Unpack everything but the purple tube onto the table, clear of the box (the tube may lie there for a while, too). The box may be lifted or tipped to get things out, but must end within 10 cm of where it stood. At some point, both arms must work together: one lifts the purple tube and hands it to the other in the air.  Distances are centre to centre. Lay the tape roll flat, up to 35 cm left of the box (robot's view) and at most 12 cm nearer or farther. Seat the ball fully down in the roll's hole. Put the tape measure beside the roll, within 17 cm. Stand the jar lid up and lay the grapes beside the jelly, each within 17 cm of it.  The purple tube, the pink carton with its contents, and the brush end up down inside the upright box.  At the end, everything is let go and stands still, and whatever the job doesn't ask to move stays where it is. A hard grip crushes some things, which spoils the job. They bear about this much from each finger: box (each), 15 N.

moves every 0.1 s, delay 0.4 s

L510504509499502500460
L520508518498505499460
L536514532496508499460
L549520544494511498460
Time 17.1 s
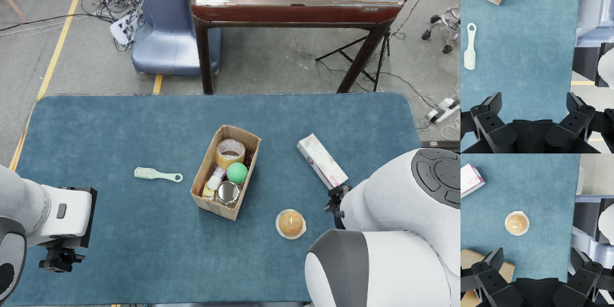C567 R555645269501600496504496400085e556559153 L427647267499600496504496400085e431558152

L559526553492513498467
L563530559491513497476
L565532562490514497485
L565532564490514497495
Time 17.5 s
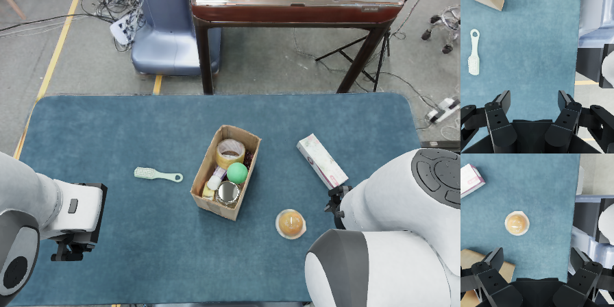C567 R555645269501600496504496400085e556559153 L432648271499600496499496400058e430557157

L565531565490515496500
L565531565490515496500
L565531565491515496500
L565531564490514496500
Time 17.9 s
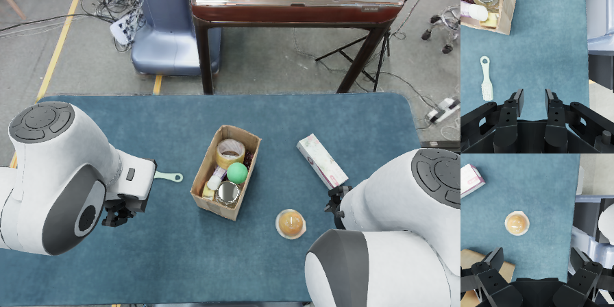C567 R555645269501600496504496400085e556559153 L449654286499600491486491401029e431551179

L565531563490515496500
L564530562489515497500
L559528558490514498500
L554527555491513499500
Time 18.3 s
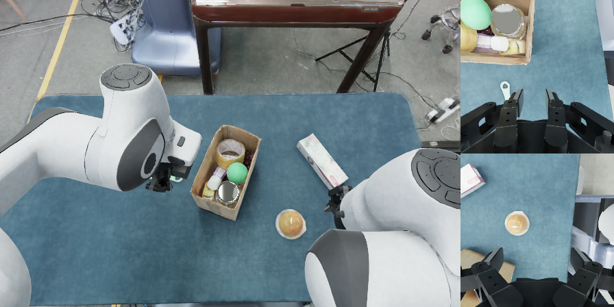C567 R555645269501600496504496400085e556559153 L468661303500599485471486405030e436553206

L542523546492511499500
L533519538493510500500
L519512526495507500500
L509507517496505501500
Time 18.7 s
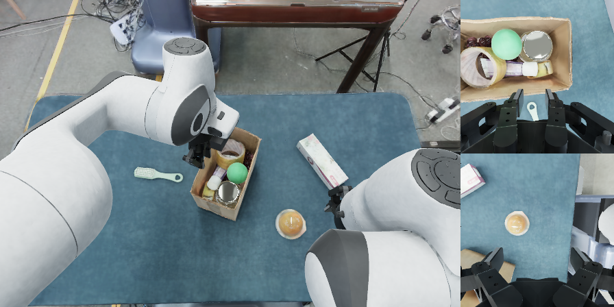C567 R555645269501600496504496400085e556559153 L486668319501598479458481411030e443563228

L503503509497503501500
L500501504498503501500
L499502502498503501500
L498503500498502502500
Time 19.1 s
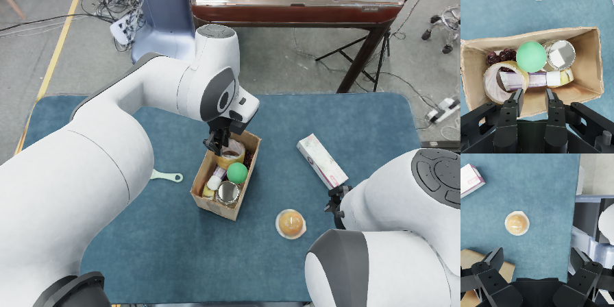C567 R555645269501600496504496400085e556559153 L496673328501597474452478415030e447573241

L499503501
L500504501
L501503501
hold
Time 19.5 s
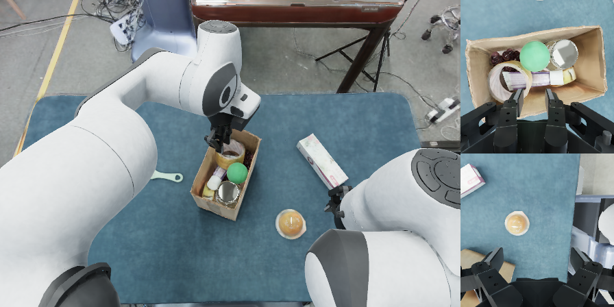C567 R555645269501600496504496400085e556559153 L496673330500596474451477416030e448575243

hold
hold
L500498499
L500498499
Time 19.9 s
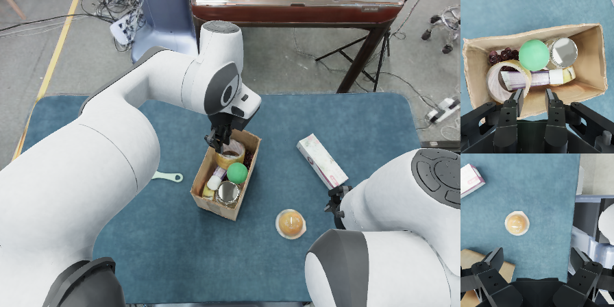C567 R555645269501600496504496400085e556559153 L496674330499596472450475417030e448576244

hold
hold
hold
hold
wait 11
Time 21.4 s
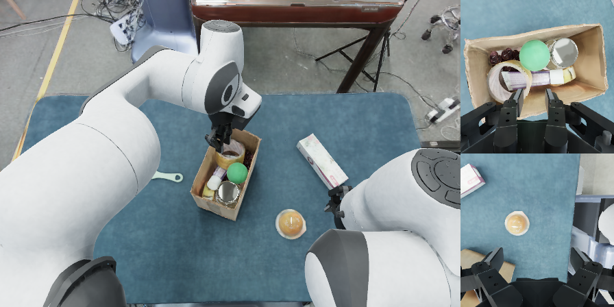C567 R555645269501600496504496400085e556559153 L496674330499596472450475417030e449576245

L499512498497502500500
L500523498495503500500
L500535498496503499500
L501542499497502499500
L502536501499502499500
L502532503500502498500
L503528504501502498500
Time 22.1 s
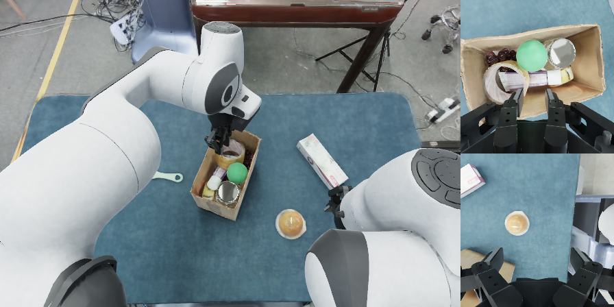C567 R555645269501600496504496400085e556559153 L496676329498595470450473418030e449577245

L503521505502502498500
L503520506502502498500
L503519506502503498500
L503519506502503498500
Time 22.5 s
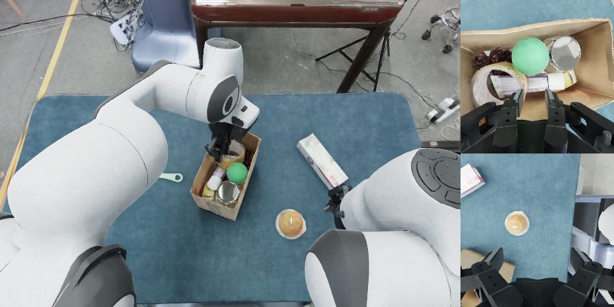C567 R555645269501600496504496400085e556559153 L496685327497594466450469419030e449580248

L503517506502502498500
L503517506502502498500
L503519505502502498500
L503522504502502498500
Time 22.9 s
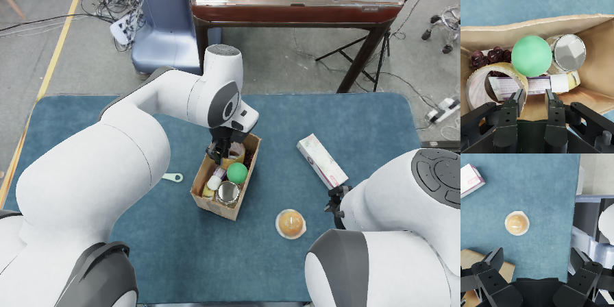C567 R555645269501600496504496400085e556559153 L496689326497594466450469419030e450581248

L503524503502502498500
L502522503501502498500
L502520503501502498500
L502517503
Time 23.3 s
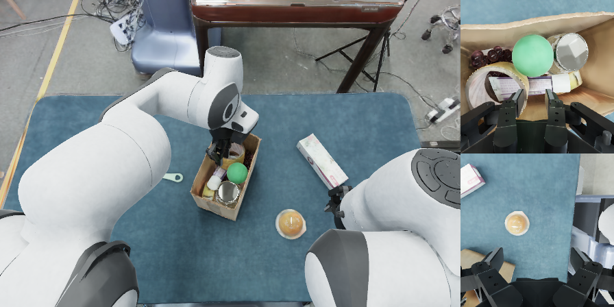C567 R555645269501600496504496400085e556559153 L496690326497594467450470419030e450581249

L501515503501502498500
L501513504501502498500
L501512504501502498500
L501511504
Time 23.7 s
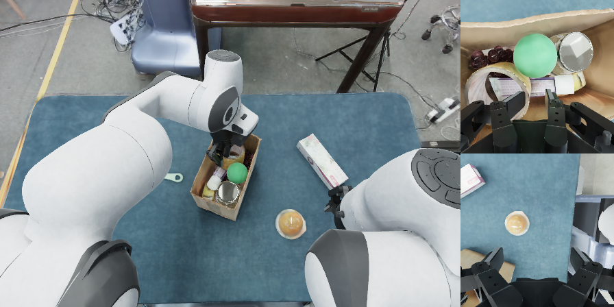C567 R555645269501600496504496400085e556559153 L496692326497595468450471418030e450582249

L501508503
L500504502
L500500502
L500496502
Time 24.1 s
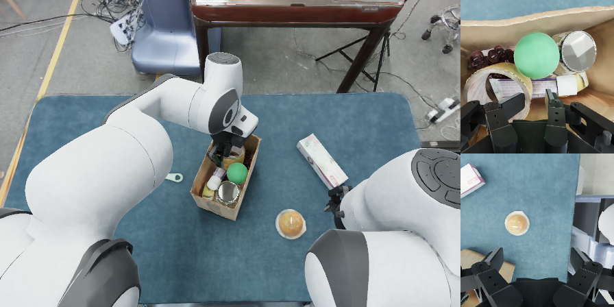C567 R555645269501600496504496400085e556559153 L496694327498595468449471419030e450582249

L500494502
L500494502
L500494502
L500495501
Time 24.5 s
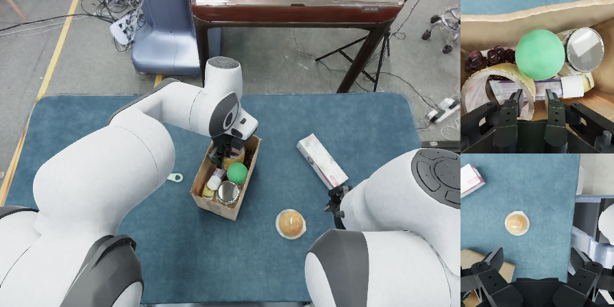C567 R555645269501600496504496400085e556559153 L496697327498595468448472419030e450583250

L500496500
L499498499
L500499498
L500500498
L500500497
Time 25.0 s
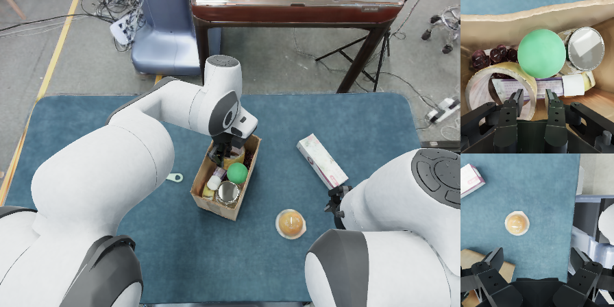C567 R555645269501600496504496400085e556559153 L496696328499595469448473419030e450583250

L500500497
L500500497
L500500498
hold
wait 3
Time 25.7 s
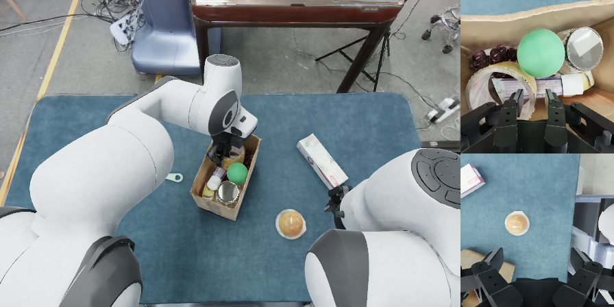C567 R555645269501600496504496400085e556559153 L496695328498595469448472419030e450583250

L500500500500500500470
L500500500500500500470
L500500500500500500473
L500500500500500500482
L500500500500500500491
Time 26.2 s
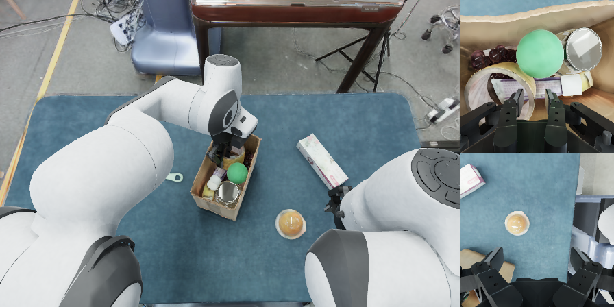C567 R555645269501600496504496400085e556559153 L496695327498595468448472419028e450583250

L500500500500500500491
L500500500500500500491
hold
hold
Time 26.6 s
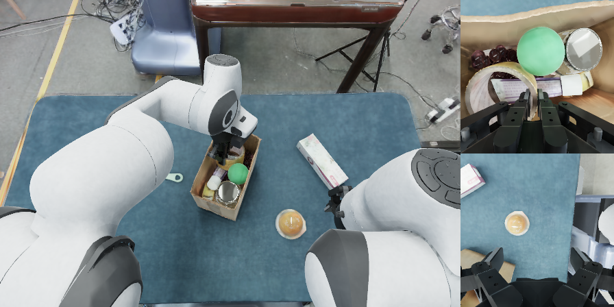C567 R555645269501600496504496400085e556559153 L496695327499595468448472419008e450583250

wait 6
L500494500502501500491
L500487500504501501491
L499480500506501501491
L498476500508500501491
L497474500510500501491
L496475500511500502491
L496473498510500502491
L496471498510500502491
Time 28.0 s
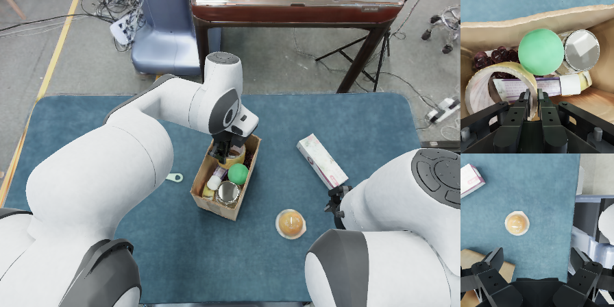C567 R555645269501600496504496400085e556559153 L497692328499595470448474419008e450581248

L496459498512499501491
L497448499513498500491
L490442494514497500491
L483441490515495500491
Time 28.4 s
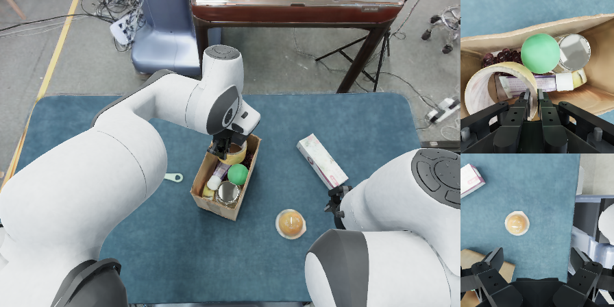C567 R555645269501600496504496400085e556559153 L497684328499597476447480418008e449575243

L460466478512491501491
L439490467509487502491
L423511459506485502491
L416522455504483502491
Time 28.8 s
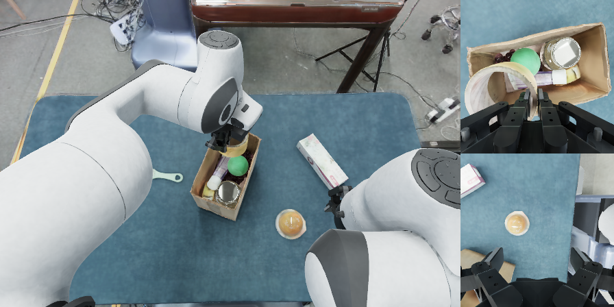C567 R555645269501600496504496400085e556559153 L497669328501599486447488416008e447568235

L417523453504483501491
L421520452505483500491
L424518453505485500491
L425518453505486500491
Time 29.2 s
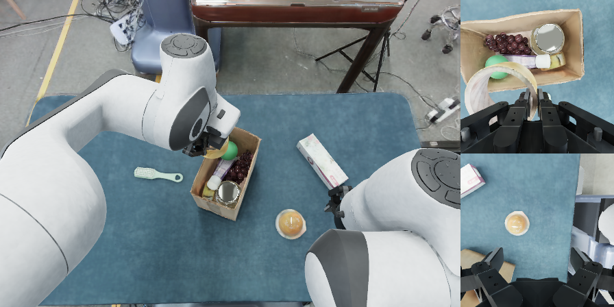C567 R555645269501600496504496400085e556559153 L481664321500600492456493411008e441559221

L427522455506487501491
L428526457506487501491
L436539462506485501491
L442550466506484502491
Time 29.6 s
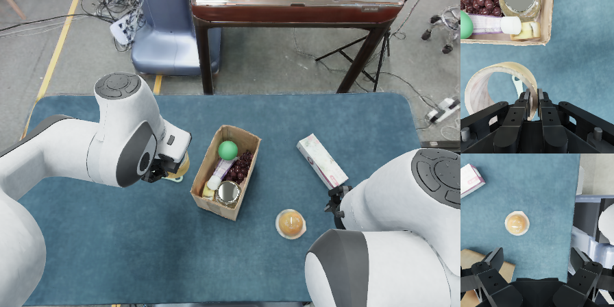C567 R555645269501600496504496400085e556559153 L456671308500600493471493405008e435554209

L458556475505486502491
L470559482504488503491
L484555492503492503491
L493551500502495502491
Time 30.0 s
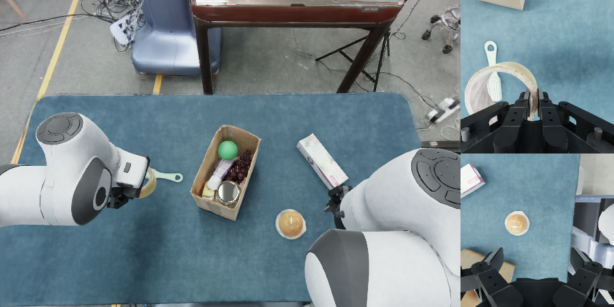C567 R555645269501600496504496400085e556559153 L434681296501600495487496401008e431552201

L498542505502498502491
L499534507502498502491
L500526508
L501521508
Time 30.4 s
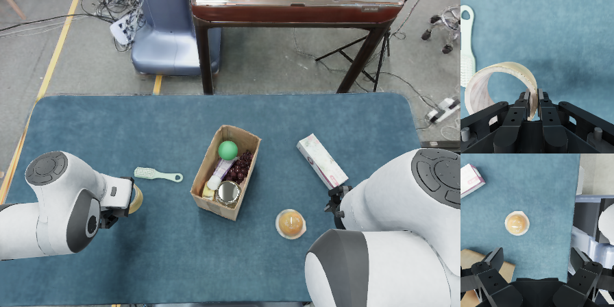C567 R555645269501600496504496400085e556559153 L424696289501600498498498400008e429553206

L501518509
L502518509
L502514509
L502510509
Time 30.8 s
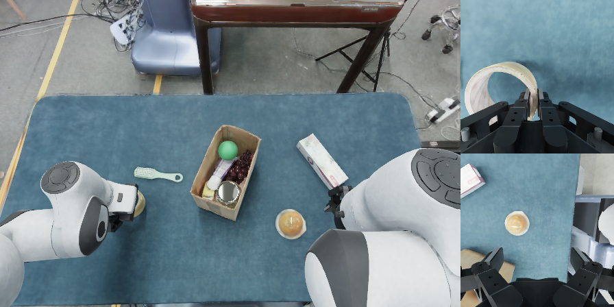C567 R555645269501600496504496400085e556559153 L424706288500600497499497400008e429555215

L503507510
L503504510
L503504510
L503504509
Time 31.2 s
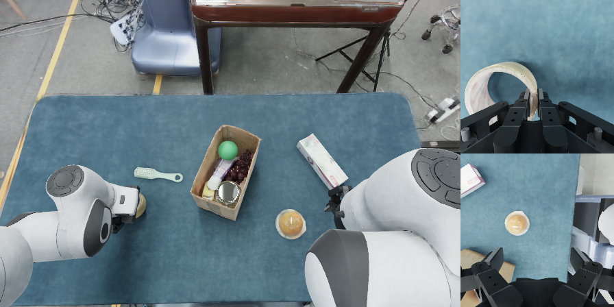C567 R555645269501600496504496400085e556559153 L423710288500600497499497400008e429557219

L503504507
L502503505
L501502502
hold
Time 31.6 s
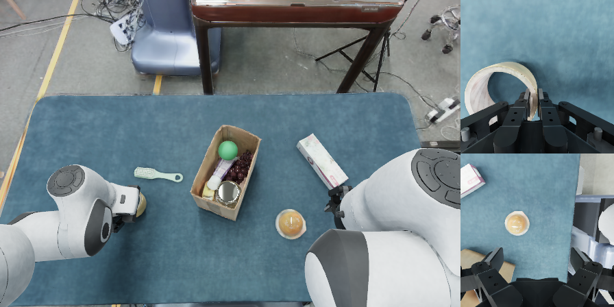C567 R555645269501600496504496400085e556559153 L423710289499600498500498400008e429557220

L498499500
L498499500
hold
hold
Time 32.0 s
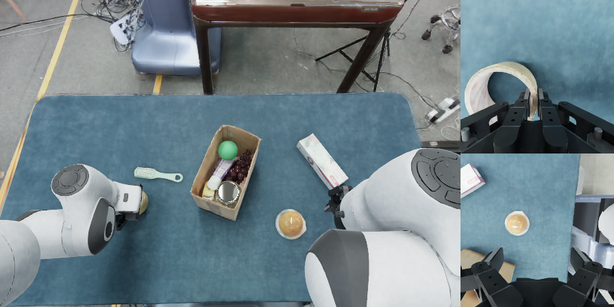C567 R555645269501600496504496400085e556559153 L425711290499600499500499400008e429558222

hold
hold
hold
hold
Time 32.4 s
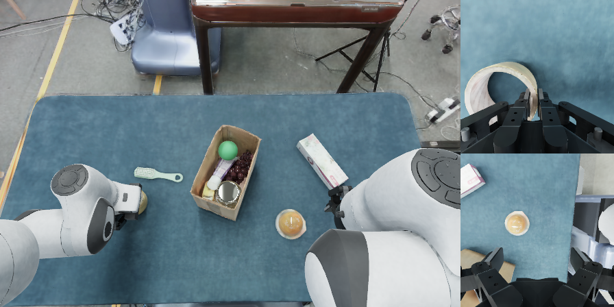C567 R555645269501600496504496400085e556559153 L424711290499600499500499400008e429558222

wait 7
L500499499500500500540
L500499499500500500540
L500499499500500500540
L500499499500500500540
L500499499500500500539
L500499499500500500530
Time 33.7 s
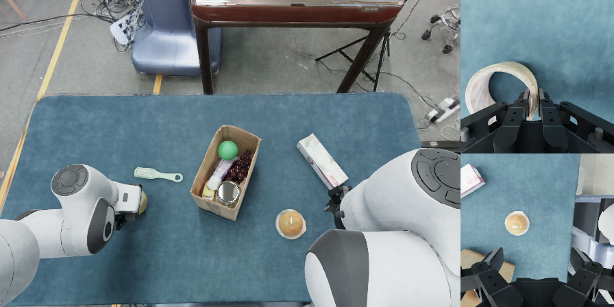C567 R555645269501600496504496400085e556559153 L424711290499600499500499400015e429558222

L500500498500500500521
L500500498500500500513
L500500498
L500500498
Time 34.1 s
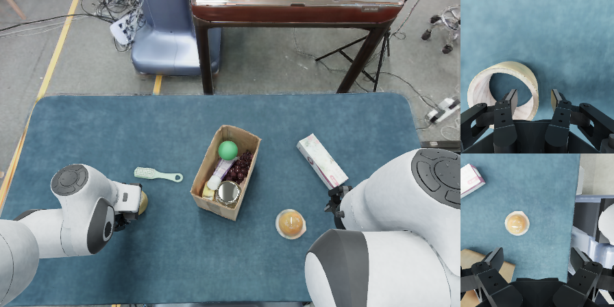C567 R555645269501600496504496400085e556559153 L424711291499600500500500400050e429558222

L500500498
hold
hold
hold
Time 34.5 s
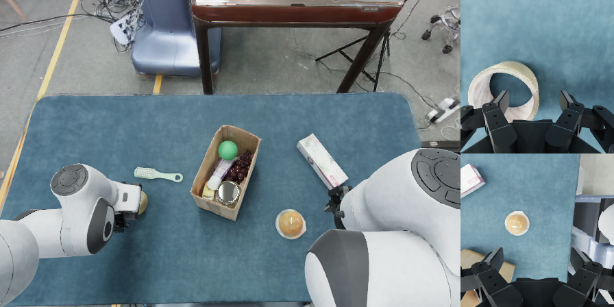C567 R555645269501600496504496400085e556559153 L424711290499600500500500400067e429558222

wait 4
L501487501
L501474501
L507457503501505501500
L512445504502510502500
L525438509505520505500
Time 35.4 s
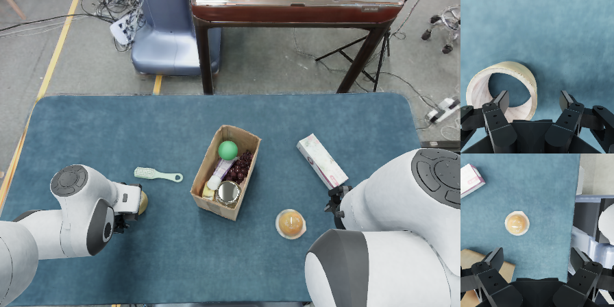C567 R555645269501600496504496400085e556559153 L424711290499600500500500400067e429557220

L535436513508528508500
L550445518509532509500
L560456522509533509500
L566470526507530508500
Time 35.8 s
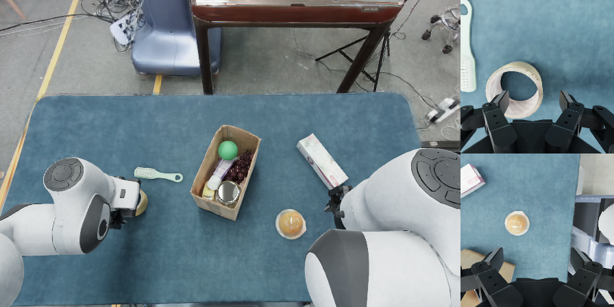C567 R555645269501600496504496400085e556559153 L426700293497600503494502400067e430554212

L568480532506527508500
L569488538505525508500
L571493543505524507500
L573498546505524507500
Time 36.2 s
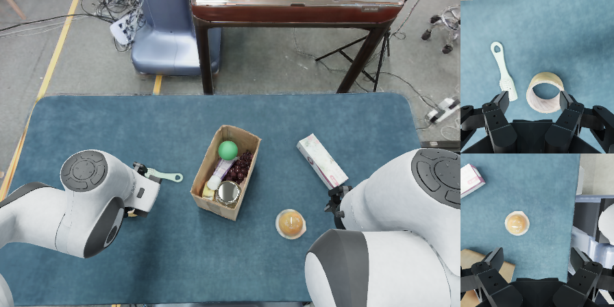C567 R555645269501600496504496400085e556559153 L440684300491598516464512408067e432551200

L574501548505525508500
L575502549506526508500
L576502549506526508500
L572503547506524507500
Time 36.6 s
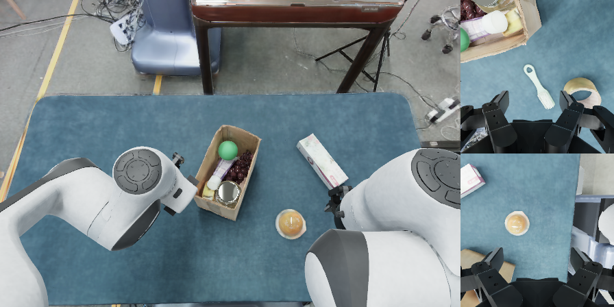C567 R555645269501600496504496400085e556559153 L461677308489596528439515423067e435552201

L567503545506522506500
L553505539504517505500
L542505533503514504500
L526507525501509503500
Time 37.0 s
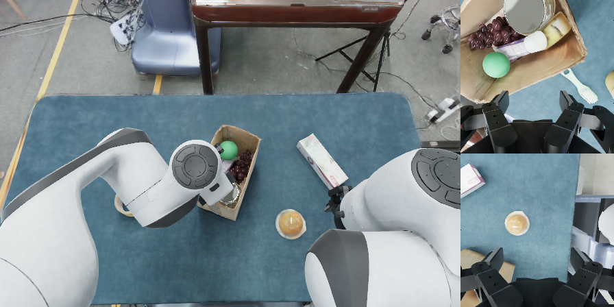C567 R555645269501600496504496400085e556559153 L483674319491592538418515444067e440555211

L514507518500505503500
L507506513499503503500
L504506510499502502500
L503505509499502502500
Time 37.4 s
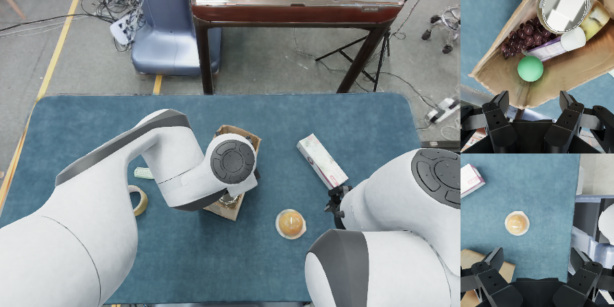C567 R555645269501600496504496400085e556559153 L498673328494589545410514460067e444558219

L503505508499502502500
L503505507
L502504505
L502503503
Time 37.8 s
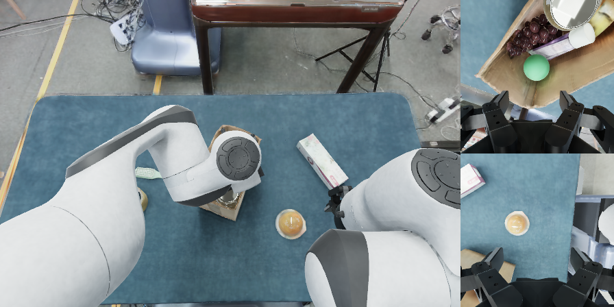C567 R555645269501600496504496400085e556559153 L500673330495589546409514462067e444559222

hold
hold
L500498498
L499498498
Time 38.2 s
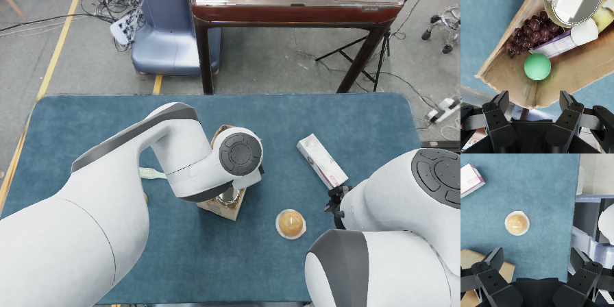C567 R555645269501600496504496400085e556559153 L500675332494589545408513463067e445560224

L499498498
L498498498
L498498498
L498498498
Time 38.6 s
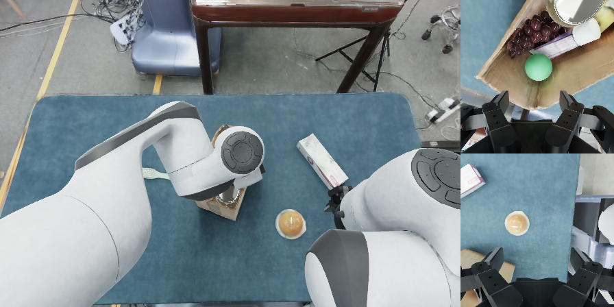C567 R555645269501600496504496400085e556559153 L501675332494589545408512463067e445561225

L498498498
L498498498
L498499498
L498499498
L499500498
L499501498
L499501498
L499501498
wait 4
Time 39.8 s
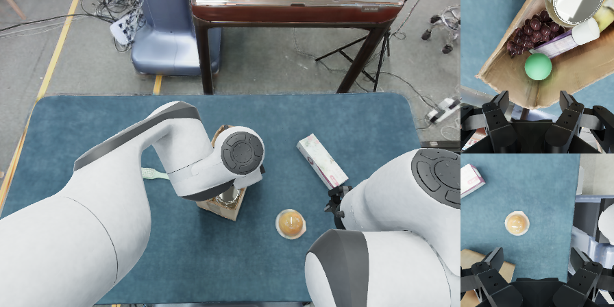C567 R555645269501600496504496400085e556559153 L501675332494589545408512463067e445561224

hold
L501512503499498500500
L502524505499495500500
L502537508499496500500
L503546511499497500500
L505551515
L508549519
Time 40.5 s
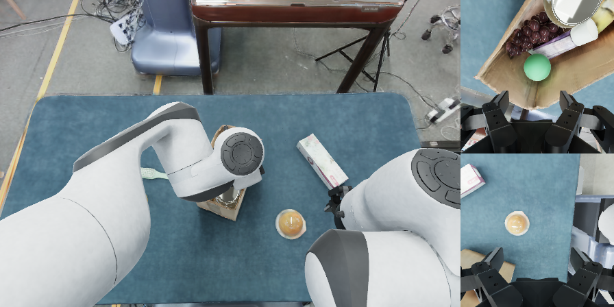C567 R555645269501600496504496400085e556559153 L500675331493589545408512463067e445561224

L509537519
L510533519
L510529518
L510524517
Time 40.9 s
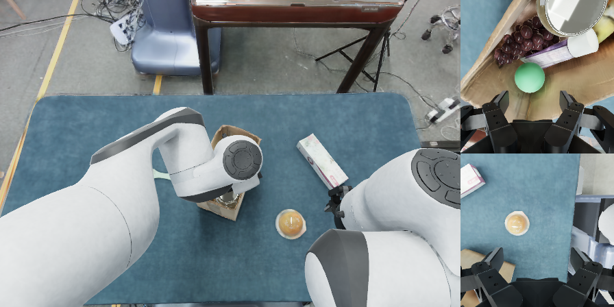C567 R555645269501600496504496400085e556559153 L499686331490590543409510460067e447564229

L510523515
L509521515
L509520514
L509516513
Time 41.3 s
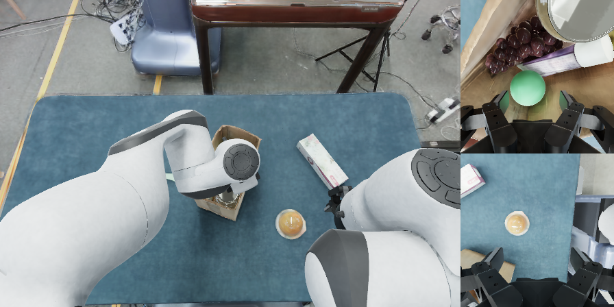C567 R555645269501600496504496400085e556559153 L498695333490590542409509459067e449568235

L508515513
L508515513
L508516513
L507518512
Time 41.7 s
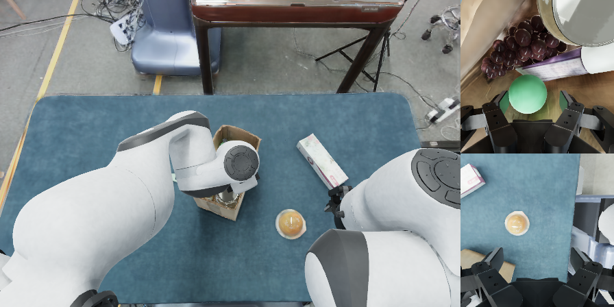C567 R555645269501600496504496400085e556559153 L499699334490590542409509459067e450571238

L507517512
L506514511
L506512511
L506510511
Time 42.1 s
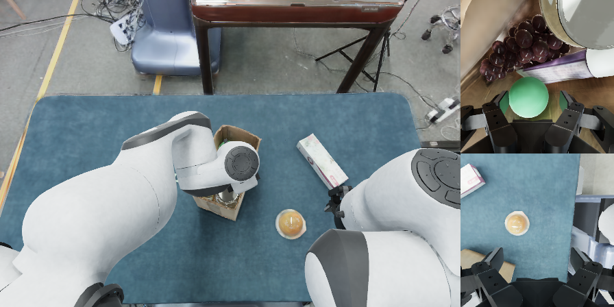C567 R555645269501600496504496400085e556559153 L499701335491590543409510459067e451572239

L505509511
L505509510
L505508509
L504506507
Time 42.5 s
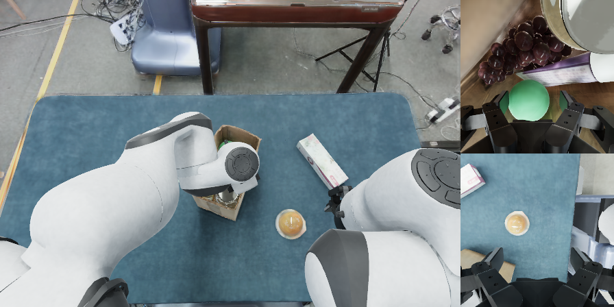C567 R555645269501600496504496400085e556559153 L499703335491590542409510459067e452573240

L502503504
L501500502
hold
L499497499
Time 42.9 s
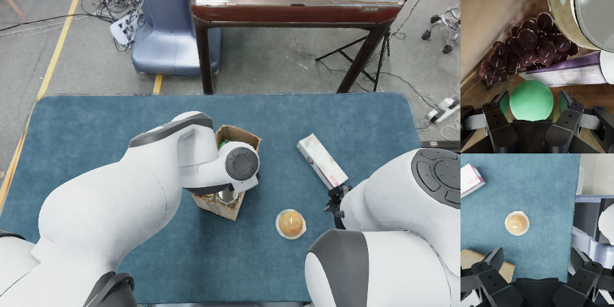C567 R555645269501600496504496400085e556559153 L500704337492590543409511460067e453575241

L499497499
L499497499
L499497499
L499498499
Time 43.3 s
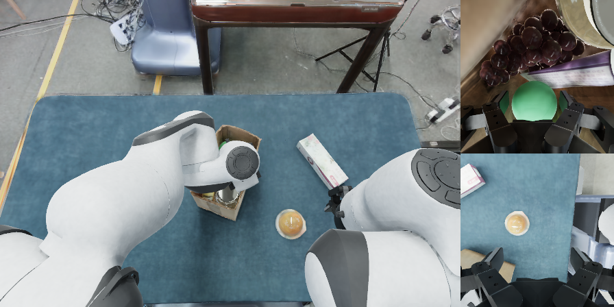C567 R555645269501600496504496400085e556559153 L501705338492590544409512460067e453576243

L499498499
L499498498
L499498498
L499498498
L499498498
L499498498
L499499498
L499500497
L499501497
L499501497
L499501497
L499501498
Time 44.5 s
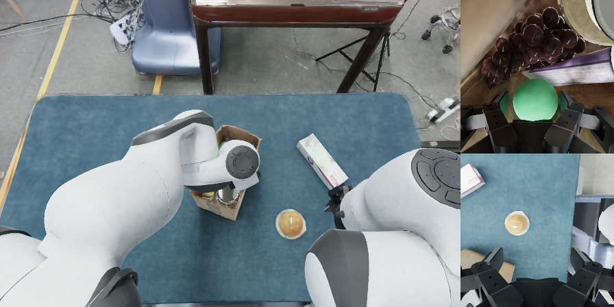C567 R555645269501600496504496400085e556559153 L501704338492589544409512460067e453576242

hold
hold
hold
hold
L500500500500500500460
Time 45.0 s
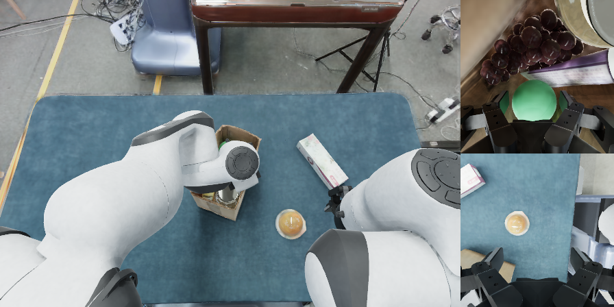C567 R555645269501600496504496400085e556559153 L501705338492590544409512460067e453576242

L500500500500500500460
L500500500500500500460
L500500500500500500460
L500500500500500500460
L500500500500500500460
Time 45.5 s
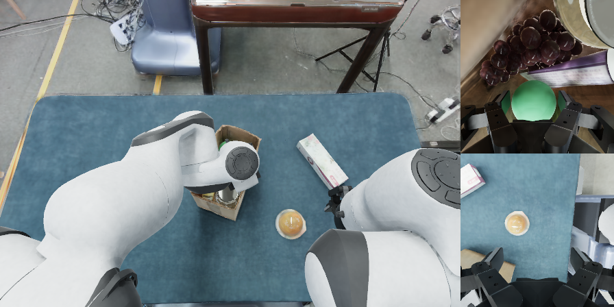C567 R555645269501600496504496400085e556559153 L501705338492590544409512460059e453576242

L500500500500500500460
hold
hold
hold
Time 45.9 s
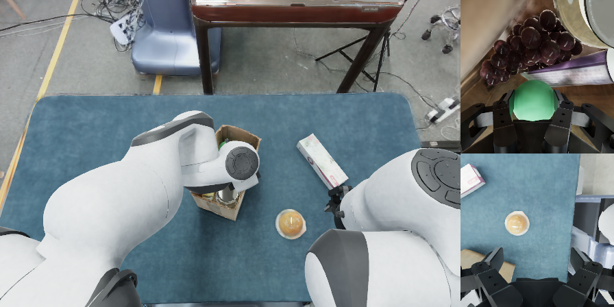C567 R555645269501600496504496400085e556559153 L501705338492590544409512460049e453575242

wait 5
L500487495499500498490
L501474491498499496490
L500457492498500496490
L499444494498500497490
L497432499498501501490
L495426503498501503490
L492421499497499503490
L488418494496496501490
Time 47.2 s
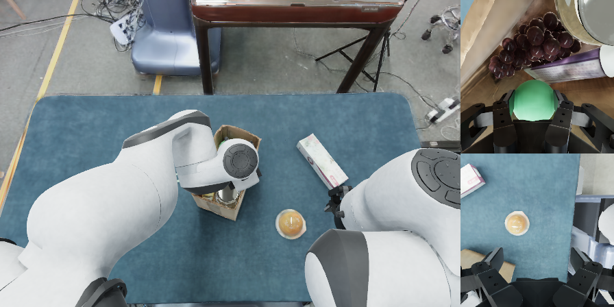C567 R555645269501600496504496400085e556559153 L501698337495590543410514459049e451572239

L471430484493485497490
L455442475491476494490
L438463465490473492490
L427479458490473492490
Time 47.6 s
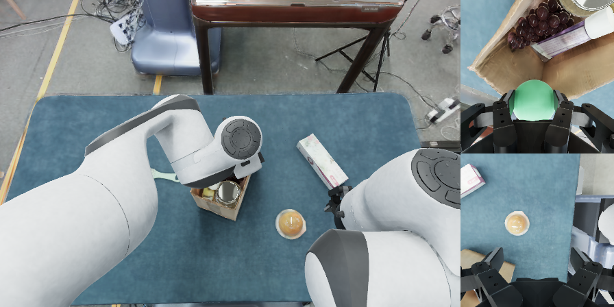C567 R555645269501600496504496400085e556559153 L500676338493590543410513458049e446564229

L422491454491476492490
L420496452492478493490
L421500451492478493490
L422501451492478493490
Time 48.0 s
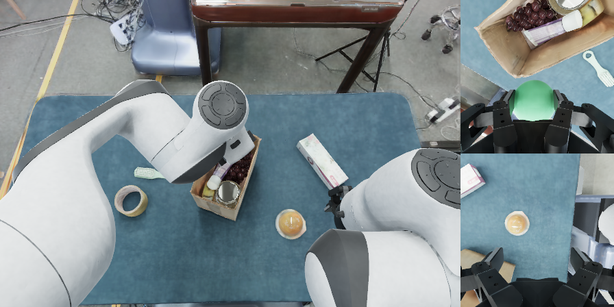C567 R555645269501600496504496400085e556559153 L487658333489593535423514437049e441556216

L425508452492476492490
L427514454492474491490
L436531459491470490490
L444545464491466489490
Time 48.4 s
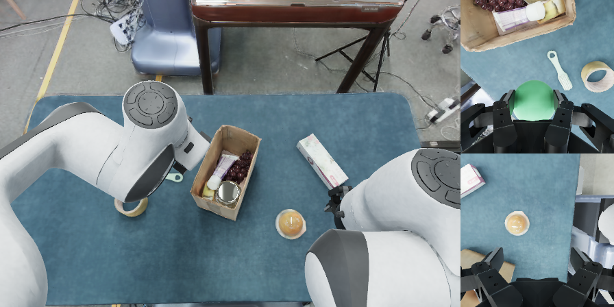C567 R555645269501600496504496400085e556559153 L462657321487596525443513419049e436552202

L460563473491466489490
L474575482492468489490
L486576493493472490490
L492574500494476492490
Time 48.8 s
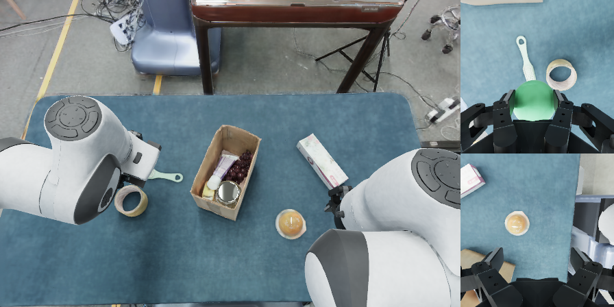C567 R555645269501600496504496400085e556559153 L438663308489599513470509405049e433551194

L497563506497484494490
L500554509499491496490
L502542510500495497490
L502533510500497498490
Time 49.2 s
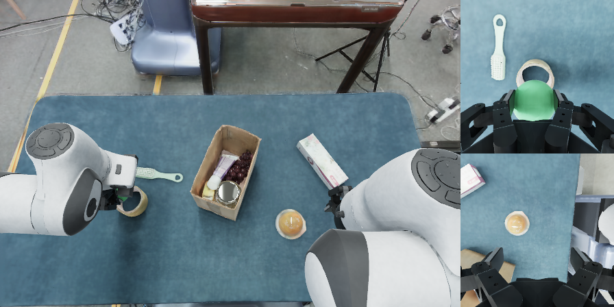C567 R555645269501600496504496400085e556559153 L427683299495600502501502400048e431552201

L502525511501497498490
L502520511501498498490
L501518512
L501518511
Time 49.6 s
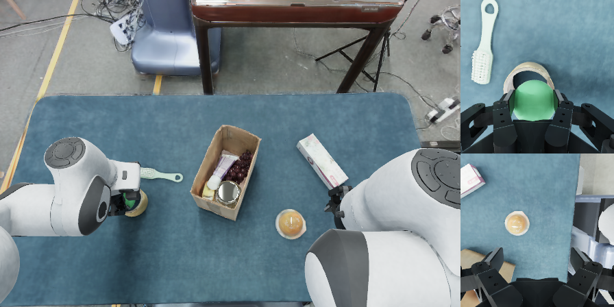C567 R555645269501600496504496400085e556559153 L427698298498600498510499400048e429555214

L501515511
L501511511
L500508511
L500505512
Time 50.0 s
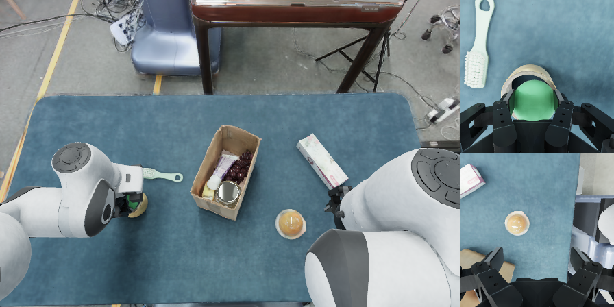C567 R555645269501600496504496400085e556559153 L427703298498600499510499401048e429557219

L500505512
L501504512
L501505510
L500504507
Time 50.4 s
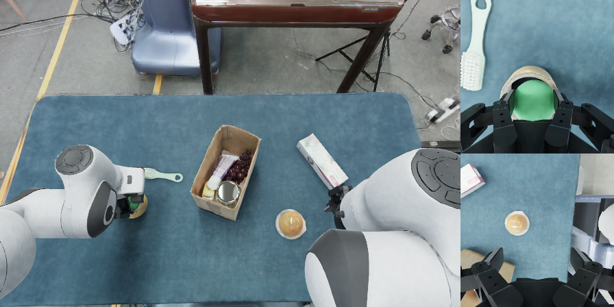C567 R555645269501600496504496400085e556559153 L427705298499600498510498401048e429558221

L500503504
hold
hold
hold
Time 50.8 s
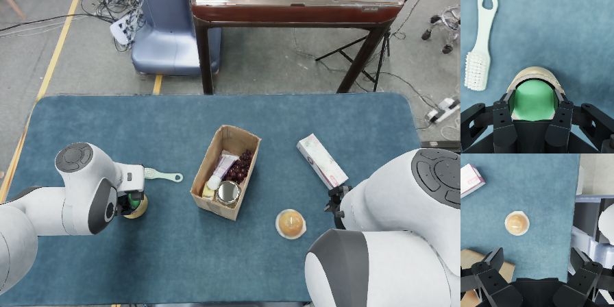C567 R555645269501600496504496400085e556559153 L427706300499600499512499401048e429558222

L500498499
L500498499
L500498499
L500498499
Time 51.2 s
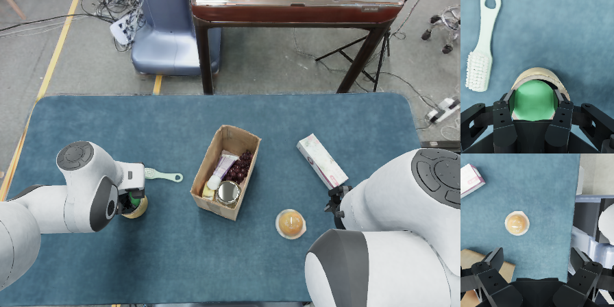C567 R555645269501600496504496400085e556559153 L427707301500600499512499401048e429559224

L500498499
L501498499
L501498499
L501498499
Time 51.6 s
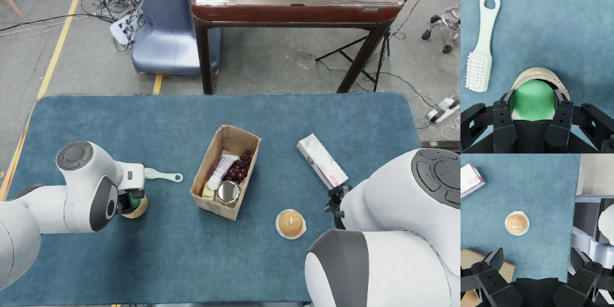C567 R555645269501600496504496400085e556559153 L427707301500600499512499401048e429559224

L501498499
L501498499
hold
L501499498
L501500498
L501500497
L501501497
L501501498500499500527
L500500498500499500527
L500500499500499500527
L500500500500500501520
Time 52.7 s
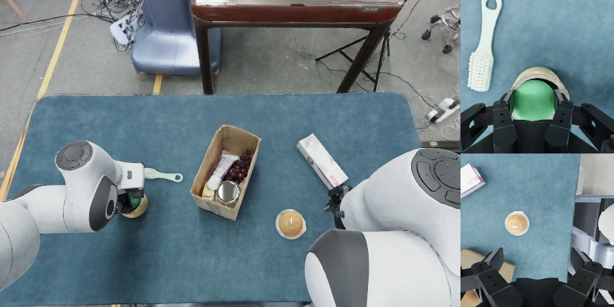C567 R555645269501600496504496400085e556559153 L427706301500600499512499401048e429559223

L500500500500500501511
hold
hold
hold
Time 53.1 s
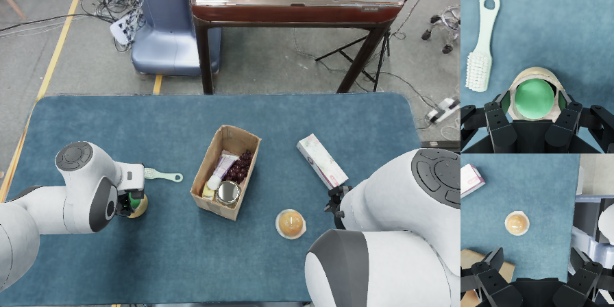C567 R555645269501600496504496400085e556559153 L427706301500600499512499401068e429559223

hold
hold
hold
hold
hold
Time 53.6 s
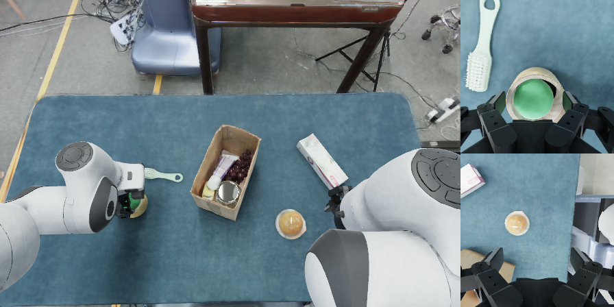C567 R555645269501600496504496400085e556559153 L427706301500600499512499401075e429559223

hold
hold
hold
hold
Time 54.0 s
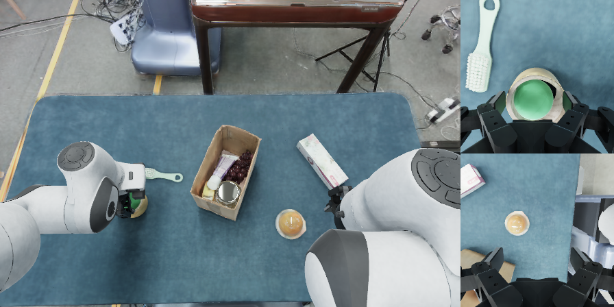C567 R555645269501600496504496400085e556559153 L427706301499600499512499401075e429559223

L500486500
L502471501
L510451501498508496500
L518435500496517492500
L535433503494528486500
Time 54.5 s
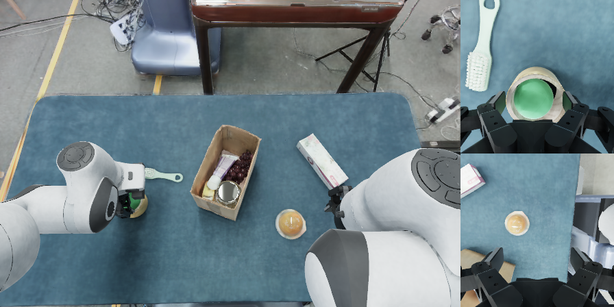C567 R555645269501600496504496400085e556559153 L427706301499600499512499401075e429558222

L550437505493536482500
L569452508492538481500
L582467510492538482500
L592481512492534483500
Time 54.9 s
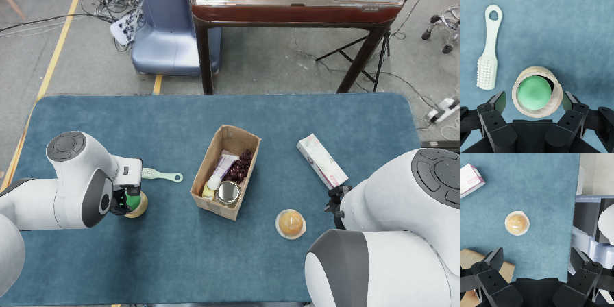C567 R555645269501600496504496400085e556559153 L429695301501600497503497400075e430555215

L596491514492531484500
L597498516491532483500
L596501518491533482500
L590502519491532482500
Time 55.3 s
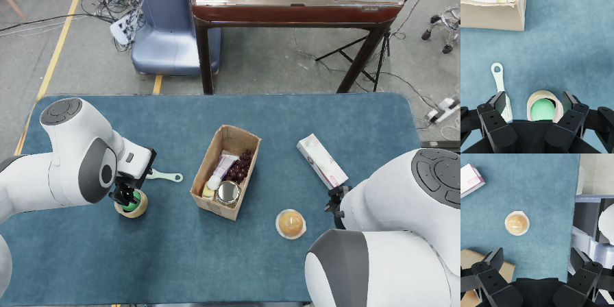C567 R555645269501600496504496400085e556559153 L446679302513598488467493406075e432553209

L584502520491530482500
L569501518491525484500
L557500516492520486500
L538500513494513489500
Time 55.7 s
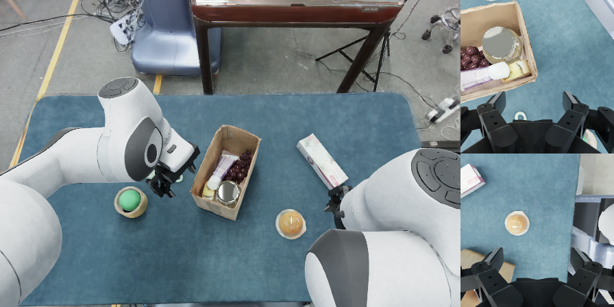C567 R555645269501600496504496400085e556559153 L473676304519596477439493421075e436556217

L524499510495508491500
L515498507496505493500
L511497505497504493500
L510497503497503494500
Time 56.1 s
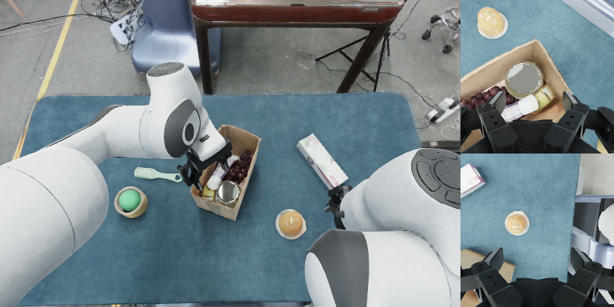C567 R555645269501600496504496400085e556559153 L491677307521592467422496438075e439562228

L509497502497503494500
L508498502497502495500
L506500502498501496500
L504500502
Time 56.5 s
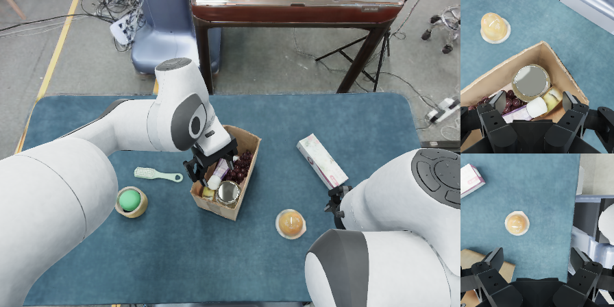C567 R555645269501600496504496400085e556559153 L494677308522591465419497441075e440564232

L502500501
hold
hold
hold
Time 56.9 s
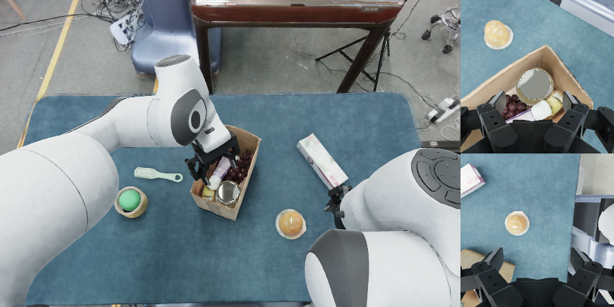C567 R555645269501600496504496400085e556559153 L496676309525589462418499443075e440565233

hold
hold
hold
hold
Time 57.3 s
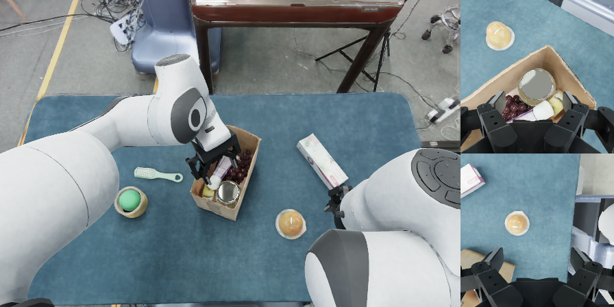C567 R555645269501600496504496400085e556559153 L496676310526589462418500443075e440566234

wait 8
L499500498
L499501498
L499501498
L499501498
hold
hold
hold
hold
hold
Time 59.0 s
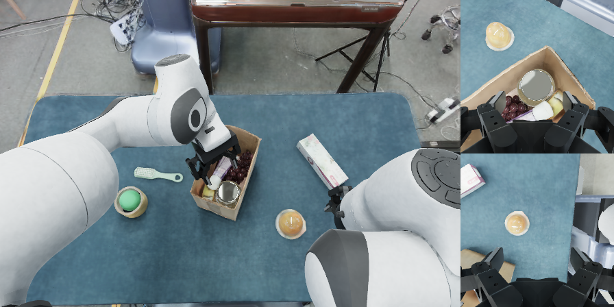C567 R555645269501600496504496400085e556559153 L496676309526589462418499443075e440566234

L502512498500501500500
L504523495500502500500
L506534493
L509540493
L509534496
L510532498501503499500
L509528500502503498500
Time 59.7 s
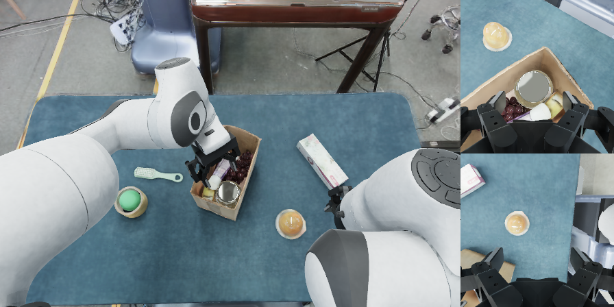C567 R555645269501600496504496400085e556559153 L496678307525589461418498443075e440566234

L509522502502503498500
L508521501502503498500
L508519501502503498500
L508518502502502498500
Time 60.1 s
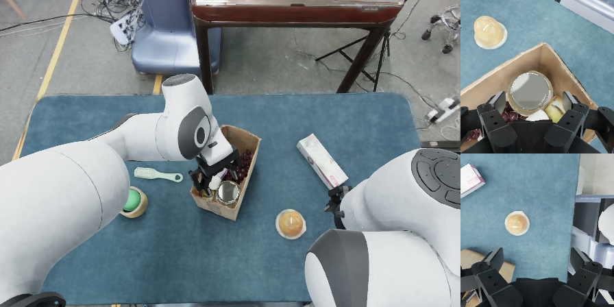C567 R555645269501600496504496400085e556559153 L497687304525589461418497443075e441567236

L508515502501502498500
L508515503501502498500
L509515503501502498500
L509516503502503498500
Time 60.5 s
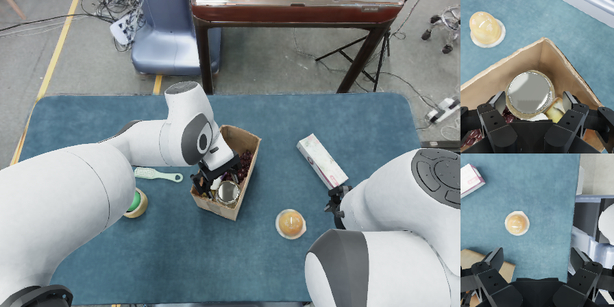C567 R555645269501600496504496400085e556559153 L497691303525589461418497443075e441568237

L509517502502503498500
L509515502502503498500
L508513502501502498500
L507511503501502498500
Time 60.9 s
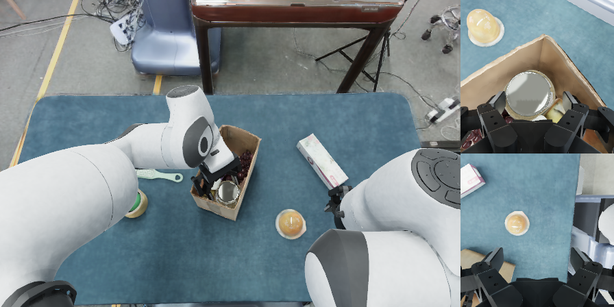C567 R555645269501600496504496400085e556559153 L498694303524589461418497443075e441569238

L507510503501502498500
L507510503501502498500
L507510503501502498500
L506510503
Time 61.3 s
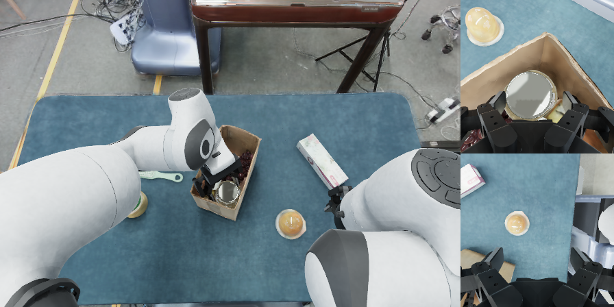C567 R555645269501600496504496400085e556559153 L498695303524589461418498443075e442570239

L506509502
L504505502
L502498503
L500494504
L500494503
L499495501
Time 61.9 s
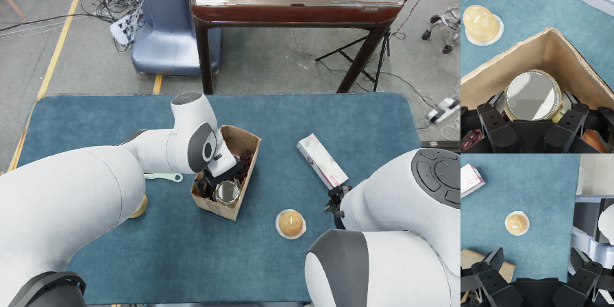C567 R555645269501600496504496400085e556559153 L500699302525589461417499444075e442571240

L499496499
L498497498
L498497497
L498498497
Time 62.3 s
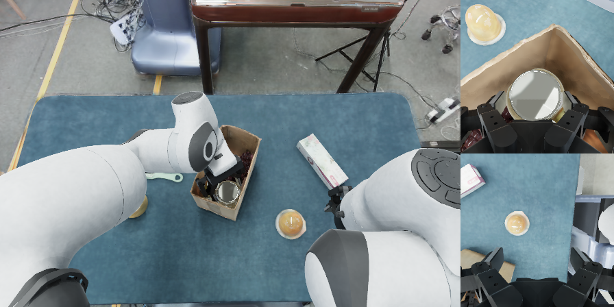C567 R555645269501600496504496400085e556559153 L500698304526589462417500444075e442571241

L498498498
L498498499
L498498499
L498498500
L498498500
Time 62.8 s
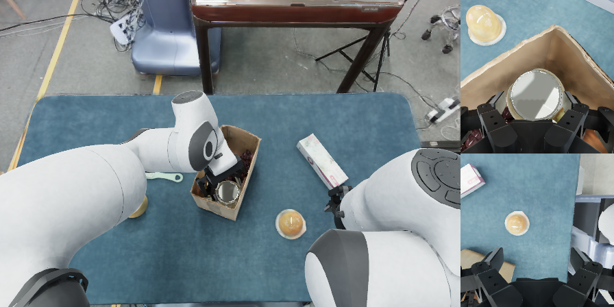C567 R555645269501600496504496400085e556559153 L500698303526589462417500444075e442571241

hold
hold
hold
hold
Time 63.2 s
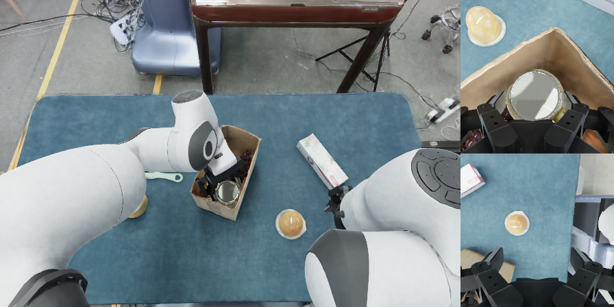C567 R555645269501600496504496400085e556559153 L500698303525589461417500445075e442571241

hold
L500501499500500500460
L500501499500500500460
L500501499500500500460
L500501499500500500460
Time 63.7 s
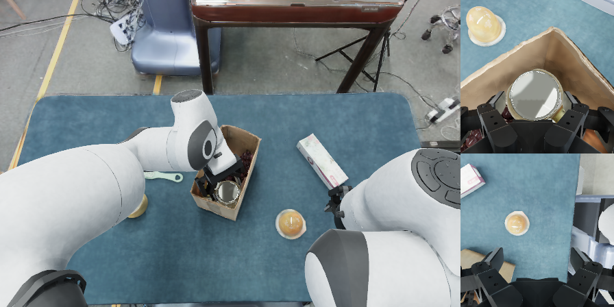C567 R555645269501600496504496400085e556559153 L500697303525589461417500444075e442571240

L500502499500500500460
L500501499500500500460
L500501499500500500460
hold
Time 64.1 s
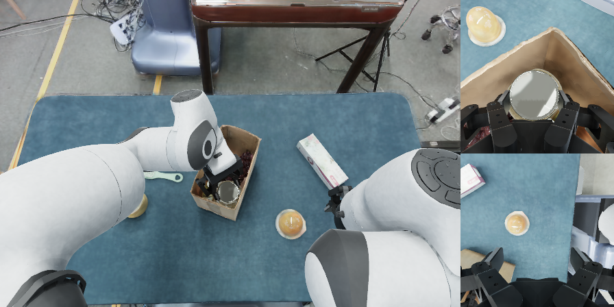C567 R555645269501600496504496400085e556559153 L500697303525589461417500444059e442571240

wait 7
L501490499499499501490
L502479498
L502466499
L502455501
L501446504501502500490
L501442507502505500490
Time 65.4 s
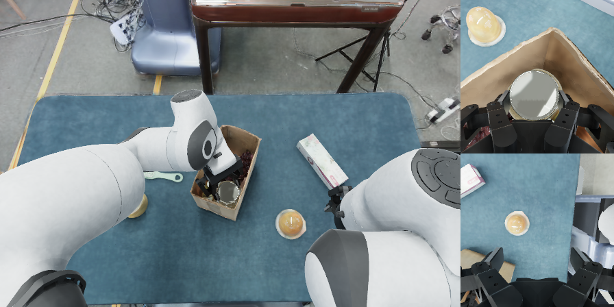C567 R555645269501600496504496400085e556559153 L500697303526588461417499444059e442571240

L500441509502507500490
L499442511503508499490
L499438510503507500490
L498434509502505500490
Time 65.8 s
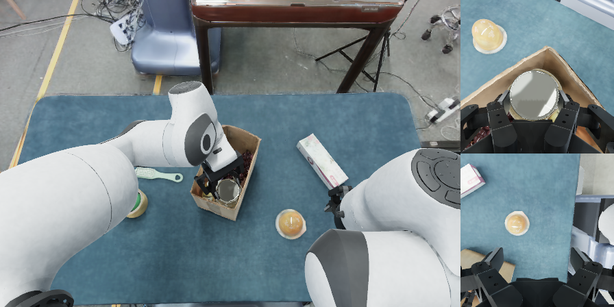C567 R555645269501600496504496400085e556559153 L500688302525588460416499445059e442567236

L499429505501503501490
L500426502
L515448481
L529471460500498502490
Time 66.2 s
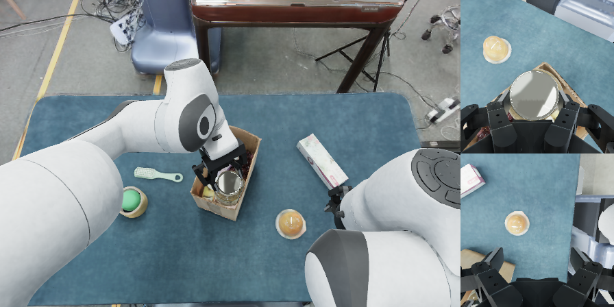C567 R555645269501600496504496400085e556559153 L500671303524589461414501450059e441563230

L541495441499497502490
L546511429499496502490
L543527431501495502490
L538538435502494502490
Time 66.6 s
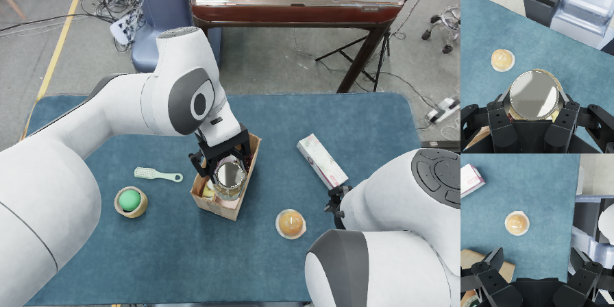C567 R555645269501600496504496400085e556559153 L502654301523589461412502452059e440559223

L527554452502494502490
L518566467502493501490
L510567483502494501490
L508565493501495501490
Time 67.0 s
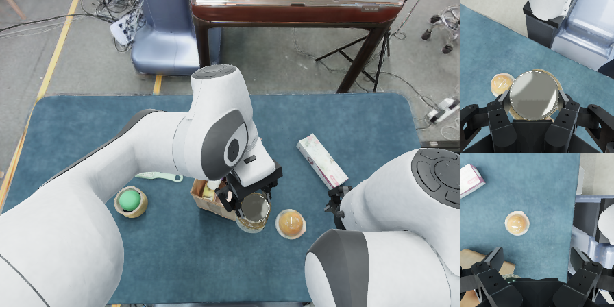C567 R555645269501600496504496400085e556559153 L517658281524588458413500451059e443556215

L508555501501496500490
L511546505
L512534507
L512526508
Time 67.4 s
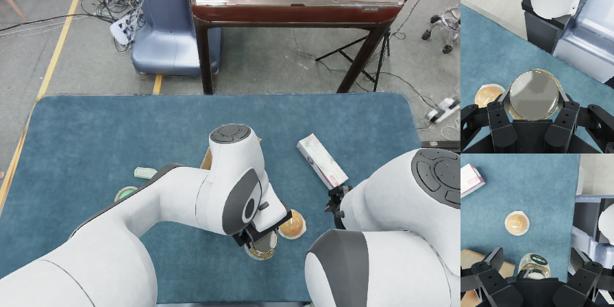C567 R555645269501600496504496400085e556559153 L522677268524589460415499447059e445556214

L512518508
L511515508502501498490
L510513508502501498490
L510513508502502498490
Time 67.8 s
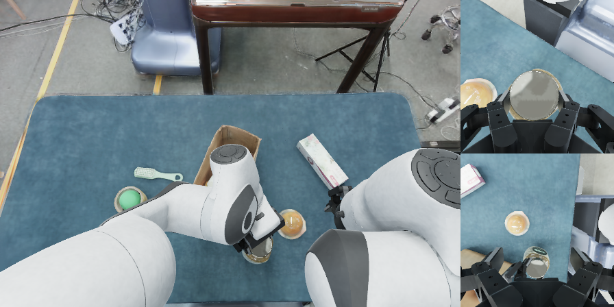C567 R555645269501600496504496400085e556559153 L521692266524589460417497444059e448560221

L510509508502502498490
L509505508502502498490
L509502509
L509500509
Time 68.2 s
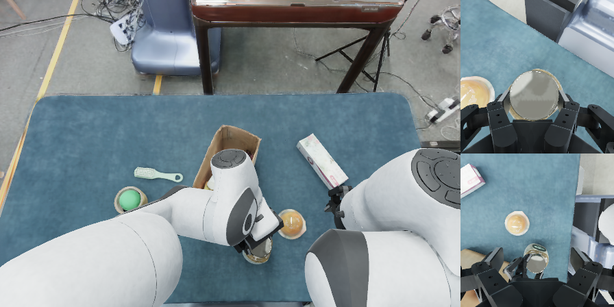C567 R555645269501600496504496400085e556559153 L522697266524589460418497443059e449562225

L509500509
L509500509
L509500508
L508500506
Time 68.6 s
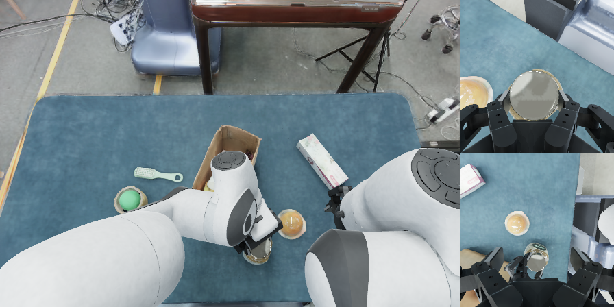C567 R555645269501600496504496400085e556559153 L522699266524588460417497444059e449563226

L505500504
L502501502
hold
hold
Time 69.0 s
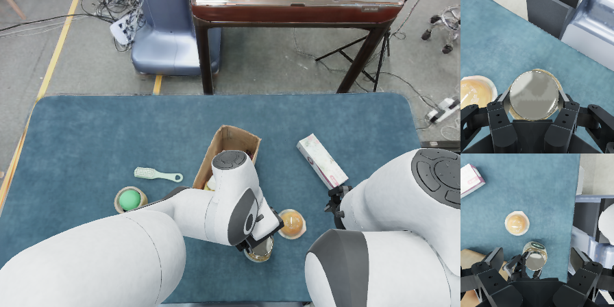C567 R555645269501600496504496400085e556559153 L523699268525589461417499444059e449563226

hold
hold
hold
hold
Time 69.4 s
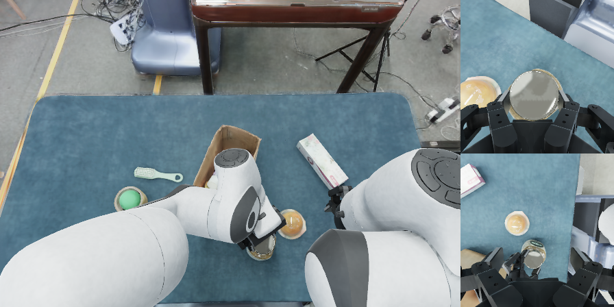C567 R555645269501600496504496400085e556559153 L524699269526589461417500445059e450564228

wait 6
L499500499500499501521
L499500499500499501521
L499500499500499501521
L500499499500499500514
L498487502500499500505
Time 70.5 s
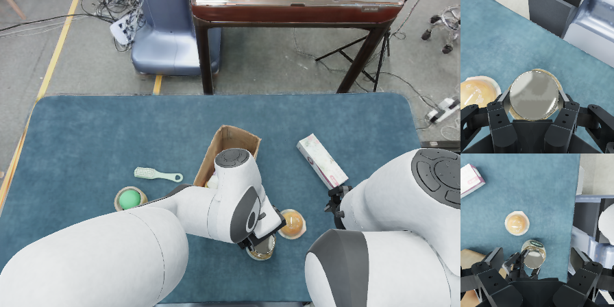C567 R555645269501600496504496400085e556559153 L524699269525589462416500445059e450564228

L496474506
L492460512502495501500
L490448516504490502500
L489450518509479504500
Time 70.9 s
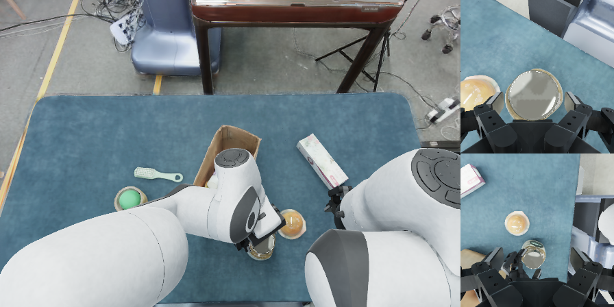C567 R555645269501600496504496400085e556559153 L524699269525589462417500445080e449563227

L488457516512470505500
L484468517515464506500
L481476518517460506500
L477480525518459506500
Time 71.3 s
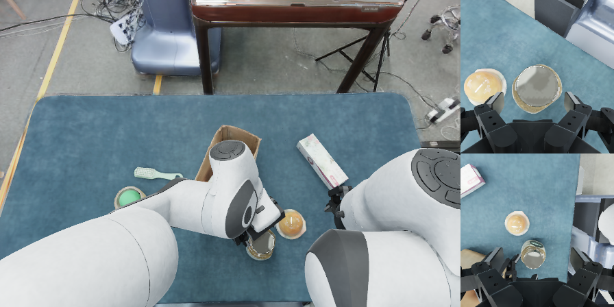C567 R555645269501600496504496400085e556559153 L522691274526590466421500439079e447560223

L472481532518459506500
L467480543518459506500
L464480550517460506500
L472485538512471504500
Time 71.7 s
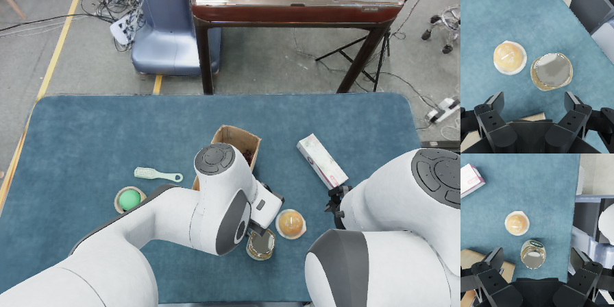C567 R555645269501600496504496400085e556559153 L519682282528595490447507415079e445555211

L473486538511473503500
L481490527509480501500
L480489533510477502500
L485490528508481501500
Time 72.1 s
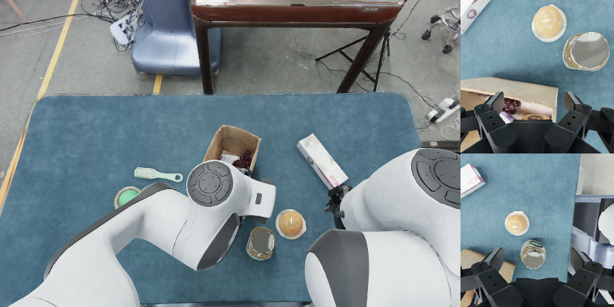C567 R555645269501600496504496400085e556559153 L510678295518597517483520404079e443554206

L484490533510477502500
L488492529508481501500
L484492536510475503500
L483493537510473504500
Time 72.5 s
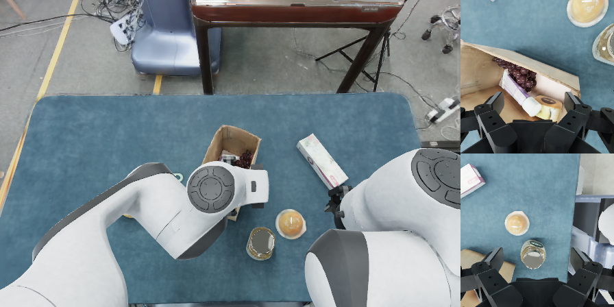C567 R555645269501600496504496400085e556559153 L503676304509595530505530405079e442554207

L483493538510473504500
L491494529507481503500
L498496519504489501500
L501498511502494501500
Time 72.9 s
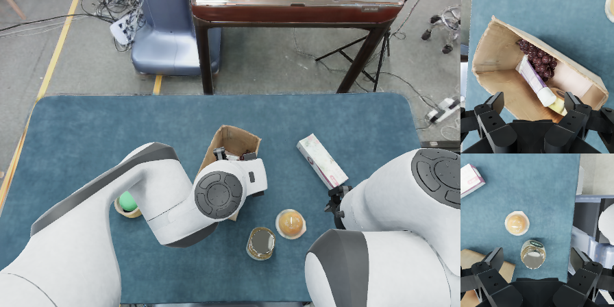C567 R555645269501600496504496400085e556559153 L498674311499591541524540411079e441554209

L501499508501497501500
L500498506
L500498506
L500498506
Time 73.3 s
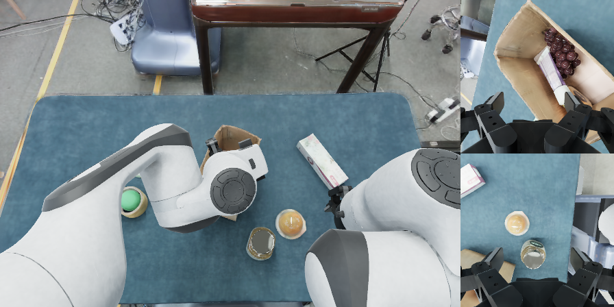C567 R555645269501600496504496400085e556559153 L495672318490588546538546420079e442555212

L501499504
L500500502
hold
hold
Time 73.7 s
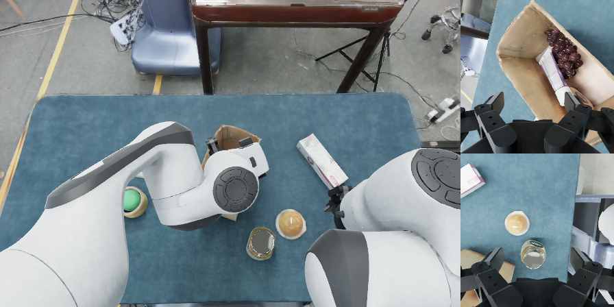C567 R555645269501600496504496400085e556559153 L494672319489588547539547421079e442555212

hold
hold
hold
L498513498500499500488
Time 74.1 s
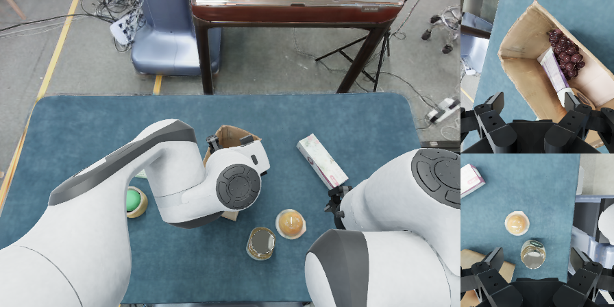C567 R555645269501600496504496400085e556559153 L495672320488588547539547421079e442555213

L497527498501498500488
L497540497500499500491
L500550495
L503553495
L505552497499500497500
L506536499499500497500
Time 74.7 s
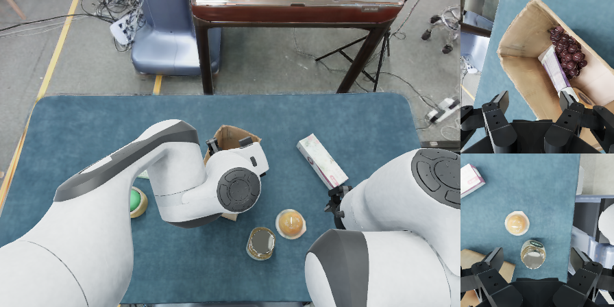C567 R555645269501600496504496400085e556559153 L493675320486587548539549422067e443556215

L507531501499501497500
L507526502500501497500
L507523502500501497500
L505524500499501497500
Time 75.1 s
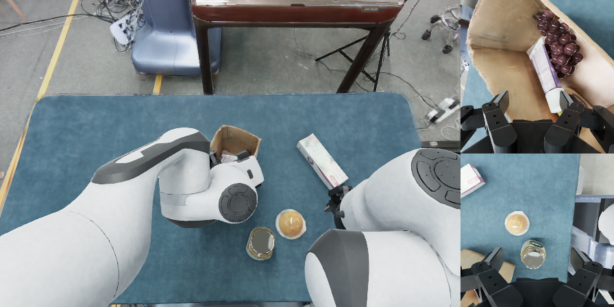C567 R555645269501600496504496400085e556559153 L492690318484587547539549422067e445560223

L505522500499501497500
L506519500499501496500
L506513500499501496500
L506511500499501497500
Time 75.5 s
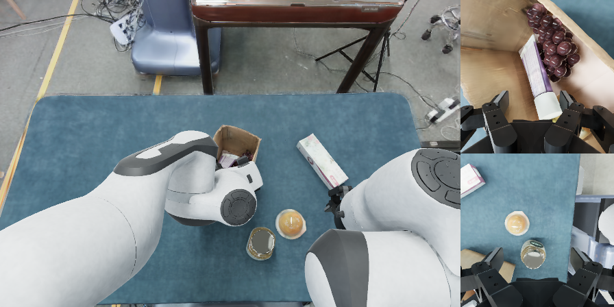C567 R555645269501600496504496400085e556559153 L492698318484587547539550423067e447563228

L506509500499501497500
L506510499499501497500
L506511499499501497500
L506511498499501497500
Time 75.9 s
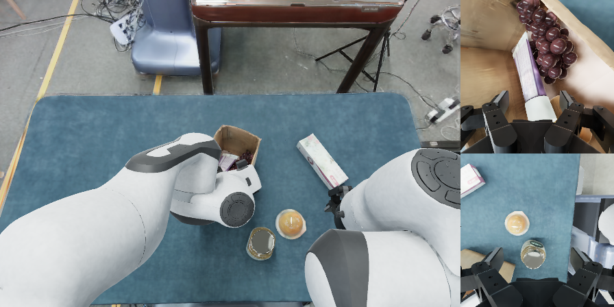C567 R555645269501600496504496400085e556559153 L492703318484587547539549422067e448566232

L506508499499501497500
L506505499499501497500
L506503499499501496500
L505502499499501496500
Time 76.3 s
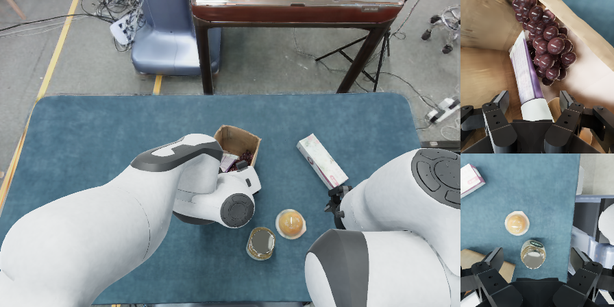C567 R555645269501600496504496400085e556559153 L492705318484587547539550422067e449567233

L505501499499501497500
L503501499
L502501499
L502501499
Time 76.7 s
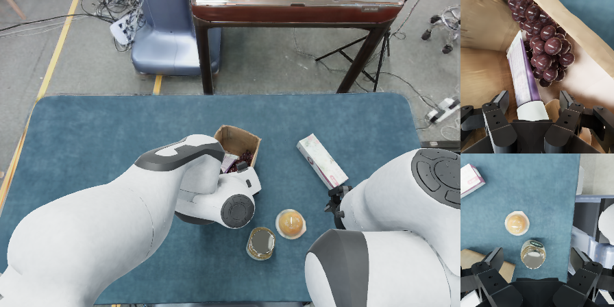C567 R555645269501600496504496400085e556559153 L493707318485587547539549422067e450568234

hold
hold
hold
hold
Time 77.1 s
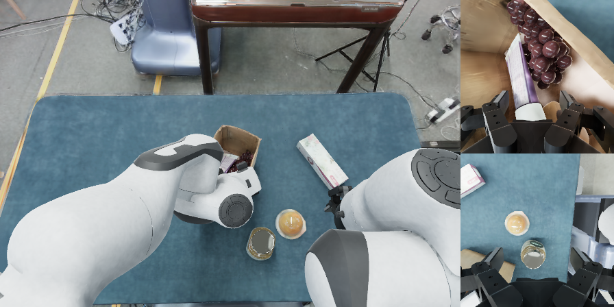C567 R555645269501600496504496400085e556559153 L494707318487587547540548422067e450568234

L500500500500499500460
L500500500500500500460
L500500500500500500460
L499501499500500500460
L499504494499500500460
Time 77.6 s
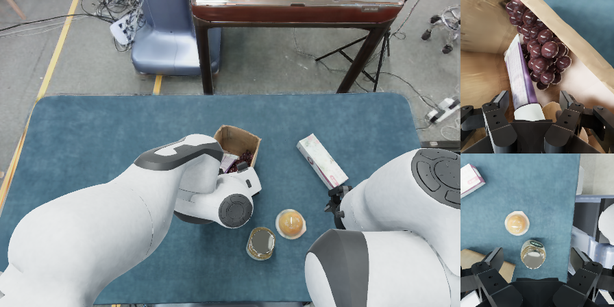C567 R555645269501600496504496400085e556559153 L494707318487587547540548422065e450568234

L500506491498500500464
L501507489498501500470
L501507489498501500471
L501507489498501500471
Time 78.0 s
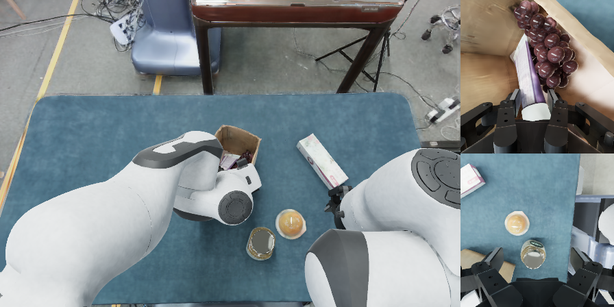C567 R555645269501600496504496400085e556559153 L494705320487587548541549423033e450568234

L501507489
L501507489
L501507489
L501507489
L501507489
L501507489
L501507489
L501507489
L501507489
L501507489
L501507489
L501507489
L503494494497500503490
L504481499495499505490
L506462498494498503490
L507445496495498500490
L505427492497498495490
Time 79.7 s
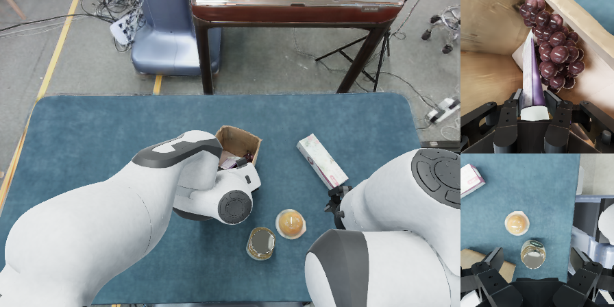C567 R555645269501600496504496400085e556559153 L493705321487587548541549423029e449568234

L499414489498498492490
L493403487499499495490
L488398487
R491505508501500499500 L466414478498501493490
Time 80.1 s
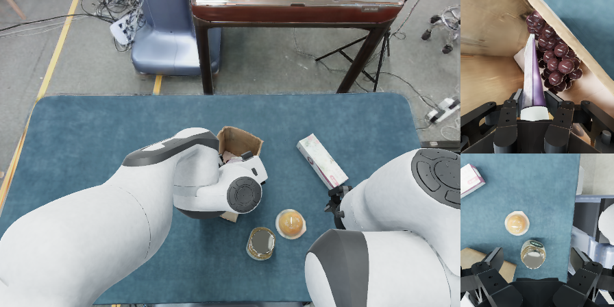C567 R555645269501600496504496400085e556559153 L497699321487590542544543421029e448565231

R491505508 L465442477497501493490
R483509517502501499500 L450461471495502489490
R485508516 L455477475496502490490
R472515528503502498500 L449481473495503485490
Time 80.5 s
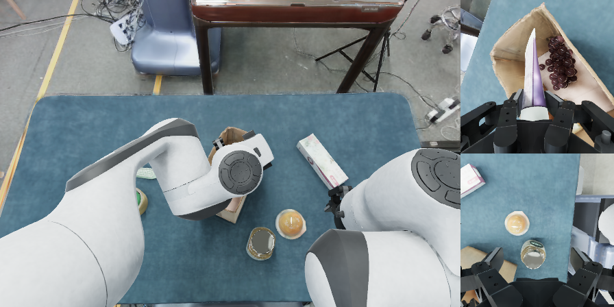C567 R555645269501600496504496400085e556559153 L500674321494591540549538421028e443557217

R476512524502502499500 L456483476497503486490
R465517533503503498500 L447480471496504481490
R473512528502503500500 L459482474497504484490
R463517538503503499500 L450479467495504479490
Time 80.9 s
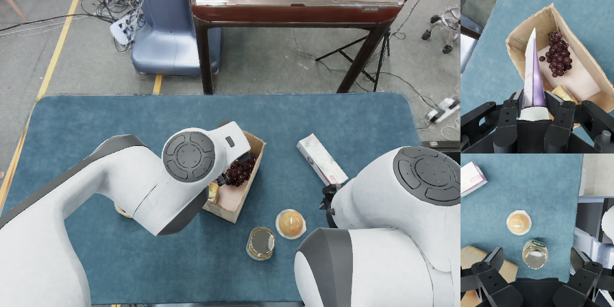C567 R553647271503600497504497400085e556558156 L489662316505594534553527419028e438552201

R454522546504504498500 L442476460492505474490
R445527555505504497500 L433472455491506468490
R439532559504504497500 L427468452491506464490
R439534562504504496500 L433466454492506464490
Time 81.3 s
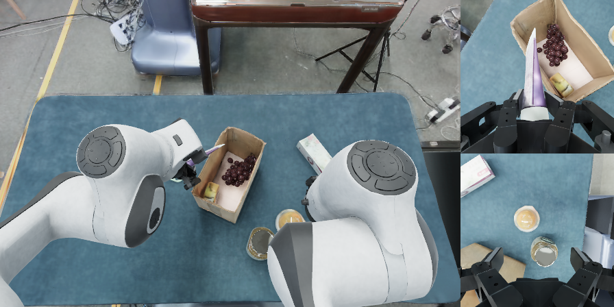C567 R546651277506600500504500400085e554555163 L474660311521593529556513418028e432551192

R440535564504504496500 L441467457493506465490
R441535566504503496500 L457470467495505471490
R440535566504503496500 L470473478497505477490
R444533562504504497500 L488479490500504485490
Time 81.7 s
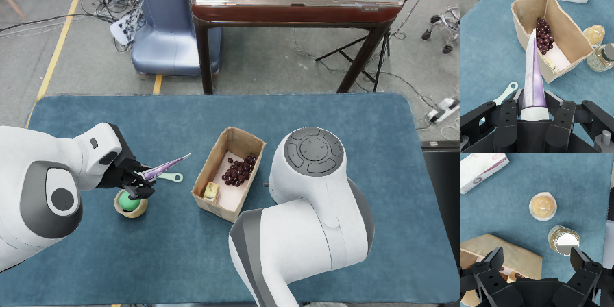C567 R531658289510599505501505400085e551552178 L451655301547587517554487417028e423551183

R447531558504504497500 L500484497501504490490
R456526549504503498500 L507488501502504494490
R464521541504503499500 L508490501502503495490
R476514529503502500500 L507490501502503495490
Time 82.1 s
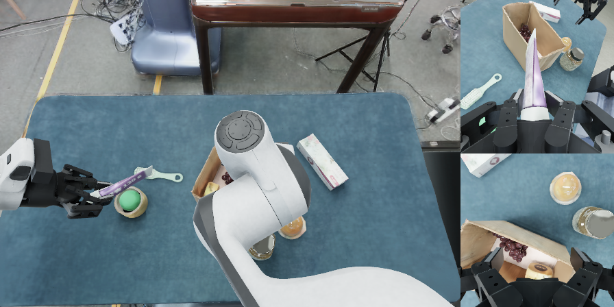C567 R515666304516598509499509400085e548552201 L434650290568572510547467418028e416552178

R485507520 L507489501502503495490
R491503513 L505491501502502496490
R494501509 L503494501
R495500507 L501497500
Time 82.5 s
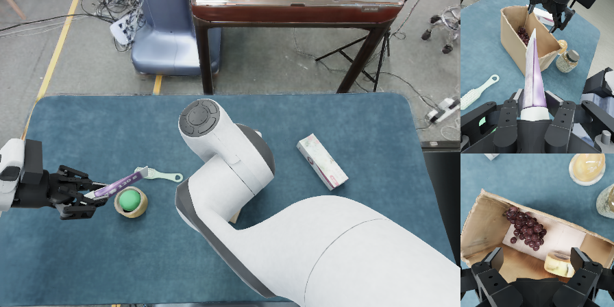C567 R504674315519598511497512401085e545556218 L434649289571570509545465418028e416552179

R495501507
R495502505
R496502504
R497502502
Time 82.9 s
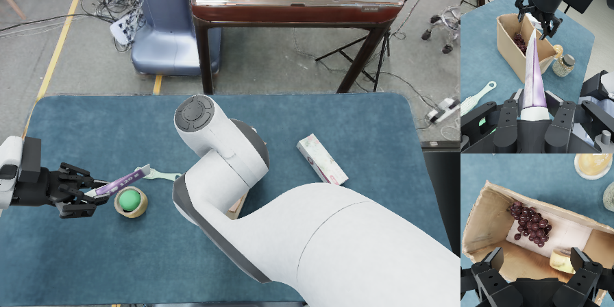C567 R502675318518598512497513401085e545558221 L435646290573567509542465417028e416552179

R499501501
hold
hold
hold
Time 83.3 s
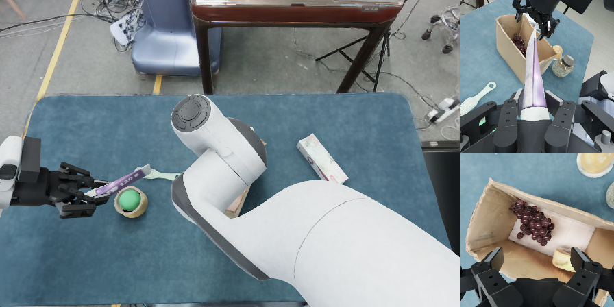C567 R501675319519597513496514401085e544558222 L435646290574567509542465416028e416552179

hold
R502505501500508500500
R503511501500516500500
R505522502499516500500
R507531503499514499500
R508540504499509499500
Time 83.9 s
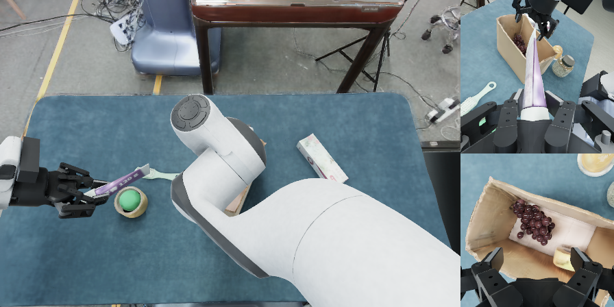C567 R501675320519597513495514401085e544558223 L435646290574567509542465417028e416552179

R508546505499505500500
R507549506
R507549506
R505535504
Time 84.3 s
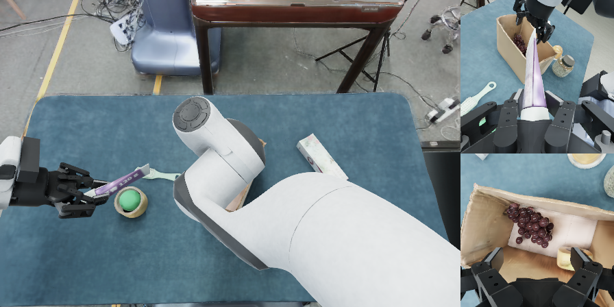C567 R502681320520597510481514403085e544560227 L435646290574567509542465416028e416552179

R504530504
R503525505
R502521505
R503520505
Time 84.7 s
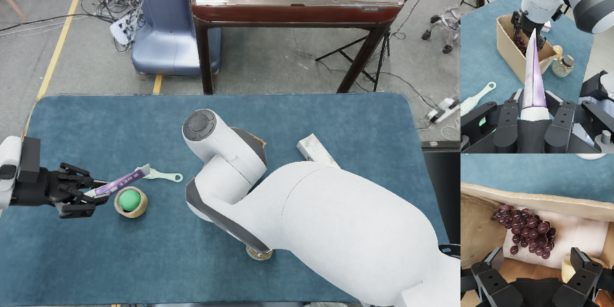C567 R504694320520598509478513403085e543565234 L435646290574567509542465416028e416552179

R503519505
R503516505
R502512504
R502510504
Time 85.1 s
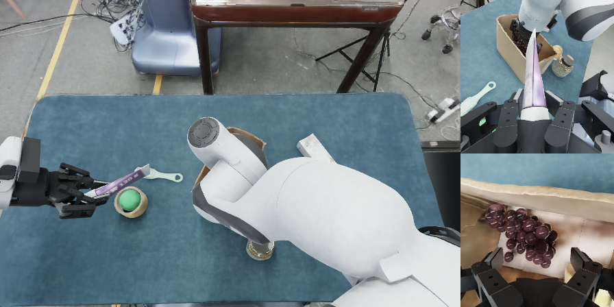C567 R505702321520598508478513403085e543568239 L435646290574567509542465417028e416552179

R502509504
R503509504
R503510504
R503510504
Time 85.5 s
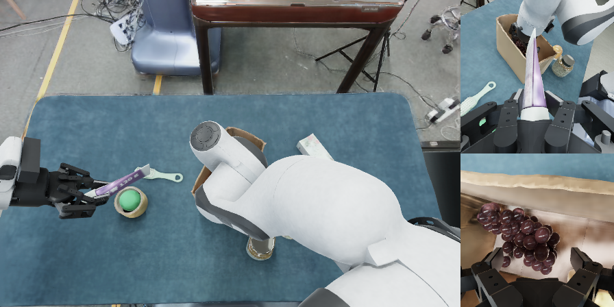C567 R505707321520598508478513403085e542570241 L435646290574567509542465417028e416552179

R502508504
R502505503
R502503503
R502501503
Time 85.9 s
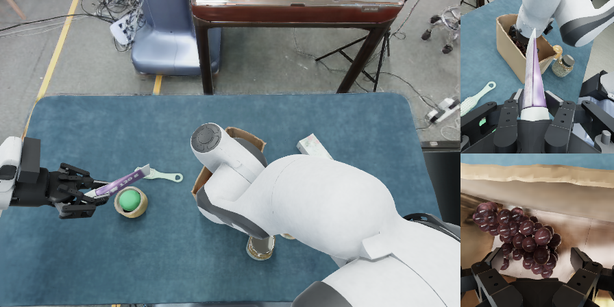C567 R505709321520598508478513403085e542571243 L435646290574567509542465417028e416552179

R502501503
R502501503
R502501502
hold
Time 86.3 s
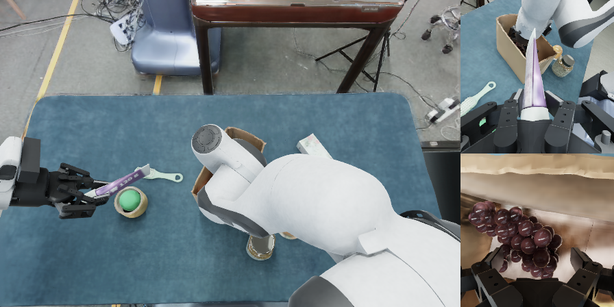C567 R506711321520598508478513403085e541572244 L435646290574567509542465417028e416552179

hold
hold
hold
hold
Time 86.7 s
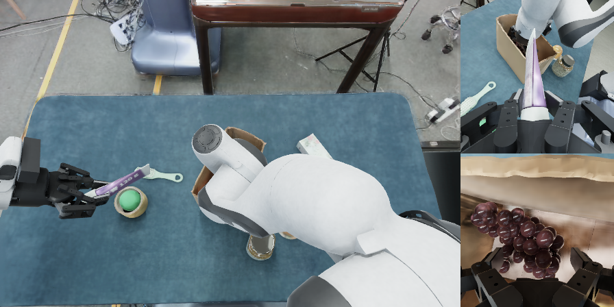C567 R506711322520598509478513403085e541572244 L435646290574567509542465417028e416552179

R500499500500500500460
R500500500500500500460
R500500500500500500460
R500500500500500500460
R500500500500500500460
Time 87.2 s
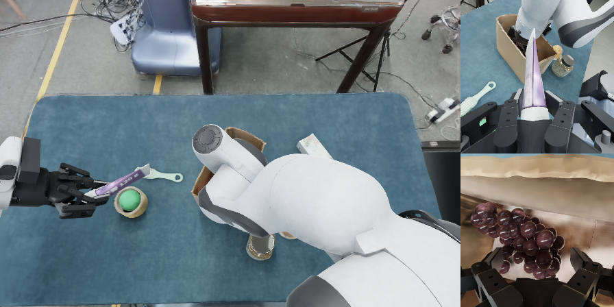C567 R506711322520598509478513403083e541572244 L435646290574567509542465417028e416552179

R501500500500500500460
R501500500500500500460
R501500500500500500460
hold
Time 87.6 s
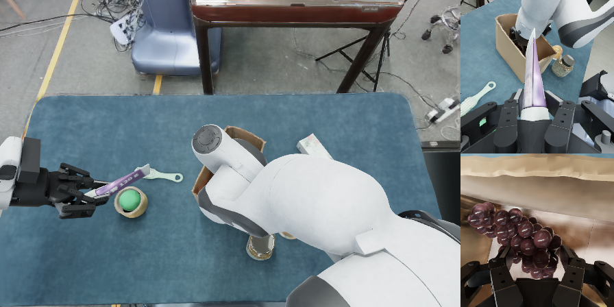C567 R506711322520598509478513403059e541572244 L435646290574567509542465417028e416552179

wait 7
R496487500
R491475500501500500490
R491458500500500499490
R492444497499501497490
R499429493496502494490
R503420490495502492490
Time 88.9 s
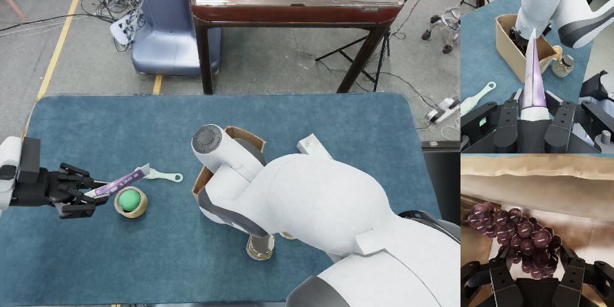C567 R505710322520598509478514403059e541572243 L435646290574567509542465416028e416552179

R504412488494501494490
R504409487495500497490
R510409485495499500490
R517410482495498501490
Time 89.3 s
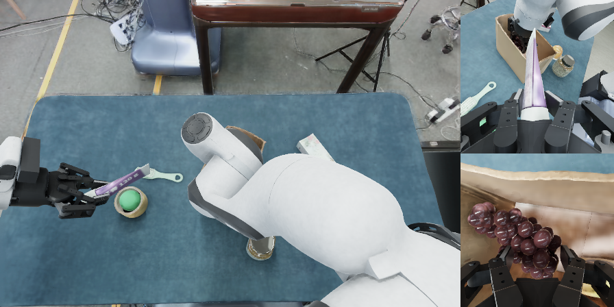C567 R503697325523597511477517404059e541568238 L435646290574567509542465416028e416552179

R540429476495498502490
R559447472496497502490
R577473467496497503490
R586493462496497503490
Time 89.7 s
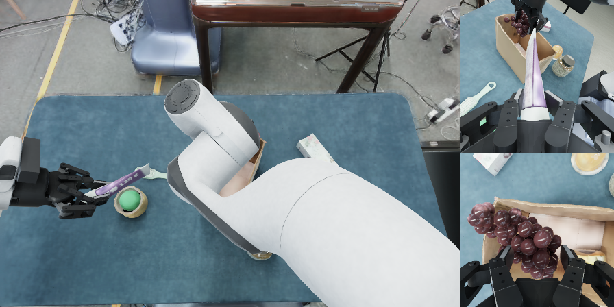C567 R504671326527596510475517405059e543561227 L435646290574567509542465417028e416552179

R579521462496497504490
R567542464498497505490
R546563468498496505490
R529576473498496505490
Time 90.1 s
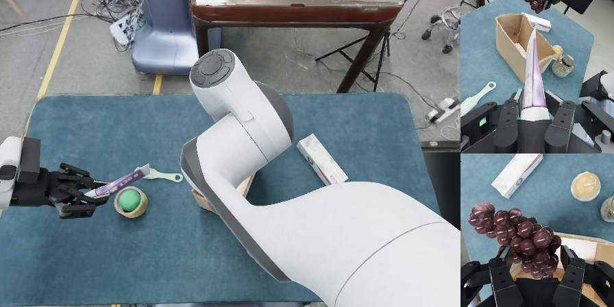C567 R521655324527596510475517404059e547555214 L435646290574567509542465417028e416552179

R517581479499496503490
R512584485499496502490
R508576490499498502490
R506568493
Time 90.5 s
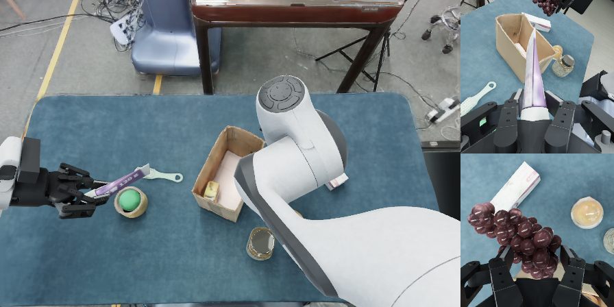C567 R542667318524597509475515404059e551553210 L435646290574567509542465417028e416552179

R505555496
R503546498
R502533499
R501524501
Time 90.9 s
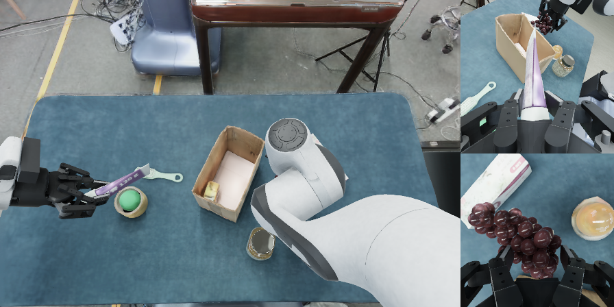C567 R545691314522597509478514403059e552557220 L435646290574567509542465417028e416552179

R500517502
R500514503
R500513502
R500513501
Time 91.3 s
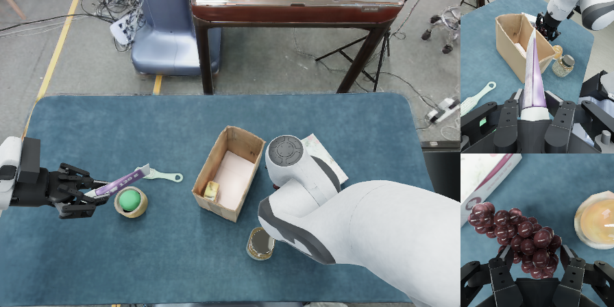C567 R546706312521597508478513403059e553562231 L435646290574567509542465417028e416552179

R500510501
R500506501
R500502501
hold
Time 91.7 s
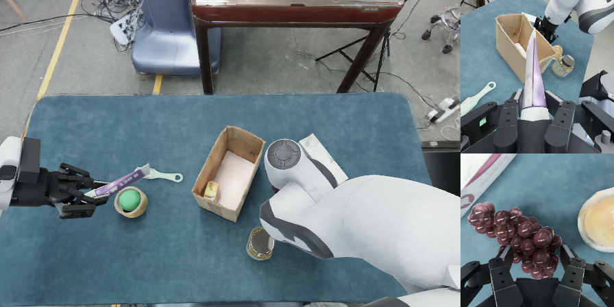C567 R546710313521597508478513403059e553564235 L435646290574567509542465417028e416552179

hold
hold
hold
hold
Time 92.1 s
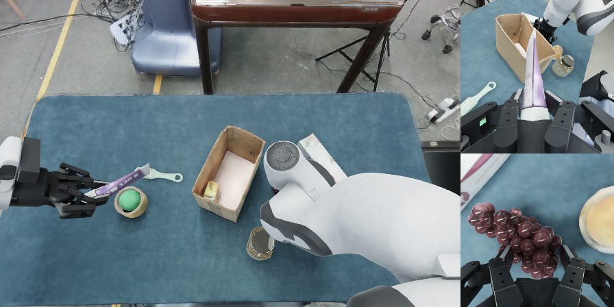C567 R546712313521597508478513403059e552565236 L435646290574567509542465417028e416552179

R500499499500500500526
R500499499500500500526
R500499499500500501526
R500499499500500500518
R500499499500500500509
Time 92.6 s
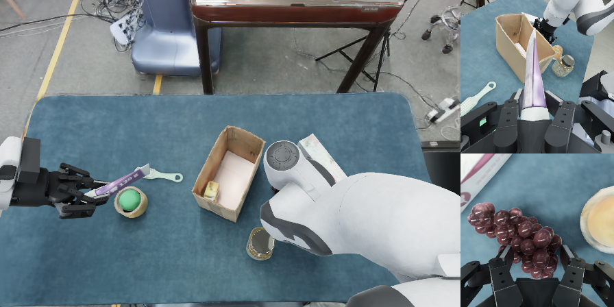C567 R546712313521597509478513403059e552565236 L435646290574567509542465417028e416552179

hold
hold
hold
hold
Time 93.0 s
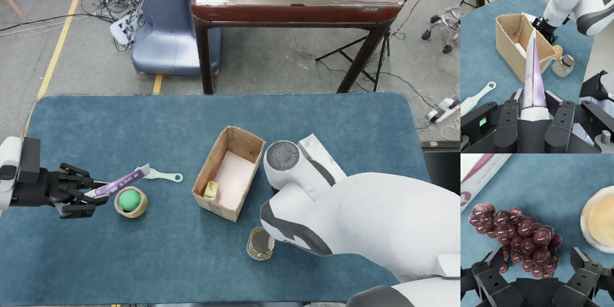C567 R546712313521597509478513403085e552565236 L435646290574567509542465417028e416552179

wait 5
R499485498
R497471497
R491455495499497503500 L514500502501501502490
R486444492498495505500 L528499504503502504490
R477432489496487511500 L551499507505503506490
R471425487495481517500 L568497509506504507490
R466421486494476521500 L580497510507504508490
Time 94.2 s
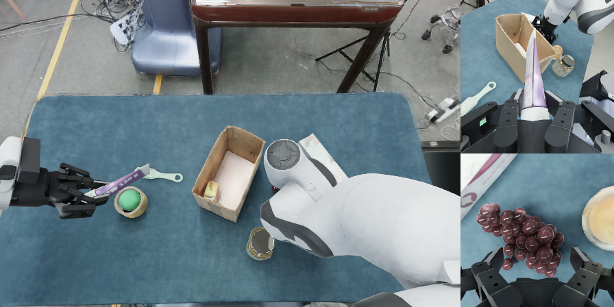C567 R546709314520597510477515404085e552563233 L435646290574567509542465416028e416552178

R463418486494473523500 L584497510507505509490
R460417487495472524500 L579498510507504508490
R457417490495471525500 L572498510507504508490
R454418493495471527500 L556499509505503506490
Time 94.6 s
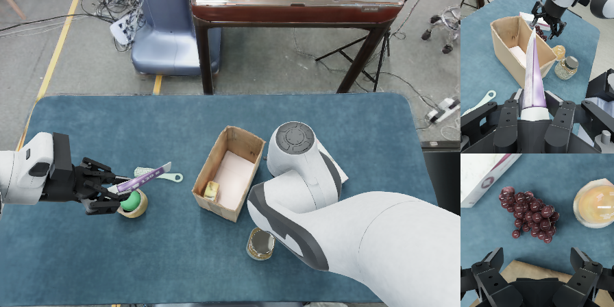C567 R538690314507599510486511402085e552557220 L450646292569572511542473413028e418552177

R453419495495471528500 L543501509504502505490
R455422498496472528500 L524503509502501503490
R456425499496472527500 L511503510
R456446499496476524500 L504503509
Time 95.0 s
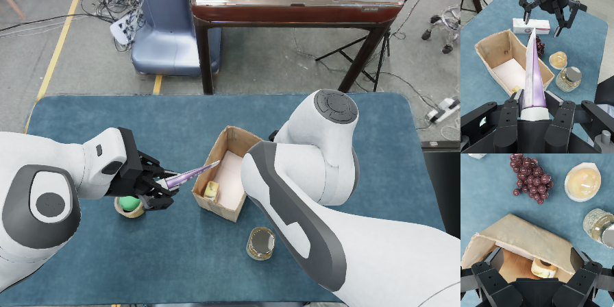C567 R527665311482598503509505401085e552552204 L474645295562577513539484409028e420552177

R455466498497479521500 L502502509
R458497498498485515500 L502501508
R462520497498490510500 L502501508
R467531497498493507500 L502501508
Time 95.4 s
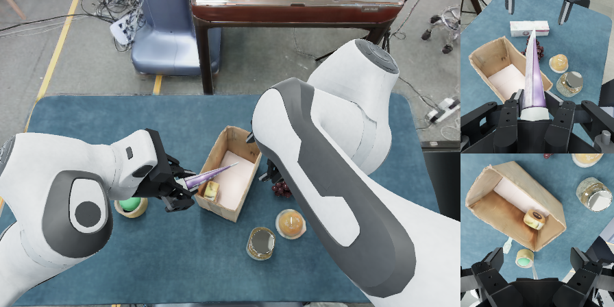C567 R515642309460591492532506406085e552551199 L482645295560579515538489408028e421552178

R470533498499495506500 L502501506
R478524501500497505500 L501501504
R485514502501498504500
R490505504502498504500
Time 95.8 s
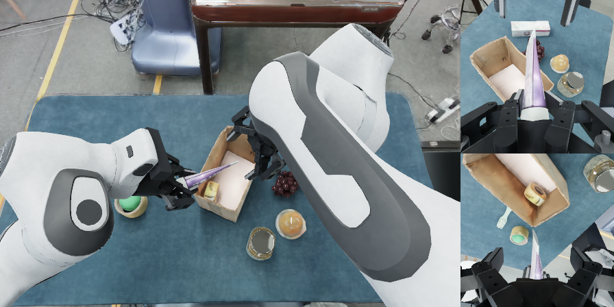C567 R505639306451586484543508410085e552551202 L482645296560579515538489408028e422551179

R491501504502498504500 L501498498
R491500504502498504500 L501498497
R491500504502498504500 L501498497
R493500503502498504500 L500499497
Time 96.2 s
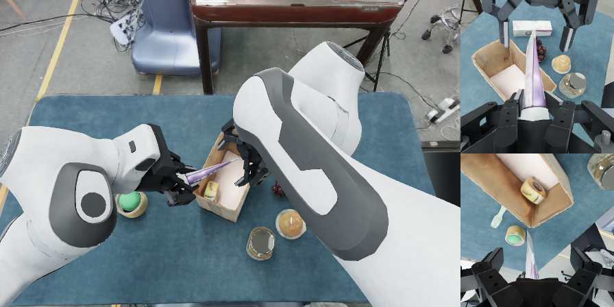C567 R501646305451585481544506411085e551552205 L483646298559579515539488409028e423551181

R495501502501499503500 L500499497
R498502502 L499499497
R500502501 L500499497
R501501501 L500499497
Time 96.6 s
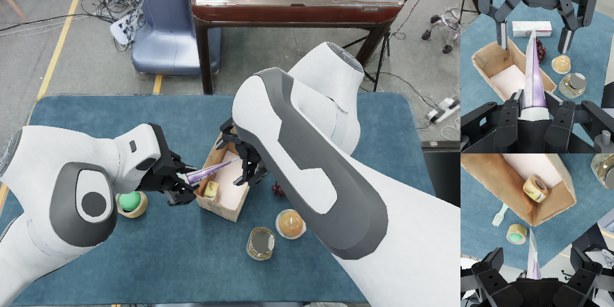C567 R499646306450585482545508411085e551552206 L483646298559579515539488409028e423551182

L500499498
L499499498
hold
hold
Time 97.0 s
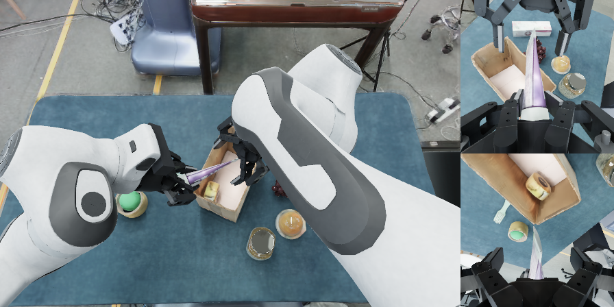C567 R498646306448584482545509411085e551552206 L483646298560579514539488409028e423551181

hold
L499501499
hold
hold
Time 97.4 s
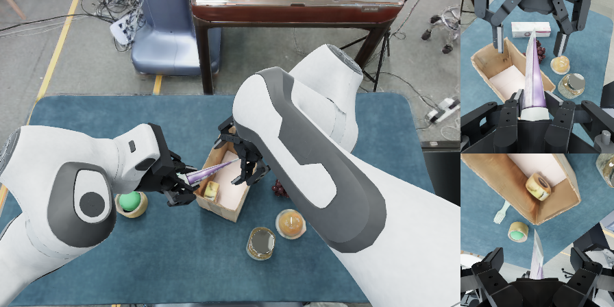C567 R498646306448584482545509411085e551552206 L483645297560579514538488408028e423551181

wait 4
R500499500500500500460
R500499500500500500460
R501499500500500500460
R501500499500500500460
R501500499500500500460
R500500499500500500460
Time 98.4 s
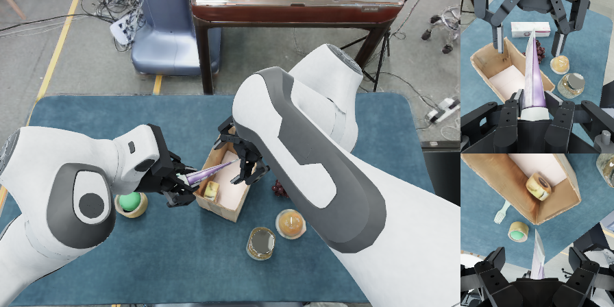C567 R498646306448584482545510411076e551552206 L483645297560579514538488408028e422551181

R500500499500500500460
R500500499500500500469
R500500499500500500479
R500500499500500500488
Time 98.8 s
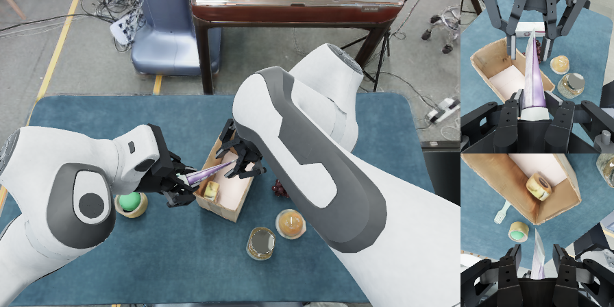C567 R498646307448584482545510411036e551552206 L483645297560579514538488408028e422551181

R501500500500500499490 L502501499
R501500500500500499490 L502501499
R501500500500500499490 L502501499
L502501499
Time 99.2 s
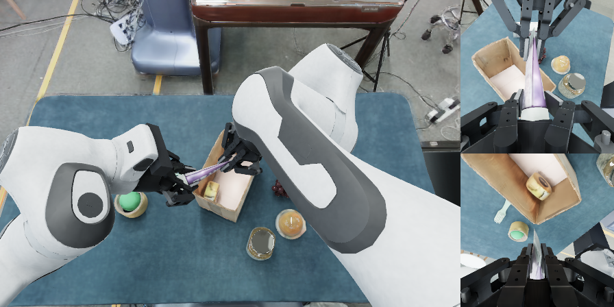C567 R498646306448583482545510411010e551552206 L482645297560579515539488409028e422551181

L502501499
L502501499
L502501499
L502501499
L502501499
L502501499
L502501499
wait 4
L500501499500500500540
L500501499500500500540
L500501499500500500540
L498500501499499500540
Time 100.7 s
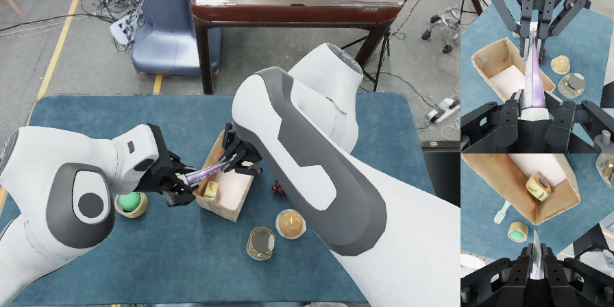C567 R498646306448584483546510412010e551552206 L483645297560579515538488408028e422551181

L496499503500498500540
L496499503500498500531
L496499503500498500522
L496499503500498500514
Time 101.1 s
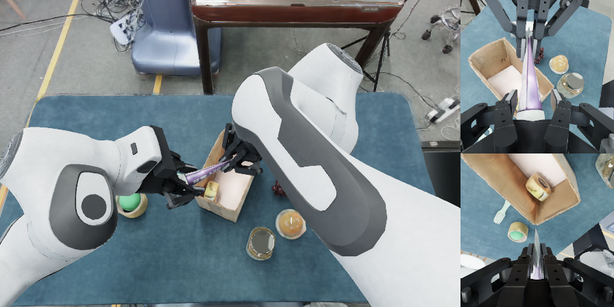C567 R499646306449584483546510412009e551552206 L484646296560579514537488408049e422551181

L497499503500498500505
L498499502
hold
hold
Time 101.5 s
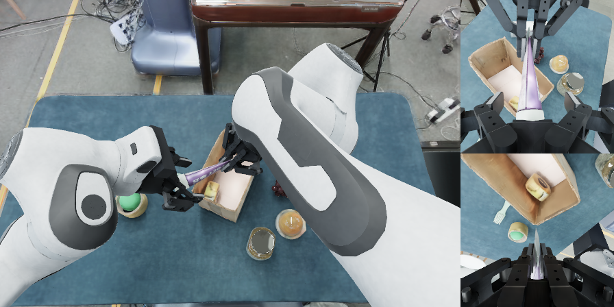C567 R499646306449584482545509411008e551552206 L483646297560579514537488408082e422551181

hold
hold
hold
hold
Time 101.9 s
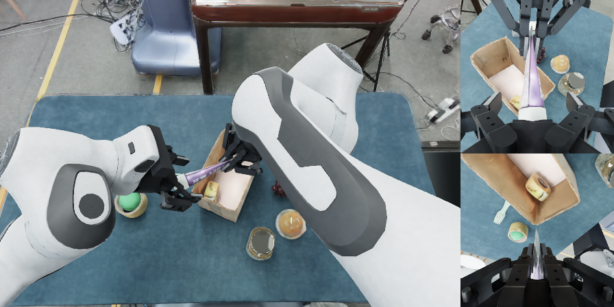C567 R499646306449584482545509411008e551552206 L483646297560579514538488408084e422551181

hold
hold
L492489498
L484477496
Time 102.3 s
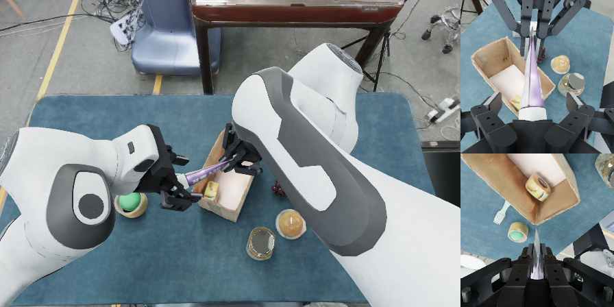C567 R499646306449584482546509411008e551552206 L482645297560579515539488409084e422551180

R513498501 L479475497496507504500
R526496501 L478477497492513509500
R545493503501498499492 L490499506486522516500
R560491502502496499492 L504522515482528522500
R570490504508487492492 L516542524478532527500
R575489507513479485492 L523556532476534529500
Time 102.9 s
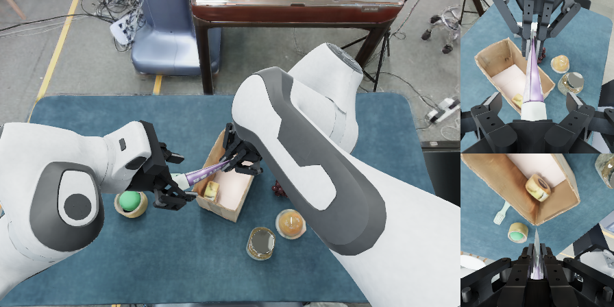C567 R500646307449584483545509411008e551552206 L479641296559580513537488408084e422551179

R573489509517473480492 L527561536475536530500
R569489510518471478492 L527561537475536530500
R569491512520470477492 L524557538476537530500
R571493513521470477492 L522554539477537529500
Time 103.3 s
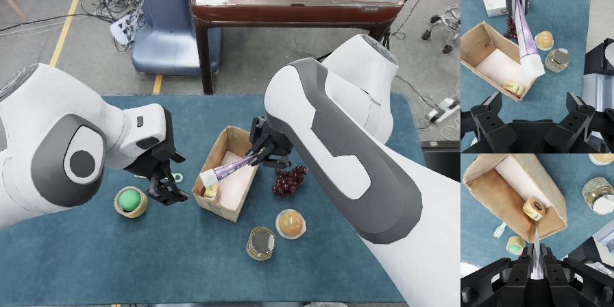C567 R517646311456589485549510414008e553552206 L479642296543589488515480403084e428552191

R568496511519471478492 L517545537479532525500
R565498507518473479492 L514539534482528522500
R553500501514478483492 L507525528487519514500
R542500497511481487492 L501513521492511508500
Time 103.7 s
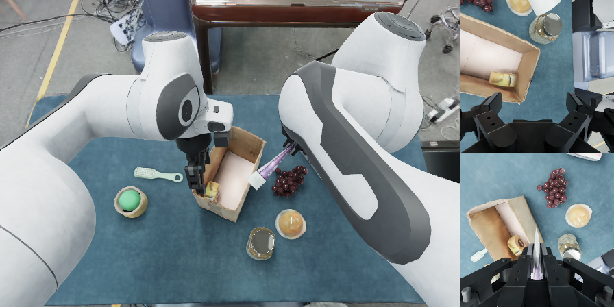C567 R539643318482598495573510432008e554552204 L487659301506590458491458409084e445560222

R526500492506487492492 L495502516495506504500
R514500489503492496492 L491495511497504503500
R507500488502495498492 L490494508498504502500
R505500488501496499492 L491496506498504502500
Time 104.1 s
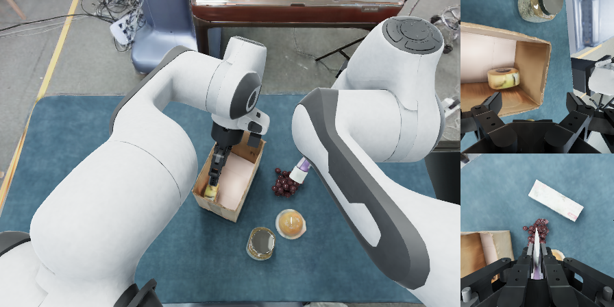C567 R557642324503599511588503453008e554551201 L493671307478581446480442421084e459577241

R505501488501496499492 L494500504498503501500
R505501489500496499492 L497503503
R504501490 L499504502
R503500493 L500503501
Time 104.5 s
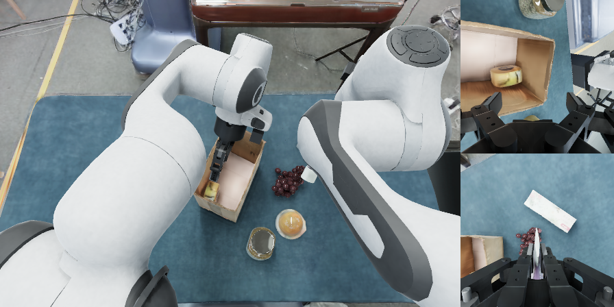C567 R561642325506599516591501458008e555551199 L493670310475580446479441422084e461582244

R501500496
hold
L500497499
R498500502 L500497499
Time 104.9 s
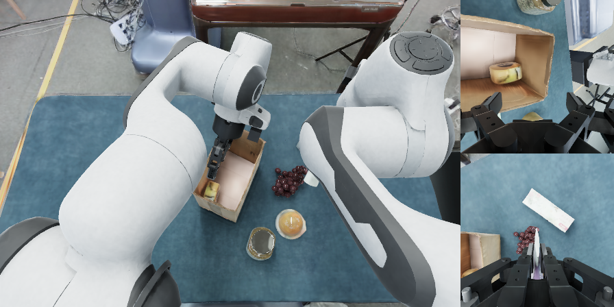C567 R562642323507599516592500461008e554551197 L491670311473579445478439424084e461583245

R499500502 L499498498
R499500502 L499499498
R500500502 L499499498
R500500502 L499499498
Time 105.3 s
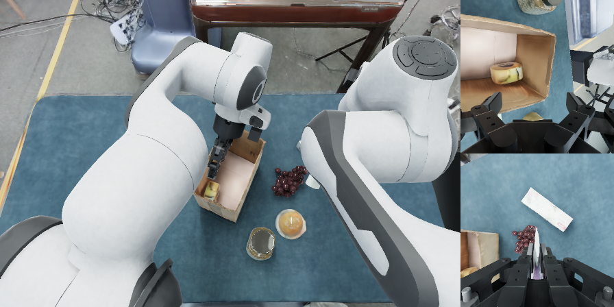C567 R562642322507598516592500462008e554551196 L492671311473579445478439424084e461584246

R500500502 L499499498
R499500502 L499499498
R499500502 L499499498
R499500502 L499499498
R499500502 L499500498
R499500502 L499500498
R499500502
R499500502
R499501502
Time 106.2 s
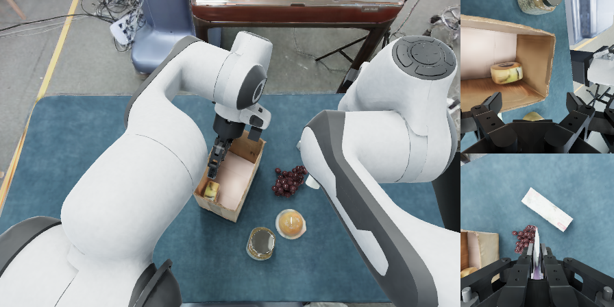C567 R562642322507598516592500462008e554551196 L492670311473579445478439424084e461584246

hold
hold
hold
hold
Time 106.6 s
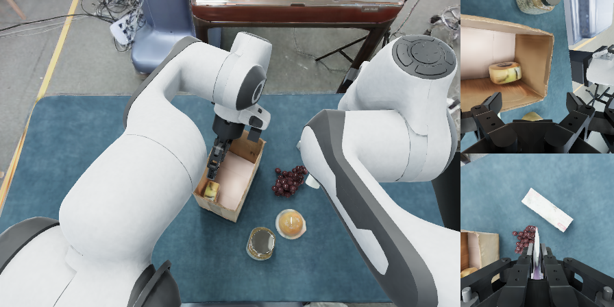C567 R562642322507598516592500462008e554551196 L491670311473579445478439424084e461583245

hold
hold
L502513501500497501500
L503525501500495501500
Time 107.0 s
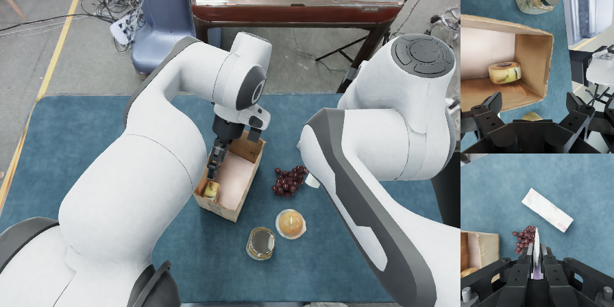C567 R562642322507598516592500462008e554551197 L491670310473579444478439424084e461583245

L503537500500495501500
L502546500500495501500
L502550499500496500500
L503551499500496500500
L503550499499496500500
L504548499499497499500
L505548499500497499500
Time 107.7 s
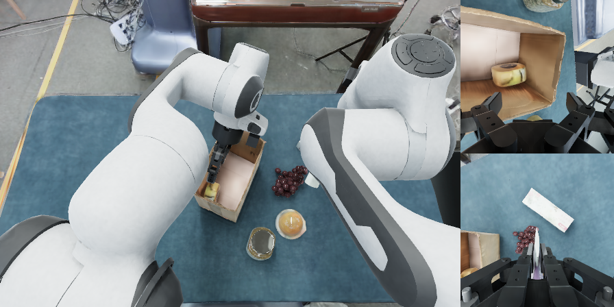C567 R562642322507598516592500462008e554551197 L491679310473579445479439423084e462585246

L505546499500497499500
L506535499499497499500
L506530497499497499500
L506527496500497498500
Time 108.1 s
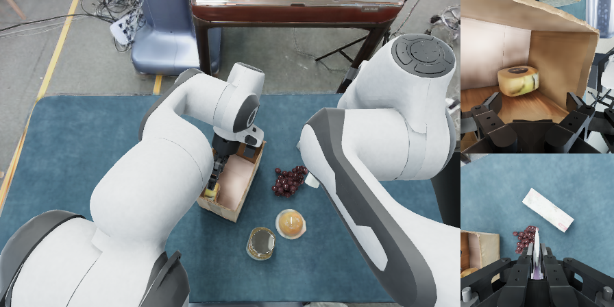C567 R562642322507598516592500462008e554551197 L489692309472579445480439423084e463588248

L506521497500496498500
L505519495500496498500
L505517494499496498500
L505517493499496498500
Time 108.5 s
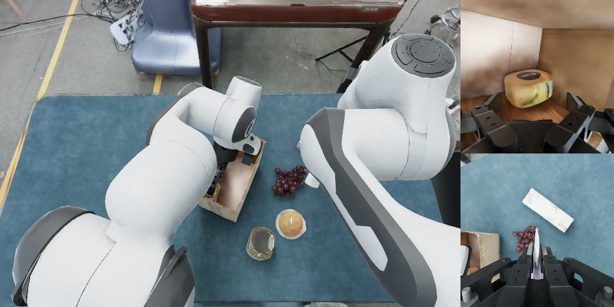C567 R562642322507598516592500462008e554551197 L489702309472578445480439423084e464592250

L506514494499497498500
L506513495499497498500
L506513495500497498500
L506513495500496498500
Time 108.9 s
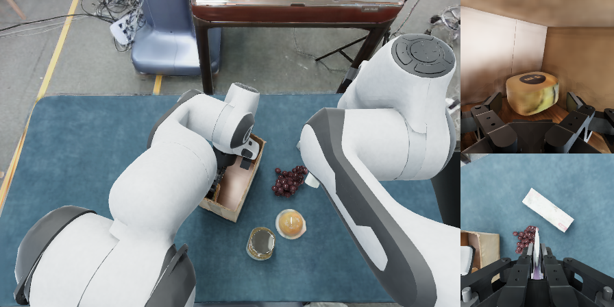C567 R562642322507598516592500462008e554551197 L488707307472579445480439423084e464592250

L505513494500496498500
L506511495499496498500
L506508496499496498500
L507506497499496498500
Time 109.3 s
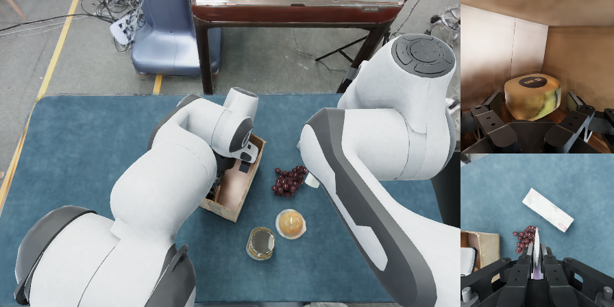C567 R562642322507598516592500462008e554551197 L487709306472578445480439423084e464592250

L507505498500496498500
L507505498500496498500
L507505498500496498500
L506504499499497499500
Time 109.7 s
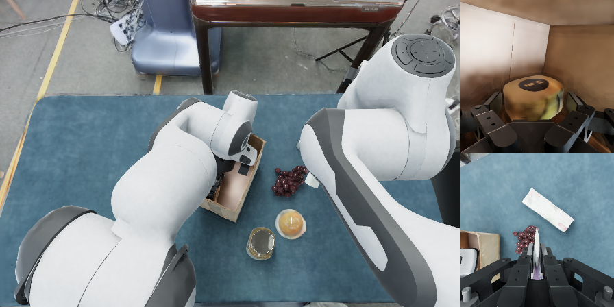C567 R562642322507598516592500461008e554551197 L487711305472578445480439423084e464592250

L504503500
L503502501
L502502501
L502502501
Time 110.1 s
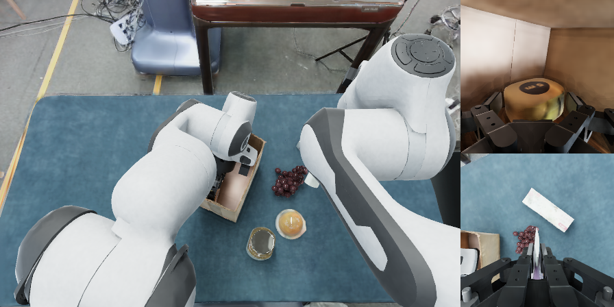C567 R562642322507598516592500461008e554551197 L488712304474579444481439423084e464592250

L502502501
L502502501
L501501502
L500500502
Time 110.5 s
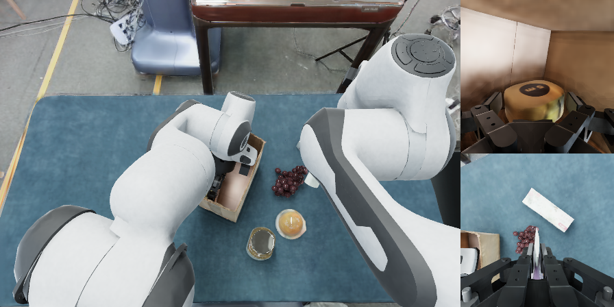C567 R562642322507598516592500461008e554551197 L488712304475579444482439423084e464592251

L500499502
L500499502
L500500502
hold
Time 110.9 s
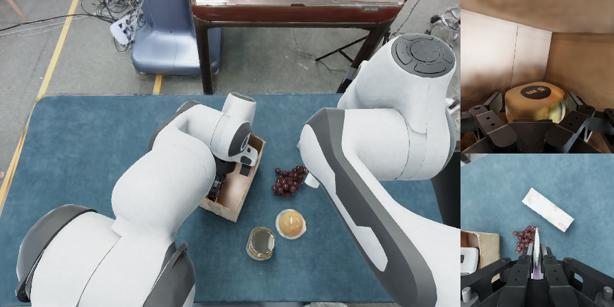C567 R562642322507598516592500461008e554551197 L489712304475579443482439423084e464593251

hold
hold
hold
L499500500500500500460
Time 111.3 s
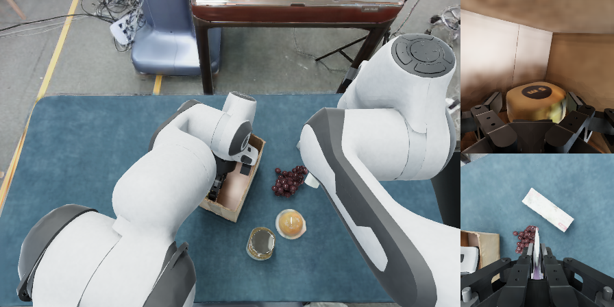C567 R562642322507598516592500461008e554551197 L489712304475578443482439423084e464593251

L499500500500500500460
L499501501501500500460
L498503501501500500460
L498503500501500500460
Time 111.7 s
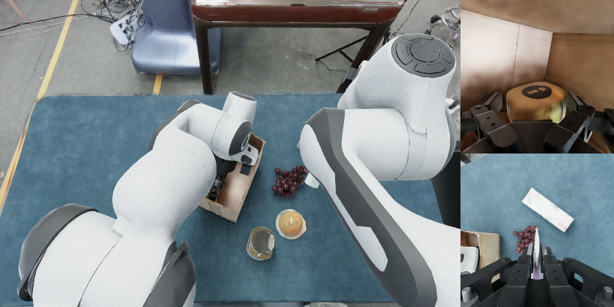C567 R562642322507598516592500461008e554551197 L489712304475578443482438423083e464594251

L498503500501500500460
L498503500
L498503500
L498503500
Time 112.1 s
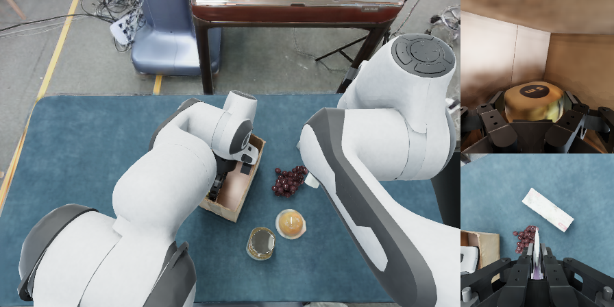C567 R562642322507598516592500461008e554551197 L489711304475578443482438424075e464593251

L498503500
L498503500
L498503500
L498503500
L498503500
L504491504506498498490
L509478507511496496490
L510460508510499494490
L510442504507502494490
L504423495499508495490
L499412490494512495490
L496402487493511497490
L495398489495508499490
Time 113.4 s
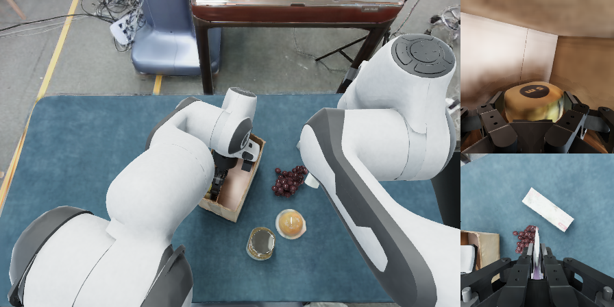C567 R562642322507599516592500461008e554551196 L491709308478583449481445419075e463590249

R486502500500501501492 L481398490496503500490
R472505501499502501492 L469401489497500501490
R450509502499503503492 L445418487497495502490
R433513503498503504492 L427433485497492502490
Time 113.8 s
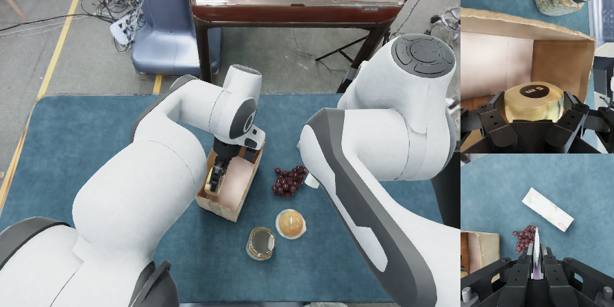C567 R562642322507599516592500461008e554551196 L493687308479583448474444421075e460582244

R422517505497504505492 L413453482497492502490
R417520507497504505492 L406468477496493502490
R416521509497505506492 L404478472496494502490
R416520513497505506492 L406483469496495502490
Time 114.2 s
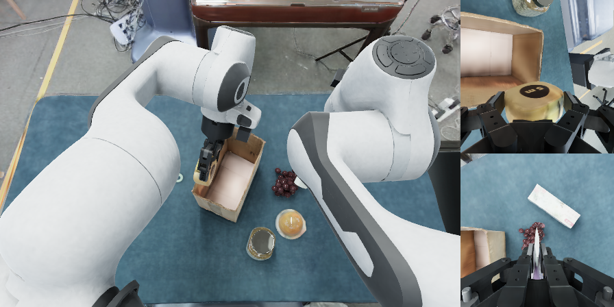C567 R554643322506599516591501460008e553551197 L485663309481583447476444421075e454573239

R421518517497505506492 L409487470497495501490
R426517519498505506492 L411489472498494501490
R440514519498504506492 L413496474499494501490
R452512519499503505492 L415502475499494501490
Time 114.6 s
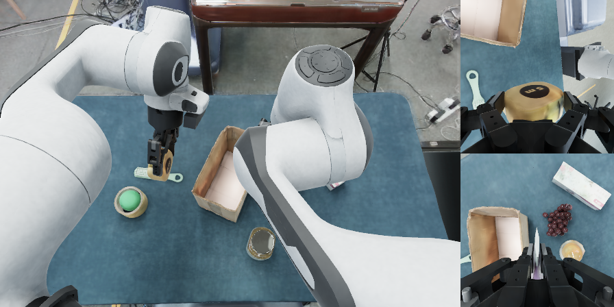C567 R529648319502599513590503456008e551551200 L458655308485581444486442420075e444567234

R471508518499502504492 L421518476499493501490
R484505517500502503492 L428531478499492501490
R492503515500501503492 L443549480499492501490
R494502513 L455562483498492501490
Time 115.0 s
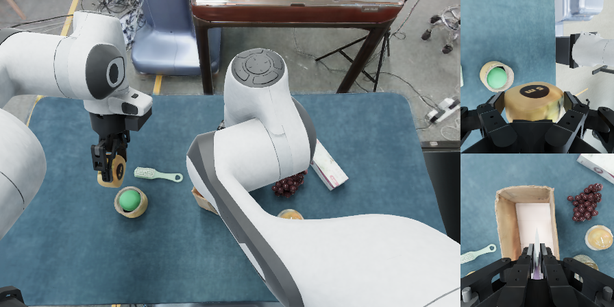C567 R508652320499600510588505453008e548553207 L429656304489580441495440420075e436563231

R495502512 L468573486497493501490
R495502512 L478579489497493501490
R496502511 L487573492497493500490
R497502508 L491565494498493500490
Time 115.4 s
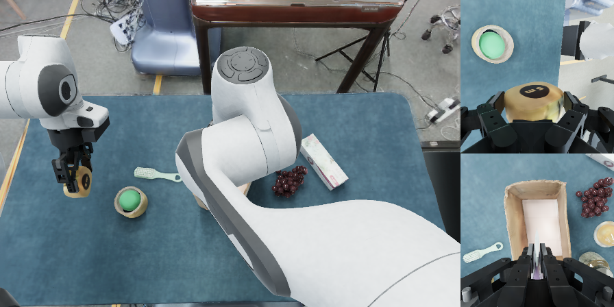C567 R503654321498600509587506451008e548554211 L407667300495581441506441419075e430564233

R498502505 L496551496498495500490
R499501502 L499540498499497499490
L502527499
L504518501
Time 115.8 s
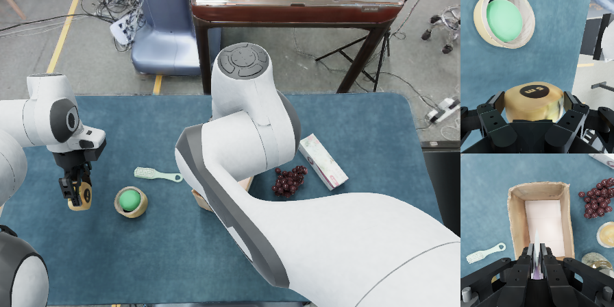C567 R502654323497600509587507451008e547554212 L398692297498580439512440421075e428572242

R500499498 L505511502
R501499498 L505507503
R501499498 L505506503
R502499499 L505506503
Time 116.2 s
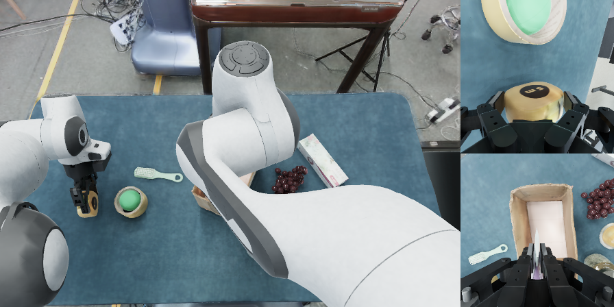C567 R502654324496600509587508451008e547555214 L396708296499579439515439422075e427579249

R502499499 L505503502
R501499499 L505501502
R501499498 L505501502
R501499498 L505501502
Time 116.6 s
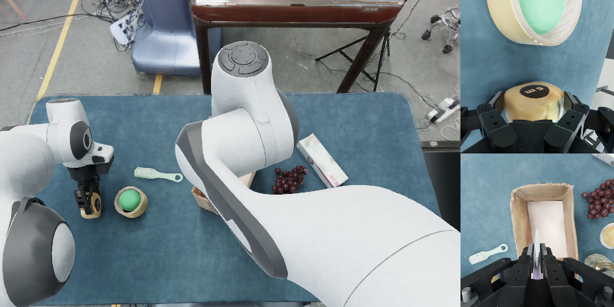C567 R502654324496599509587508451008e547555214 L396713296499579439515440422075e427581251

R501499498 L505501502
R501499498 L505501502
R501500498 L505501502
R501501498 L505501502
R501501498 L505501502
R501501498 L505501502
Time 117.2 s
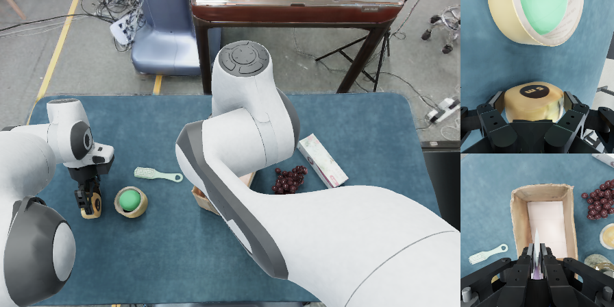C567 R502654324496599509587508451008e547554214 L396713296499579439515440422075e427581252

L505501502
L505501502
L505501502
L505501502
L505501502
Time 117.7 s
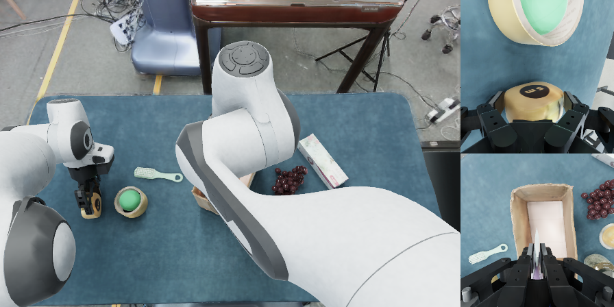C567 R502654324496599509587508451008e547554213 L396713296499579439515440422075e427581252

L505501502
R500514501 L505501502499499499514
R500529501 L505501502499499499509
R500546501 L506488510499499499509
R499559503 L506475517499499499505
R499567504 L523469525506502499500
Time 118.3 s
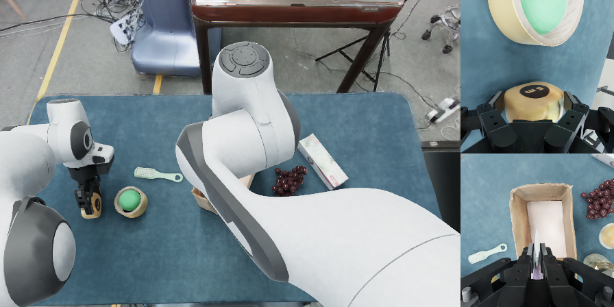C567 R502654324496599509587508451008e547554213 L396713296499579439515440422075e427582252

R500569506 L539467529512505500500
R500566508 L562471529520509500500
R500562508501502498492 L579475527526512501500
R498552508501502498492 L588479520529514502500
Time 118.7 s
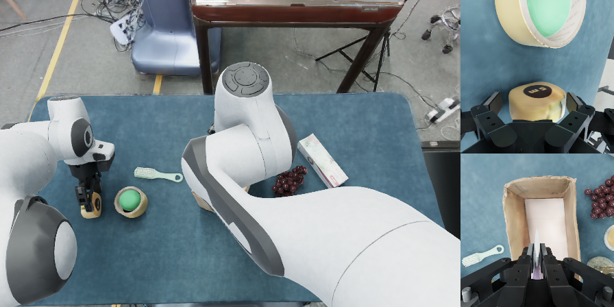C567 R502665322494599509587509451008e547556217 L397712299499580440515441421084e428581251

R497543507501502498492 L590480514529515502500
R496536507501502498492 L580481509528515503500
R496532507501502497492 L571482508526514503500
R496523506501502497492 L553484503521511503500
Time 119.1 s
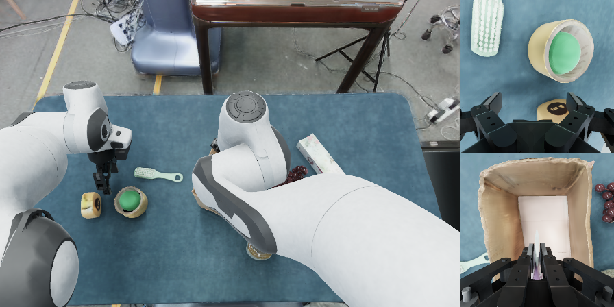C567 R503684322494599509587509452008e547559226 L413708314493591459507459409084e433576247

R496516506501501498492 L539486500517509502500
R496509507 L520488495510506502500
R497506507 L506490492505503501500
R498505507 L498490490502502501500
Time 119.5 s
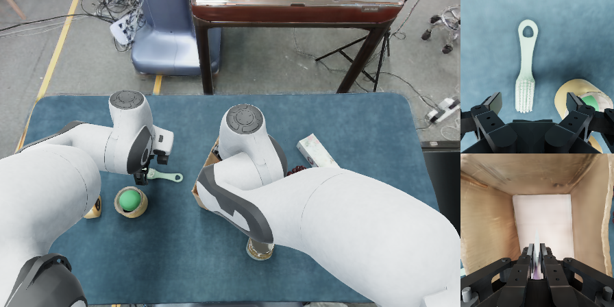C567 R503693323494599508587509452008e546563232 L439705323487599489494488401084e441569238

R498505507 L496490490
R497506506 L496490490
R497505505 L496490490
R497504504 L497491491
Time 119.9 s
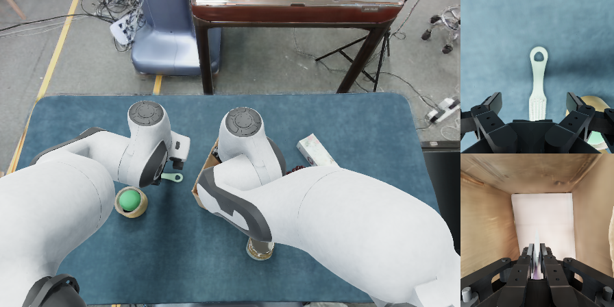C567 R503695323494599509587509452008e546564233 L447705325486599500489499401084e443567235

R499502503 L498493493
R500500502 L499496496
hold
hold
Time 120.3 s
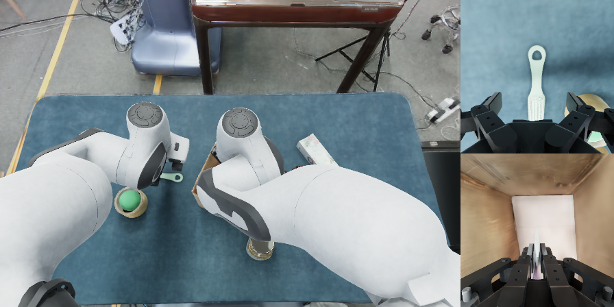C567 R502696324496599509587508451008e545564234 L447703324486599501488499401084e443566234

L500503502
R501499498 L501503502
R501499498 L501503502
R501499498 L501503502
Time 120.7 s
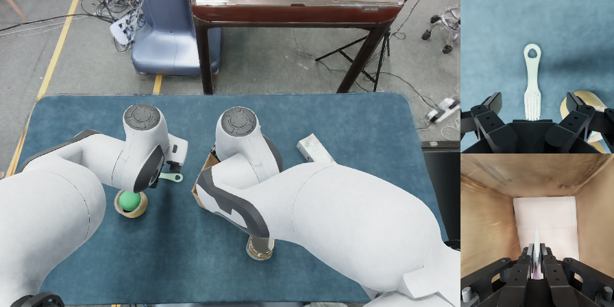C567 R502697325496599509587508451008e545565235 L446701322486599501487500401084e442564232

R501499498 L501503502
R501499498 L501503502
R501499498 L500502502
R501499498 L500502503
R501499498 L500501503
R501499498 L500500503
R501499498 L500499503
R501499498 L500499502
R501499498
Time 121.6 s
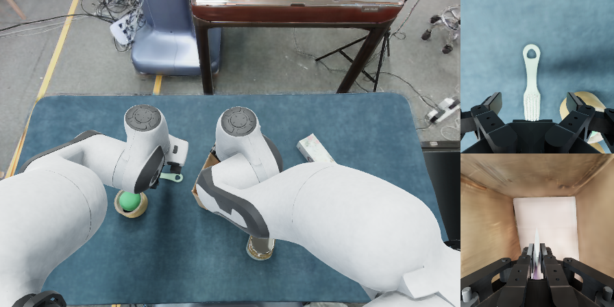C567 R502697325496599509587508451008e545565235 L446702322485599501487499401084e442565232

R501499498
hold
hold
hold
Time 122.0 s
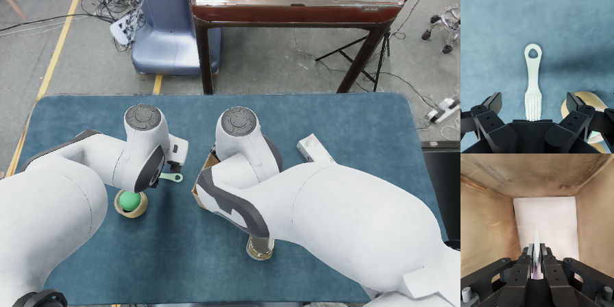C567 R502697325496599509587508451008e545565235 L446702323485599502487500401084e442565232

hold
hold
hold
hold
R500500500500500500522 L500500500500500500460
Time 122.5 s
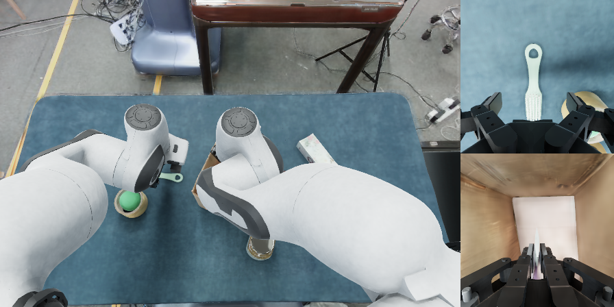C567 R502697324496599510587508451008e545565235 L446702323485599502487500401084e442565232

R500500500500500500522 L500500500500500500460
R500500501500500500520 L500500500500500500460
R500501500500500500511 L500500500500500500465
R500501500 L500500500500500500474
L500500500500500500483
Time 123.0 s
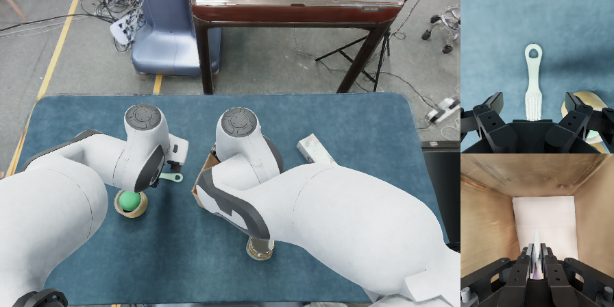C567 R502696324496599510587508451014e545565235 L446702323485599502487500401076e442565232

L500500500500500500493
hold
hold
hold
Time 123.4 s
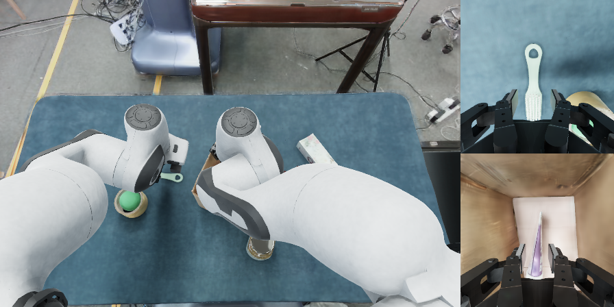C567 R502696324496599510587508451030e545565235 L446702323485599502487500401040e442565232

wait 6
R499489500
R499478500
R500463500
R500451500
R499455499
R505454500499497501500
R511456501498493502500
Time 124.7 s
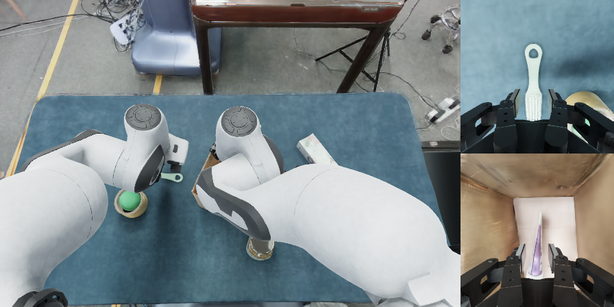C567 R502694324496599510587508451030e545564233 L446702323485599502487500401037e442565232

R511465501498492502500
R521470504498488503500
R527475505497484504500
R524482505497486504500
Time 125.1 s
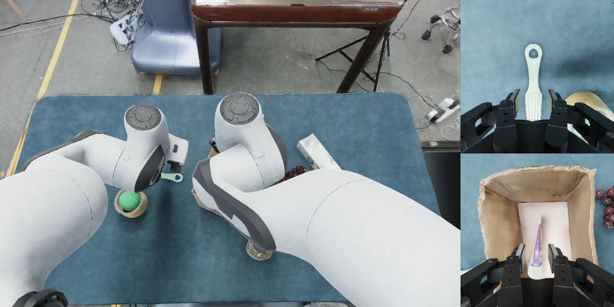C567 R504682325497599511587508452030e547560227 L446702323485599502487500401037e442565232

R529486507497485504500
R531489508497483504500
R529490508497483505500
R532491509498485505500
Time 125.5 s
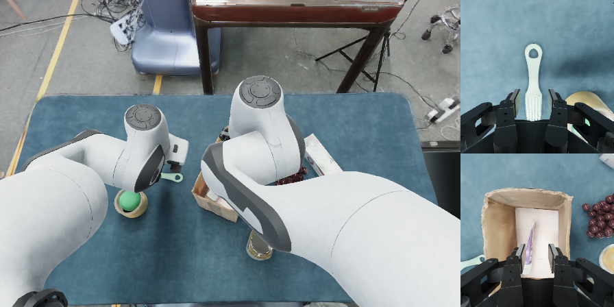C567 R511674327496599510592508461030e549557222 L446702323485599502487500401037e442565232

R535492511498486505500
R537493511498486504500
R539494513498486504500 L501508501
R539496514498486505500 L501515502
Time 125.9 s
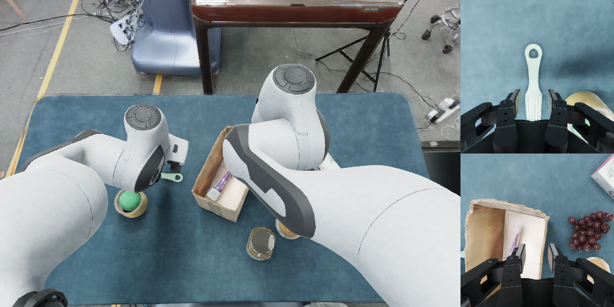C567 R523672329493600507597508475030e552557221 L446702323485599502487500401037e442565232

R538498515498486505500 L501522503
R538502517498485506500 L502526504
R538505518498484506500 L502526505
R537508518498483506500 L502525505
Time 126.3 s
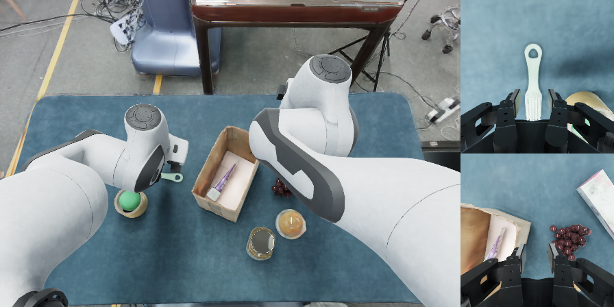C567 R536670331492600505599509488030e555557222 L446703322485599501487499401037e442565233

R536512519498482506500 L503522505
R535515519498482506500 L503519504
R531516519498482506500 L503516504
R530520519498481506500 L503514504
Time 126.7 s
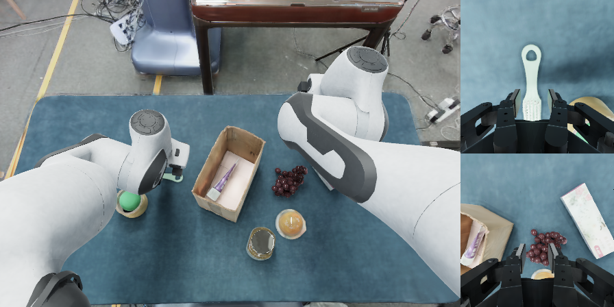C567 R551671334490599502599510501030e559558225 L446709322485599500487498401037e444568237

R530524519498480506500 L503513504
R527524518498482506500 L503512504
R524526516499483505500 L503509504
R519526515499484505500 L503507503
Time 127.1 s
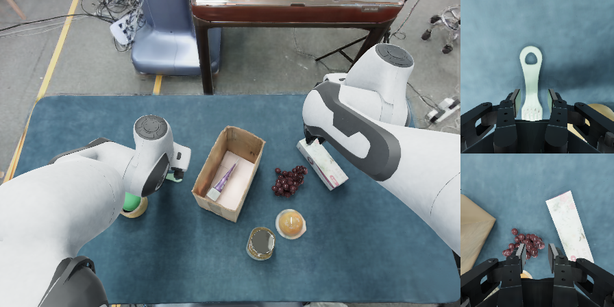C567 R563675337488599498598513518030e564562230 L446715322484599500487498401037e445571240

R515524513499486504500 L503505503
R512521512499487503500 L504503503
R510517512499489502500 L504502503
R507513510499491502500 L504502503
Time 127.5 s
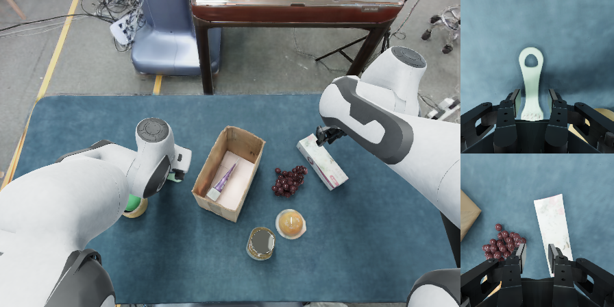C567 R572682340484599494593517533030e569567237 L446718323484599500487498401037e445573242

R505511509499492502500 L503503503
R505510508499493502500 L503503503
R505509508499493501500 L503503502
R505510508499493501500 L503503501
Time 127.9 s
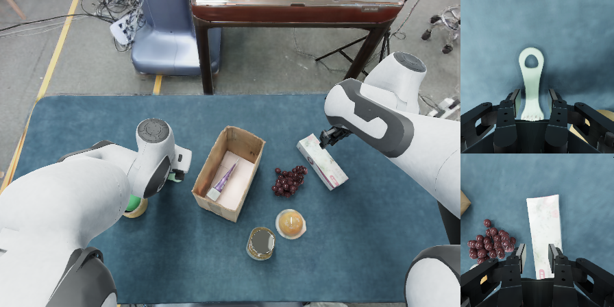C567 R576689341483598492589519542030e572571241 L446719323484599500487498401037e446573242

R504510507499494501500 L503502501
R503508507500495502500 L503502501
R502505506500496501500 L502501500
R502503506500496501500 L502501500
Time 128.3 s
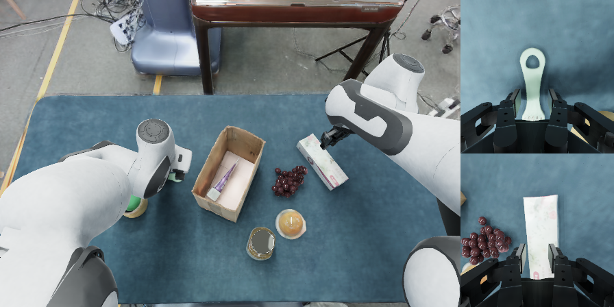C567 R578691342483598491586520546030e573573243 L446719323484599501487499401037e446574243

R501501507500497501500 L502501500
R501501507500497501500 L502501500
R500501506 L502501500
R500502505 L502501500
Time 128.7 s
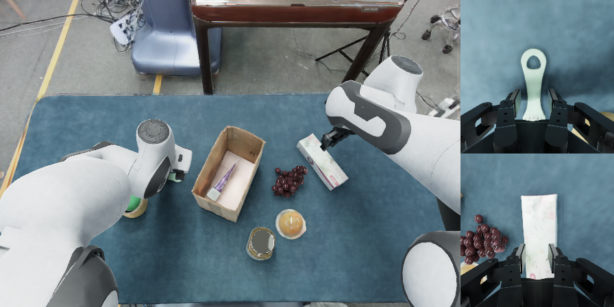C567 R578693342483598490585520548030e574574244 L446719323484599501487499401037e446574243

R500502503 L502501500
R499501502 L502501500
L502501500
L502501500
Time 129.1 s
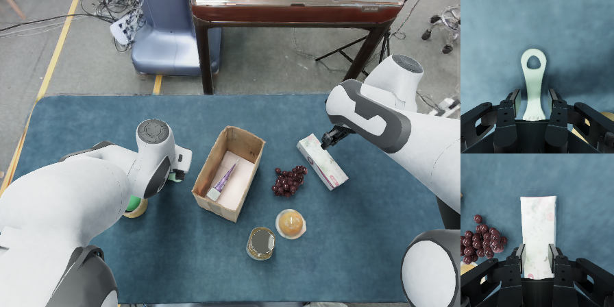C567 R579693343482598490584520550030e574575245 L446719323484599501487499401037e446574243

L502501500
L502501500
L502501500
L502501500
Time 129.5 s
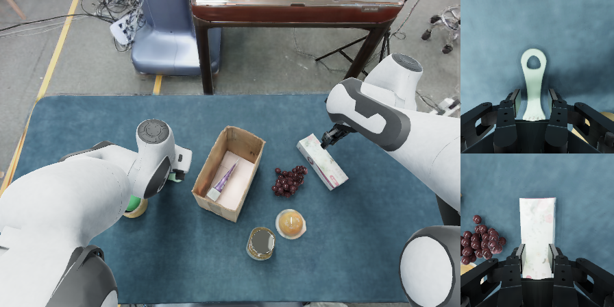C567 R579694344482598489584521551030e574576246 L446719323484599501487499401037e446574243

L502501500
L502501500
L502501500500500499463
L502501500500500499463
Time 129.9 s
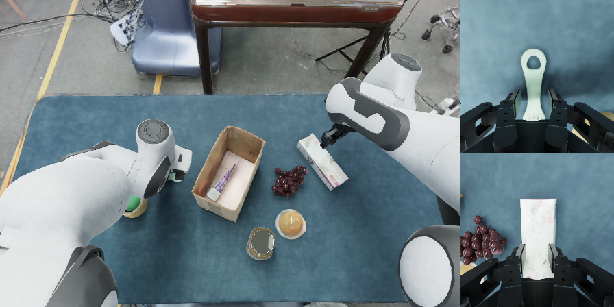C567 R578694344482598489583521551030e574576246 L446719323484599501487499401037e446574243

L502502501500500499466
L502502500500500499476
L501502500500500499479
L501502500500500499479
L501502500500500499479
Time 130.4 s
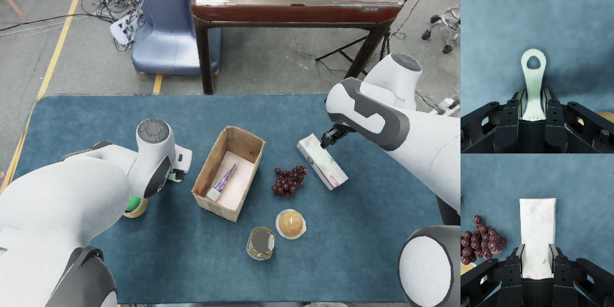C567 R579694344482598489583521551030e574576246 L446719323484599501487499401022e445574243

L501502500
L501502500
L501502500
L501502500
L501502499
L501502499
L501502499
L501502499
L502490499
L502477499
L504461498500498498490
L504446497501496497490
L506427494501491495490
L507415490501486493490
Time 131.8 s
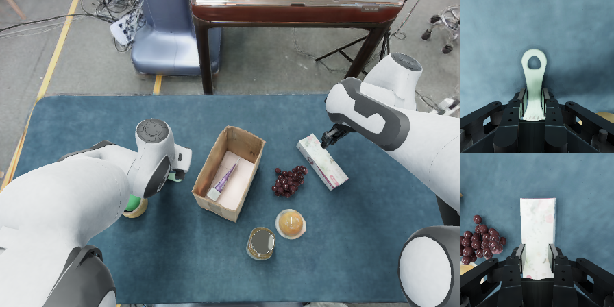C567 R579694344482598489583521551030e574576246 L446719324485599502488500401021e445573242

L514409484502480489490
L521408479502477487490
L535418473502475486490
L546428469502475486490
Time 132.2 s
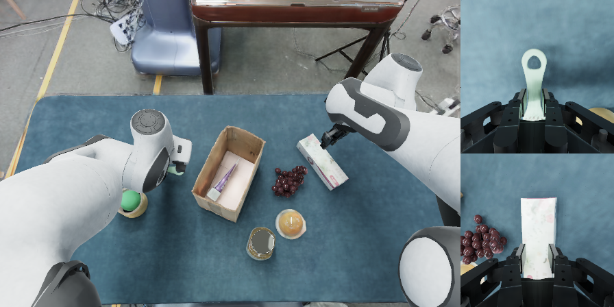C567 R579694344482598489583521551030e574576246 L449708327489599504493503400021e443569237

L558442466502477487490
L566453464501478488490
L570464464501479489490
L572470466501480490490
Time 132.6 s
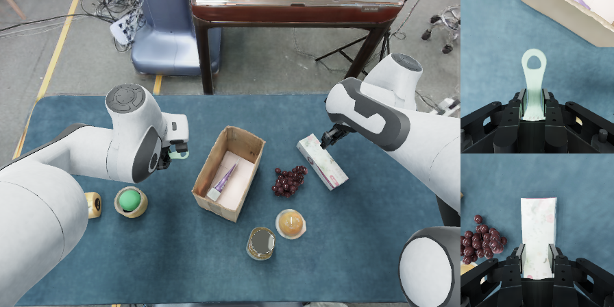C567 R579694344482598489583521551030e574576246 L458683327502600508517508402021e440559223

L565475470502481491490
L558478474502482491490
L543481478502485492490
L531484482502488494490
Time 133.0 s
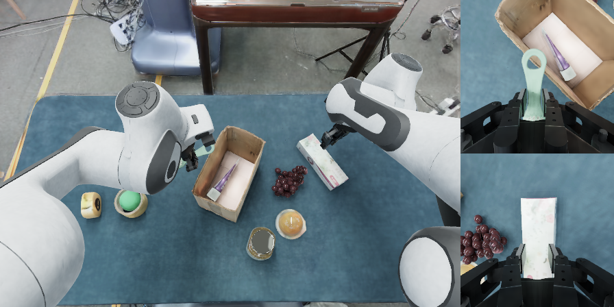C567 R579694344482598489583521551030e574576246 L479670322513598513539507408021e439555213

L514488486501492497490
L503490488500495498490
L496492490
L494492490
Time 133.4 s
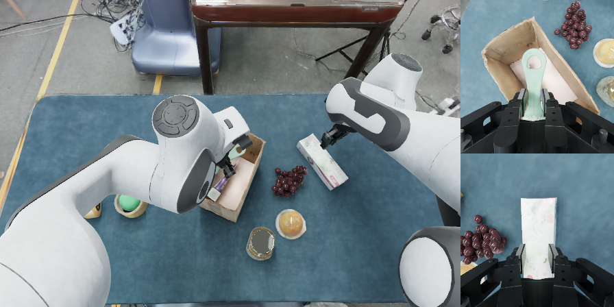C567 R579694344482598489584521551030e574576246 L500665317519596518554505416021e442554210

L494492490
L493492490
L494493491
L495495493
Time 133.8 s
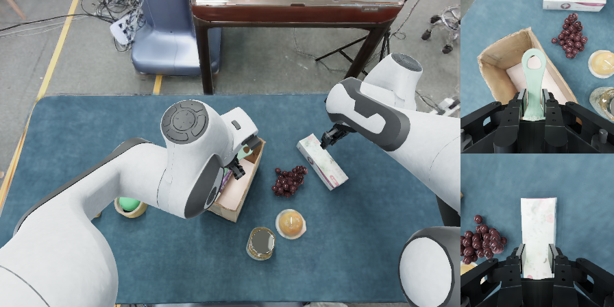C567 R579694344482598489584521551030e574576246 L503665316521596519558504419021e442554209

L497497495
L499500497
hold
L501502501
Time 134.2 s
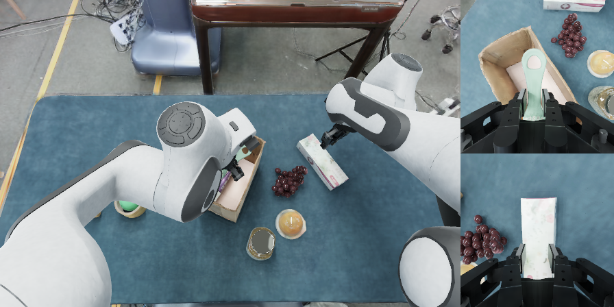C567 R579694344482598489584521551030e574576246 L502663315521596520559504419021e441554207

L501502501
L501501502
L500501502
L500501502
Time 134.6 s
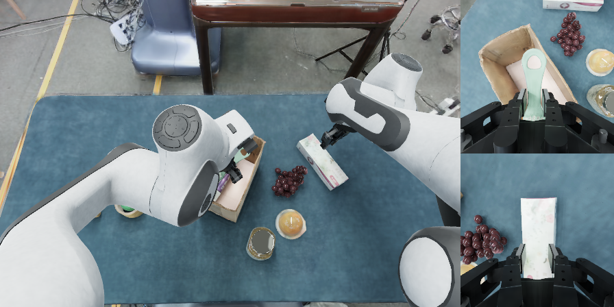C567 R579694344482598489584521551030e574576246 L502662313521596520559504419021e440553206

L501501502
L501501502
L501501503
L501500503
L501500503
L501500503
L501500502
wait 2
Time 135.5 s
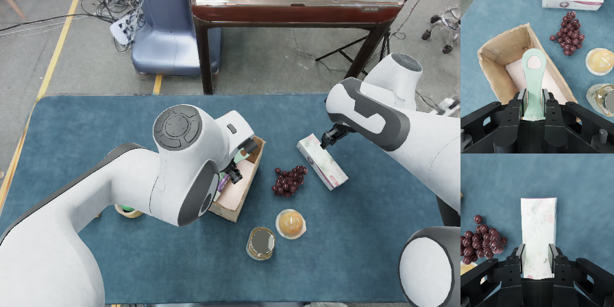C567 R579694344482598489584521551030e574576246 L502663313521596520559504419021e440553206

hold
hold
hold
L499512500
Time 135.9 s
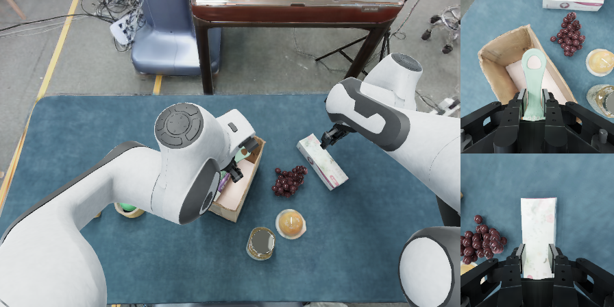C567 R579694344482598489584521551030e574576246 L502663314521596520559504419021e441553207

L500525499
L500541500
L500553500
L501559500
L502561499
L503555499502501498490
L503549499503501498490
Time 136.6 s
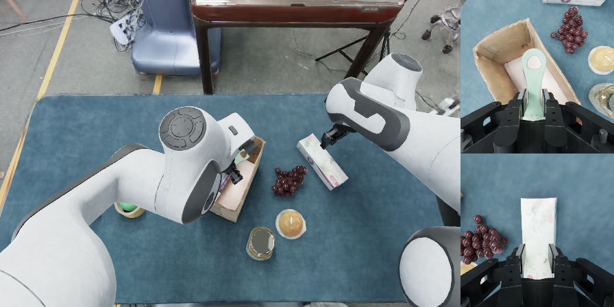C567 R579694344482598489584521551030e574576246 L502669314519596518559503419021e442555210

L502539500503501498490
L502531500503500498490
L501526500503500498490
L500523500502500498490
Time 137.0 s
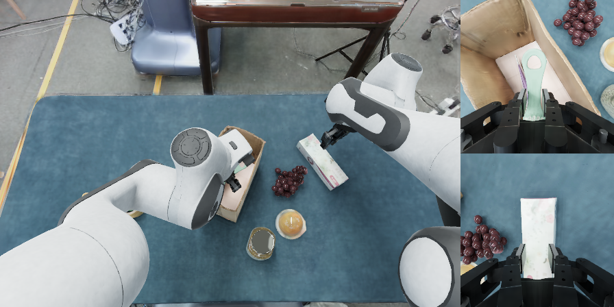C567 R579694344482598489584521551030e574576246 L501686314518597518559504420021e447559219

L500515500502501498490
L500508501502501498490
L500502503503501497490
L501499503503500497490
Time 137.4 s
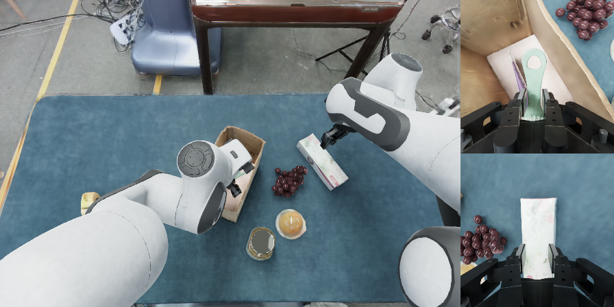C567 R579694344482598489584521551030e574576246 L502697313518597518559504420021e451563225

L500498503503500497490
L500499502502500498490
hold
hold
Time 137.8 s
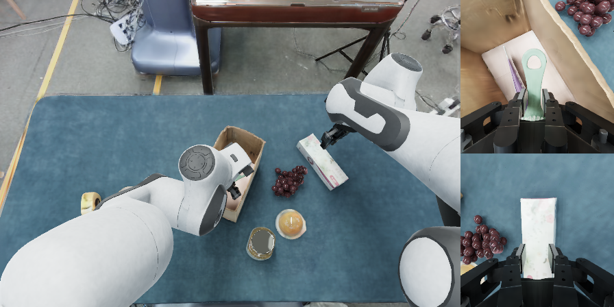C567 R579694344482598489584521551030e574576246 L502700313518597518559504419021e452564227

L499501499
L499500498
L499500498
hold
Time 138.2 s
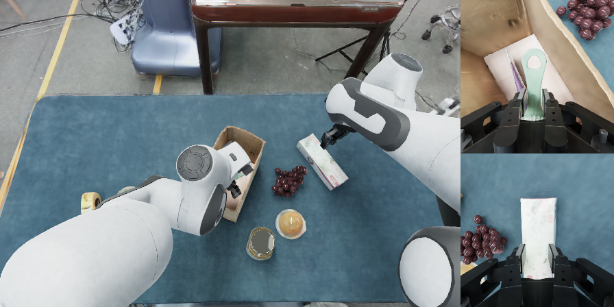C567 R579694344482598489584521551030e574576246 L502700314520596520559504419021e451564227

hold
hold
R500500500500500500540 L500499499500500500515
R500500500500500500540 L500499499500500500515
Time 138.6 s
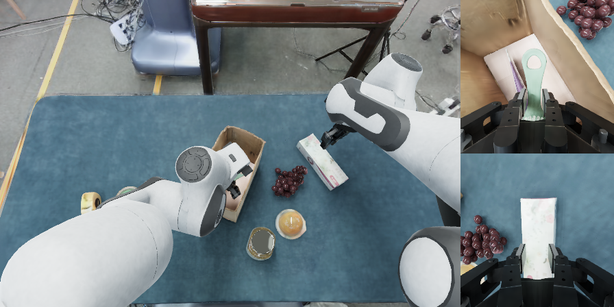C567 R579694344482598489584521551030e574576246 L502700314520596520559504419021e451564228

R500500500500500500538 L500499499500500500515
R500500500500500500529 L500499500500500500508
R500500500500500500520 L500498500
R500500500500500500511
hold
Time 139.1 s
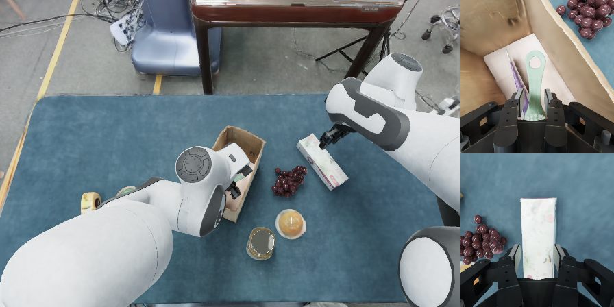C567 R579694344482598489584521551048e574576246 L502700314520596520559504419032e451564228

hold
hold
hold
hold
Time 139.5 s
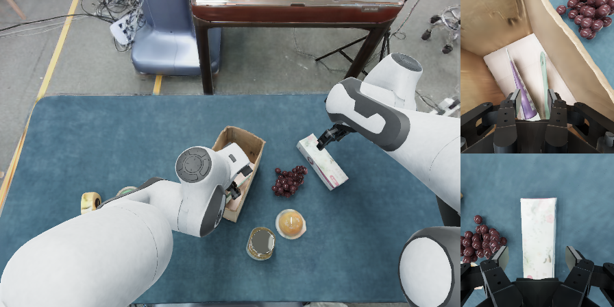C567 R579694344482598489584521551072e574576246 L502700313520596520559504419036e451564228

hold
hold
hold
hold
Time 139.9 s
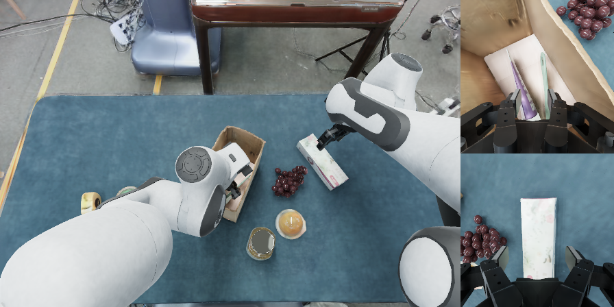C567 R579694344482598489584521551072e574576246 L502700314520596520559505419036e451564227

hold
L499486499
L500472499
L499458498
L498450498
L497453497
L487457494499501502500
L477462491499502503500
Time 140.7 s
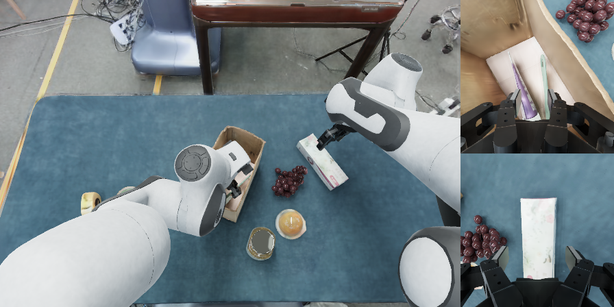C567 R579694344482598489584521551072e574576246 L503696314521596520559504419036e450563225

L472469490498503504500
L463476488498505505500
L456482487498507505500
L450486486498508506500
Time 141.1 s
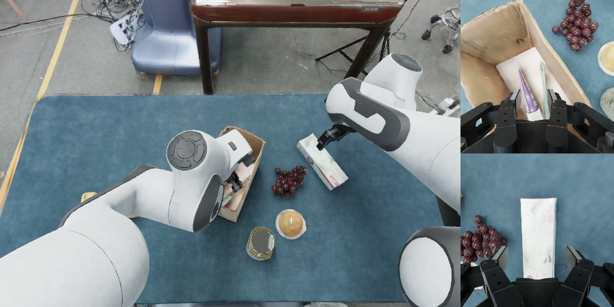C567 R579694344482598489584521551072e574576246 L502682314522595520558504419036e446557217

L460491489498506505500
L460490489498507505500
L459490488498508505500
L454488487498508505500
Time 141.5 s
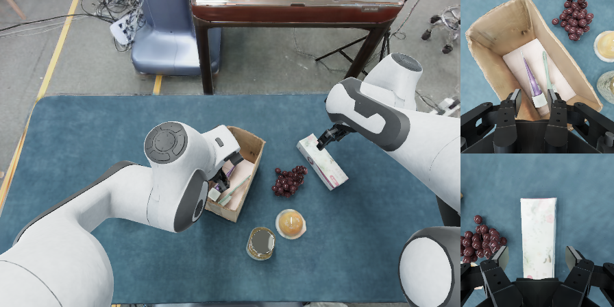C567 R579694344482598489584521551072e574576246 L493674311520596518554504416036e441554209

L461490489499507504500
L459489489499507505500
L458489487499508505500
L453488486498508505500
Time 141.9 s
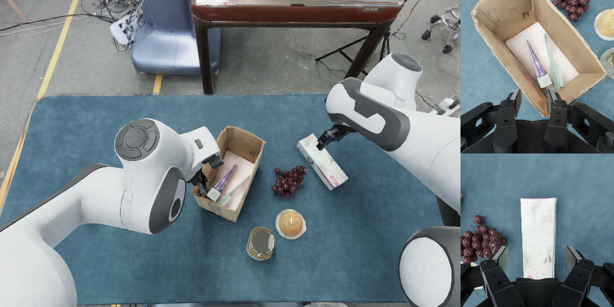C567 R579694344482598489584521551072e574576246 L482672308518597515549504413036e436552203

L461490489498506504500
L459489489498507505500
L458489488498508505500
L453488487498509506500
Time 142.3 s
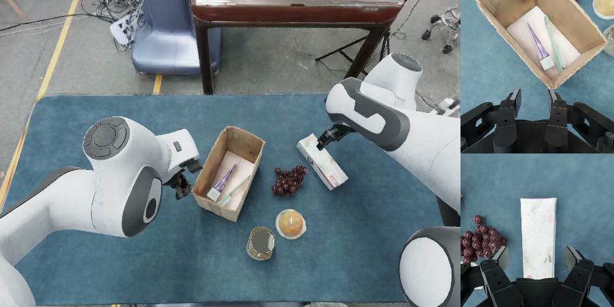C567 R579694344482598489584521551072e574576246 L471669305516598513543505410036e433551197

L461490490499506505500
L459489489499506504500
L458489488498507505500
L453488487498508505500
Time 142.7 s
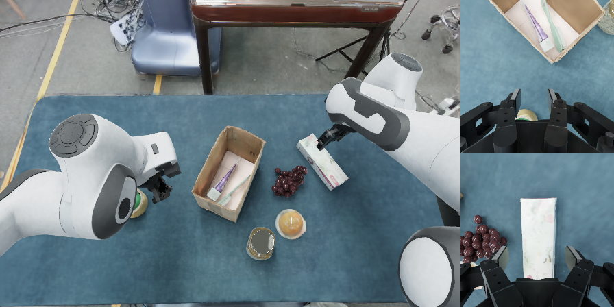C567 R579694344482598489584521551072e574576246 L459666302514599510536504407036e429551192

L461490490498507505500
R499508499 L459490489498507504500
R497516498 L457490488498508505500
R496522497 L452489487498508505500
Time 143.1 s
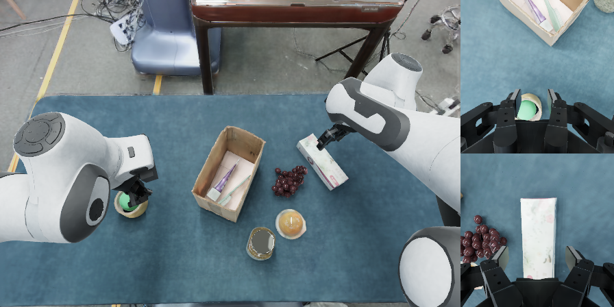C567 R579694344482598489584521551072e574576246 L448663299512599508530504405036e427551187

R496520497 L460490489498506505500
R496519498 L459489489498506505500
R497518499 L458489488498507505500
R498518500 L452488487498508505500
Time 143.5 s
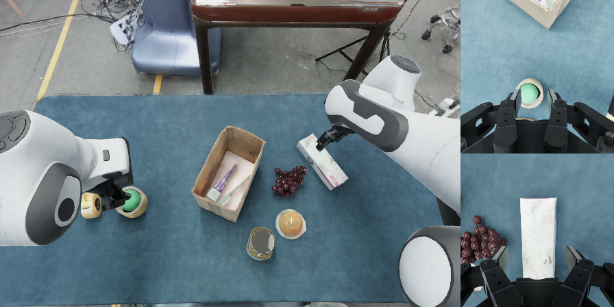C567 R578696343482598490584521551072e574576246 L437660296509599505523503403036e425551182

R499514500 L460490490498506504500
R499513500 L460489491498506505500
R500511500 L462489492498506505500
R500510500 L463489493498506505500
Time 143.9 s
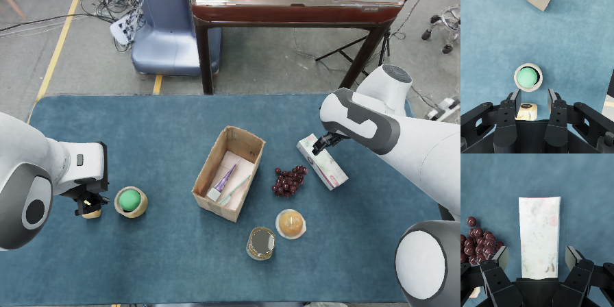C567 R577702342482598490584521551072e574578248 L426657292507600504517502401036e424551178

R500509500 L466489494498505504500
R501508500 L469490496498504504500
R501506500 L477492498498503504500
R501506500 L479493499498503504500
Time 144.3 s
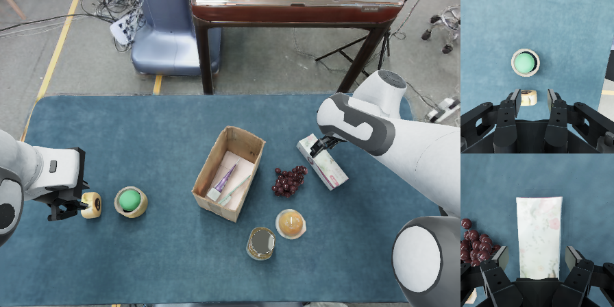C567 R576706342481598490584522550072e575580249 L416655289504600502511502401036e423552175

R501506500 L481494499498502504500
R501507500 L480494499498502504500
R501508500 L479493498498502503500
R501508500 L479493498498502503500
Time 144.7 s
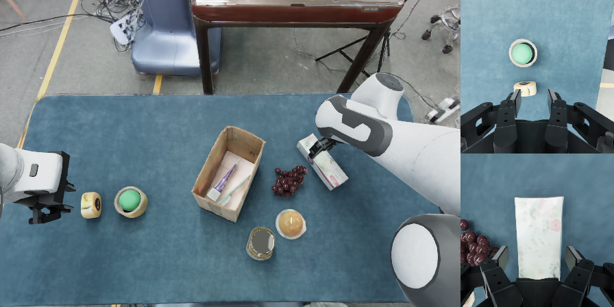C567 R576708342481598490584522550072e575580250 L410653287503600502507502400036e422552173

R501508500 L479493498498502503500
R502507500 L481493499498501503500
R502505500 L484494500498501503500
R502503500 L486495500498501503500
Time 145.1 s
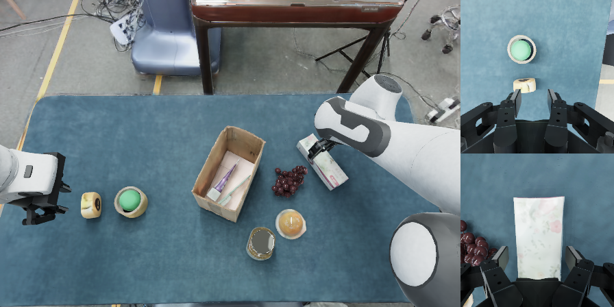C567 R576709342481598490584522550072e575581250 L408653286502600501505501400036e422552173

R502501500 L488495501498501503500
R502501501 L488496501499500503500
R503501500 L488496501499500503500
R503501500 L488496501499500503500
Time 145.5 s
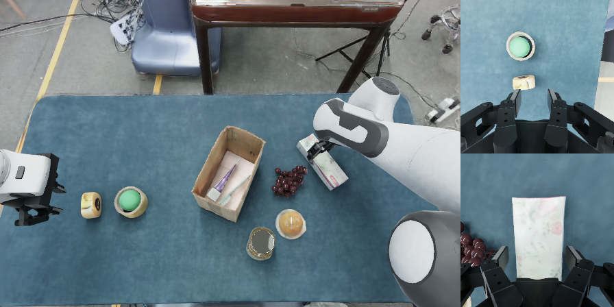C567 R575711342481598490584522550072e575582251 L405652286502600501504501400036e422552172

R502501500 L490496501
R501500501 L494497501
L497499501
hold
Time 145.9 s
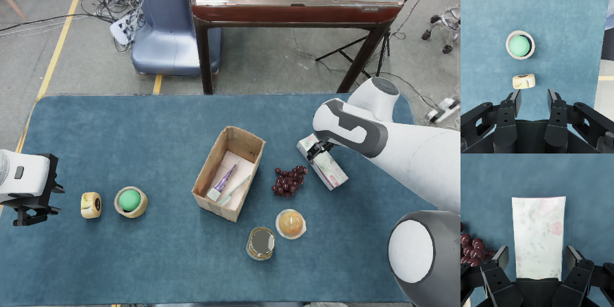C567 R576711342481598490584521551072e575582251 L404652286501600501503501400036e422552172

L500502501
L501502501
L501502501
hold
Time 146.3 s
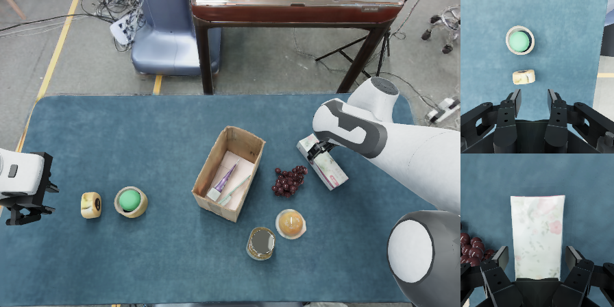C567 R576711342482598489584521551072e575582251 L402650286500600500503500400036e422552172

hold
hold
hold
hold
hold
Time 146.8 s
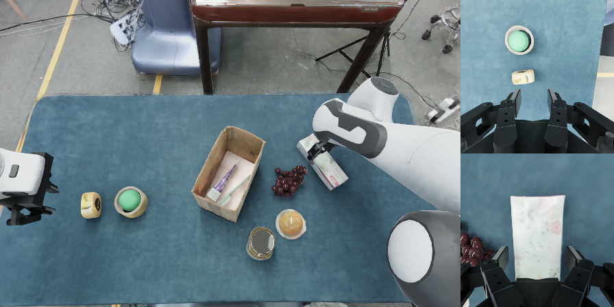C567 R576711342482598489584521551072e575582251 L402651286499600500503500400036e422552173

hold
hold
R500501500500499500487
R500502499500499500487
R500502499500499500491
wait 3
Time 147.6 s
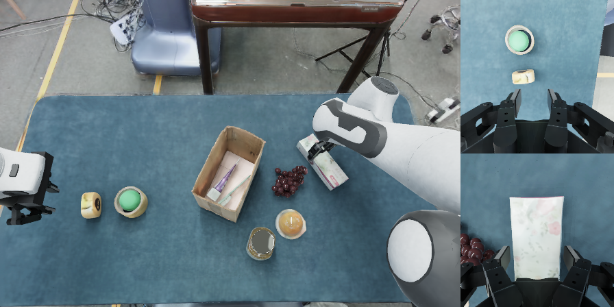C567 R576711342482598490584521551064e575582251 L402651286499600500503500400036e422552173

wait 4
R500518500
R500520500
R500520500
R500519500
R500519500
R500519500
R500519500
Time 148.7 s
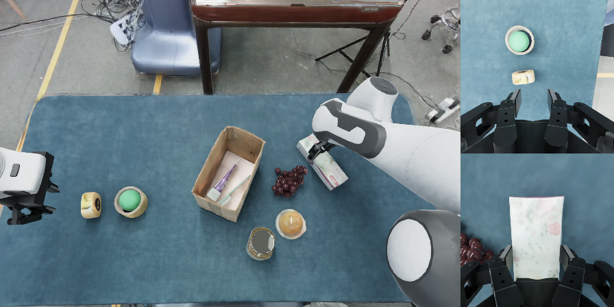C567 R576712342483598489583520551059e575582251 L402651286499600500503500400036e422552173

R500519500
R500519500
R500519500
R500519500
R500519500
R500519499
R500519499
R500519500
R500519500
R500519499
R500519499
R500500500
hold
R500499499
hold
R500498498
R500497498
R499496497
R499495497
R499494496
R499494496
R499494496
R499494496
R499494496
R499494496
R499494496
R499494496
R499494496
R499494496
R499494496
R499495497
R500495498
R500497499
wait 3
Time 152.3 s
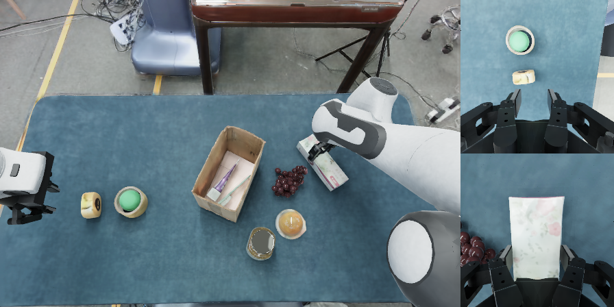C567 R576711341483598489583520551059e575582251 L403651286499600500503500400036e422552173

hold
hold
hold
hold
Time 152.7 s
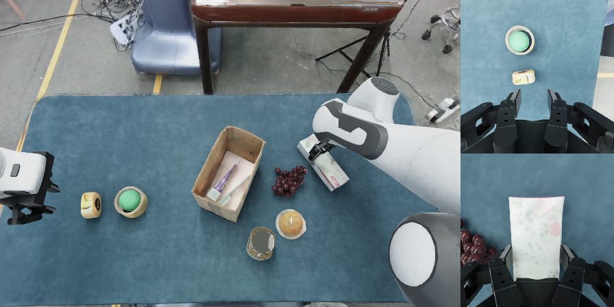C567 R576710341483598489583520552059e575581250 L403651286499600500503500400036e422552173

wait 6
R500496501
R500491501
R500482501
R500473501
R499463500
R499455500
R499455499
R499458498
R499472498
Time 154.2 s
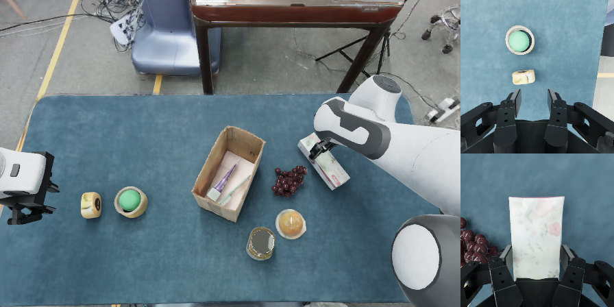C567 R576707341483598490583520552059e575580249 L402651286499600500503500400036e422552173

R499484497
R499493497
R499497497
R499497497
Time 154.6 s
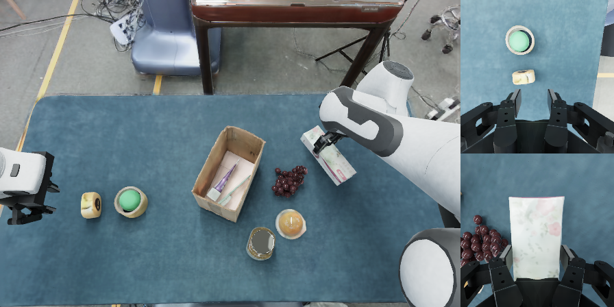C567 R576696342483598490583520552059e574575245 L402651286499600500503500400036e422552173

R498497498
R499497498
R499497499
R500497500
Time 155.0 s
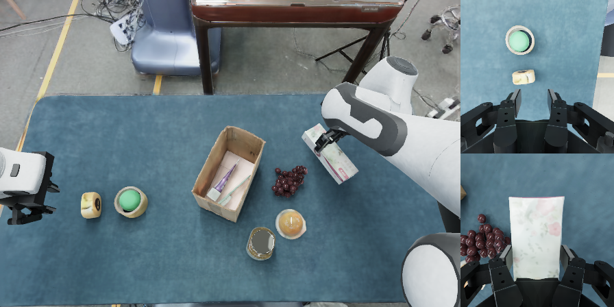C567 R576694342483598490583520552059e573574244 L402651286499600500503500400036e422552173

R500497500
R500498501
hold
hold
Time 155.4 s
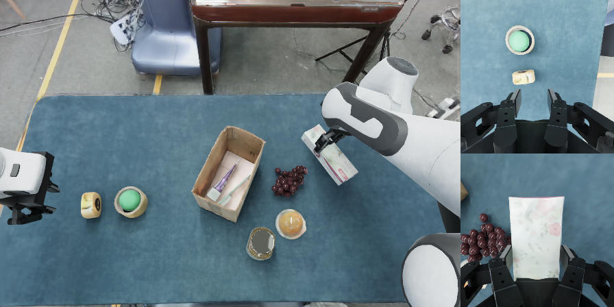C567 R576694341482598489583521552059e573574244 L402651286499600500503500400036e422552173

hold
hold
R493488499501506499500
R486475498503511498500
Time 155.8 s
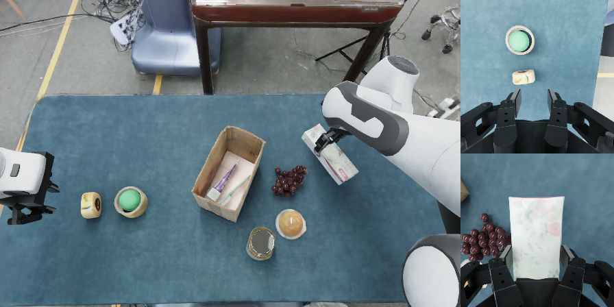C567 R576693341482598489583521552059e573573243 L402651286499600500503500400036e422552173

R472460494505518496500
R460449489507523495500
R449449484509525494500
R444454480510525494500
R441464477509524494500
R442472475509523494500
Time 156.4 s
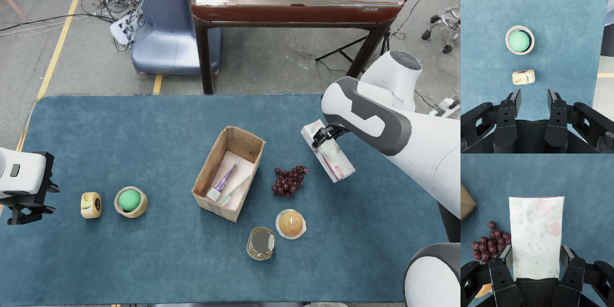C567 R572686342482598493588520542059e570570240 L402651286499600500503500400036e422552173

R442480476509522495500
R442484478509522495500
R443486479509522494500
R443487481509522493500
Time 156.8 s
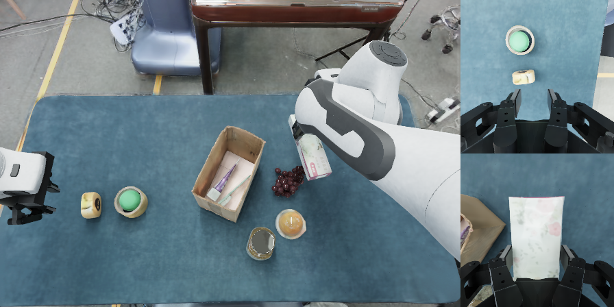C567 R554671339486599504597513521059e561560228 L403651286499600500503500400036e422552173

R443486482510521493500
R442486483510521494500
R444486484510521495500
R445486486511521495500
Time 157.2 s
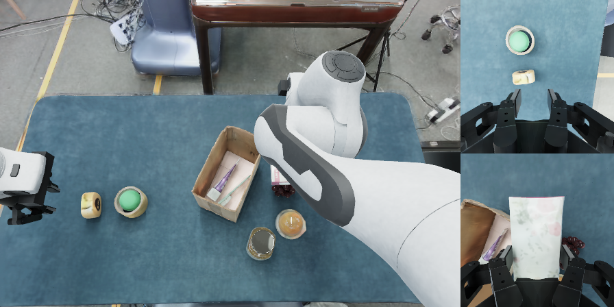C567 R534665333491599512600509500059e554556218 L403651286499600500503500400036e422552173

R454488490510518496500
R463491492509514497500
R480495496506509498500
R493497500504505498500
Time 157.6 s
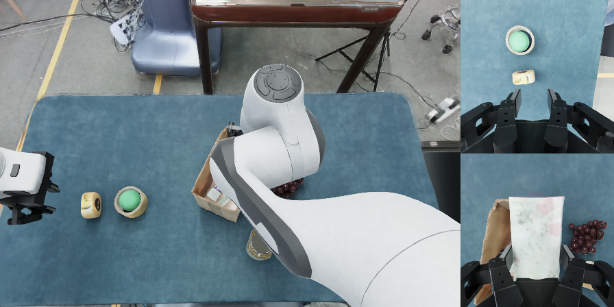C567 R514661327500598519598504478059e549554212 L403651286499600500503500400036e422552173

R502499503503502498500
R504499504503501498500
R504499504503501498500
R503499503503500498500
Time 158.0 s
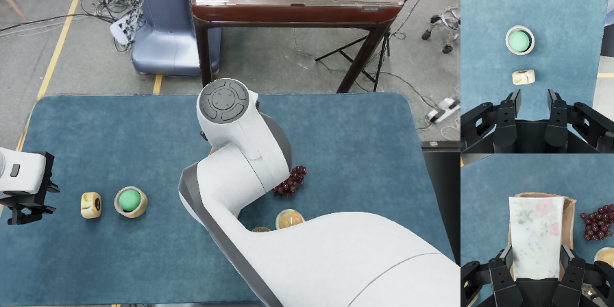C567 R502658324504597524594504466059e547554210 L403651286499600500503500400036e422552173

R502499503
R501499502
hold
hold
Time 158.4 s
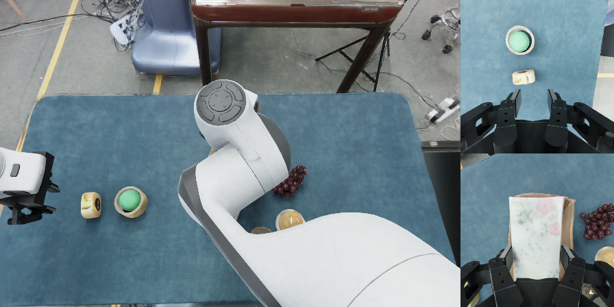C567 R502658324506597525593504464059e547554210 L403651286499600500503500400036e422552173

R498500500
R498500499
R499501499
hold
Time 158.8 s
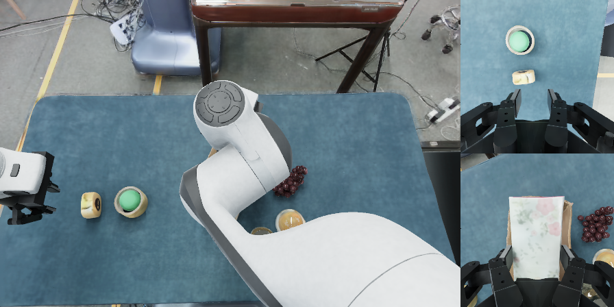C567 R503658324507596526593503464059e547554210 L403651286499600500503500400036e422552173

hold
hold
hold
hold
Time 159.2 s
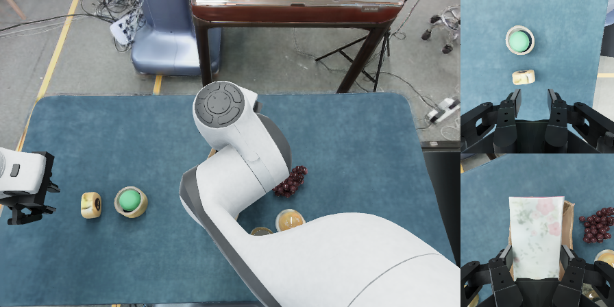C567 R503658325506596527593504465059e547553210 L403651286499600500503500400036e422552173

hold
R499515500
R499529499
R499548499
R498562500
R497567502
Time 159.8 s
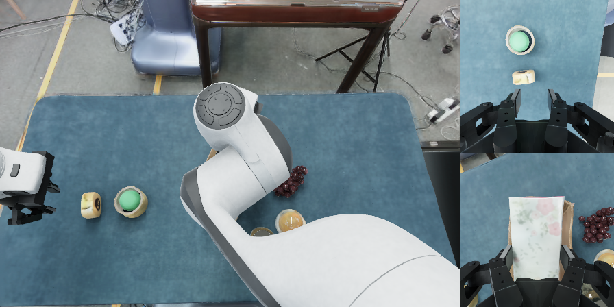C567 R503658324506596527593504465059e547554210 L403651286499600500503500400036e422552173

R496567503
R496556505
R496546506
R496537507
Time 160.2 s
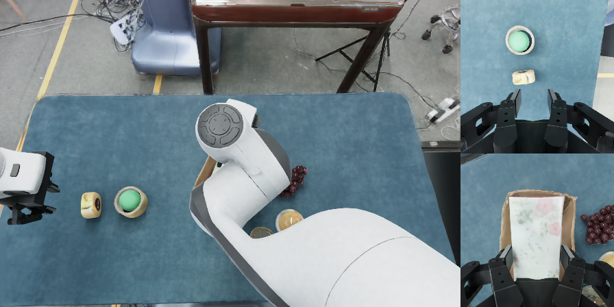C567 R504669323507596528594503465059e547555214 L403651286499600500503500400036e422552173

R496531507
R496521508
R496513508
R496508508
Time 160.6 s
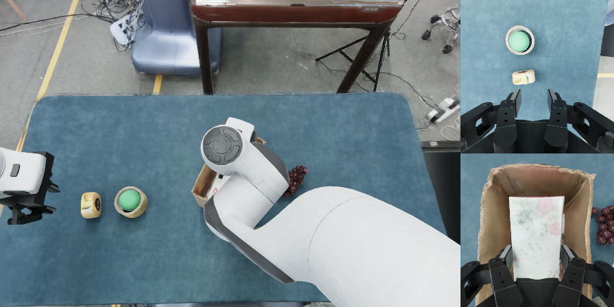C567 R504686322507596527594503465059e547559224 L403651286499600500503500400036e422552173

R497507508
R497507508
R497507508
R497507508
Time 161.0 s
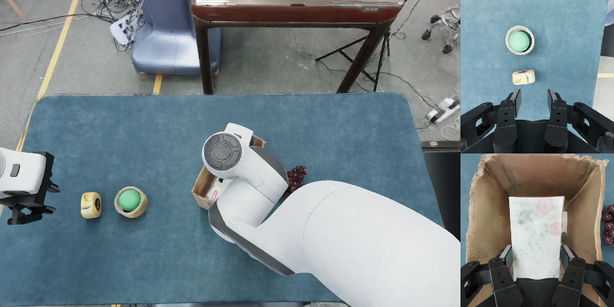C567 R503690322507596527594503465059e546561228 L403651286499600500503500400036e422552173

R498505506
R499502504
R499499502
R500497500
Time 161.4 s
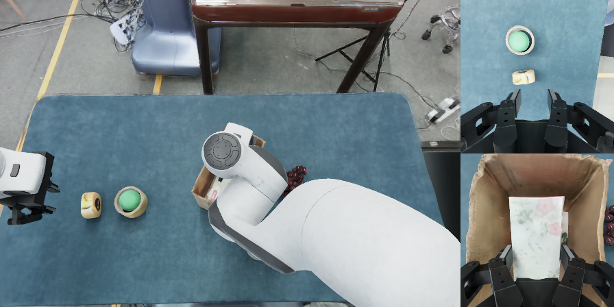C567 R503691323506596527594504465059e546561229 L403651286499600500503500400036e422552173

R500497499
R501498498
R501498498
R501498498
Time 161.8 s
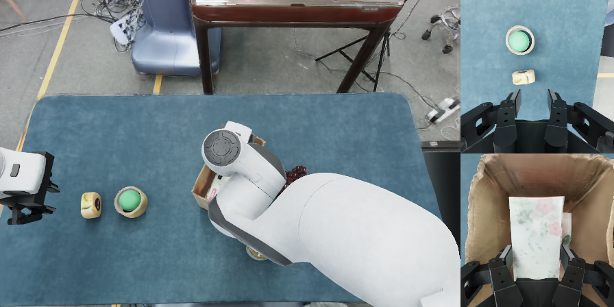C567 R503693324506596526593504464059e546562231 L403651286499600500503500400036e422552173

R501498498
R501498498
R502498498
R502498498
R502498498
R502499498
R502500497
R502500497
R502500497
R501500498
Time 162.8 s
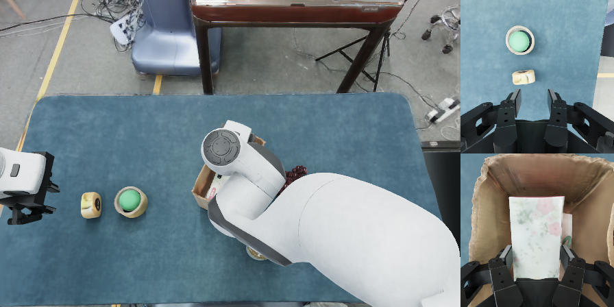C567 R502692325506596527593504465059e546562231 L403651286499600500503500400036e422552173

hold
hold
hold
hold
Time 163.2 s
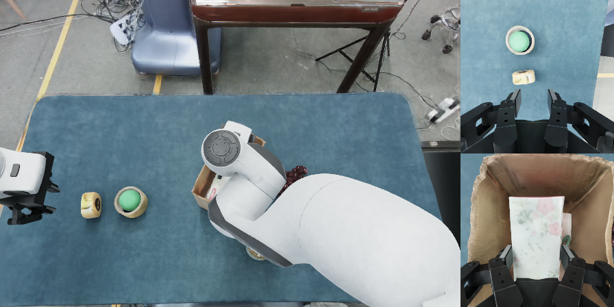C567 R503692324506596527593504465059e546562231 L403651286499600500503500400036e422552173

R500500500500501500507
R500500500500501500507
hold
hold
R500489499
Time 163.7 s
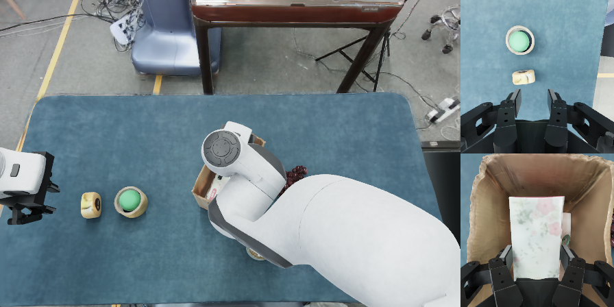C567 R503692324506596527593504465061e546562230 L403651286499600500503500400036e422552173

R500476499
R503459498
R505447496
R524447488496497501500
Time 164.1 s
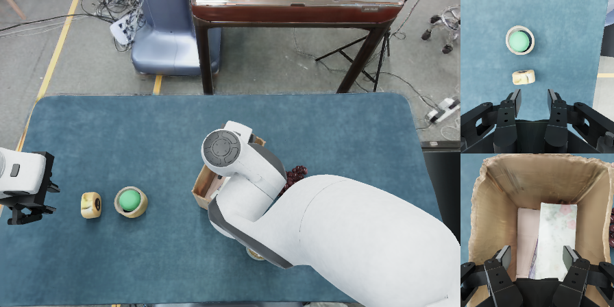C567 R503691324506596527593504464066e546561229 L403651286499600500503500400036e422552173

R542452480494495501500
R560460472492494502500
R569466467491493502500
R572469465491493502500
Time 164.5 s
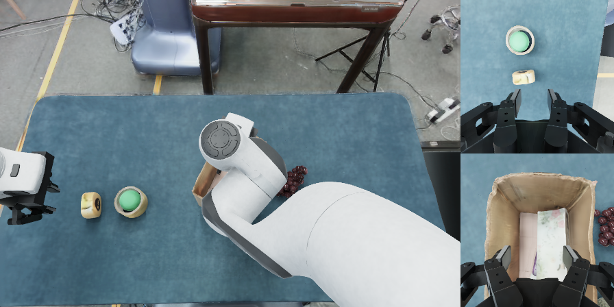C567 R504681325507596527592504462066e547558223 L403651286499600500503500400036e422552173

R572470464492492502500
R570470465493492503500
R568469466493492504500
R567469466493492504500
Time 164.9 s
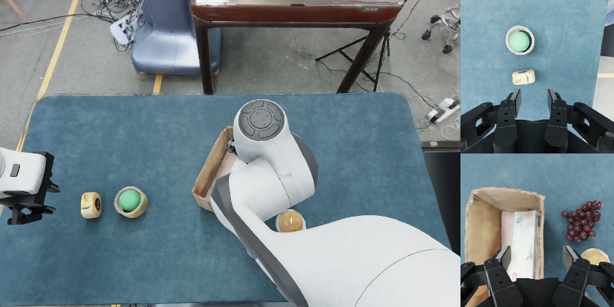C567 R521668319506598519594501465066e549553208 L403651286499600500503500400036e422552173

R566469468493492504500
R560472471493493504500
R554474474494493505500
R541480481495493505500
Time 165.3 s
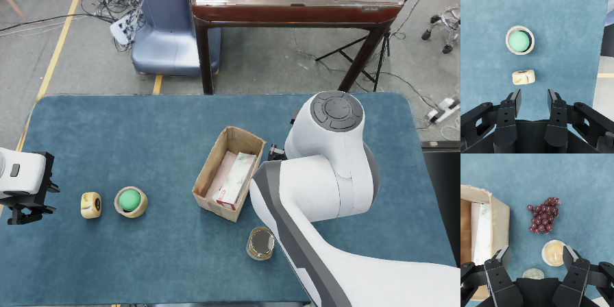C567 R544659309505599510595498469066e551551194 L403651286499600500503500400036e422552173

R531484488496494504500
R516489496498495504500
R506494502499495503500
R501497505500496503500
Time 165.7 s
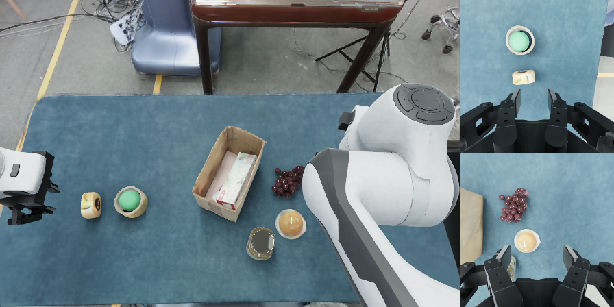C567 R564651299504600502596497473066e553551184 L403651286499600500503500400036e422552173

R499498506500496502500
R499498506500496502500
R499498506500496502500
R499498506500497502500
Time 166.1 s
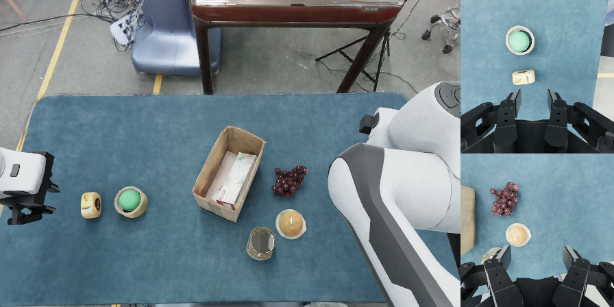C567 R570648296502600500597498474066e553551182 L403651286499600500503500400036e422552173

R499499505
R500501504
R500502503
R500502502
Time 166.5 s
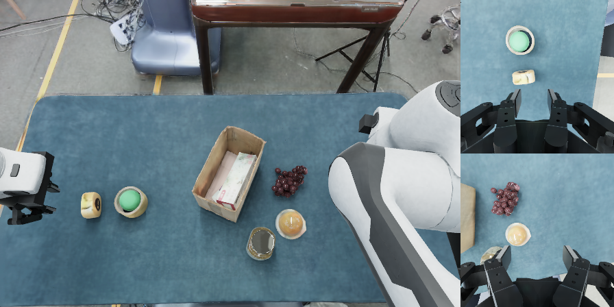C567 R570647296502600500597498477066e553551182 L403651286499600500503500400036e422552173

hold
hold
hold
hold
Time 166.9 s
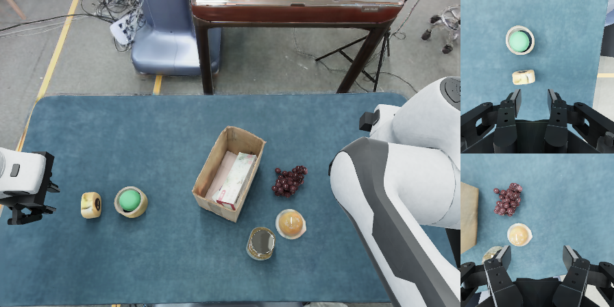C567 R570647297500600500598500478066e553551183 L403651286499600500503500400036e422552173

hold
hold
hold
hold
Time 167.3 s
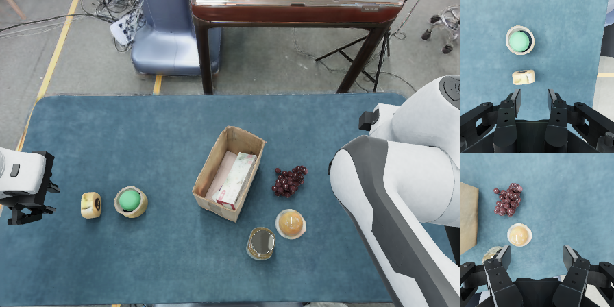C567 R570648298500600500598500478066e553551184 L403651286499600500503500400036e422552173

hold
hold
hold
hold
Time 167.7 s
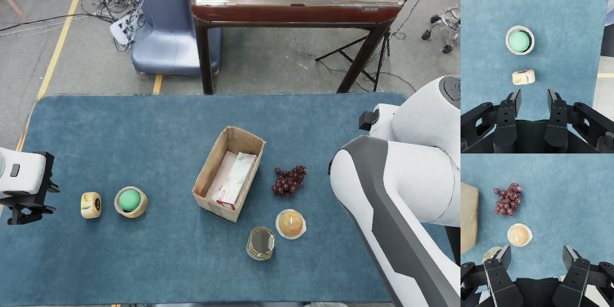C567 R570648298500600500598500478066e553551184 L403651286499600500503500400036e422552173

hold
hold
hold
hold
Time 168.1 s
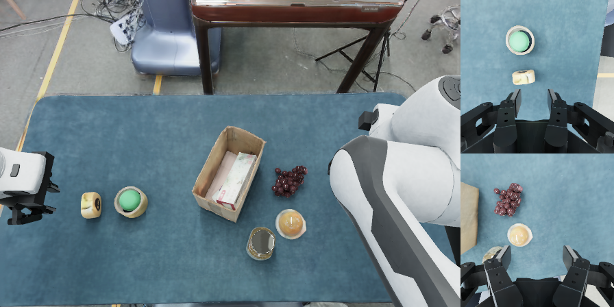C567 R570648298500600500598500478066e553551184 L403651286499600500503500400036e422552173

done
